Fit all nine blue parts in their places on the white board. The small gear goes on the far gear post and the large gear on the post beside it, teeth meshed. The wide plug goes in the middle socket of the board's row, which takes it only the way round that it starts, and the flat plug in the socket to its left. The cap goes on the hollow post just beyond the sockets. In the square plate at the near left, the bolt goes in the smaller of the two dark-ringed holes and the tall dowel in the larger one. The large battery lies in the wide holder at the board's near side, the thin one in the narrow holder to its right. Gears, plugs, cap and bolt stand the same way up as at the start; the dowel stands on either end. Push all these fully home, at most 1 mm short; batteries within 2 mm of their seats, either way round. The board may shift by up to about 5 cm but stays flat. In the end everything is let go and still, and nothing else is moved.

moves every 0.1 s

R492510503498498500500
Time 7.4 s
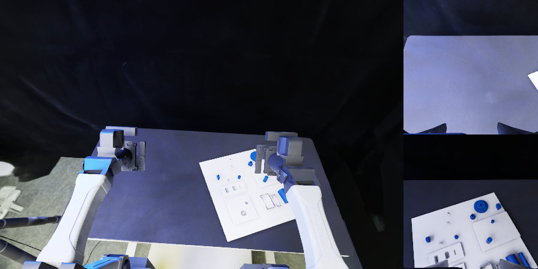C549 R564665356503565576600499497073 L440669361505568573600499494073

R483519506496496500500
R475530510494494500500
R471542511491492499500
R472550510489493499500
R473550509489494499460
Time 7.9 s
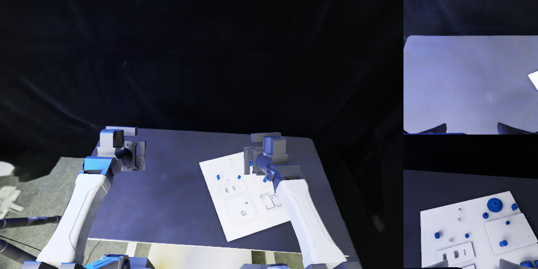C549 R554673360496569573600498508067 L440669361505568573600499494073

R473547510491494499460
R473545511492494499466
R472546511491494499488
R472546510491494499508
R472546510491494499500
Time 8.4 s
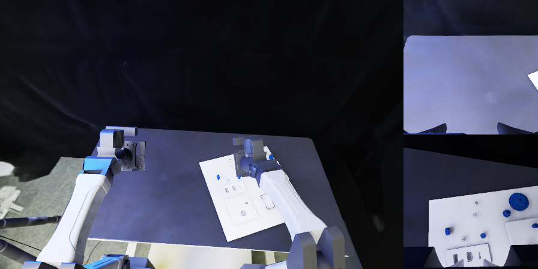C549 R543687365489575565598498518026 L440669361505568573600499494073

R472545509491494499500
R472544509491494499500
R474541508492495500500
R479530507494496500500
R482521508497497501500
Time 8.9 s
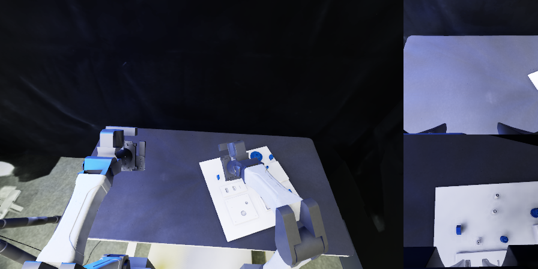C549 R534702367486582556597498526025 L440669361505568573600499494073

R483516509
R484516509499498501500
R485517506
R488516505
R491513503
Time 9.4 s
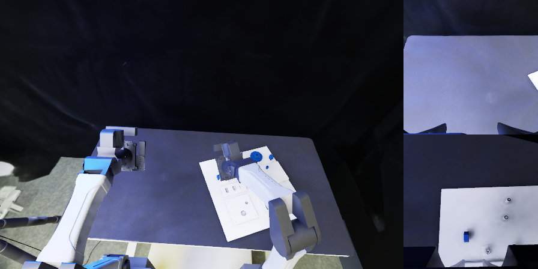C549 R529706369485582555596499529025 L440669361505568573600499494073

R491512503
R491513503
R491514503
R492515502
R494512502
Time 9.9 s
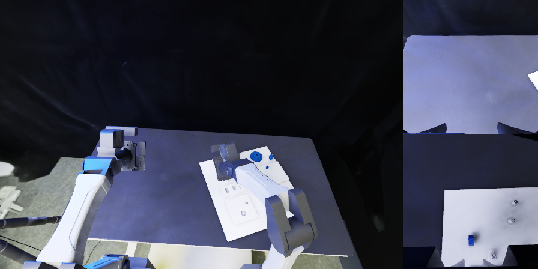C549 R527708370483582555596500529025 L440669361505568573600499494073

R496510501
R497509501
R498508500
R498508500
R498509500
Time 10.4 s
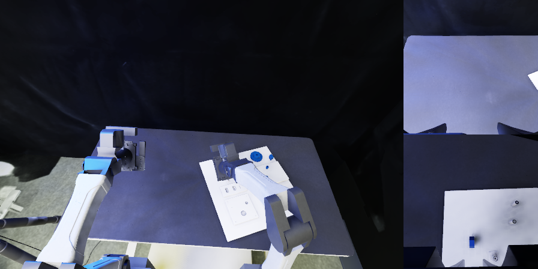C549 R526708370484582555596500529025 L440669361505568573600499494073

R498508499
R499505499
hold
hold
hold
R499505507
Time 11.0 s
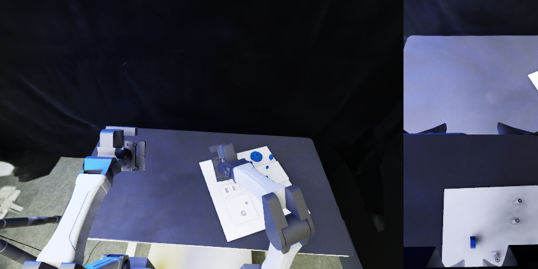C549 R526710370484582554596500528025 L440669361505568573600499494073

R498509513499500500500
R498509513
R500510510
R501509506
R501509507500501500500
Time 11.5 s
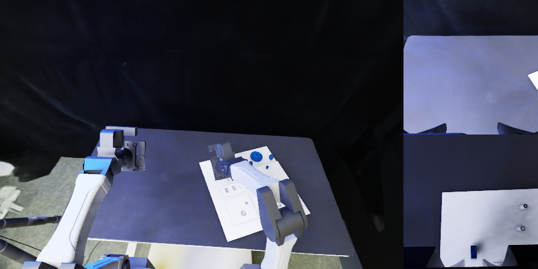C549 R525714374485583553596500528025 L440669361505568573600499494073

R500509507
R501508507
R502507505
R502507504
R502507503
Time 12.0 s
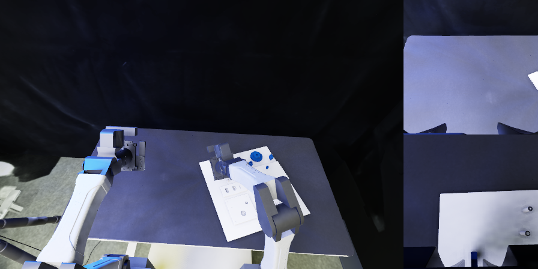C549 R524717375485583554596500528025 L440669361505568573600499494073

R502506501
R503506499
R503505498
R504506497
R504506497
R504506497
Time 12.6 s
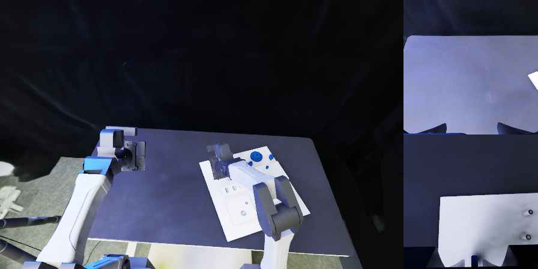C549 R524717376484582555596500528025 L440669361505568573600499494073

R503506496
R503506496
R503505496
R502503497
R502502498
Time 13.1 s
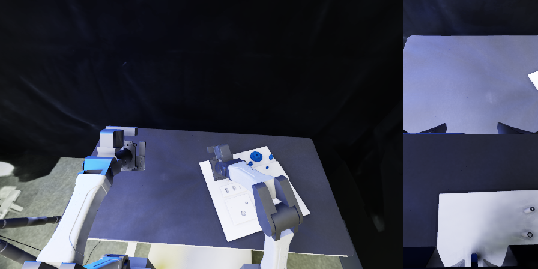C549 R524718376485583554596500528025 L440669361505568573600499494073

hold
hold
hold
hold
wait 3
R500499501500500500475
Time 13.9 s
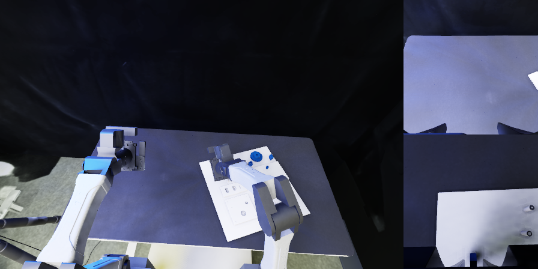C549 R525719375485583553596500528019 L440669361505568573600499494073

R500499501500500500475
R500499501500500500487
R499499501500500500494
R499499501500500500494
R499499500500500500494
R499488502503500501494
R498478504506500502494
R498467503505500502494
R499456502504500502494
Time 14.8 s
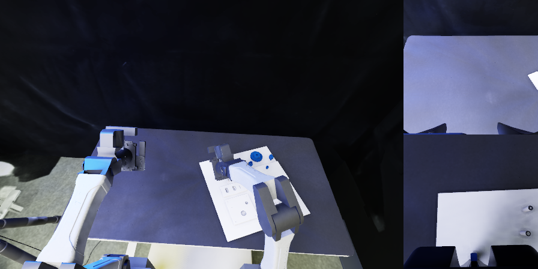C549 R525717375485583554596500528007 L440669361505568573600499494073

R506456489499499500494
R512460477495498499494
R515471471493498498494
R517486464489498497494
R515497464488496497494
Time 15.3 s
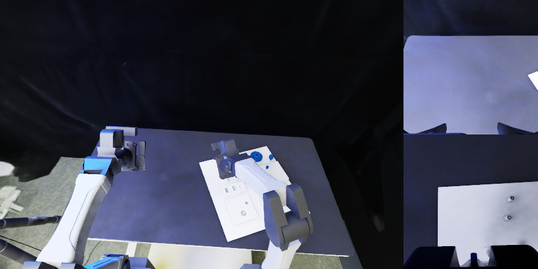C549 R529708369487587549596499527007 L440669361505568573600499494073

R514502465488496497494
R511502469490496498494
R508504476493496499494
R504504483497497500494
R502504489499497501494
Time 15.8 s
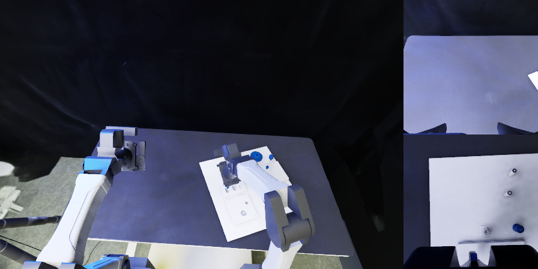C549 R534713361490592537596499528007 L440669361505568573600499494073

R501502493
R499499498502497501494
R498498500503498501494
R498499501503498501494
R498501500503498501494
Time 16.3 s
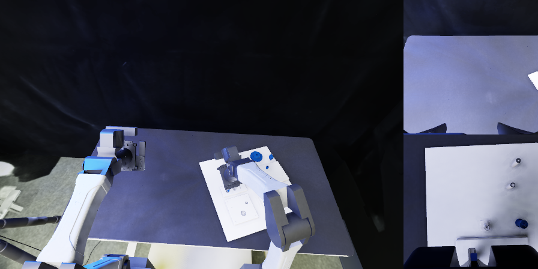C549 R534715359490593536596499528007 L440669361505568573600499494073

R499501500503498501494
R498499500503498501494
R498497501503498501494
R498497501503498501494
R498497501503498501494
R498497501503498501494
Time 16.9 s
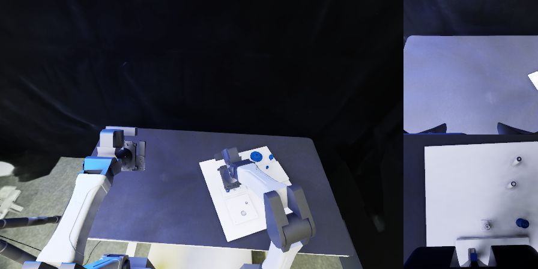C549 R534716359490592537596499528007 L440669361505568573600499494073

R498497501502498501494
R498497501
R498497501
R499498500
R499498500
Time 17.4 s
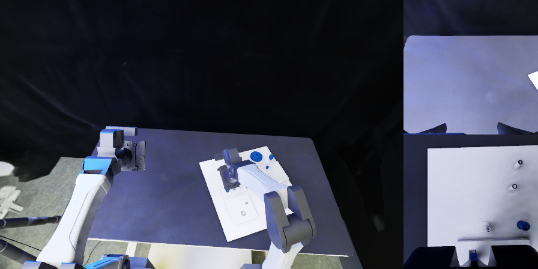C549 R534716359489592538595499530007 L440669361505568573600499494073

R500498499
R500498499
R500498499
R500498499
hold
hold
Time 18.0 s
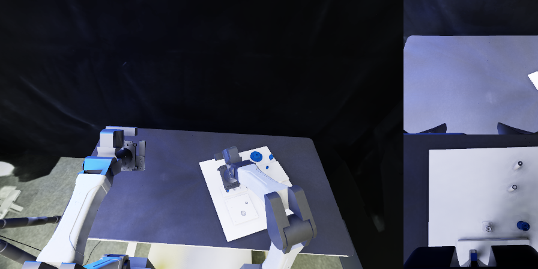C549 R534716359488592538595500530007 L440669361505568573600499494073

hold
hold
R499500498
R497500497
R498500498
hold
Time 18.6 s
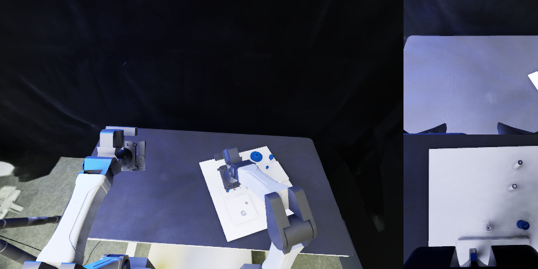C549 R534715359488592538595500530007 L440669361505568573600499494073

hold
hold
hold
hold
hold
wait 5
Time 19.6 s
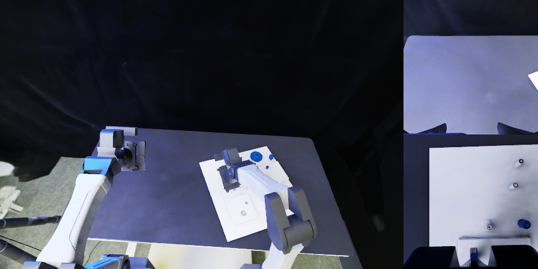C549 R534716358488592538596500530007 L440669361505568573600499494073

hold
R500501498
R501503496499500500494
R501504495
R501505496499500500494
R502505496499500499494
R501505497
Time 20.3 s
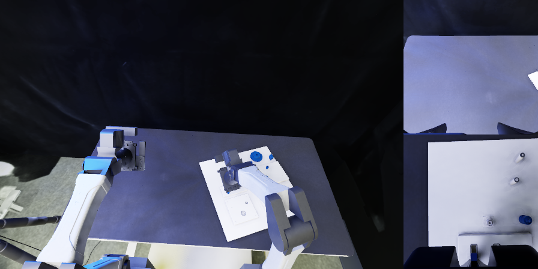C549 R534717357489592537596500530007 L440669361505568573600499494073

R502506495498500499494
R502507494497500499494
R502508493497500499494
R503509492496500499494
R502509494497500500494
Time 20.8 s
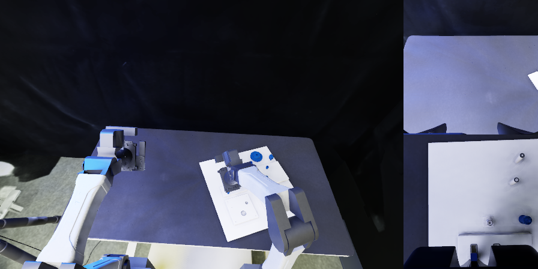C549 R534717357489592537596500530007 L440669361505568573600499494073

R500509497499499500494
R500509499
R500509502501500500494
R499509505502500500494
R499509506
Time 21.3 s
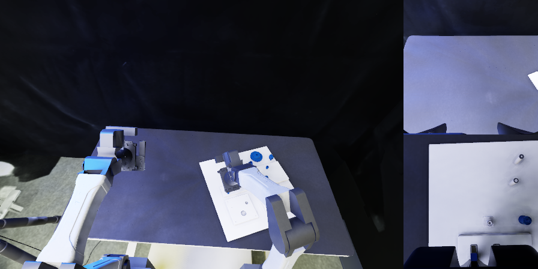C549 R534717357488591539596500530007 L440669361505568573600499494073

R498508509503500501494
R497507511504500501494
R497507510504500501494
R498508508505499502494
R499509506507499502494
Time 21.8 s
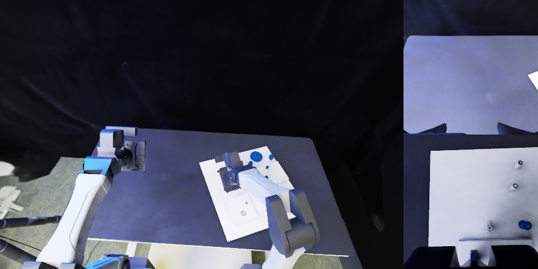C549 R533717359487589543596500529007 L440669361505568573600499494073

R500510504509499502494
R501511504509499502494
R501512504506499501494
R502514504
R502516503
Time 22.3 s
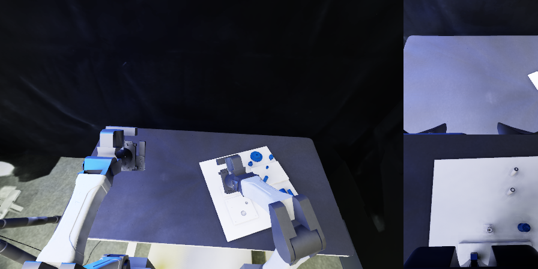C549 R533717359484584552596500529007 L440669361505568573600499494073

R503518501
R503519501
R503520501
R502521501
R503523501
R500500500500500500494
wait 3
R500501500500500500525
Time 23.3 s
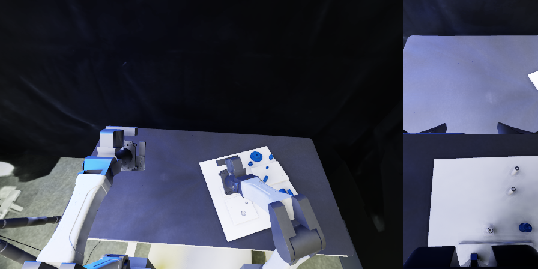C549 R533718359484583553596500529008 L440669361505568573600499494073

R500501500500500500525
R500501500500500500523
hold
hold
hold
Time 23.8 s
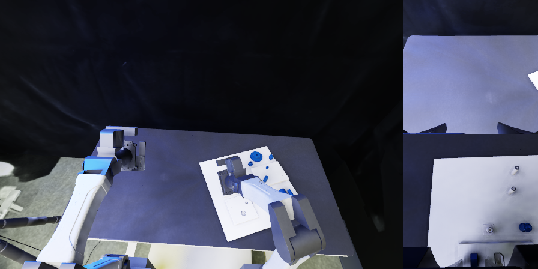C549 R533718359484583553596500529032 L440669361505568573600499494073

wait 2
R500492502503500501500
R499483504505500502500
R499472503505500502500
R499464503504500501500
R510467507502503500500
R520470514500506500500
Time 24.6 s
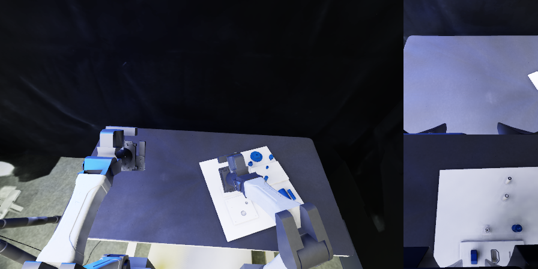C549 R534710360483581556596500529032 L440669361505568573600499494073

R530485520499508499500
R535497521498509499500
R531508518496507499500
R520513512495504499500
R515512511496502499500
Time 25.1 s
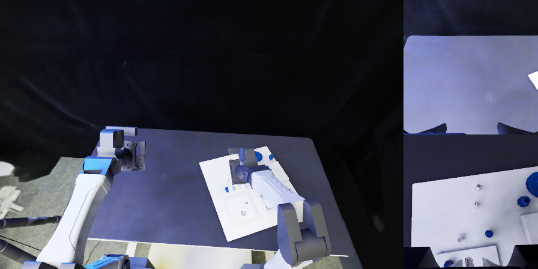C549 R544709366490582557598500517032 L440669361505568573600499494073

R513508512
R513506514499501499500
R513505514
R511505513500501500500
R509503513
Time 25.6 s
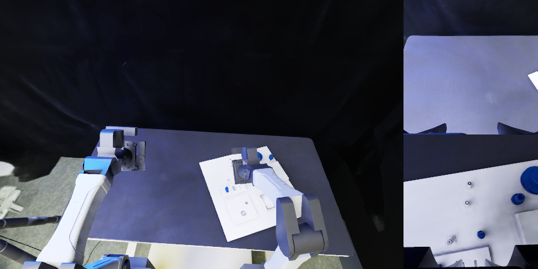C549 R548712367492583555599500515032 L440669361505568573600499494073

R508503513
R507503515
R508504516
R507502515
R505501514
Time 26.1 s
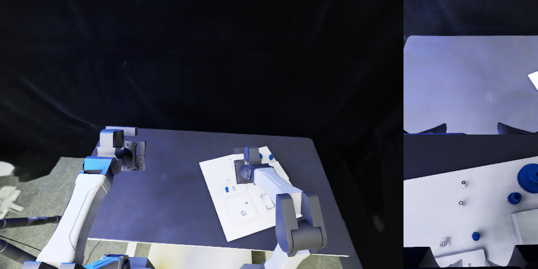C549 R550713368492584554599500514032 L440669361505568573600499494073

R503499513
R502498513
R502499512
R503499512
R503499509
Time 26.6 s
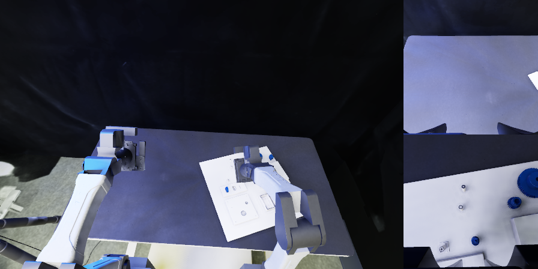C549 R550713370492583555599500515032 L440669361505568573600499494073

R502499505
R501499502
hold
hold
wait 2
R499505506
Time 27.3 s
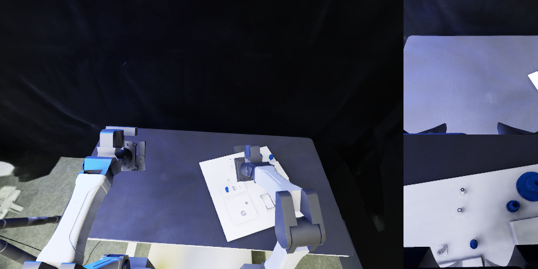C549 R550713371491582556599500515032 L440669361505568573600499494073

R498508512
R498508512
R498508509500500499500
R498507506
R498507506
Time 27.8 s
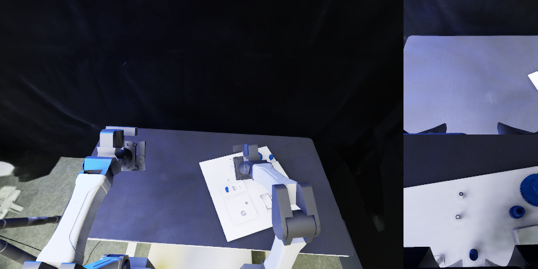C549 R550716375491583555599500515032 L440669361505568573600499494073

R499508505
R499507504
R499507503
R499508502
R499507501
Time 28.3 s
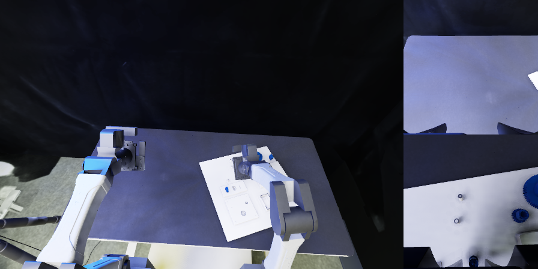C549 R550719377491583556599500515032 L440669361505568573600499494073

R499506499
R499505497
R500504497
R500505496
R500505495
R500505495
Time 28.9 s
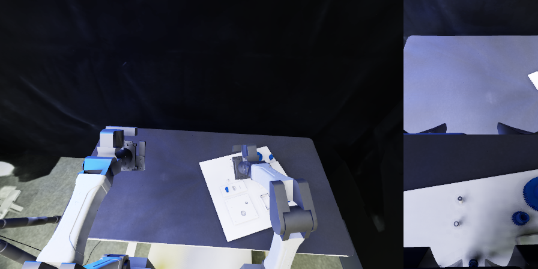C549 R550719378491582557599500515032 L440669361505568573600499494073

R500505495
R500505495
R500503496
R500502498
hold
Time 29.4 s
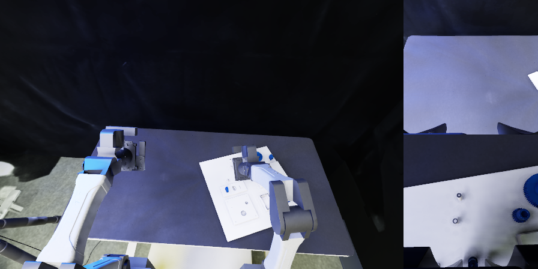C549 R550720377492583556599500515032 L440669361505568573600499494073

hold
R499501499499500500469
R499500499499500500469
R499500499499500500482
R499500499500500500490
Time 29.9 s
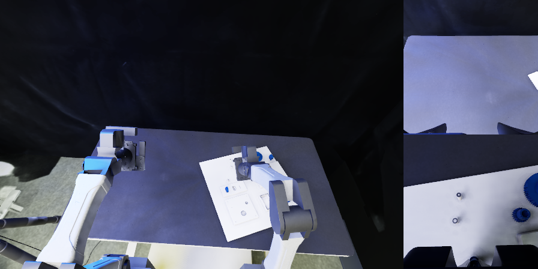C549 R550721377492583556599499515011 L440669361505568573600499494073

R499499499500500500490
R500499499500500500490
R500489502502500500490
R500480504505500501490
R500470503505500501490
R500460503505500501490
R489453499506498501490
R478450497508496501490
R469463494508495502490
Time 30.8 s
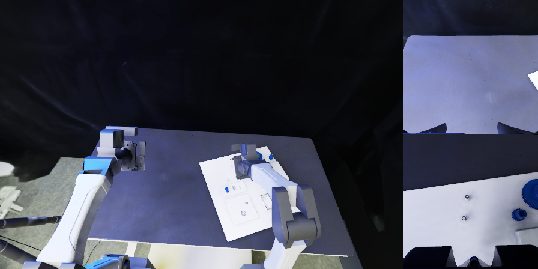C549 R546712375490581557598499518011 L440669361505568573600499494073

R468477493507496502490
R475491492505498502490
R485498493504500502490
R492499498504502502490
R495495504506502502490
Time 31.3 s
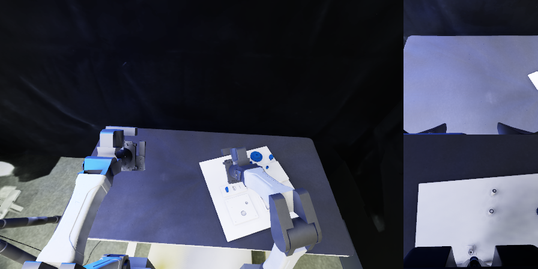C549 R538713370487582556597499523011 L440669361505568573600499494073

R496494507507502502490
R496495507506502502490
R496497506505501501490
R497496506505501501490
R497499506504501501490
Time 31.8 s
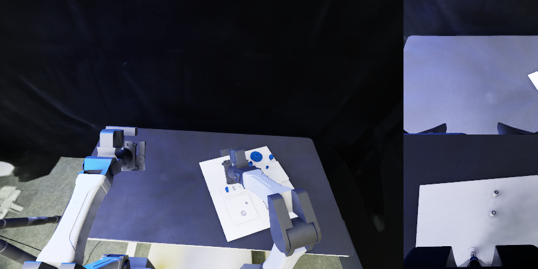C549 R537714370487580559597499523011 L440669361505568573600499494073

R498502504503501501490
R498500505503501502490
R498500504503501502490
R499500504
R499499504
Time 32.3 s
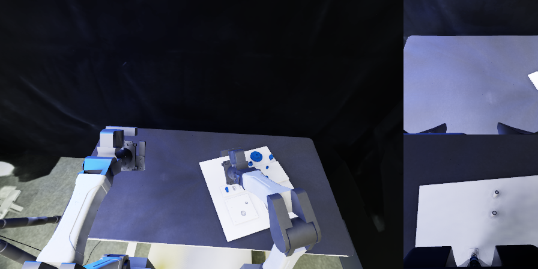C549 R536715370487579560597499523011 L440669361505568573600499494073

R499499504
R499498504
R499499503
hold
hold
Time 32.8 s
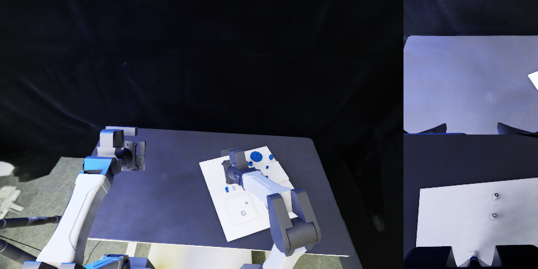C549 R536715371487578561598499522011 L440669361505568573600499494073

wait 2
R501502499499501499490
R502504499
R502505499498501499490
R502506498
R502507498498501498490
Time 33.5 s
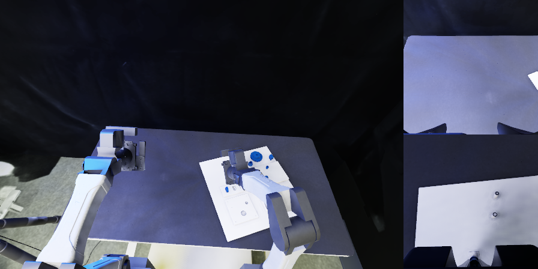C549 R536716371487579560598500521011 L440669361505568573600499494073

R502506498
R502507498498500498490
R502508497497500498490
R502510496496500498490
R502510495496500498490
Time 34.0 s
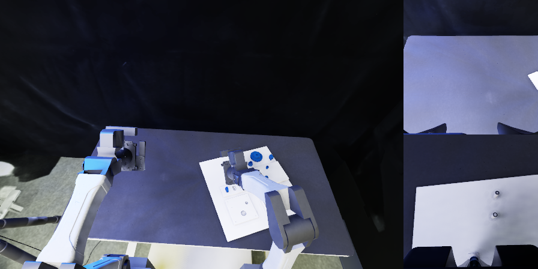C549 R536718371487579560598499521011 L440669361505568573600499494073

R502510494495500498490
R503511493495500498490
R503513493494500498490
R503515492494500498490
R503518491493500497490
R500500500500500500490
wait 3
R500501499500500500526
R500501499500500500526
R500501499500500500524
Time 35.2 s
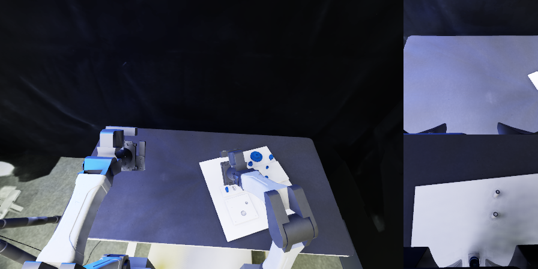C549 R536718371488579560598499521035 L440669361505568573600499494073

hold
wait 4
R499490502502500501500
R499480504505500501500
R499467502505500501500
R500454501505500501500
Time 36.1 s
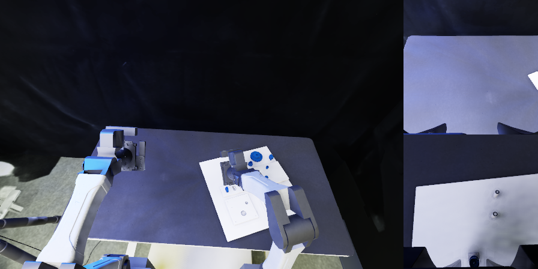C549 R536717371487579561598500521036 L440669361505568573600499494073

R511451508504502501500
R522453517503503500500
R522465517502503500500
R531481517499504499510
R532496516497504499510
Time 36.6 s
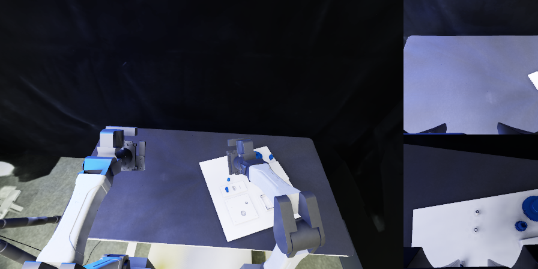C549 R543704378491575565599500514043 L440669361505568573600499494073

R534503521496504499507
R525504515496502499500
R525503516496501499500
R526500519497501499500
R532500527498503499500
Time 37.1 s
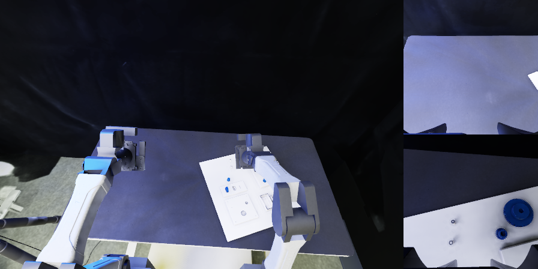C549 R554707386495578563600500507047 L440669361505568573600499494073

R526499519
R527501517497502499500
R526502517495502499500
R529502522495503499500
R526502516495502499500
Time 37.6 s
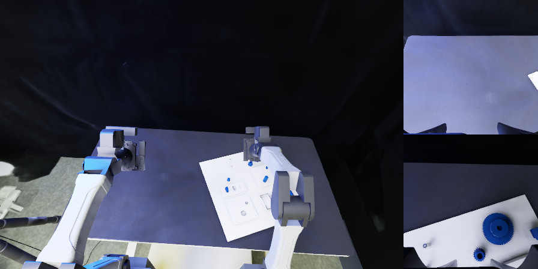C549 R565709396500579561600500500047 L440669361505568573600499494073

R524502509495501499500
R519501506495500500500
R516501507496500500500
R514501507496499500500
R512501505496499500500
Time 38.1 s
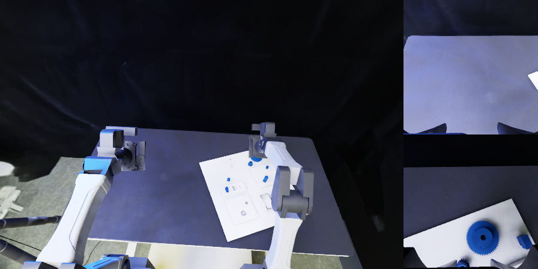C549 R571711400502581558600500496047 L440669361505568573600499494073

R509500503497499500500
R509499502
R509499503
R510498505
R510498505
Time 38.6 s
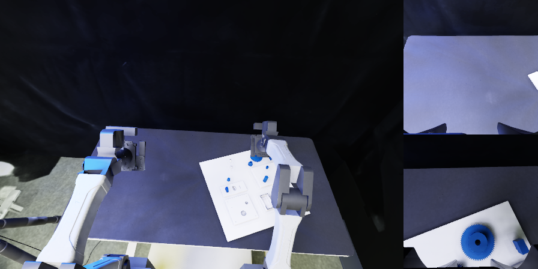C549 R574711402503582557600500496047 L440669361505568573600499494073

R508498503
R505498501
R503498500
R503498500
R503498500
R503497501
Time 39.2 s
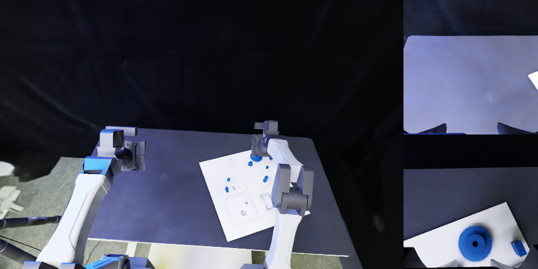C549 R575711402502582557600500496047 L440669361505568573600499494073

R503498501
R502498500
hold
hold
hold
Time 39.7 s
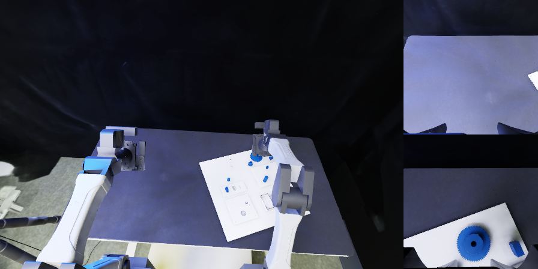C549 R576711402502583556600500498047 L440669361505568573600499494073

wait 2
R500501504
R500502506
R500504509
R499505508
R499505508
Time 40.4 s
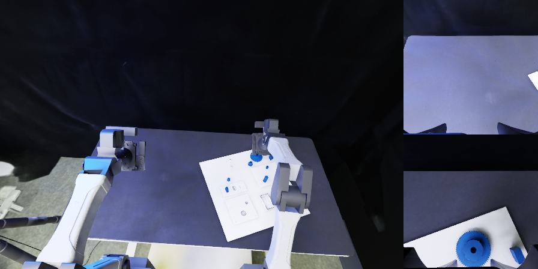C549 R576712405502583556600500498047 L440669361505568573600499494073

R499504506
R498504505
R498506504
R498507504
R498509505
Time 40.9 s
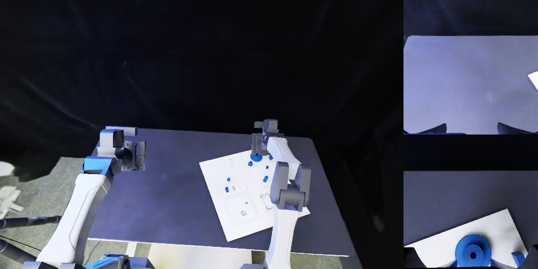C549 R576714406502583555600500498047 L440669361505568573600499494073

R498508506
R498506507
R498505507
R498505507
R498504507503500499500
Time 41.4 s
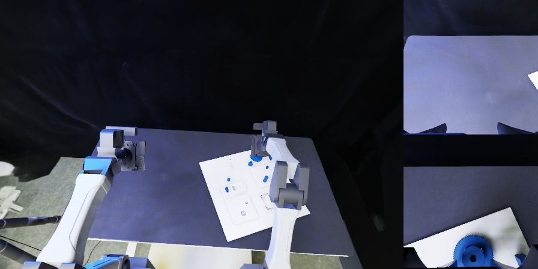C549 R576717406501584554600500498047 L440669361505568573600499494073

R498503507
R498504505
R499504503
R499503503
R498503503
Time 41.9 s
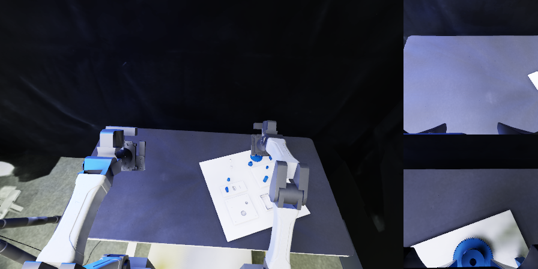C549 R576717407502583556600500498047 L440669361505568573600499494073

R499503502
R500504500
R500504498
R499504497
R499503498
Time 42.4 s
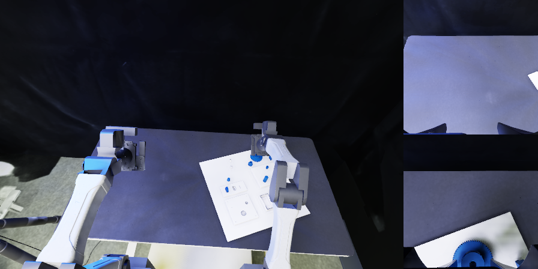C549 R576718408502582557600500498047 L440669361505568573600499494073

R499502499
hold
hold
hold
hold
R499500499500500500460
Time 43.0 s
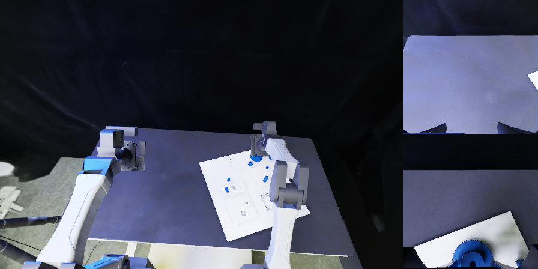C549 R576718408502583556600499498040 L440669361505568573600499494073

R499500499500500500460
R499499500500500500467
R500500499500500500471
R500500499500500500471
R500500499500500500471
R500487501502500500490
R500474502505500499490
R500463501505500499490
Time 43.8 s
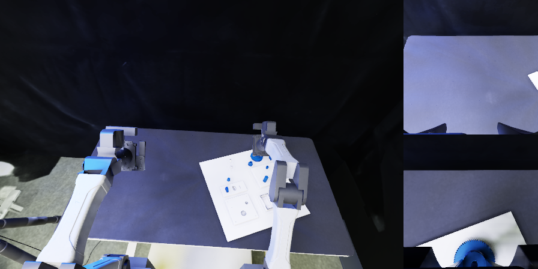C549 R576718408502583556600499498030 L440669361505568573600499494073

R500452501505500499490
R488447495506498500490
R476443492508497500490
R474446493509496500490
R467458490509496500490
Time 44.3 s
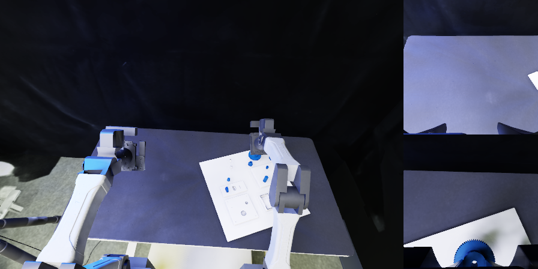C549 R570709404501582558600498501030 L440669361505568573600499494073

R465471488508496501490
R467481486507497501490
R465480488507497502490
R464475492510497501490
R467470495511497501490
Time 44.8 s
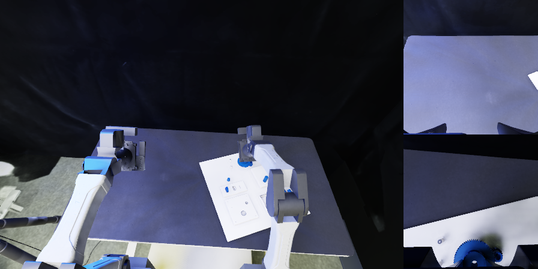C549 R555711394496583556600499509030 L440669361505568573600499494073

R467471495511498501490
R470474498510499502490
R475479497509500502490
R481480499507501502490
R489484502507502502490
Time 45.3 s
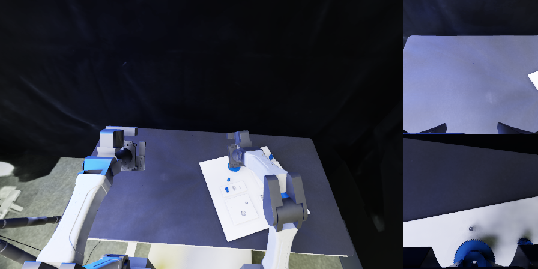C549 R544712388493582557599499513030 L440669361504568573600499494073

R494485506507502501490
R497487507507502501490
R498487508507502501490
R497487508507501502490
R497489507506501502490
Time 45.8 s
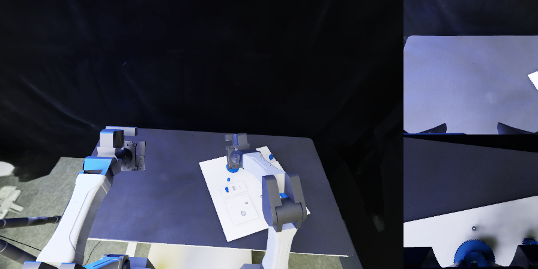C549 R542714388494580559599499512030 L440669361505568573600499494073

R497491506505501502490
R497495504504501501490
R497495503503501501490
R498495502
R499495501
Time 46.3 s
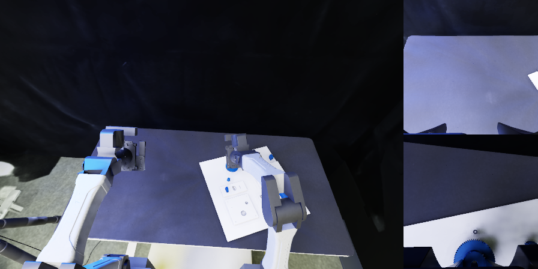C549 R542714389494579561599499511030 L440669361505568573600499494073

R499495501
R499495500
R499495500
R499495500
R499495500
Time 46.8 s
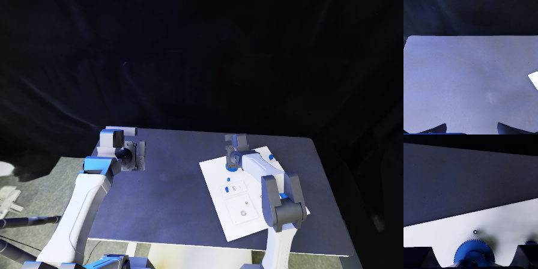C549 R541714389494579562599499511030 L440669361505568573600499494073

R499495500
R500495500
R500495500
R500495500
R500495500
R500496501
R500497501
R500498501
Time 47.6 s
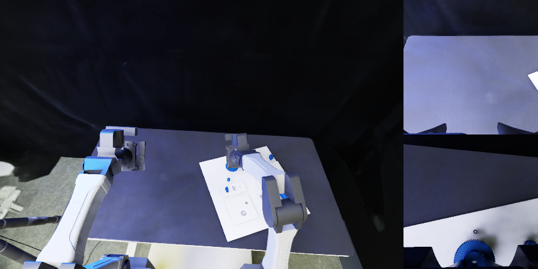C549 R541713389494578562599499510030 L440669361505568573600499494073

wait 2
R500501501
R500503501
R500504500499500500490
R500506500
R500508500
R500510500498500500490
R501511499
R501513499
R501515499497500499490
R501516499497500499490
R501518499496500499490
R501520499496500499490
R501523498495500499490
R501526497494500499490
R501528497494500499490
R501529497494500499490
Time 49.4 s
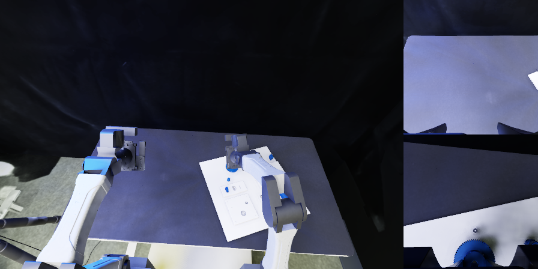C549 R542714389494579561599499510030 L440669361505568573600499494073

R501532496493500499490
R501534495492500499490
R501537495492500499490
R502539494491500498490
R502542493490500498490
R502543490489500498490
R502537488489500498490
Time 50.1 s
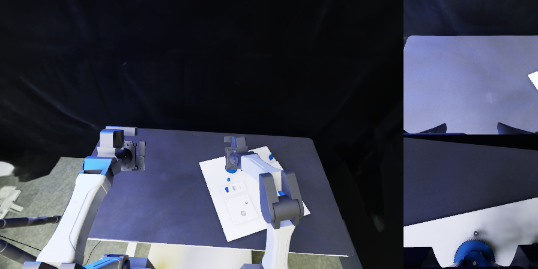C549 R541718390494579561599499510030 L440669361505568573600499494073

R502534487489500498490
R503536486489500498490
R503539485488500498490
R503542484487499498490
R503544484487499498490
R503546483486500498490
R503548481486500498490
R504551480485500497490
R504553479484500497490
R504553479484500497490
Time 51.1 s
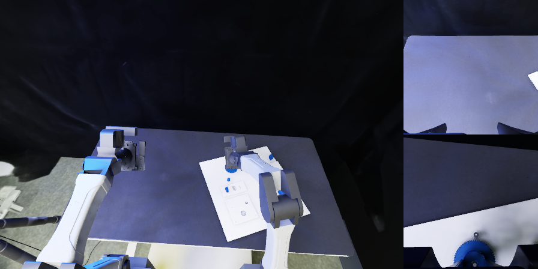C549 R541718390494579560599499510030 L440669361504568573600499494073

R500500500500500500490
hold
R500502499
R500503499
R500503499499500500514
R500503499499500500513
R500503499499500500512
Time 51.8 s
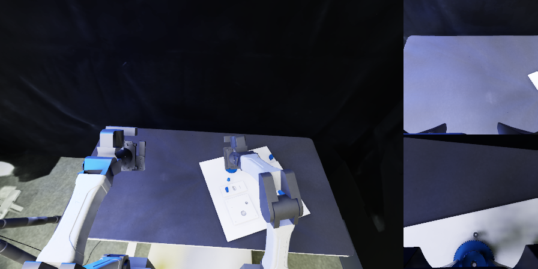C549 R541718390495580560599499510042 L440669361504568573600499494073

R500503499
R500503499
R500502499
R500502499
R500502500
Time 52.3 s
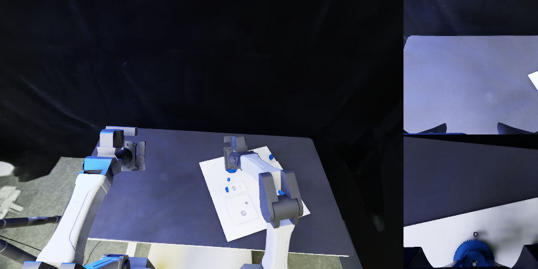C549 R541718390495580560599499510040 L440669361504568573600499494073

R500490502503500500500
R499479504505500501500
R500467504505500501500
R500457503505500501500
R514458503503502500500
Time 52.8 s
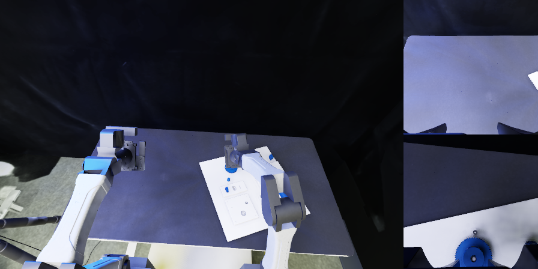C549 R542712390494579561599499510040 L440669361504568573600499494073

R527462504501504500500
R526473503500503500500
R536489501497504500491
R538500499496503499491
R537503500496502499500
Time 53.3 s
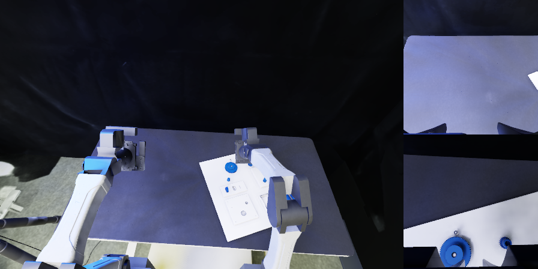C549 R552707390498580560600500504029 L440669361504568573600499494073

R529503502497500499506
R524504504498500499500
R519507505498499499500
R518510504
R518512504497499499500
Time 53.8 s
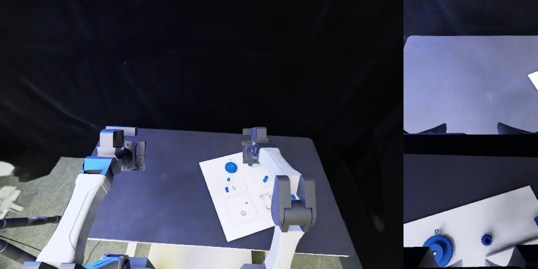C549 R560707389499582558600500502032 L440669361504568573600499494073

R516512504497500499500
R513511505
R511510505
R511509505
R512509506
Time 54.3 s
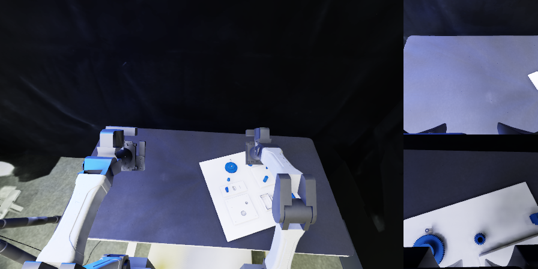C549 R563709389500583556600500501032 L440669361504568573600499494073

R512510506
R510510506
R507508506
R506507506
R506507506
R505507506
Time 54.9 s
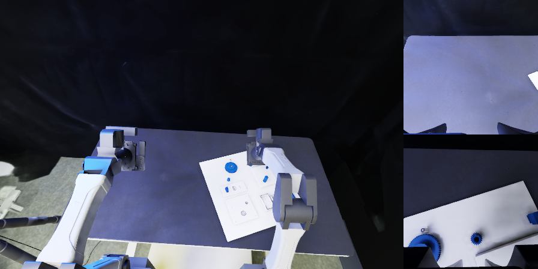C549 R565710389500583555600500501032 L440669361504568573600499494073

R506507506
R505506506
R504502506
R502497506
R500495506
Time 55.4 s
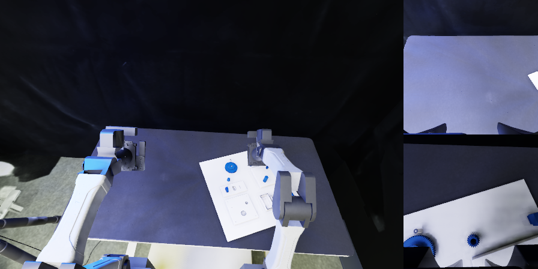C549 R566712390500584555600499502032 L440669361504568573600499494073

R499496504
hold
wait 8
R500505505
R500508510
R500508511
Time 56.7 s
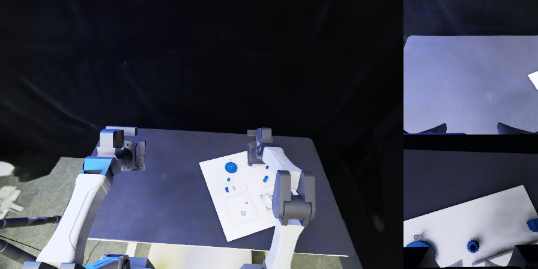C549 R566712392500583556600499502032 L440669361504568573600499494073

R500511510
R500510507499500501500
R500510507
R500509508
R499508507
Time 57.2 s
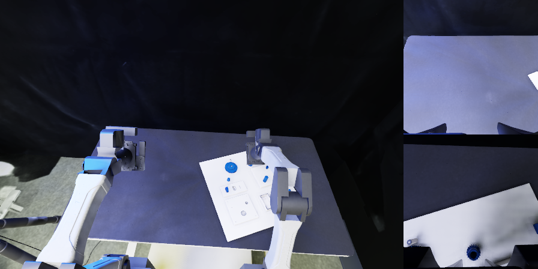C549 R566717393499584554600500502032 L440669361504568573600499494073

R499507507
R500507507
R500506506
R500505505
R499505503
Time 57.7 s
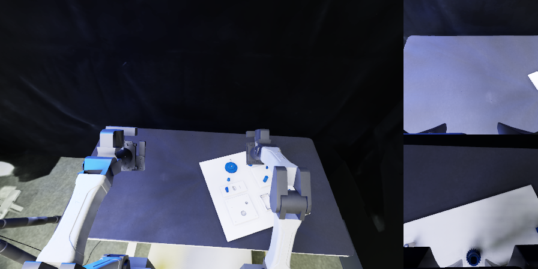C549 R566718395499584555600500502032 L440669361504568573600499494073

R499505502
R499505502
R499505501
R499505501
R499503500
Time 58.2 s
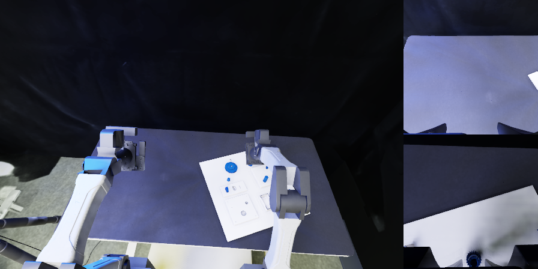C549 R566719395499583555600500502031 L440669361504568573600499494073

hold
hold
hold
hold
hold
R500500499500500500469
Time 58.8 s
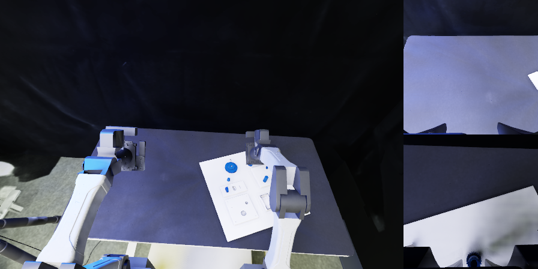C549 R566719395499583555600500502025 L440669361504568573600499494073

R500500499500500500469
R500500499500500500482
R500501499500500500488
R500501499500500500488
R500501499500500500488
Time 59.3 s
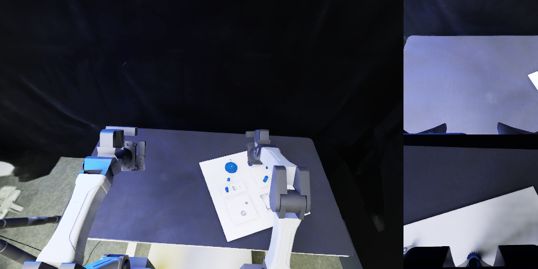C549 R566719396499583556600500502013 L440669361504568573600499494073

R501489500502500500490
R500478502505500500490
R500471501505500500490
R499465501504500500490
R497455502505495499490
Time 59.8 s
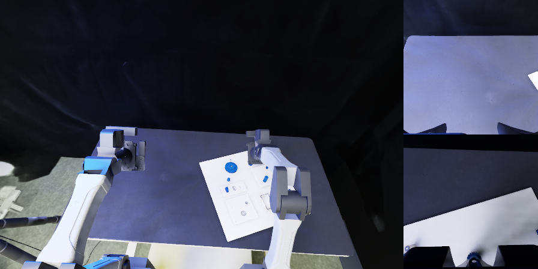C549 R566717395499583556600500503013 L440669361504568573600499494073

R493449502505490499490
R482453506507483499490
R471460508508477498490
R463471507507474498490
R456478507505471498490
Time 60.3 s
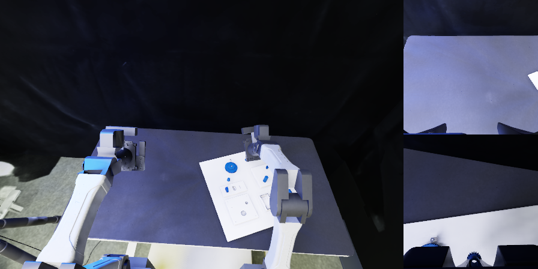C549 R559710396487581558598500522013 L440669361504568573600499494073

R455480508505470498490
R460482509505472498490
R472487507504479498490
R478499504501485498490
R482508502499489498490
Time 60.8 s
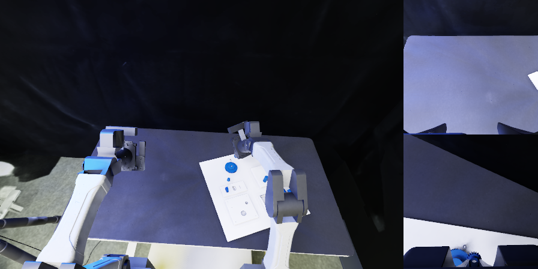C549 R547705398473578557589497546013 L440669361504568573600499494073

R484511502498491499490
R485508503499493499490
R489504504500495499490
R492501505501497499490
R494502505502497499490
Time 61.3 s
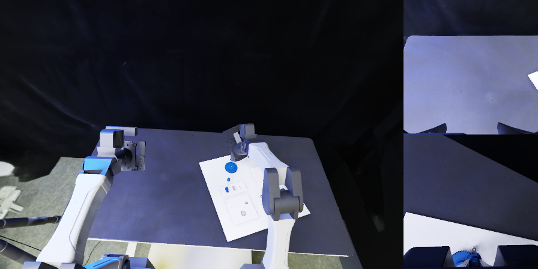C549 R543711397470580553586498551013 L440669361504568573600499494073

R495504506
R495504506
R495507504
R495508502
R496508501
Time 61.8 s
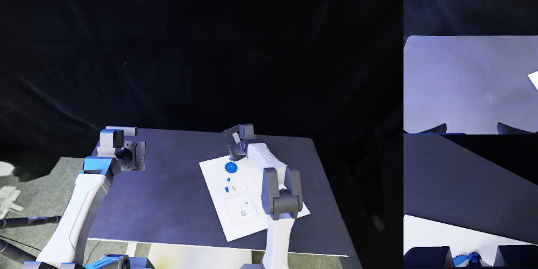C549 R542711398470579554586498551013 L440669361504568573600499494073

R497506501
R497504502
R497503502
R497503501
R498503501
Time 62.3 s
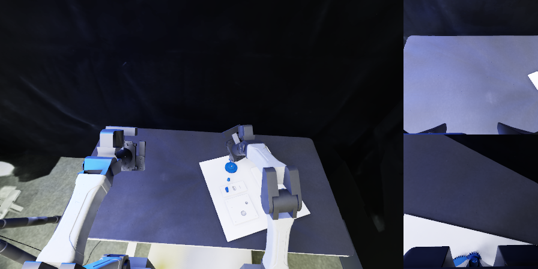C549 R541713398470579553585497552013 L440669361504568573600499494073

R499501501
hold
hold
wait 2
R501499502500503500490
R502499503500505500490
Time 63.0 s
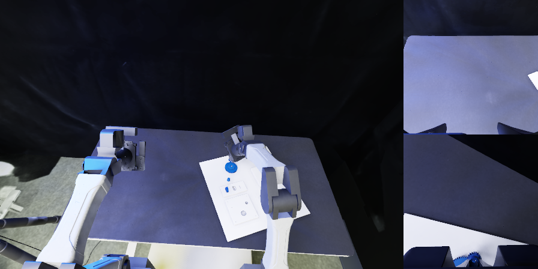C549 R541713398470579553585497553013 L440669361504568573600499494073

R502499503500505500490
R501499503500504500490
R501498503
R500497503
R500497502
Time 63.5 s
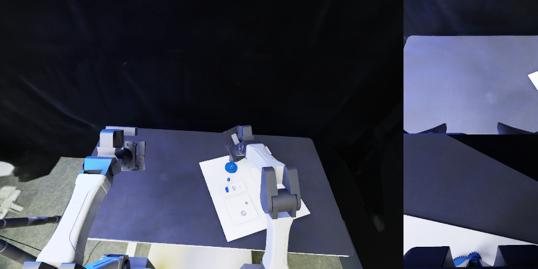C549 R542714398472580553586497551013 L440669361504568573600499494073

R500496503
R500496502
R500497502
hold
hold
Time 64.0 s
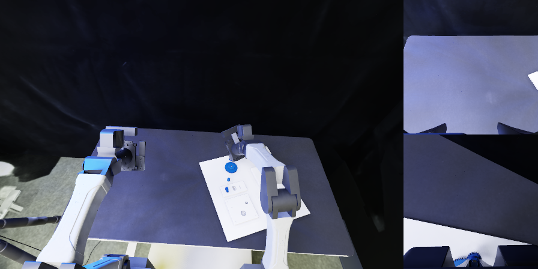C549 R542713399472579554587497550013 L440669361504568573600499494073

hold
R500501499
R499503499499499500490
R499505499
R498506498
R498508498498499501490
R499508498
R499509498
R499509498498499501490
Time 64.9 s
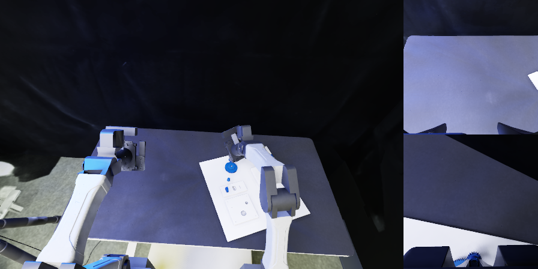C549 R541715399472580554587497550013 L440669361504568573600499494073

R499509497
R499510496497499501490
R499512496496499501490
R499513495496499501490
R499514494496499500490
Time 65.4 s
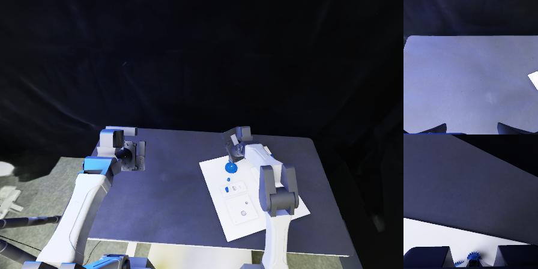C549 R541717399472580553587497550013 L440669361504568573600499494073

R499513493496499501490
R499513493495499501490
R499515492495499500490
R499516491495499500490
R499516491494499500490
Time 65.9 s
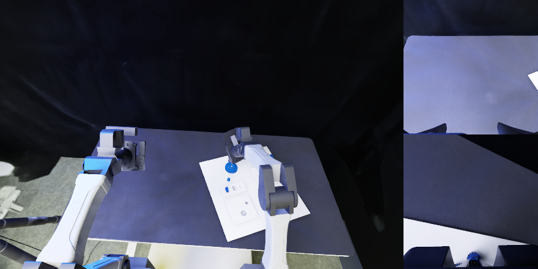C549 R541719400472581552587498550013 L440669361504568573600499494073

R500519490494499500490
R500521489493499500490
R500524488492499500490
R500527487492499500490
R500529486491499500490
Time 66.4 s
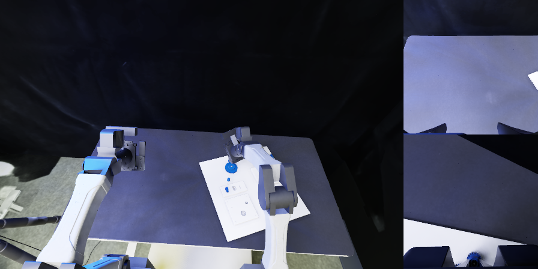C549 R541719400472581552587498550013 L440669361504568573600499494073

R500500500500500500490
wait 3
R500501500500500500526
R500501500500500500526
R500501499500500500524
hold
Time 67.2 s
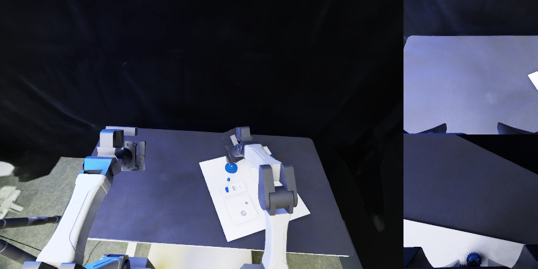C549 R541719400472581552587498549039 L440669361504568573600499494073

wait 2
R500502499
R500502498
R500488500502500500500
R500474502505500501500
R500463501505500501500
R500452500505500501500
R513445499505501501500
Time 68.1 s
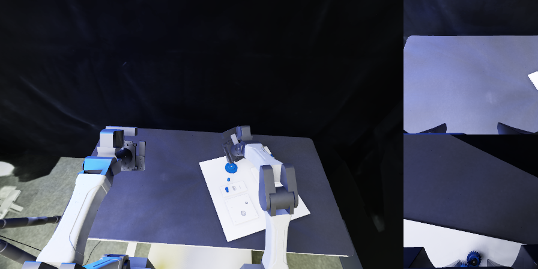C549 R541716400472580553587498549038 L440669361504568573600499494073

R525441500505502501500
R538454499504503500491
R549469498503504500491
R549483495501504500500
R546490494501503500500
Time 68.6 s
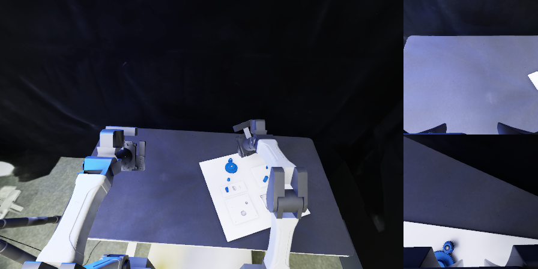C549 R554707402475578557590496544030 L440669361504568573600499494073

R542492494501502500500
R538493494501501500500
R541495493500502500500
R543497493500502500500
R541499494499502501500
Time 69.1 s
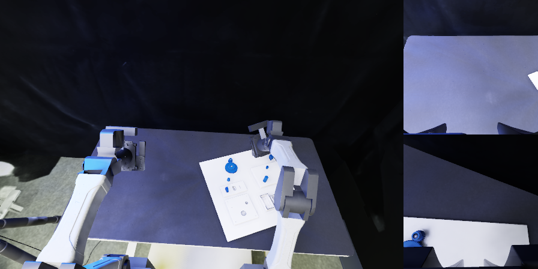C549 R572707401480578560593496537028 L440669361504568573600499494073

R542501494498502501500
R540503496497502501500
R536505496497501501500
R526505495497500501500
R520505494497499502500
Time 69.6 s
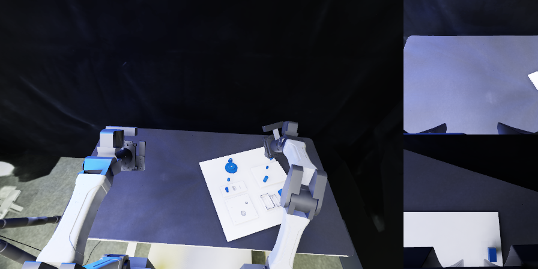C549 R587708401483579559595497531028 L440669361504568573600499494073

R516504495497498502500
R515503496498498502500
R516503496
R514503495498499501500
R511502496
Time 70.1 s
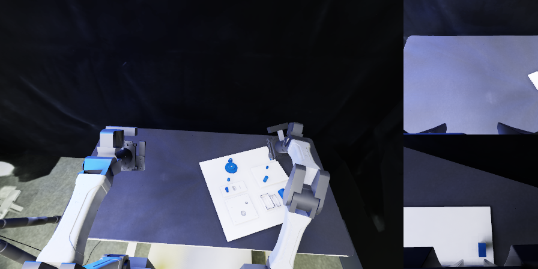C549 R592710401483580558595498531028 L440669361504568573600499494073

R510502497
R510502497
R511502497
R511502497
R508500497
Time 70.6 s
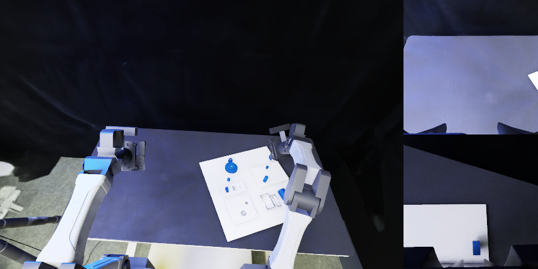C549 R594712400483580558595498531028 L440669361504568573600499494073

R505499497
R503498498
R503498498
R503498498
R504498498
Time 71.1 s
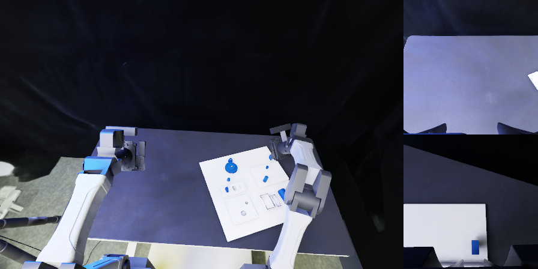C549 R594711400482580558595498532028 L440669361504568573600499494073

R503500498
R501501498
R499502499
R498501500
hold
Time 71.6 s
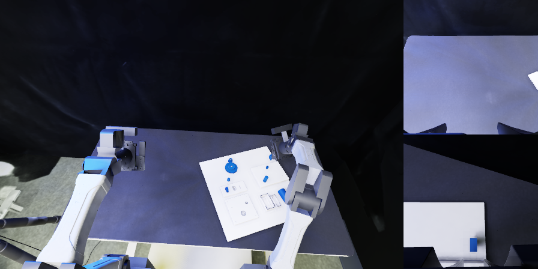C549 R596711400481580557595499532028 L440669361504568573600499494073

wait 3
R497503507498501500500
R495505512497502499500
R496505512497502499500
R494509507496502499500
R494510503496503499500
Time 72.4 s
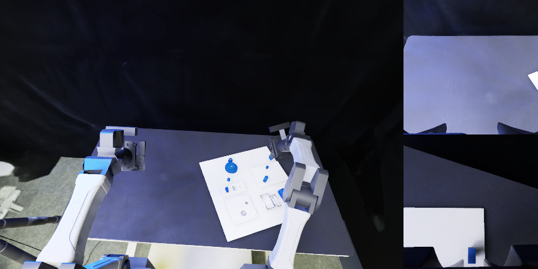C549 R595713404482581556594499533028 L440669361504568573600499494073

R497510503496503499500
R499510503497504499500
R499507504498504499500
R499507502498503499500
R499506502
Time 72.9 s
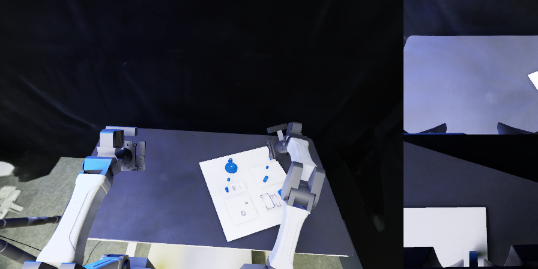C549 R594717404482583553595500532028 L440669361504568573600499494073

R499505502
R500503502
R500502502
R500502502
R499502502
R499502502
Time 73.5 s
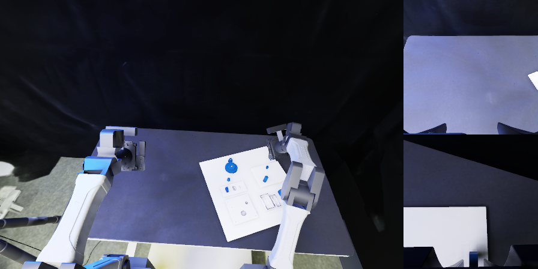C549 R594718404483583553595500531028 L440669361504568573600499494073

R500501502
R500501502
hold
hold
hold
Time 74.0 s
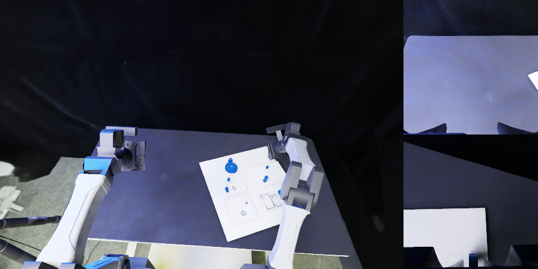C549 R594718405484583553595499530028 L440669361504568573600499494073

hold
hold
R500501499500500500472
R500501499500500500472
R499501499500500500485
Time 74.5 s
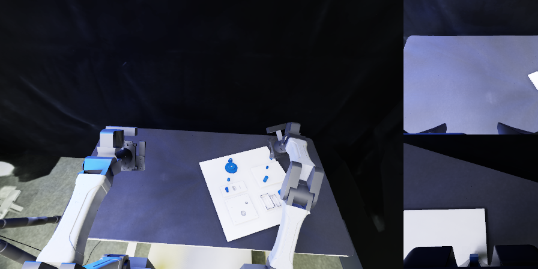C549 R594718405485583554595499530010 L440669361504568573600499494073

R499501499500500500491
R499501498500500501491
R499501498499500501491
R500488499502500500491
R500475501505500499491
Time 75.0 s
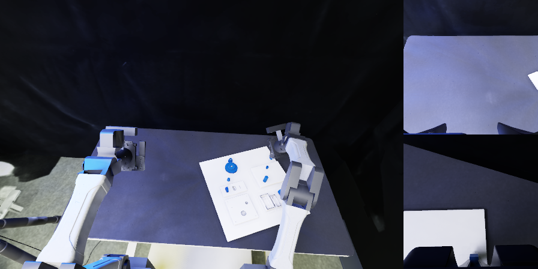C549 R594718405485583554596498530010 L440669361504568573600499494073

R500463500504500499491
R500451499504500499491
R489442491503500499491
R480434486504500499491
R469443478503500498491
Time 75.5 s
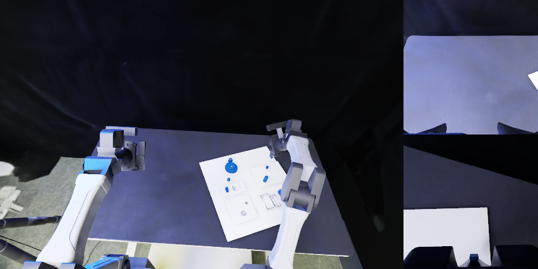C549 R592712403485583553596499529010 L440669361504568573600499494073

R462458473
R463476472499500499491
R467486474498501499491
R471487477499502498491
R473483477501502497491
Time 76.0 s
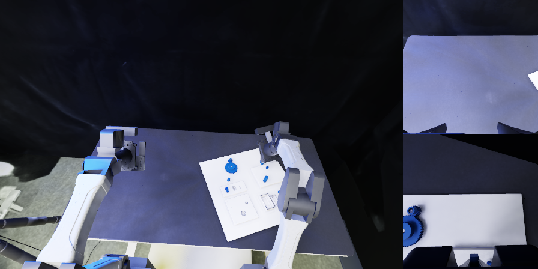C549 R575708389484587546595501532010 L440669361504568573600499494073

R471478479503502497491
R470475482504502497491
R472476483504502498491
R471479482503503498491
R471482479502503499491
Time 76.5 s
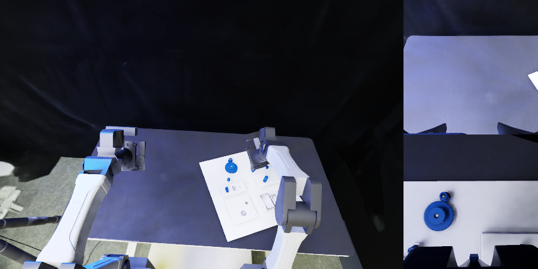C549 R564706380485589544595500532010 L440669361504568573600499494073

R471484479501503499491
R470484478501502499491
R469484478501503499491
R470484477500503499491
R473491479
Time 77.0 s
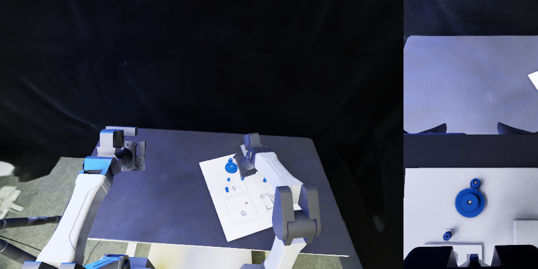C549 R549706368487591539595500533010 L440669361504568573600499494073

R478498481500503500491
R483503483500503500491
R488500491502503500491
R493498499504503500491
R497497505506502500491
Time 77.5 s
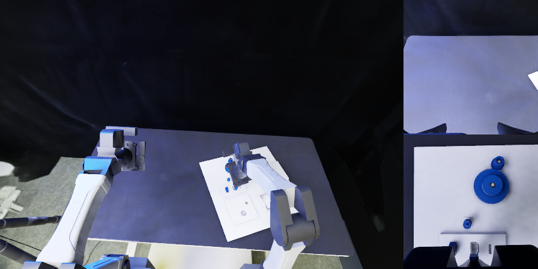C549 R542712360488593533595501532010 L440669361504568573600499494073

R499496508506502500491
R499497507505501500491
R498497507505501501491
R498499506504500501491
R498500504503500501491
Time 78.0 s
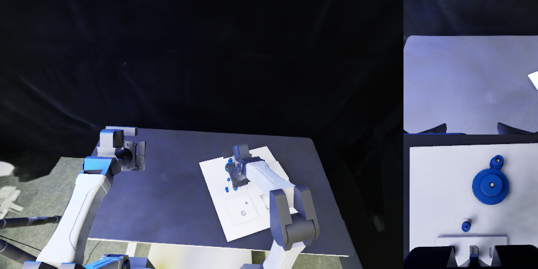C549 R542715361489593536595500530010 L440669361504568573600499494073

R497501504503500500491
R497500505503500500491
R498499504
R498498504
R499498503
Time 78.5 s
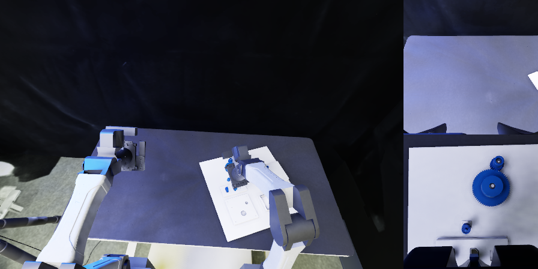C549 R542716361489592537595499530010 L440669361504568573600499494073

R499497503
R499497502
R499497502
R499497502
R499498502
R499498502
R499498502
R499498502
R499498502
R499498502
R500498502
R500498502
R500498501
R500498501
R500498501
R500498501
R500498501
R500498501
R500498501
R500498501
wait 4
R500502497
R501504495498500500491
R501504494
R501506492
R502508490497500500491
R502509489496500500491
R502510487496500500491
R502511486496500500491
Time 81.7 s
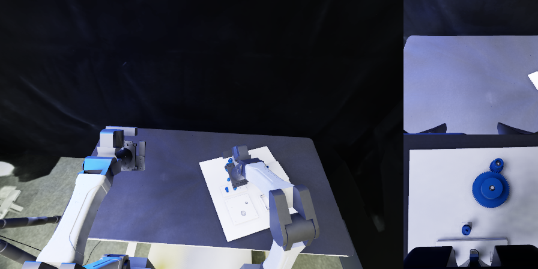C549 R542715362489592538595499530010 L440669361504568573600499494073

R503512486495500499491
R504510490497500499491
R505510493499501498491
R506510495
R505510498501501498491
R504509499502501498491
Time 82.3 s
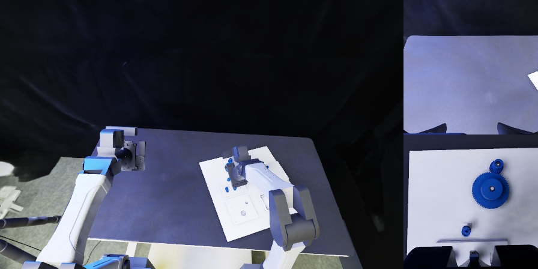C549 R542716362489591539595499530010 L440669361504568573600499494073

R504509499
R504508500502501499491
R503507503503501499491
R503506503503501499491
R503507502505500501491
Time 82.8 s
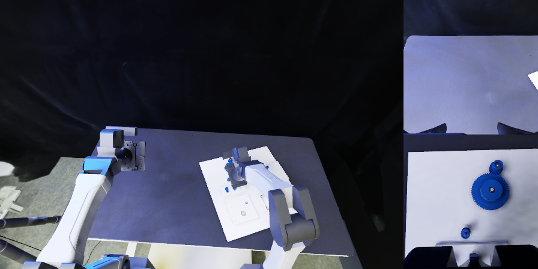C549 R542717363489591541596498529010 L440669361504568573600499494073

R502508501508500502491
R502508501510499504491
R500507501511499505491
R499508500508499504491
R499510500505499503491
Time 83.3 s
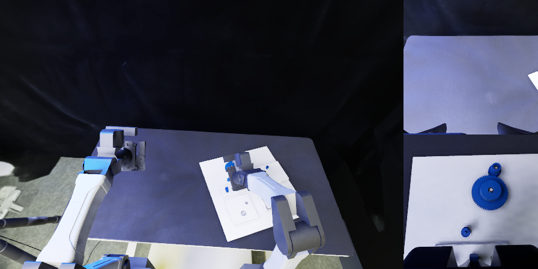C549 R542718362486586550596498529010 L440669361504568573600499494073

R499512500502499503491
R499514500
R499517500
R499519500
R500500500500500500491
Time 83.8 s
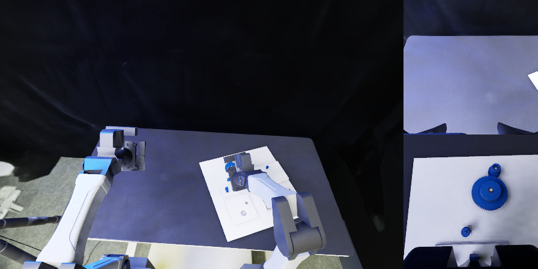C549 R542718362486585551596499529010 L440669361504568573600499494073

hold
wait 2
R502501501500501500525
R501501500500500500525
R500501500500500500523
hold
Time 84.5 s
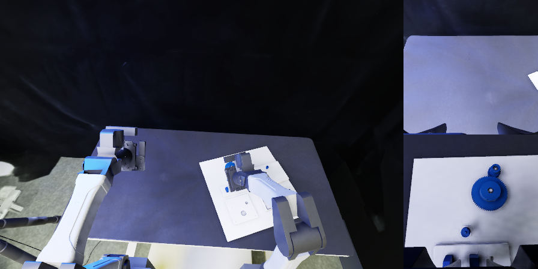C549 R542718362486585551596499529035 L440669361504568573600499494073

hold
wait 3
R500492502503500501500
R500484503505500501500
R500472502505500501500
R500460500505500501500
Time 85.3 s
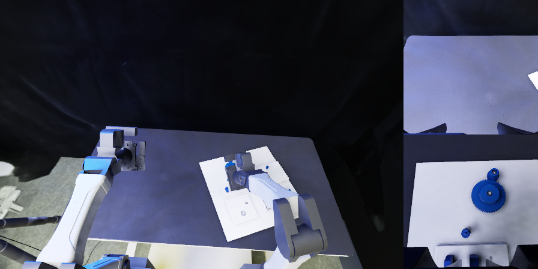C549 R542715363485583553596498529034 L440669361504568573600499494073

R512455503503503501500
R524456505502506501500
R537475507499510500494
R543493506497511500494
R541506505496511500500
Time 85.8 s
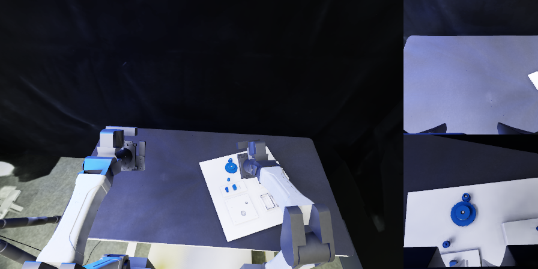C549 R553701370491579561598498518026 L440669361504568573600499494073

R539512507496510500500
R538514511496510500500
R538511514497510500500
R539508517498511501500
R539507517498511501500
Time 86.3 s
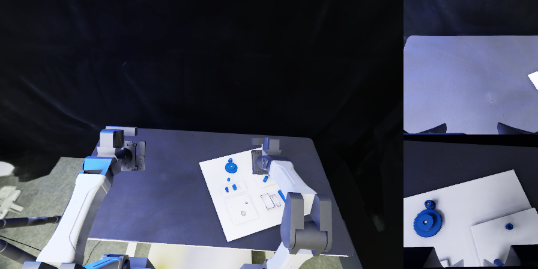C549 R567704375499581559600498504028 L440669361504568573600499494073

R535508515498510501500
R526509509497507501500
R520511505496506501500
R516511503496504501500
R516511502496504501500
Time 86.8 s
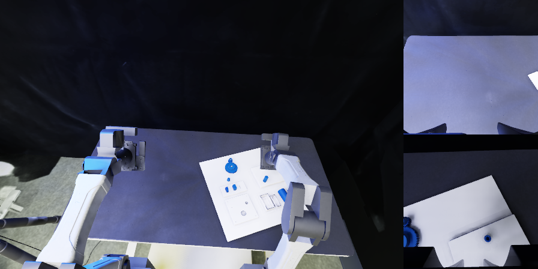C549 R578705382505580559600499493028 L440669361504568573600499494073

R515512500496504501500
R512511499496503501500
R509510499496502501500
R508510499496502501500
R508510499496501501500
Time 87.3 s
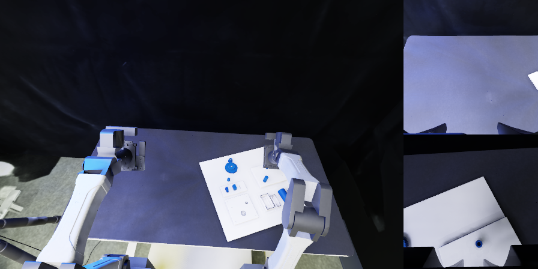C549 R582707383507581559600499490028 L440669361504568573600499494073

R509511498496501501500
R508511497496500501500
R505510496496500501500
R502509496497499501500
R501507496497499501500
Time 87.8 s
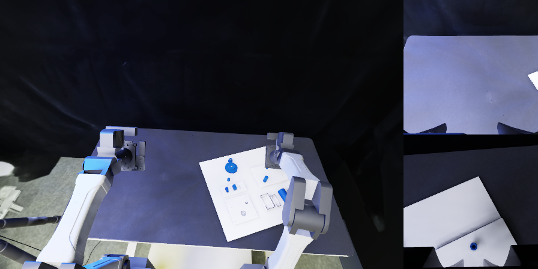C549 R584708384507581558599499489028 L440669361504568573600499494073

R500507496497499501500
R501507496497499501500
R501507496497499501500
R501507496497499501500
R501505496
R500502498
hold
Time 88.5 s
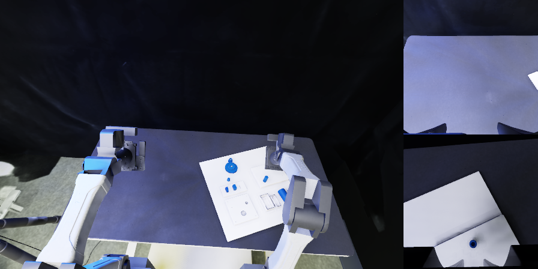C549 R584710383506583556599500489028 L440669361504568573600499494073

hold
hold
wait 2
R500504506
R500508512
R500508512
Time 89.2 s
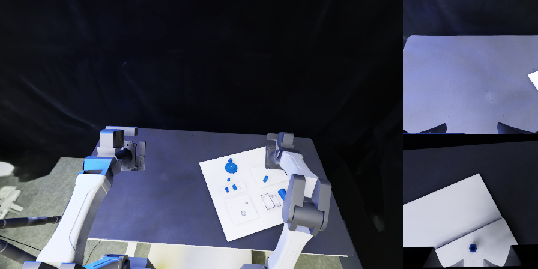C549 R585711385506583555599500490028 L440669361504568573600499494073

R499510510
R499508508
R499506509
R500505511503501498500
R500504511503501498500
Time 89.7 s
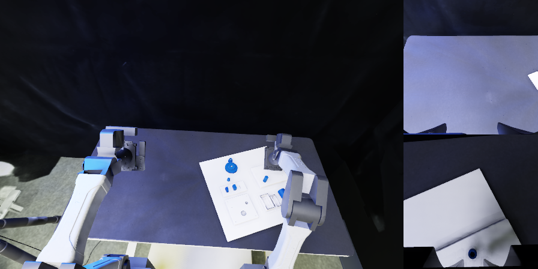C549 R585715386505584553599500490028 L440669361504568573600499494073

R501504510503501498500
R500505509503501498500
R500504508503501499500
R499502507503501499500
R499501506
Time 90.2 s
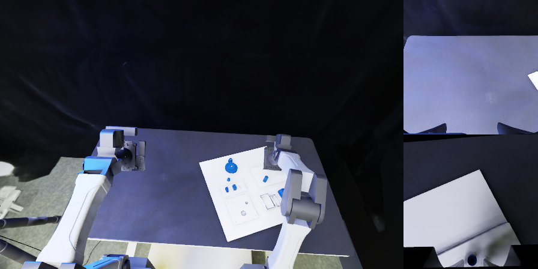C549 R585717387505584554599500490028 L440669361504568573600499494073

R499500504
R499501504
R499501504
R499501503
R498502501
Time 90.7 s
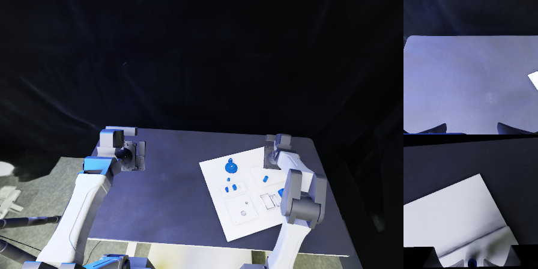C549 R585717388506583556599500490028 L440669361504568573600499494073

R498502499
R499503498
R499503497
R499503496
R499503497
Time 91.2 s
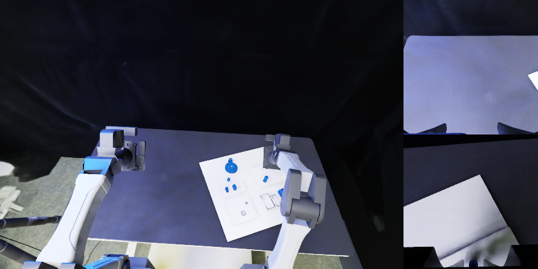C549 R585717388506582556599500489028 L440669361504568573600499494073

R500502498
hold
hold
hold
R500500499500500500473
R500500499500500500473
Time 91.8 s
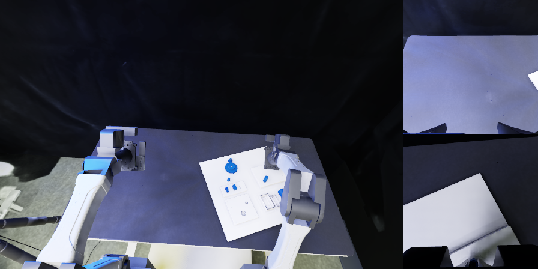C549 R585717388506583556599500489012 L440669361504568573600499494073

R500500499500500500486
R500500499500500500491
R500500499500500500491
R500500499500500500491
R500489501502500499491
R501477503505500498491
R501465502505500498491
R501452501505500498491
R497434496504499499491
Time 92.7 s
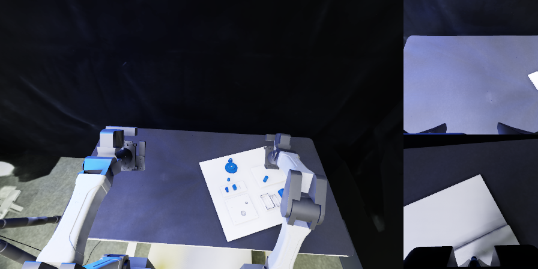C549 R585714388506582556599500489009 L440669361504568573600499494073

R494421491503498499491
R485434481502497499491
R477454471501496499491
R470477461498495499491
R477493467496496500491
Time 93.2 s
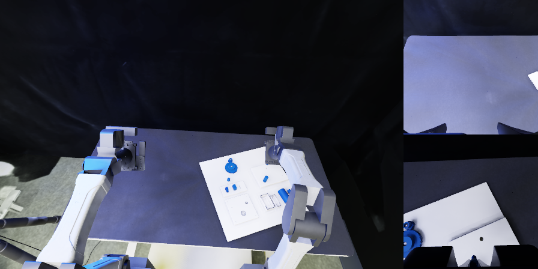C549 R579697382505581559600499492009 L440669361504568573600499494073

R479497468496497500491
R481493469498498500491
R476489464499497499491
R481483476
R480483477502498500491
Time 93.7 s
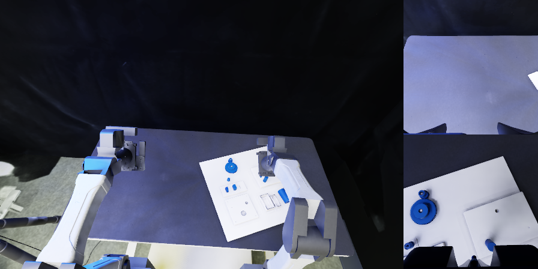C549 R570700368502585552600499499009 L440669361504568573600499494073

R480487474502499500491
R476491465500498500491
R481490475
R482488476501498500491
R481490474500499500491
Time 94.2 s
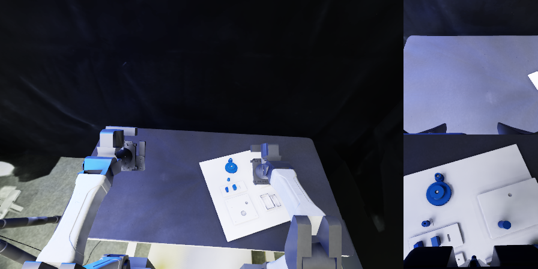C549 R562700357500586551600499502009 L440669361504568573600499494073

R476493465498498500491
R481492473
R487504479499500500491
R493514485499502500491
R493521486
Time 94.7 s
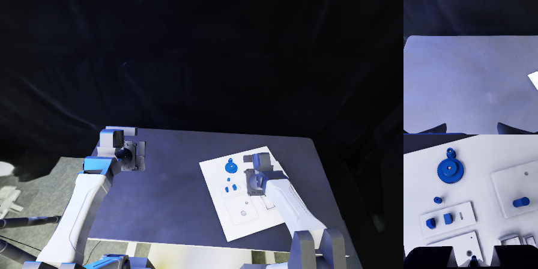C549 R556703347499589546600499505009 L440669361504568573600499494073

R493514493501501500491
R495507503504501500491
R497503509506501500491
R498504509506501500491
R498506507504501500491
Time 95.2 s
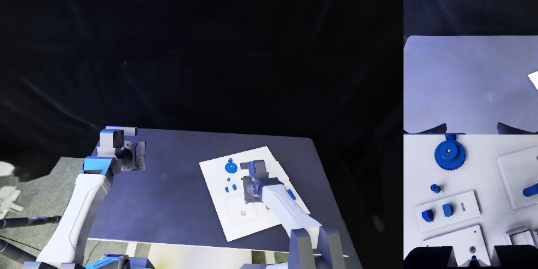C549 R554711343499590543600498505009 L440669361504568573600499494073

R498505506503500500491
R499505507503500501491
R499502506503500501491
R499502506503500501491
R498502506503500501491
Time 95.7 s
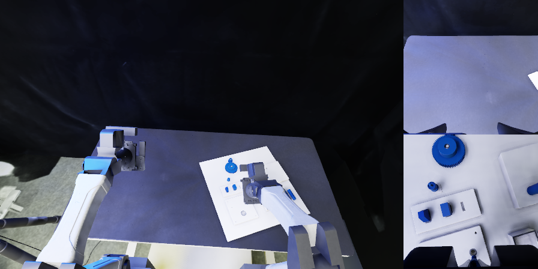C549 R554714343500590544600498504009 L440669361504568573600499494073

R498503506503500500491
R498501505
R499499505
R499498505
R499498504
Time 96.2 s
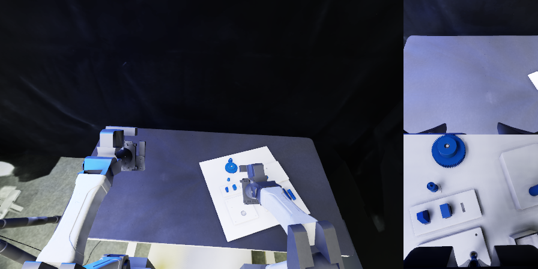C549 R554715344500590545600498505009 L440669361504568573600499494073

R499498504
R499498504
R499498503
R499498502
R500498502
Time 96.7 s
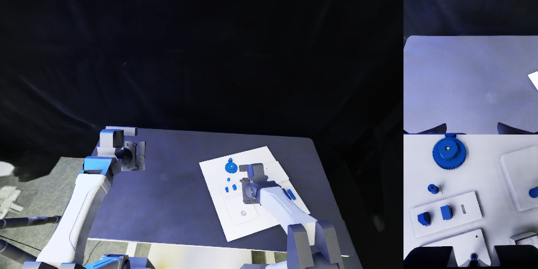C549 R554715344500589545600498504009 L440669361504568573600499494073

R500498501
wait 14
R500501499
R500502497499500500491
R501504495
R501506493498500500491
R501506492
R501508491
R501508490497500500491
R501508490497500500491
R503508493498501499491
R504508495499501499491
R503508497501501499491
R503508500
R502507501502501499491
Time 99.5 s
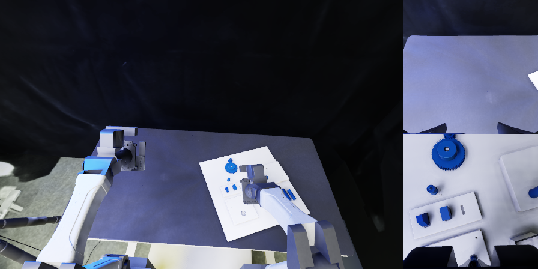C549 R554715345500588547600498504009 L440669361504568573600499494073

R502505503503501499491
R502507502505500500491
R502508501506500501491
R502508501508500501491
R501506501509500502491
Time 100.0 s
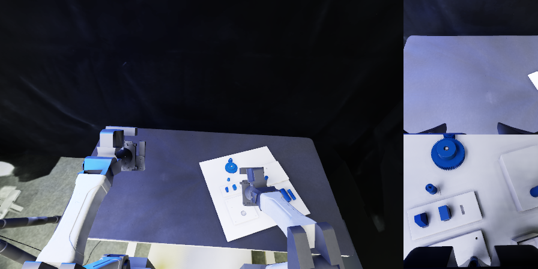C549 R554717344499586551600499504009 L440669361504568573600499494073

R500506500507499501491
R499508500504499501491
R499511501
R500513501
R500515500
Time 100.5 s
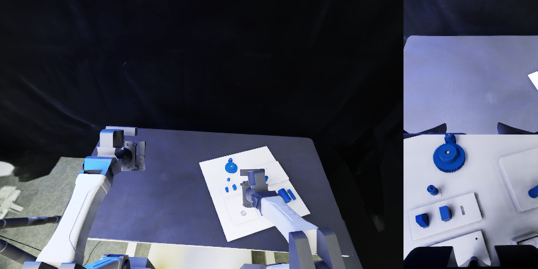C549 R554718345499584554600499503009 L440669361504568573600499494073

R500500500500500500491
hold
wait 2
R501501500500500500526
R501501500500500500526
R501501500500500500523
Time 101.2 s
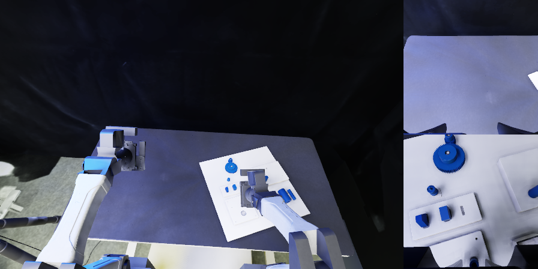C549 R554718345499584555600499503034 L440669361504568573600499494073

hold
hold
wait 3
R499493502503500500500
R499485504506500501500
R499475503506500501500
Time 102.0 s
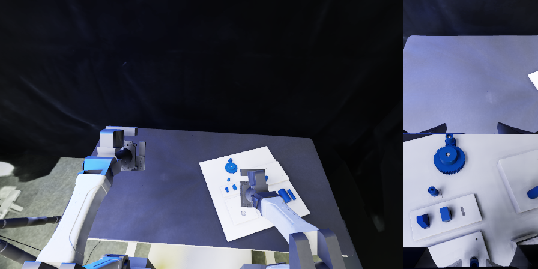C549 R554716345499583556600499503034 L440669361504568573600499494073

R500467501505500501500
R490468503502494500500
R480473506499489500500
R472489509497485499492
R468503508495484499492
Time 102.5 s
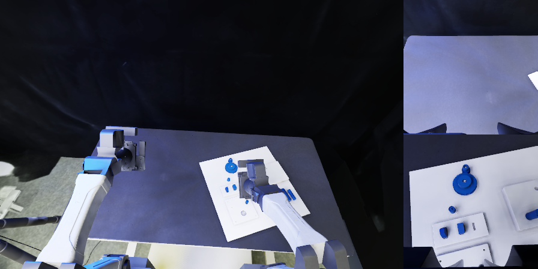C549 R548705350494579561599499511025 L440669361504568573600499494073

R471514506493485499500
R480513503494489499505
R484507505497491499500
R485502507499492500500
R484502508499492500500
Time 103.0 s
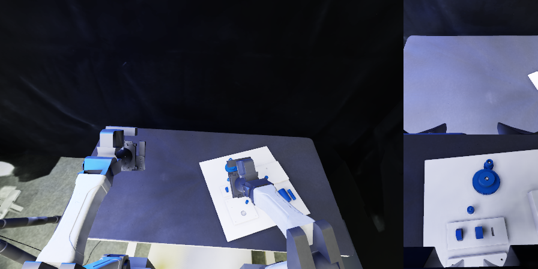C549 R541709352488582555597499523027 L440669361504568573600499494073

R486503507499493500500
R487502507499494500500
R490501505500495500500
R490501506500496500500
R490502506501497500500
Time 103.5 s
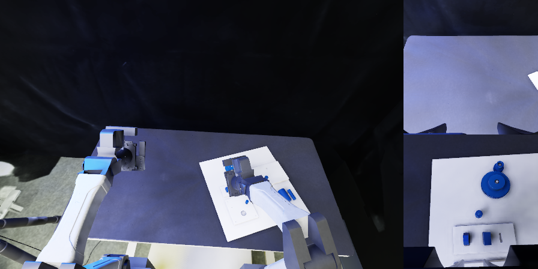C549 R538710353486583553596500527027 L440669361504568573600499494073

R489502507
R491501506
R494499505
R496498505
R497498505
R497498504
R497499504
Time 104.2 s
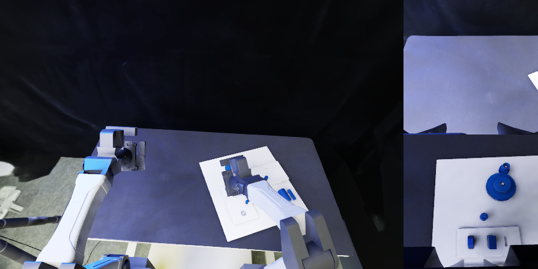C549 R536710354484583553596500529027 L440669361504568573600499494073

R497499503
R498500502
hold
hold
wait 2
R499506504
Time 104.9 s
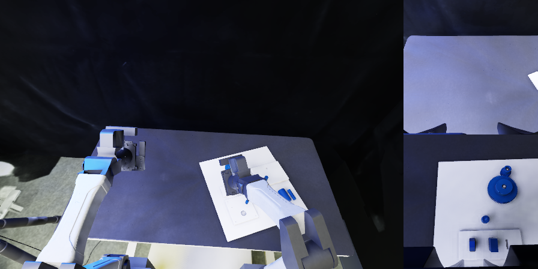C549 R535710355484583554596500529027 L440669361504568573600499494073

R497511507499499500500
R497511507
R497510506
R498506506
R497506507
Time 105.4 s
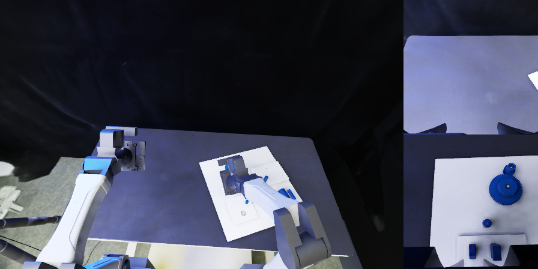C549 R535715357484584553596500529027 L440669361504568573600499494073

R497507507
R497506506
R498505506
R498505506
R498503505
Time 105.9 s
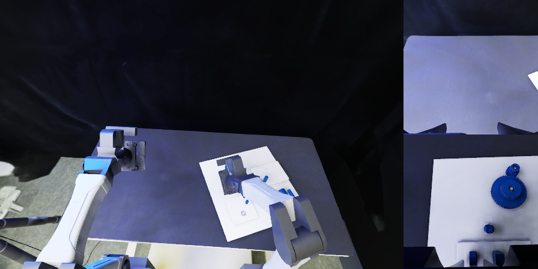C549 R534718359484583553596500529027 L440669361504568573600499494073

R499502503
hold
hold
hold
hold
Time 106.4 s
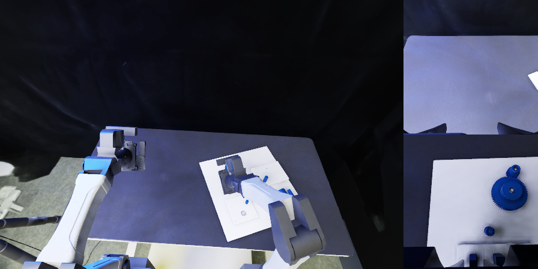C549 R534718360484583553596500529027 L440669361504568573600499494073

R500500500500499500474
R500500500500499500474
R500500500500499500487
R500500500500500500494
R501500500500500500494
R501500500500500500494
R501500499502500500494
R502500497504500501494
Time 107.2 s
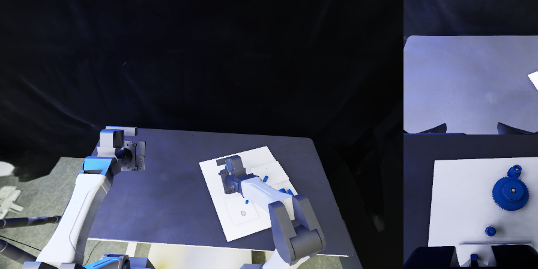C549 R533718360483583553595500530007 L440669361504568573600499494073

R502501496506500501494
R502501494508500502494
R503501494508500502494
R502501492507500502494
R503502492507500502494
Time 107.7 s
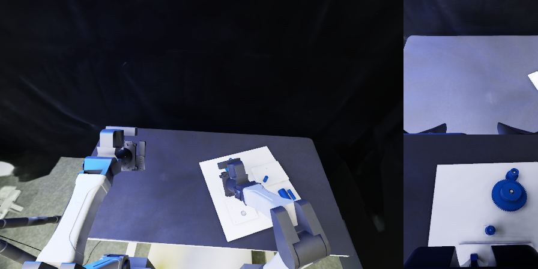C549 R533718359481577561595500530007 L440669361504568573600499494073

R503503492506500502494
R503504492504500501494
R503505492
R503507492
R503509492
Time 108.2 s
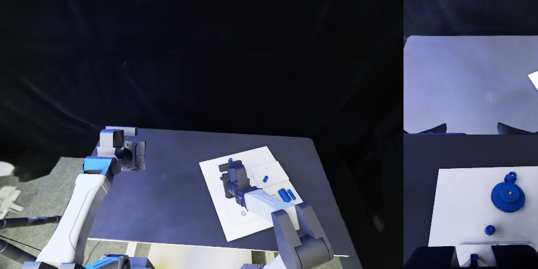C549 R533719359480573565595500530007 L440669361504568573600499494073

R503511492
R503513491
R503515491
R500500500500500500494
hold
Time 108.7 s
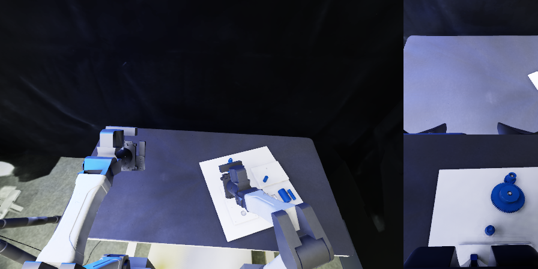C549 R533719359479572566595500530007 L440669361504568573600499494073

hold
hold
R500501500500500500525
R500501500500500500525
R500501500500500500523
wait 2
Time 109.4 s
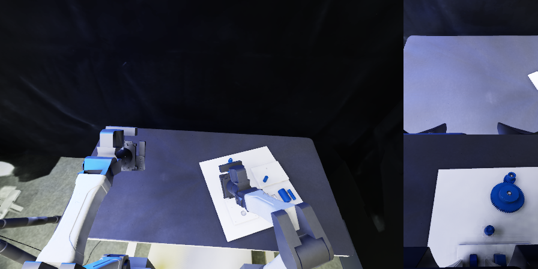C549 R533719359480572566595500530032 L440669361504568573600499494073

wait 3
R499490501503500501500
R499480503506500502500
R500469501506500502500
R500458499505500502500
R515458498502503501500
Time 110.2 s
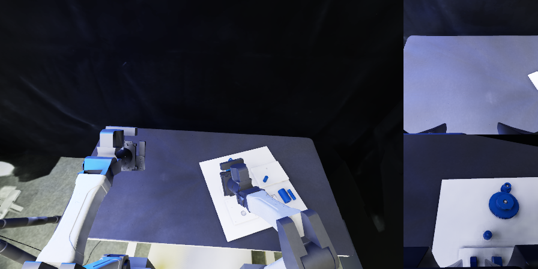C549 R533711361479568570595500530032 L440669361504568573600499494073

R529463498498506500500
R542481496494509499500
R550496494490511498500
R544505491490510498500
R541507492489509499500
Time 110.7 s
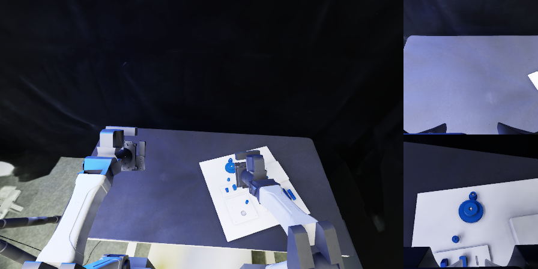C549 R548703364489570571599499516032 L440669361504568573600499494073

R541507495489509499500
R540507497490509500500
R541507496489510500500
R538508495488509500500
R535507495488508500500
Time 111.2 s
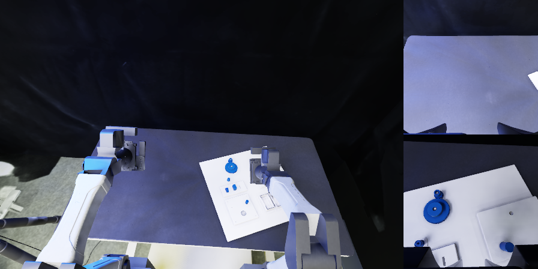C549 R565704366500576565600499502032 L440669361504568573600499494073

R525507493490506501500
R520506491492504501500
R516506491492503501500
R516505493493503501500
R515504494494503501500
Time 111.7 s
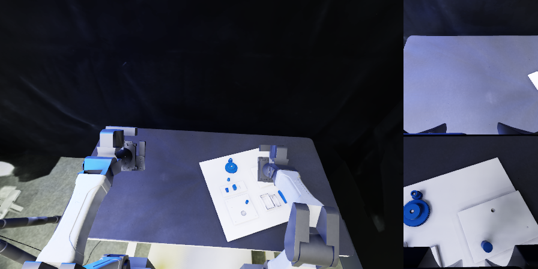C549 R573705367504580560600498496032 L440669361504568573600499494073

R512504493495502501500
R509504493495501501500
R508503494496501502500
R508503495496500502500
R509503495497500502500
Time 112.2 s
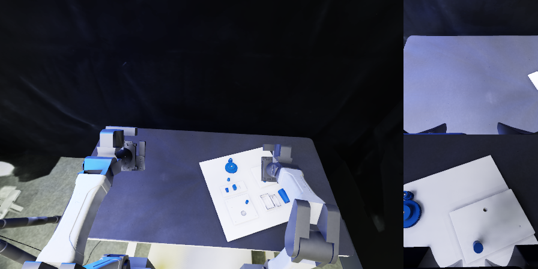C549 R577706367505581558600498494032 L440669361504568573600499494073

R508503495497500501500
R504503494
R502502495
R501501495
R501501495
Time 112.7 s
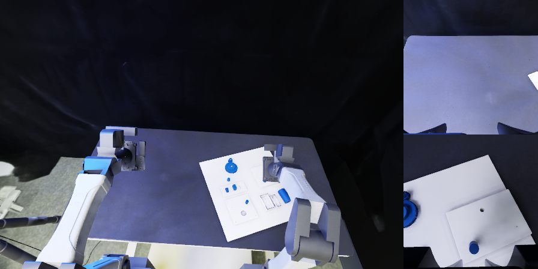C549 R578706367505582558600498494032 L440669361504568573600499494073

R501502495
R501502495
R500502496
R500501498
hold
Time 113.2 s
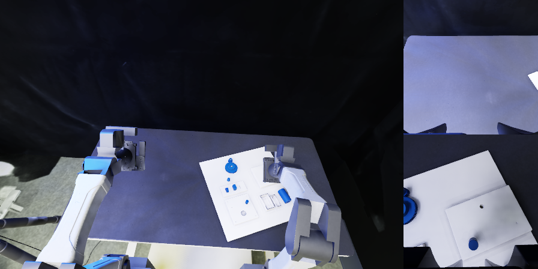C549 R578706366504583555600499494032 L440669361504568573600499494073

hold
hold
R499499501
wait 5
R499505505
R500509508
R500510508
R501510510
R501507511503500500500
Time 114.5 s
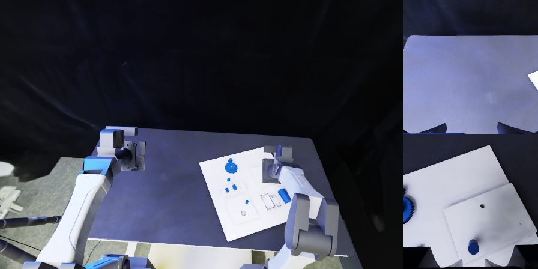C549 R579710367504584554600499494032 L440669361504568573600499494073

R502506512504500500500
R501505512503500500500
R500505510503500500500
R499505510
R500505510
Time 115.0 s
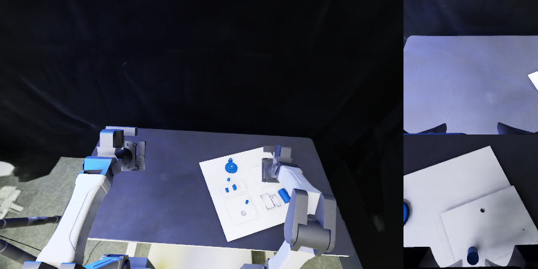C549 R579713369504584554600499494032 L440669361504568573600499494073

R500504509
R500502507
R499499506
R499498506
R499498505
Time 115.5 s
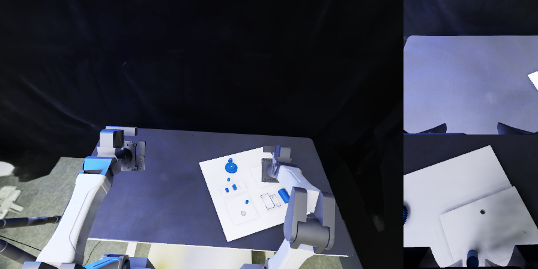C549 R579714370504584555600499494032 L440669361504568573600499494073

R499498505
R499499504
R499499503
hold
hold
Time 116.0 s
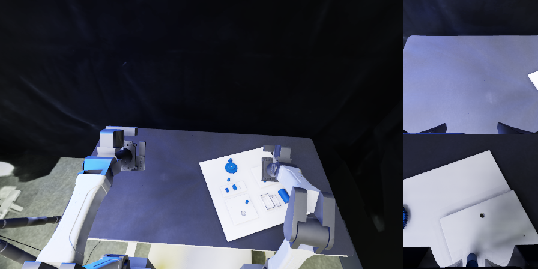C549 R579713371504582556600499494032 L440669361504568573600499494073

R498501499
R498501499
hold
hold
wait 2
R500501499500500500469
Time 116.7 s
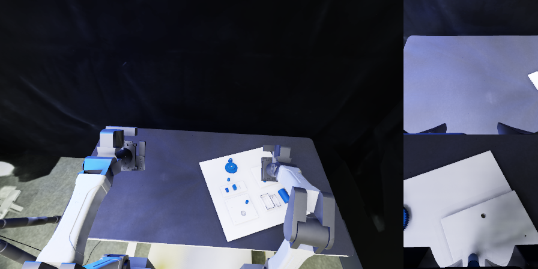C549 R579713371504582557600499494032 L440669361504568573600499494073

R500501499500500500469
R500501499499500500482
R501501499499500500488
R501501499499500500488
R501501499499500500488
R501491500502500499490
R501481501505500499490
R501469501505500499490
R501457500505500499490
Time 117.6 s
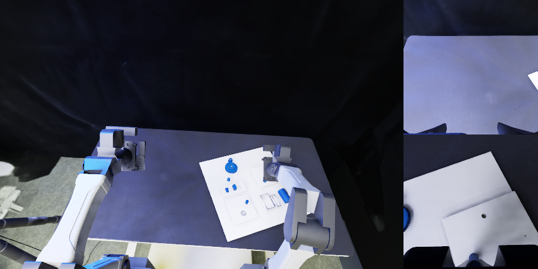C549 R579712371503582557600500495013 L440669361504568573600499494073

R492451489504499499490
R483451478503497499490
R474466466500496499490
R469483459498495500490
R471500456495496500490
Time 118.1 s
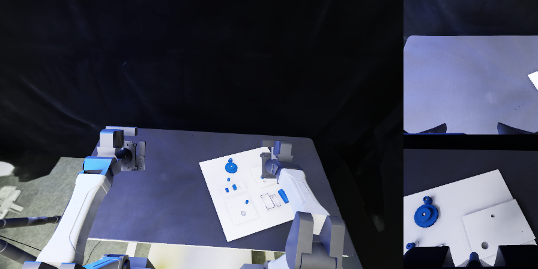C549 R570697365500578562600499501013 L440669361504568573600499494073

R473509453493496500490
R474507455494497500490
R476502458496497499490
R476499459497497499490
R476499460496497499490
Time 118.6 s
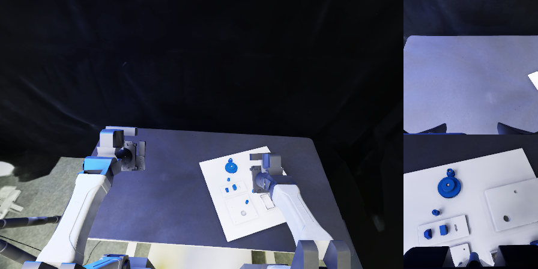C549 R559699350495581558600500509013 L440669361504568573600499494073

R477502460495498499490
R479508460495499499490
R482514462495500499490
R486516466495502499490
R492512474496503499490
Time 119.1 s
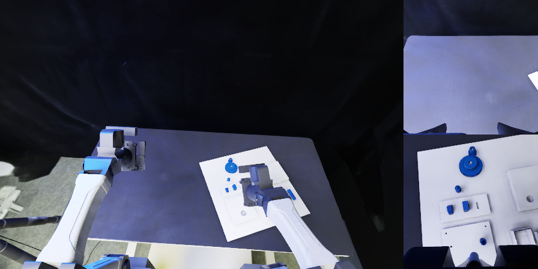C549 R549702338492584553599501515013 L440669361504568573600499494073

R498512483497503498490
R502512489498503498490
R503514492499503498490
R502513494
R502511497
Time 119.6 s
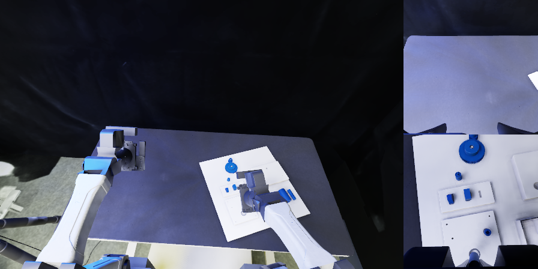C549 R548706334493586550599500513013 L440669361504568573600499494073

R501509499
R501508500
R501509500
R502508499
R502506499
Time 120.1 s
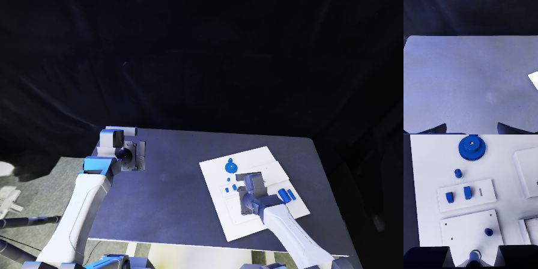C549 R548709334493586551599500513013 L440669361504568573600499494073

R502504499
R502503500
R502503499
R502503498
R502503498
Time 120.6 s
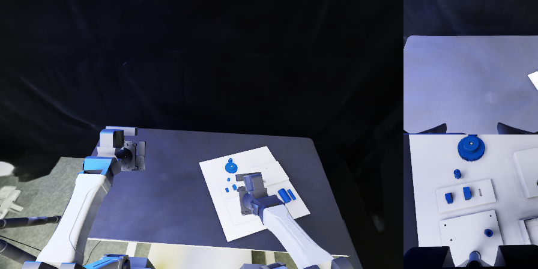C549 R548710334494585552599499512013 L440669361504568573600499494073

R502502498
hold
hold
R500498501
R500498501
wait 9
R500502498499500500490
R501504496498500500490
R501506495
R501508493497500500490
R501509492496500500490
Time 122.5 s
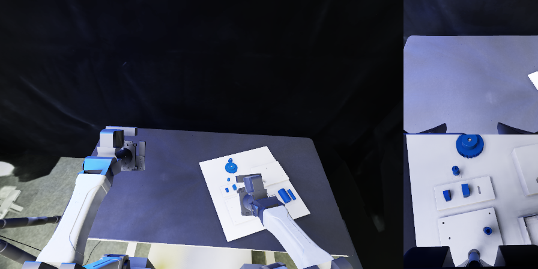C549 R549711333495586551599499512013 L440669361504568573600499494073

R501508492496500500490
R501508492496499500490
R501509491496499500490
R501509493497500499490
R502509495498500498490
R502508496499500499490
R502508498
R502508498499500499490
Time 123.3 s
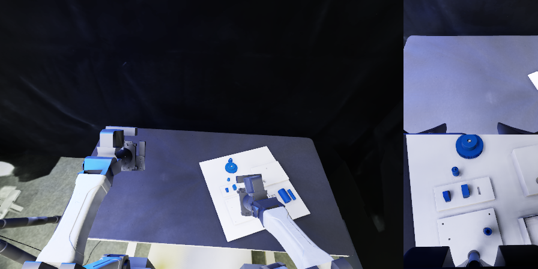C549 R549711334495585552599499512013 L440669361504568573600499494073

R501507499499500499490
R501509499501500500490
R501510498502500501490
R501512498503500501490
R499510499
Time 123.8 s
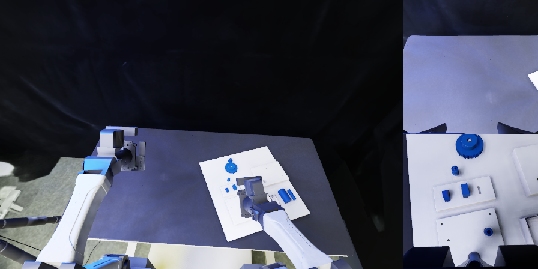C549 R549713334494583555599499512013 L440669361504568573600499494073

R499511499
R499513500
R500515500
R500500500500500500490
R500500500
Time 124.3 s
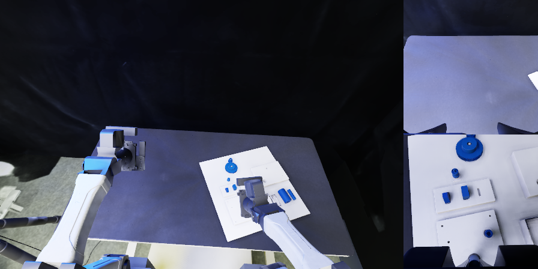C549 R549713334494582557599499511013 L440669361504568573600499494073

hold
hold
R500501499500500500526
R500501499499500500526
R500501499499500500525
hold
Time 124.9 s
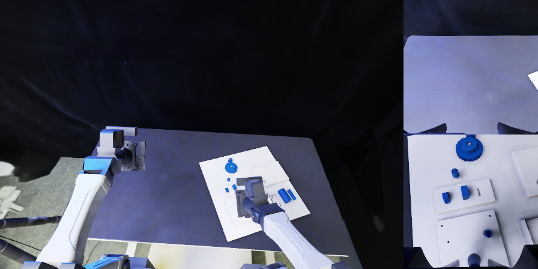C549 R549713334494582557599499511040 L440669361504568573600499494073

hold
hold
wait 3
R500494501503500501500
R499487503506500501500
R499474502506500501500
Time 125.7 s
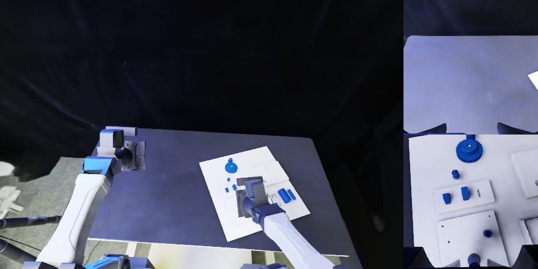C549 R549712334494581559599499511038 L440669361504568573600499494073

R500463499504500501500
R514464502499499499500
R527470506495497498500
R530484503492496497500
R533500502488492495508
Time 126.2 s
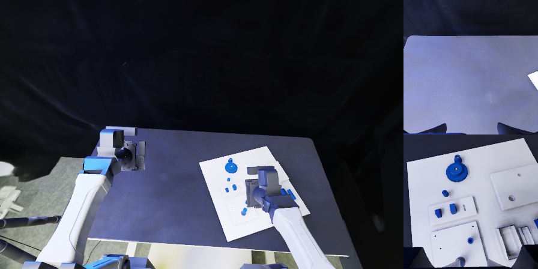C549 R557699338496580559600499508040 L440669361504568573600499494073

R532509501485488495508
R535511506484487496505
R527506506489489497500
R526504508491487497500
R529504508490487496500
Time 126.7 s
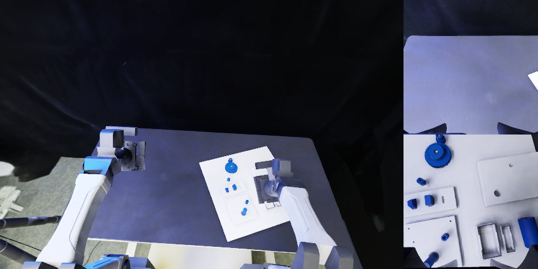C549 R569702341496590544599497516047 L440669361504568573600499494073

R537505512488487496500
R530505509490490496500
R526505506490490497500
R524505504489490498500
R530506507487490498500
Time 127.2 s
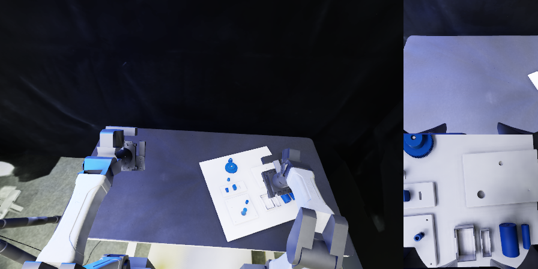C549 R581704346496595530597496525047 L440669361504568573600499494073

R534507507487491498500
R524505502490492498500
R520505499491493499500
R517505498492493499500
R520506501493494499500
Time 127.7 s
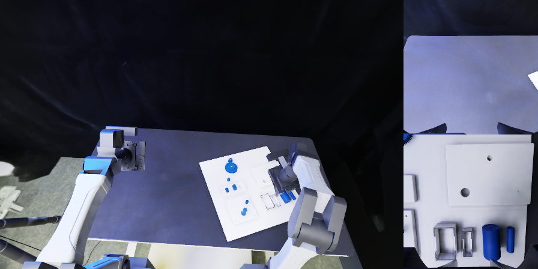C549 R590706349495598519595499531047 L440669361504568573600499494073

R519507502494495498500
R516507501494496498500
R513505501496496498500
R512504501497497499500
R513504501498498499500
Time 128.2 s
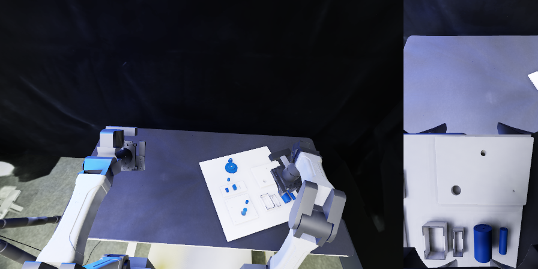C549 R594708350494599514594501534047 L440669361504568573600499494073

R513505502
R513506503
R510505502
R508504502
R506502502
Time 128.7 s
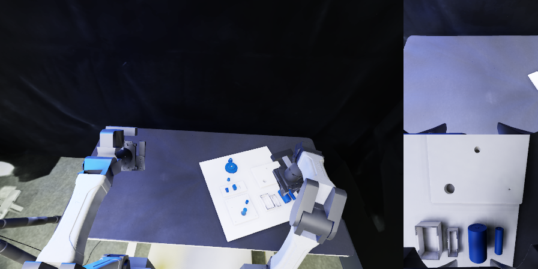C549 R596709350494599513594501533047 L440669361504568573600499494073

R506502502
R506502502
R506502502
R505502502
R503501501
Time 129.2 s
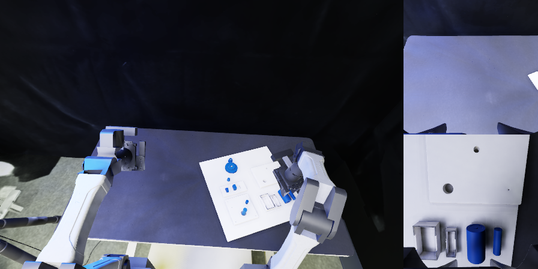C549 R597709350494599513594501534047 L440669361504568573600499494073

R502501501
R501500502
hold
hold
R501507503
R500512504501499499500
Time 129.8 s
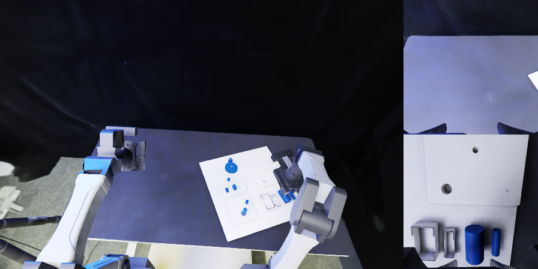C549 R597710351495599513594500535047 L440669361504568573600499494073

R500513503
R499515501
R497516498
R496517497
R495517497
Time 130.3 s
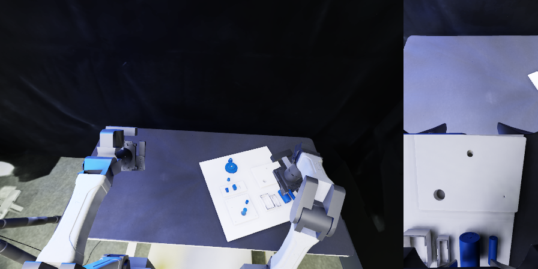C549 R598713353496599515594498535047 L440669361504568573600499494073

R495515497
R495514497
R495514496
R495512496
R495510495
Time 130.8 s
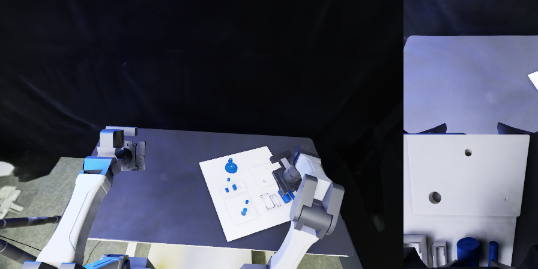C549 R599716354496599515594498535047 L440669361504568573600499494073

R494508494
R494507494
R494507494
R496505494
R497502497
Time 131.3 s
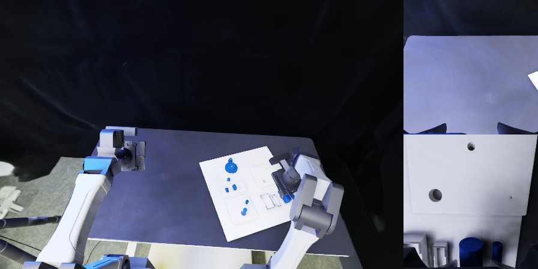C549 R598718352496599514594499535047 L440669361504568573600499494073

R498501499
R498500500
hold
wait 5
R500500499501500500460
R500500499501500500460
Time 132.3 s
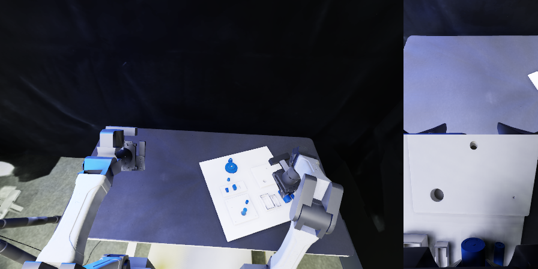C549 R598718352495599513593499536031 L440669361504568573600499494073

R500499500501500500468
R501499500501500500472
R501499500501500500472
R501499500501500500472
R502491502503500498490
R503483503506500497490
R502470503505501497490
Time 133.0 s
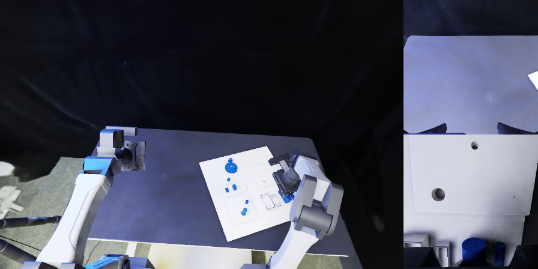C549 R597718352496599515593499536029 L440669361504568573600499494073

R502458503504501498490
R489458499499502497490
R475462494495503497490
R467470489493504497490
R461480484490505498490
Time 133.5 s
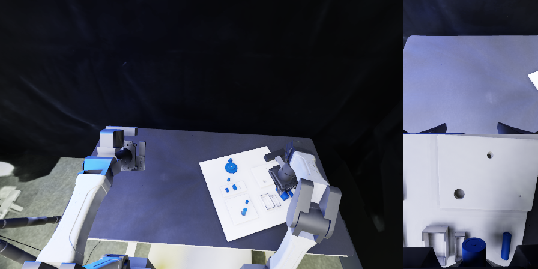C549 R590710350499599510593498536029 L440669361504568573600499494073

R465485484490506498490
R470488485491507498490
R476489487493506498490
R483495489495506498490
R489500492497505498490
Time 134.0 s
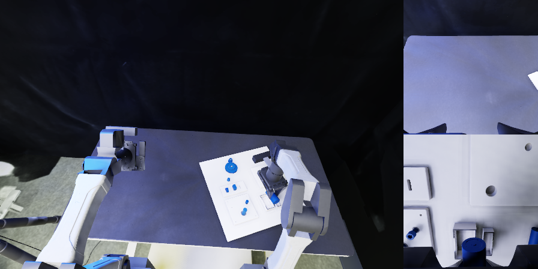C549 R579709346501600500594499533029 L440669361504568573600499494073

R493503493498504499490
R495503496
R495503500
R495502503
R496502504
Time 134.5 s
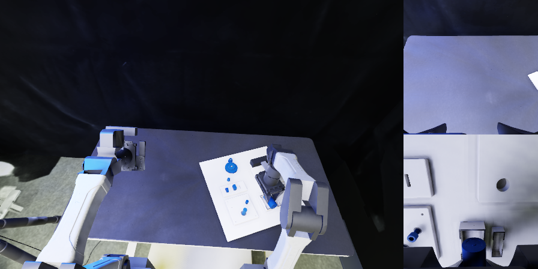C549 R577713343501600496595500531029 L440669361504568573600499494073

R497502504
R499502504
R499499504
R499497504
R499496504
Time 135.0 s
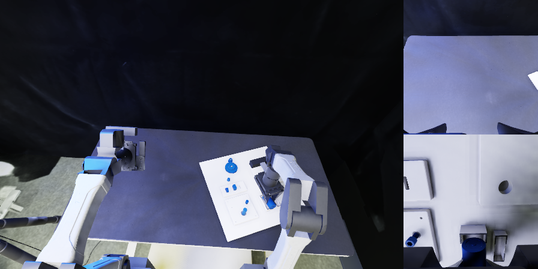C549 R577714343501600497595500530029 L440669361504568573600499494073

R499496503
R499496503
R499496503
R500496503
R500496502
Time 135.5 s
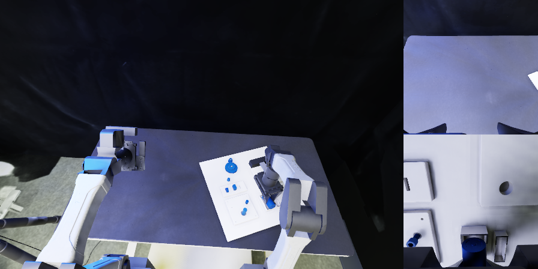C549 R576714344501600498595499530029 L440669361504568573600499494073

R501496502
R501496502
R500496502
R500497502
R500498501
hold
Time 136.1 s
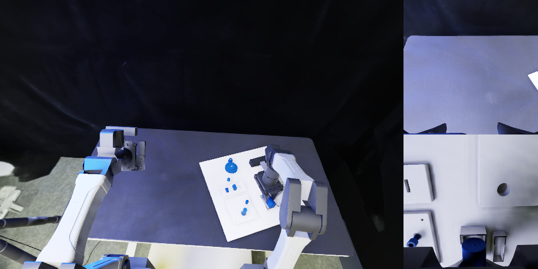C549 R576714344502600498595499530029 L440669361504568573600499494073

hold
R499499503501499501490
R498499506502499501490
R498499508503499502490
R497501510504499502490
R496502511505499503490
R496503511505499503490
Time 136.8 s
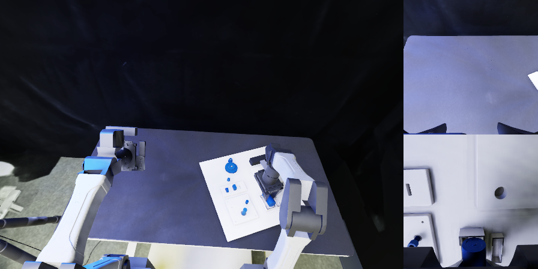C549 R576713346502600501595498530029 L440669361504568573600499494073

R496503511505499503490
R495503511505499503490
R495503511505499504490
R495503512505499504490
R495504511507499504490
R496506511508499504490
R496507510509499504490
R496509510510499504490
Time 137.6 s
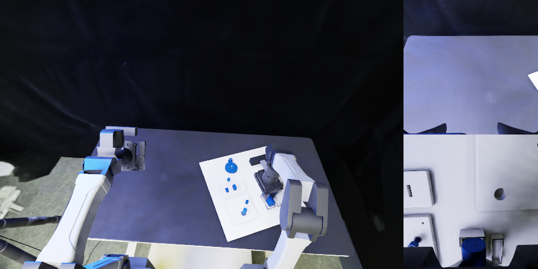C549 R576713346502600503595498530029 L440669361504568573600499494073

R496510509510499505490
R496511509510499505490
R496512509510499505490
R497511510510499504490
R498511510509499504490
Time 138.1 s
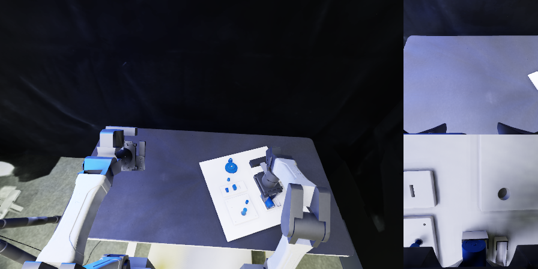C549 R575715345500600508595497530029 L440669361504568573600499494073

R499511510508499504490
R499511510507498503490
R499512509506498503490
R498510509506498503490
R498508509505498503490
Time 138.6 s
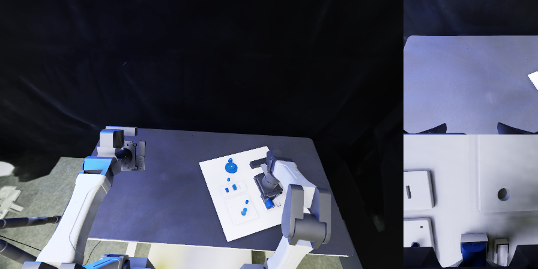C549 R576717345500599511596497529029 L440669361504568573600499494073

R498507509505498503490
R498506509505498503490
R498506509505498503490
R498506509505498503490
R498505509505498503490
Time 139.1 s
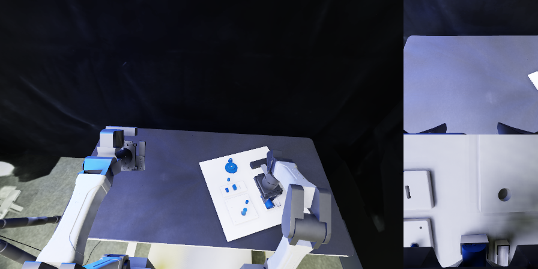C549 R576717345499599512596498529029 L440669361504568573600499494073

R498504509504498502490
R498504509504498502490
R499504509503499501490
R500504508503499501490
R500504508503499500490
R500504508503499500490
R500504508503499500490
R500504508503499500490
R500504508503499500518
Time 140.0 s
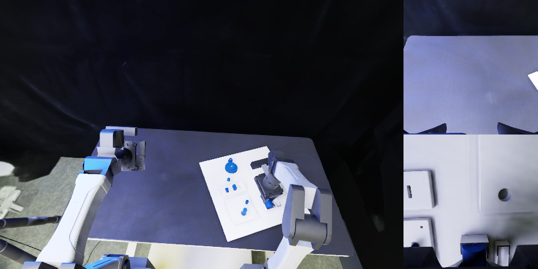C549 R576718345497599512596499529029 L440669361504568573600499494073

R500504508503499500518
R500504508503499500518
R498504504
R499504493496501500500
R499504488494501499500
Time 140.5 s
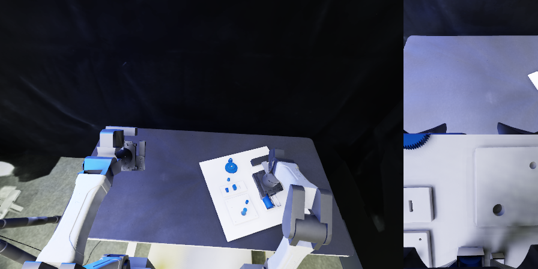C549 R576717351496598521595498531046 L440669361504568573600499494073

R500504488494501499500
R500504488494501499500
R501494492497501498500
R502485496501501498500
R502474497503501498500
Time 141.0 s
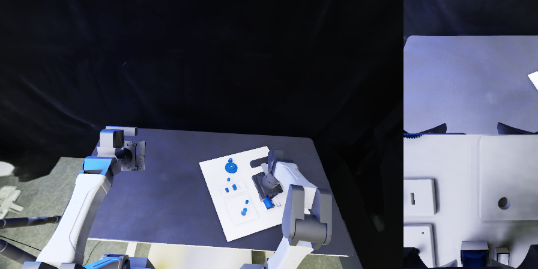C549 R575717348496599516595499531046 L440669361504568573600499494073

R502463497504501498500
R513455499505501498500
R523452503504500498500
R535468508503499498482
R544484509502499498482
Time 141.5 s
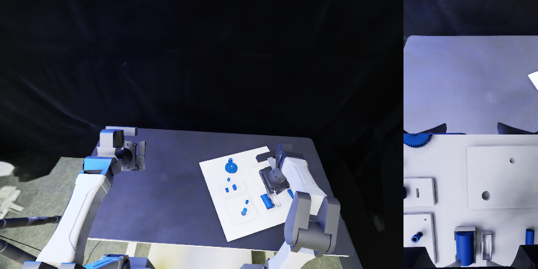C549 R581706348498598519595497530028 L440669361504568573600499494073

R542498508500498498492
R541508509498496500509
R538509511498495500500
R536505513499496500500
R528501512501496500500
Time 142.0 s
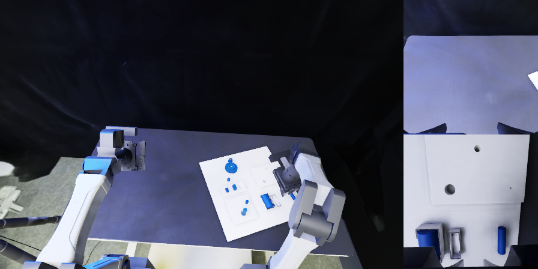C549 R596710350498599514595498531028 L440669361504568573600499494073

R523499511502497500500
R520499508501497500500
R520499508
R519499508
R516499507
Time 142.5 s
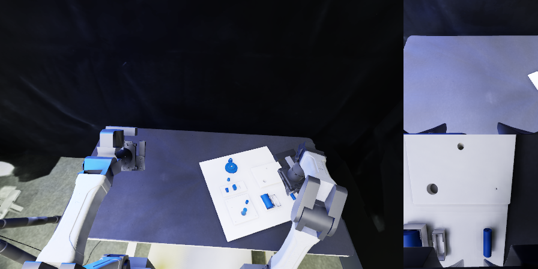C549 R601711351497599512595498533028 L440669361504568573600499494073

R513498507
R513498507
R514498507
R515498508
R514498507
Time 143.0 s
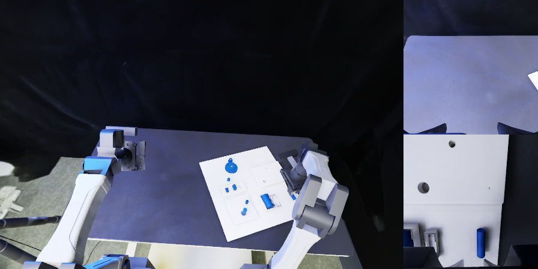C549 R604712352497599512594499533028 L440669361504568573600499494073

R511497507
R508497506
R507496506
R506496506
R506496506
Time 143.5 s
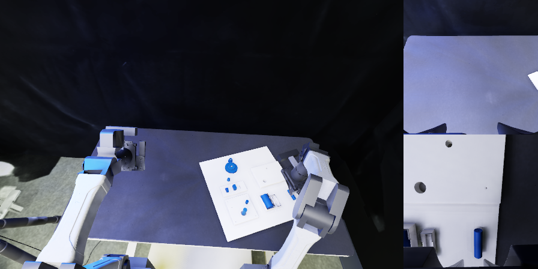C549 R605712353497599513594499533028 L440669361504568573600499494073

R506497505
R504498503
R502500502
hold
hold
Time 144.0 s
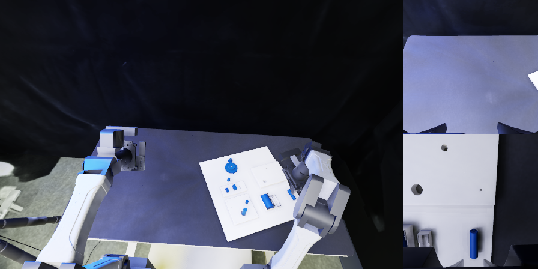C549 R607711354497599514594498533028 L440669361504568573600499494073

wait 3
R500506501500500501500
R500512502
R500513502
R501515502
R500514500
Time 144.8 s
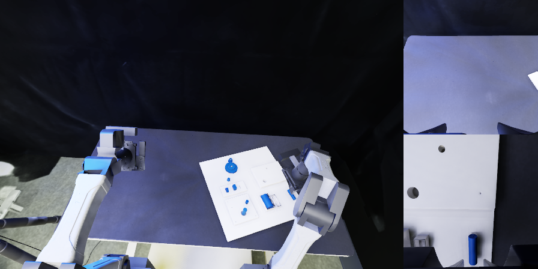C549 R607714355496599515594498534028 L440669361504568573600499494073

R499515499
R498517497
R498516497499501502500
R498516497
R498515497
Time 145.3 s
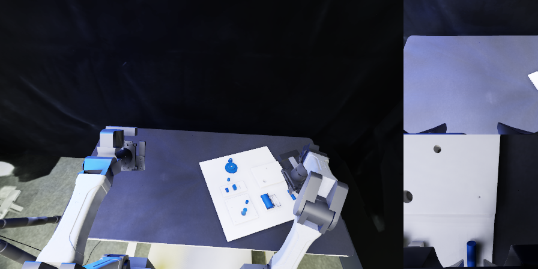C549 R607717356496599515594499534028 L440669361504568573600499494073

R498513496
R498510495
R498508495
R498507494
R498507494
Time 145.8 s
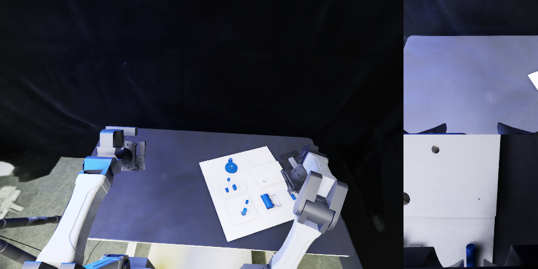C549 R607719356496599516594499534028 L440669361504568573600499494073

R498507494
R498506495
R499503497
R500502499
hold
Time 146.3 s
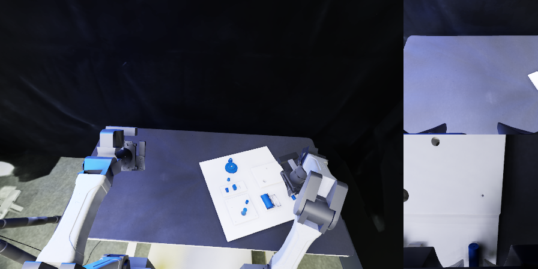C549 R607720355495599514594500533028 L440669361504568573600499494073

hold
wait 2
R499500500499500500472
R499500500499500500472
R499500500499500500485
R500499500500500499490
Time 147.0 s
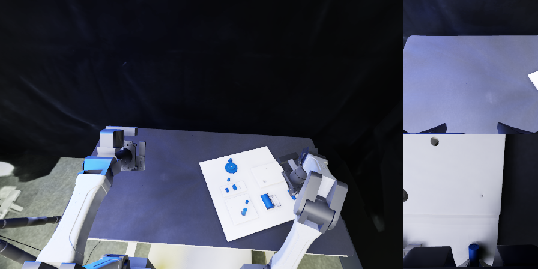C549 R607720355495599514594500533011 L440669361504568573600499494073

R500499500500500499490
R500499500500500499490
R501490502502500498490
R502481503504500497490
R502470502504500497490
R502458502504500497490
R493447498501501496490
R484439496499501495490
R471451489496502495490
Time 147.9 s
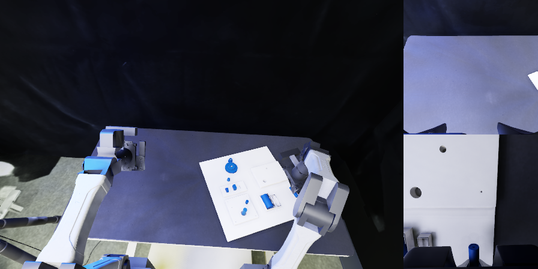C549 R606712354496599513595499532011 L440669361504568573600499494073

R459467483493501496490
R459481479492502497490
R464497477491503498490
R473505479492503498490
R479508484494503497490
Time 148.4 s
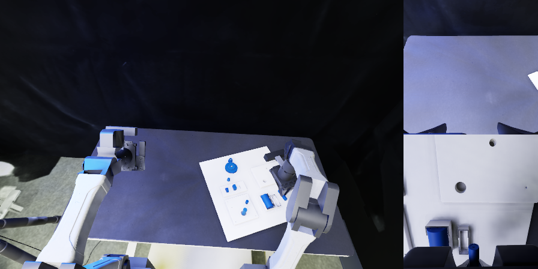C549 R590710348498600500595502532011 L440669361504568573600499494073

R486503491497502497490
R492503497500502497490
R497504501502502497490
R500507501502501498490
R500506502
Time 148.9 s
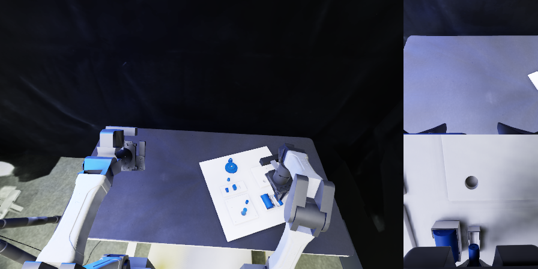C549 R587713345499600497595502530011 L440669361504568573600499494073

R499506503
R499507503
R499508502
R498508502
R499507502
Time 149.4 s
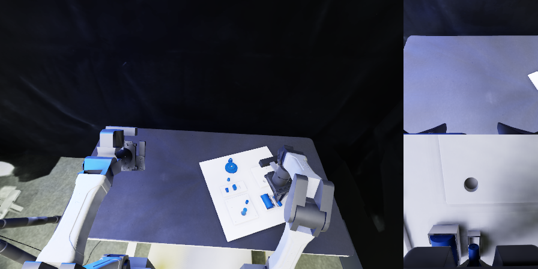C549 R587716345499600498595502530011 L440669361504568573600499494073

R499504502
R499502502
R499501502
hold
hold
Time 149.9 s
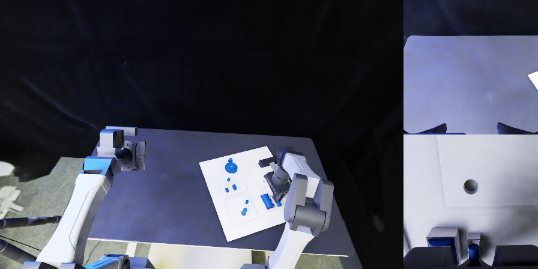C549 R587717346499600498595501530011 L440669361504568573600499494073

hold
hold
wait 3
R499499503501500501490
R498499506503500501490
R498499508504500501490
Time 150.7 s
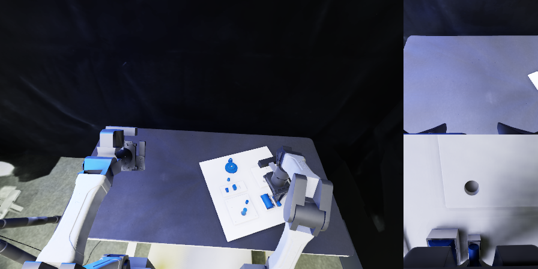C549 R587717346500600498595500530011 L440669361504568573600499494073

R498499511505500502490
R497499512505500502490
R497499511505500503490
R497499511505500503490
R497499512505500503490
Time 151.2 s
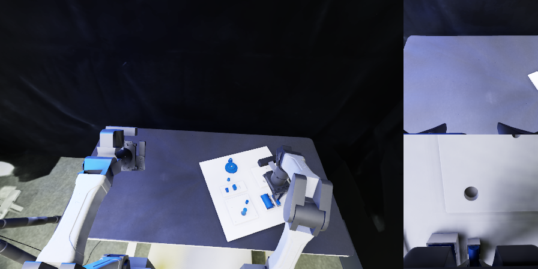C549 R586718347500600501595500531011 L440669361504568573600499494073

R497499512506500503490
R497499512506500503490
R497500511507500503490
R497501511509500503490
R498501511510500503490
R498499511512500504490
R498497510512500504490
R498498510512499504490
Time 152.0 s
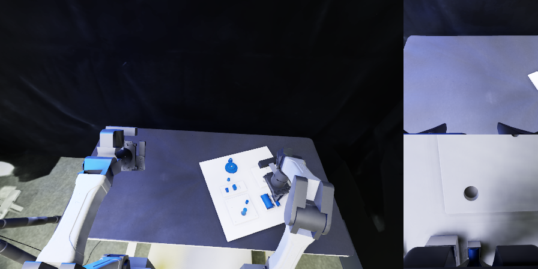C549 R586719347500600507596498530011 L440669361504568573600499494073

R497499510511499504490
R497500509510499504490
R497501509508499504490
R497502508507498504490
R497502508505498504490
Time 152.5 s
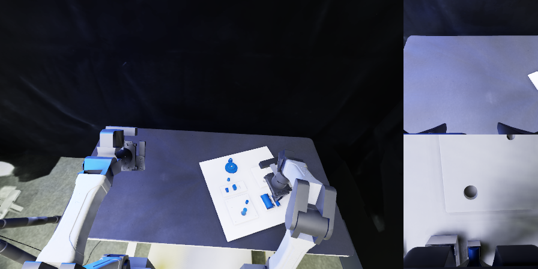C549 R586719347499599511596497529011 L440669361504568573600499494073

R497502508505498504490
R497502508505498504490
R497502508505498504490
R497502508505498503490
R497502508505498503490
R497502508505498503490
R498502508504499503490
R498502508504499503490
R498502508504499503514
R498502508504499503513
R498502508504499503512
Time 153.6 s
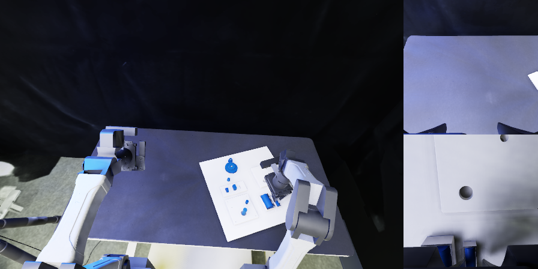C549 R588719348500599513596496529025 L440669361504568573600499494073

R494503506503499505500
R494503506503498505500
R495503506503499504500
R495502506503499504500
R495502506503499504500
R496492508506498503500
R497481509508498502500
R497477508508499502500
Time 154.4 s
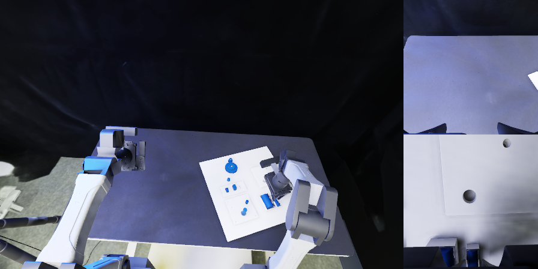C549 R586719349497599516596499529022 L440669361504568573600499494073

R500474504506499500500
R502471499504499499500
R503469496502498500500
R503466494506494502500
R504463495511489504500
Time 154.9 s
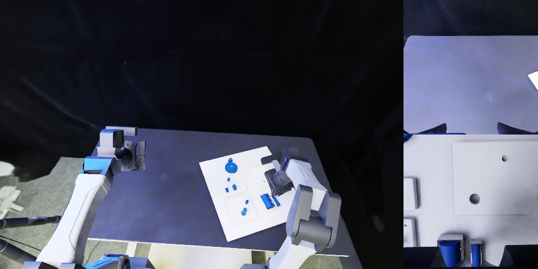C549 R585712350493597522595500532022 L440669361504568573600499494073

R504463492515486505500
R505467487515485506500
R502474483514484507500
R501477483514483508500
R500480484513483507500
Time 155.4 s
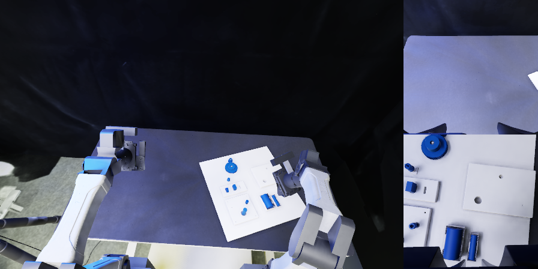C549 R587701347479589540589501546022 L440669361504568573600499494073

R499481484512485506500
R497485487509487504500
R496488488507490503500
R497492490504493501500
R498494490501495500500
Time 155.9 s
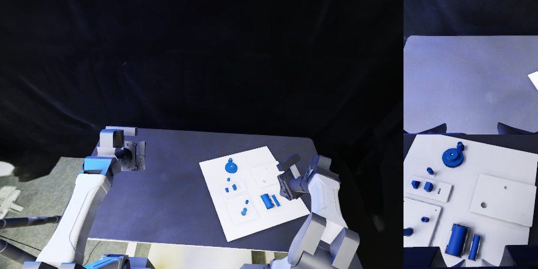C549 R586698346469583547583500556022 L440669361504568573600499494073

R499495491
R501495491
R501495491
R502495492
R502495493
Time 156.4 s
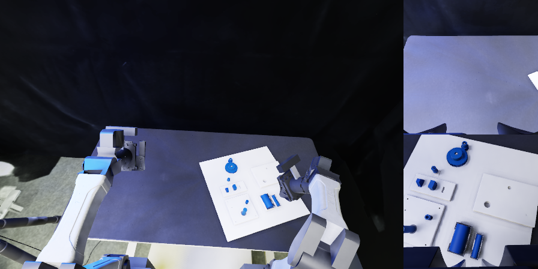C549 R586698344467583546582500558022 L440669361504568573600499494073

R502496496
R502497498
R502499500
R503499501
R503499501
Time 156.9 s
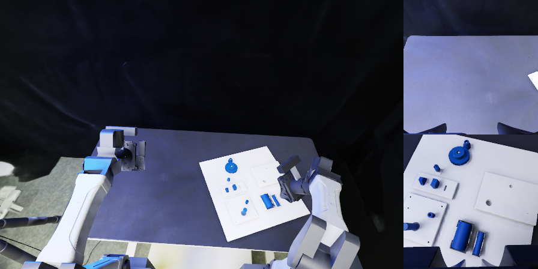C549 R586697343467583545582501558022 L440669361504568573600499494073

R503499502
R502499502
R502499502
R502498502
R501498502
R501499502
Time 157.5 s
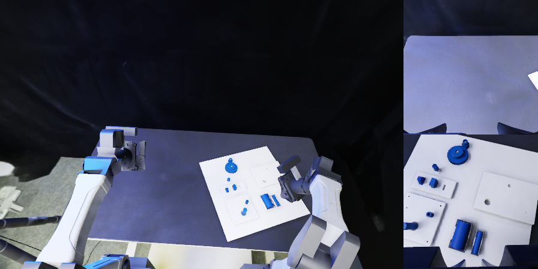C549 R586697343468583545582500558022 L440669361504568573600499494073

hold
hold
hold
hold
hold
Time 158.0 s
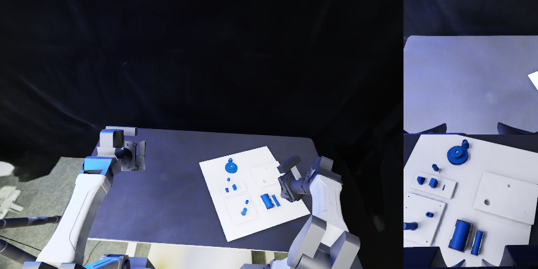C549 R586697343468583545582500558022 L440669361504568573600499494073

hold
hold
hold
hold
hold
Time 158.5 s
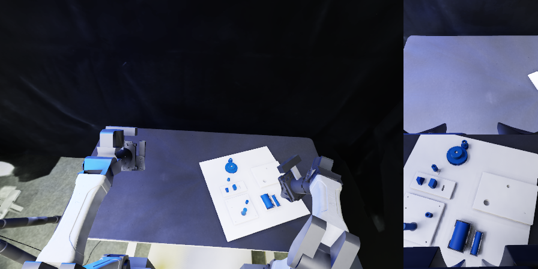C549 R587697343469583546582499558022 L440669361504568573600499494073

hold
hold
hold
hold
hold
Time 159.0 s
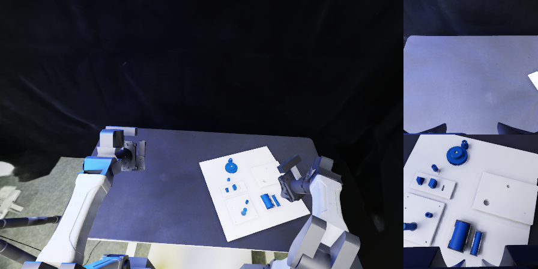C549 R587697343469583546582499558022 L440669361504568573600499494073

done
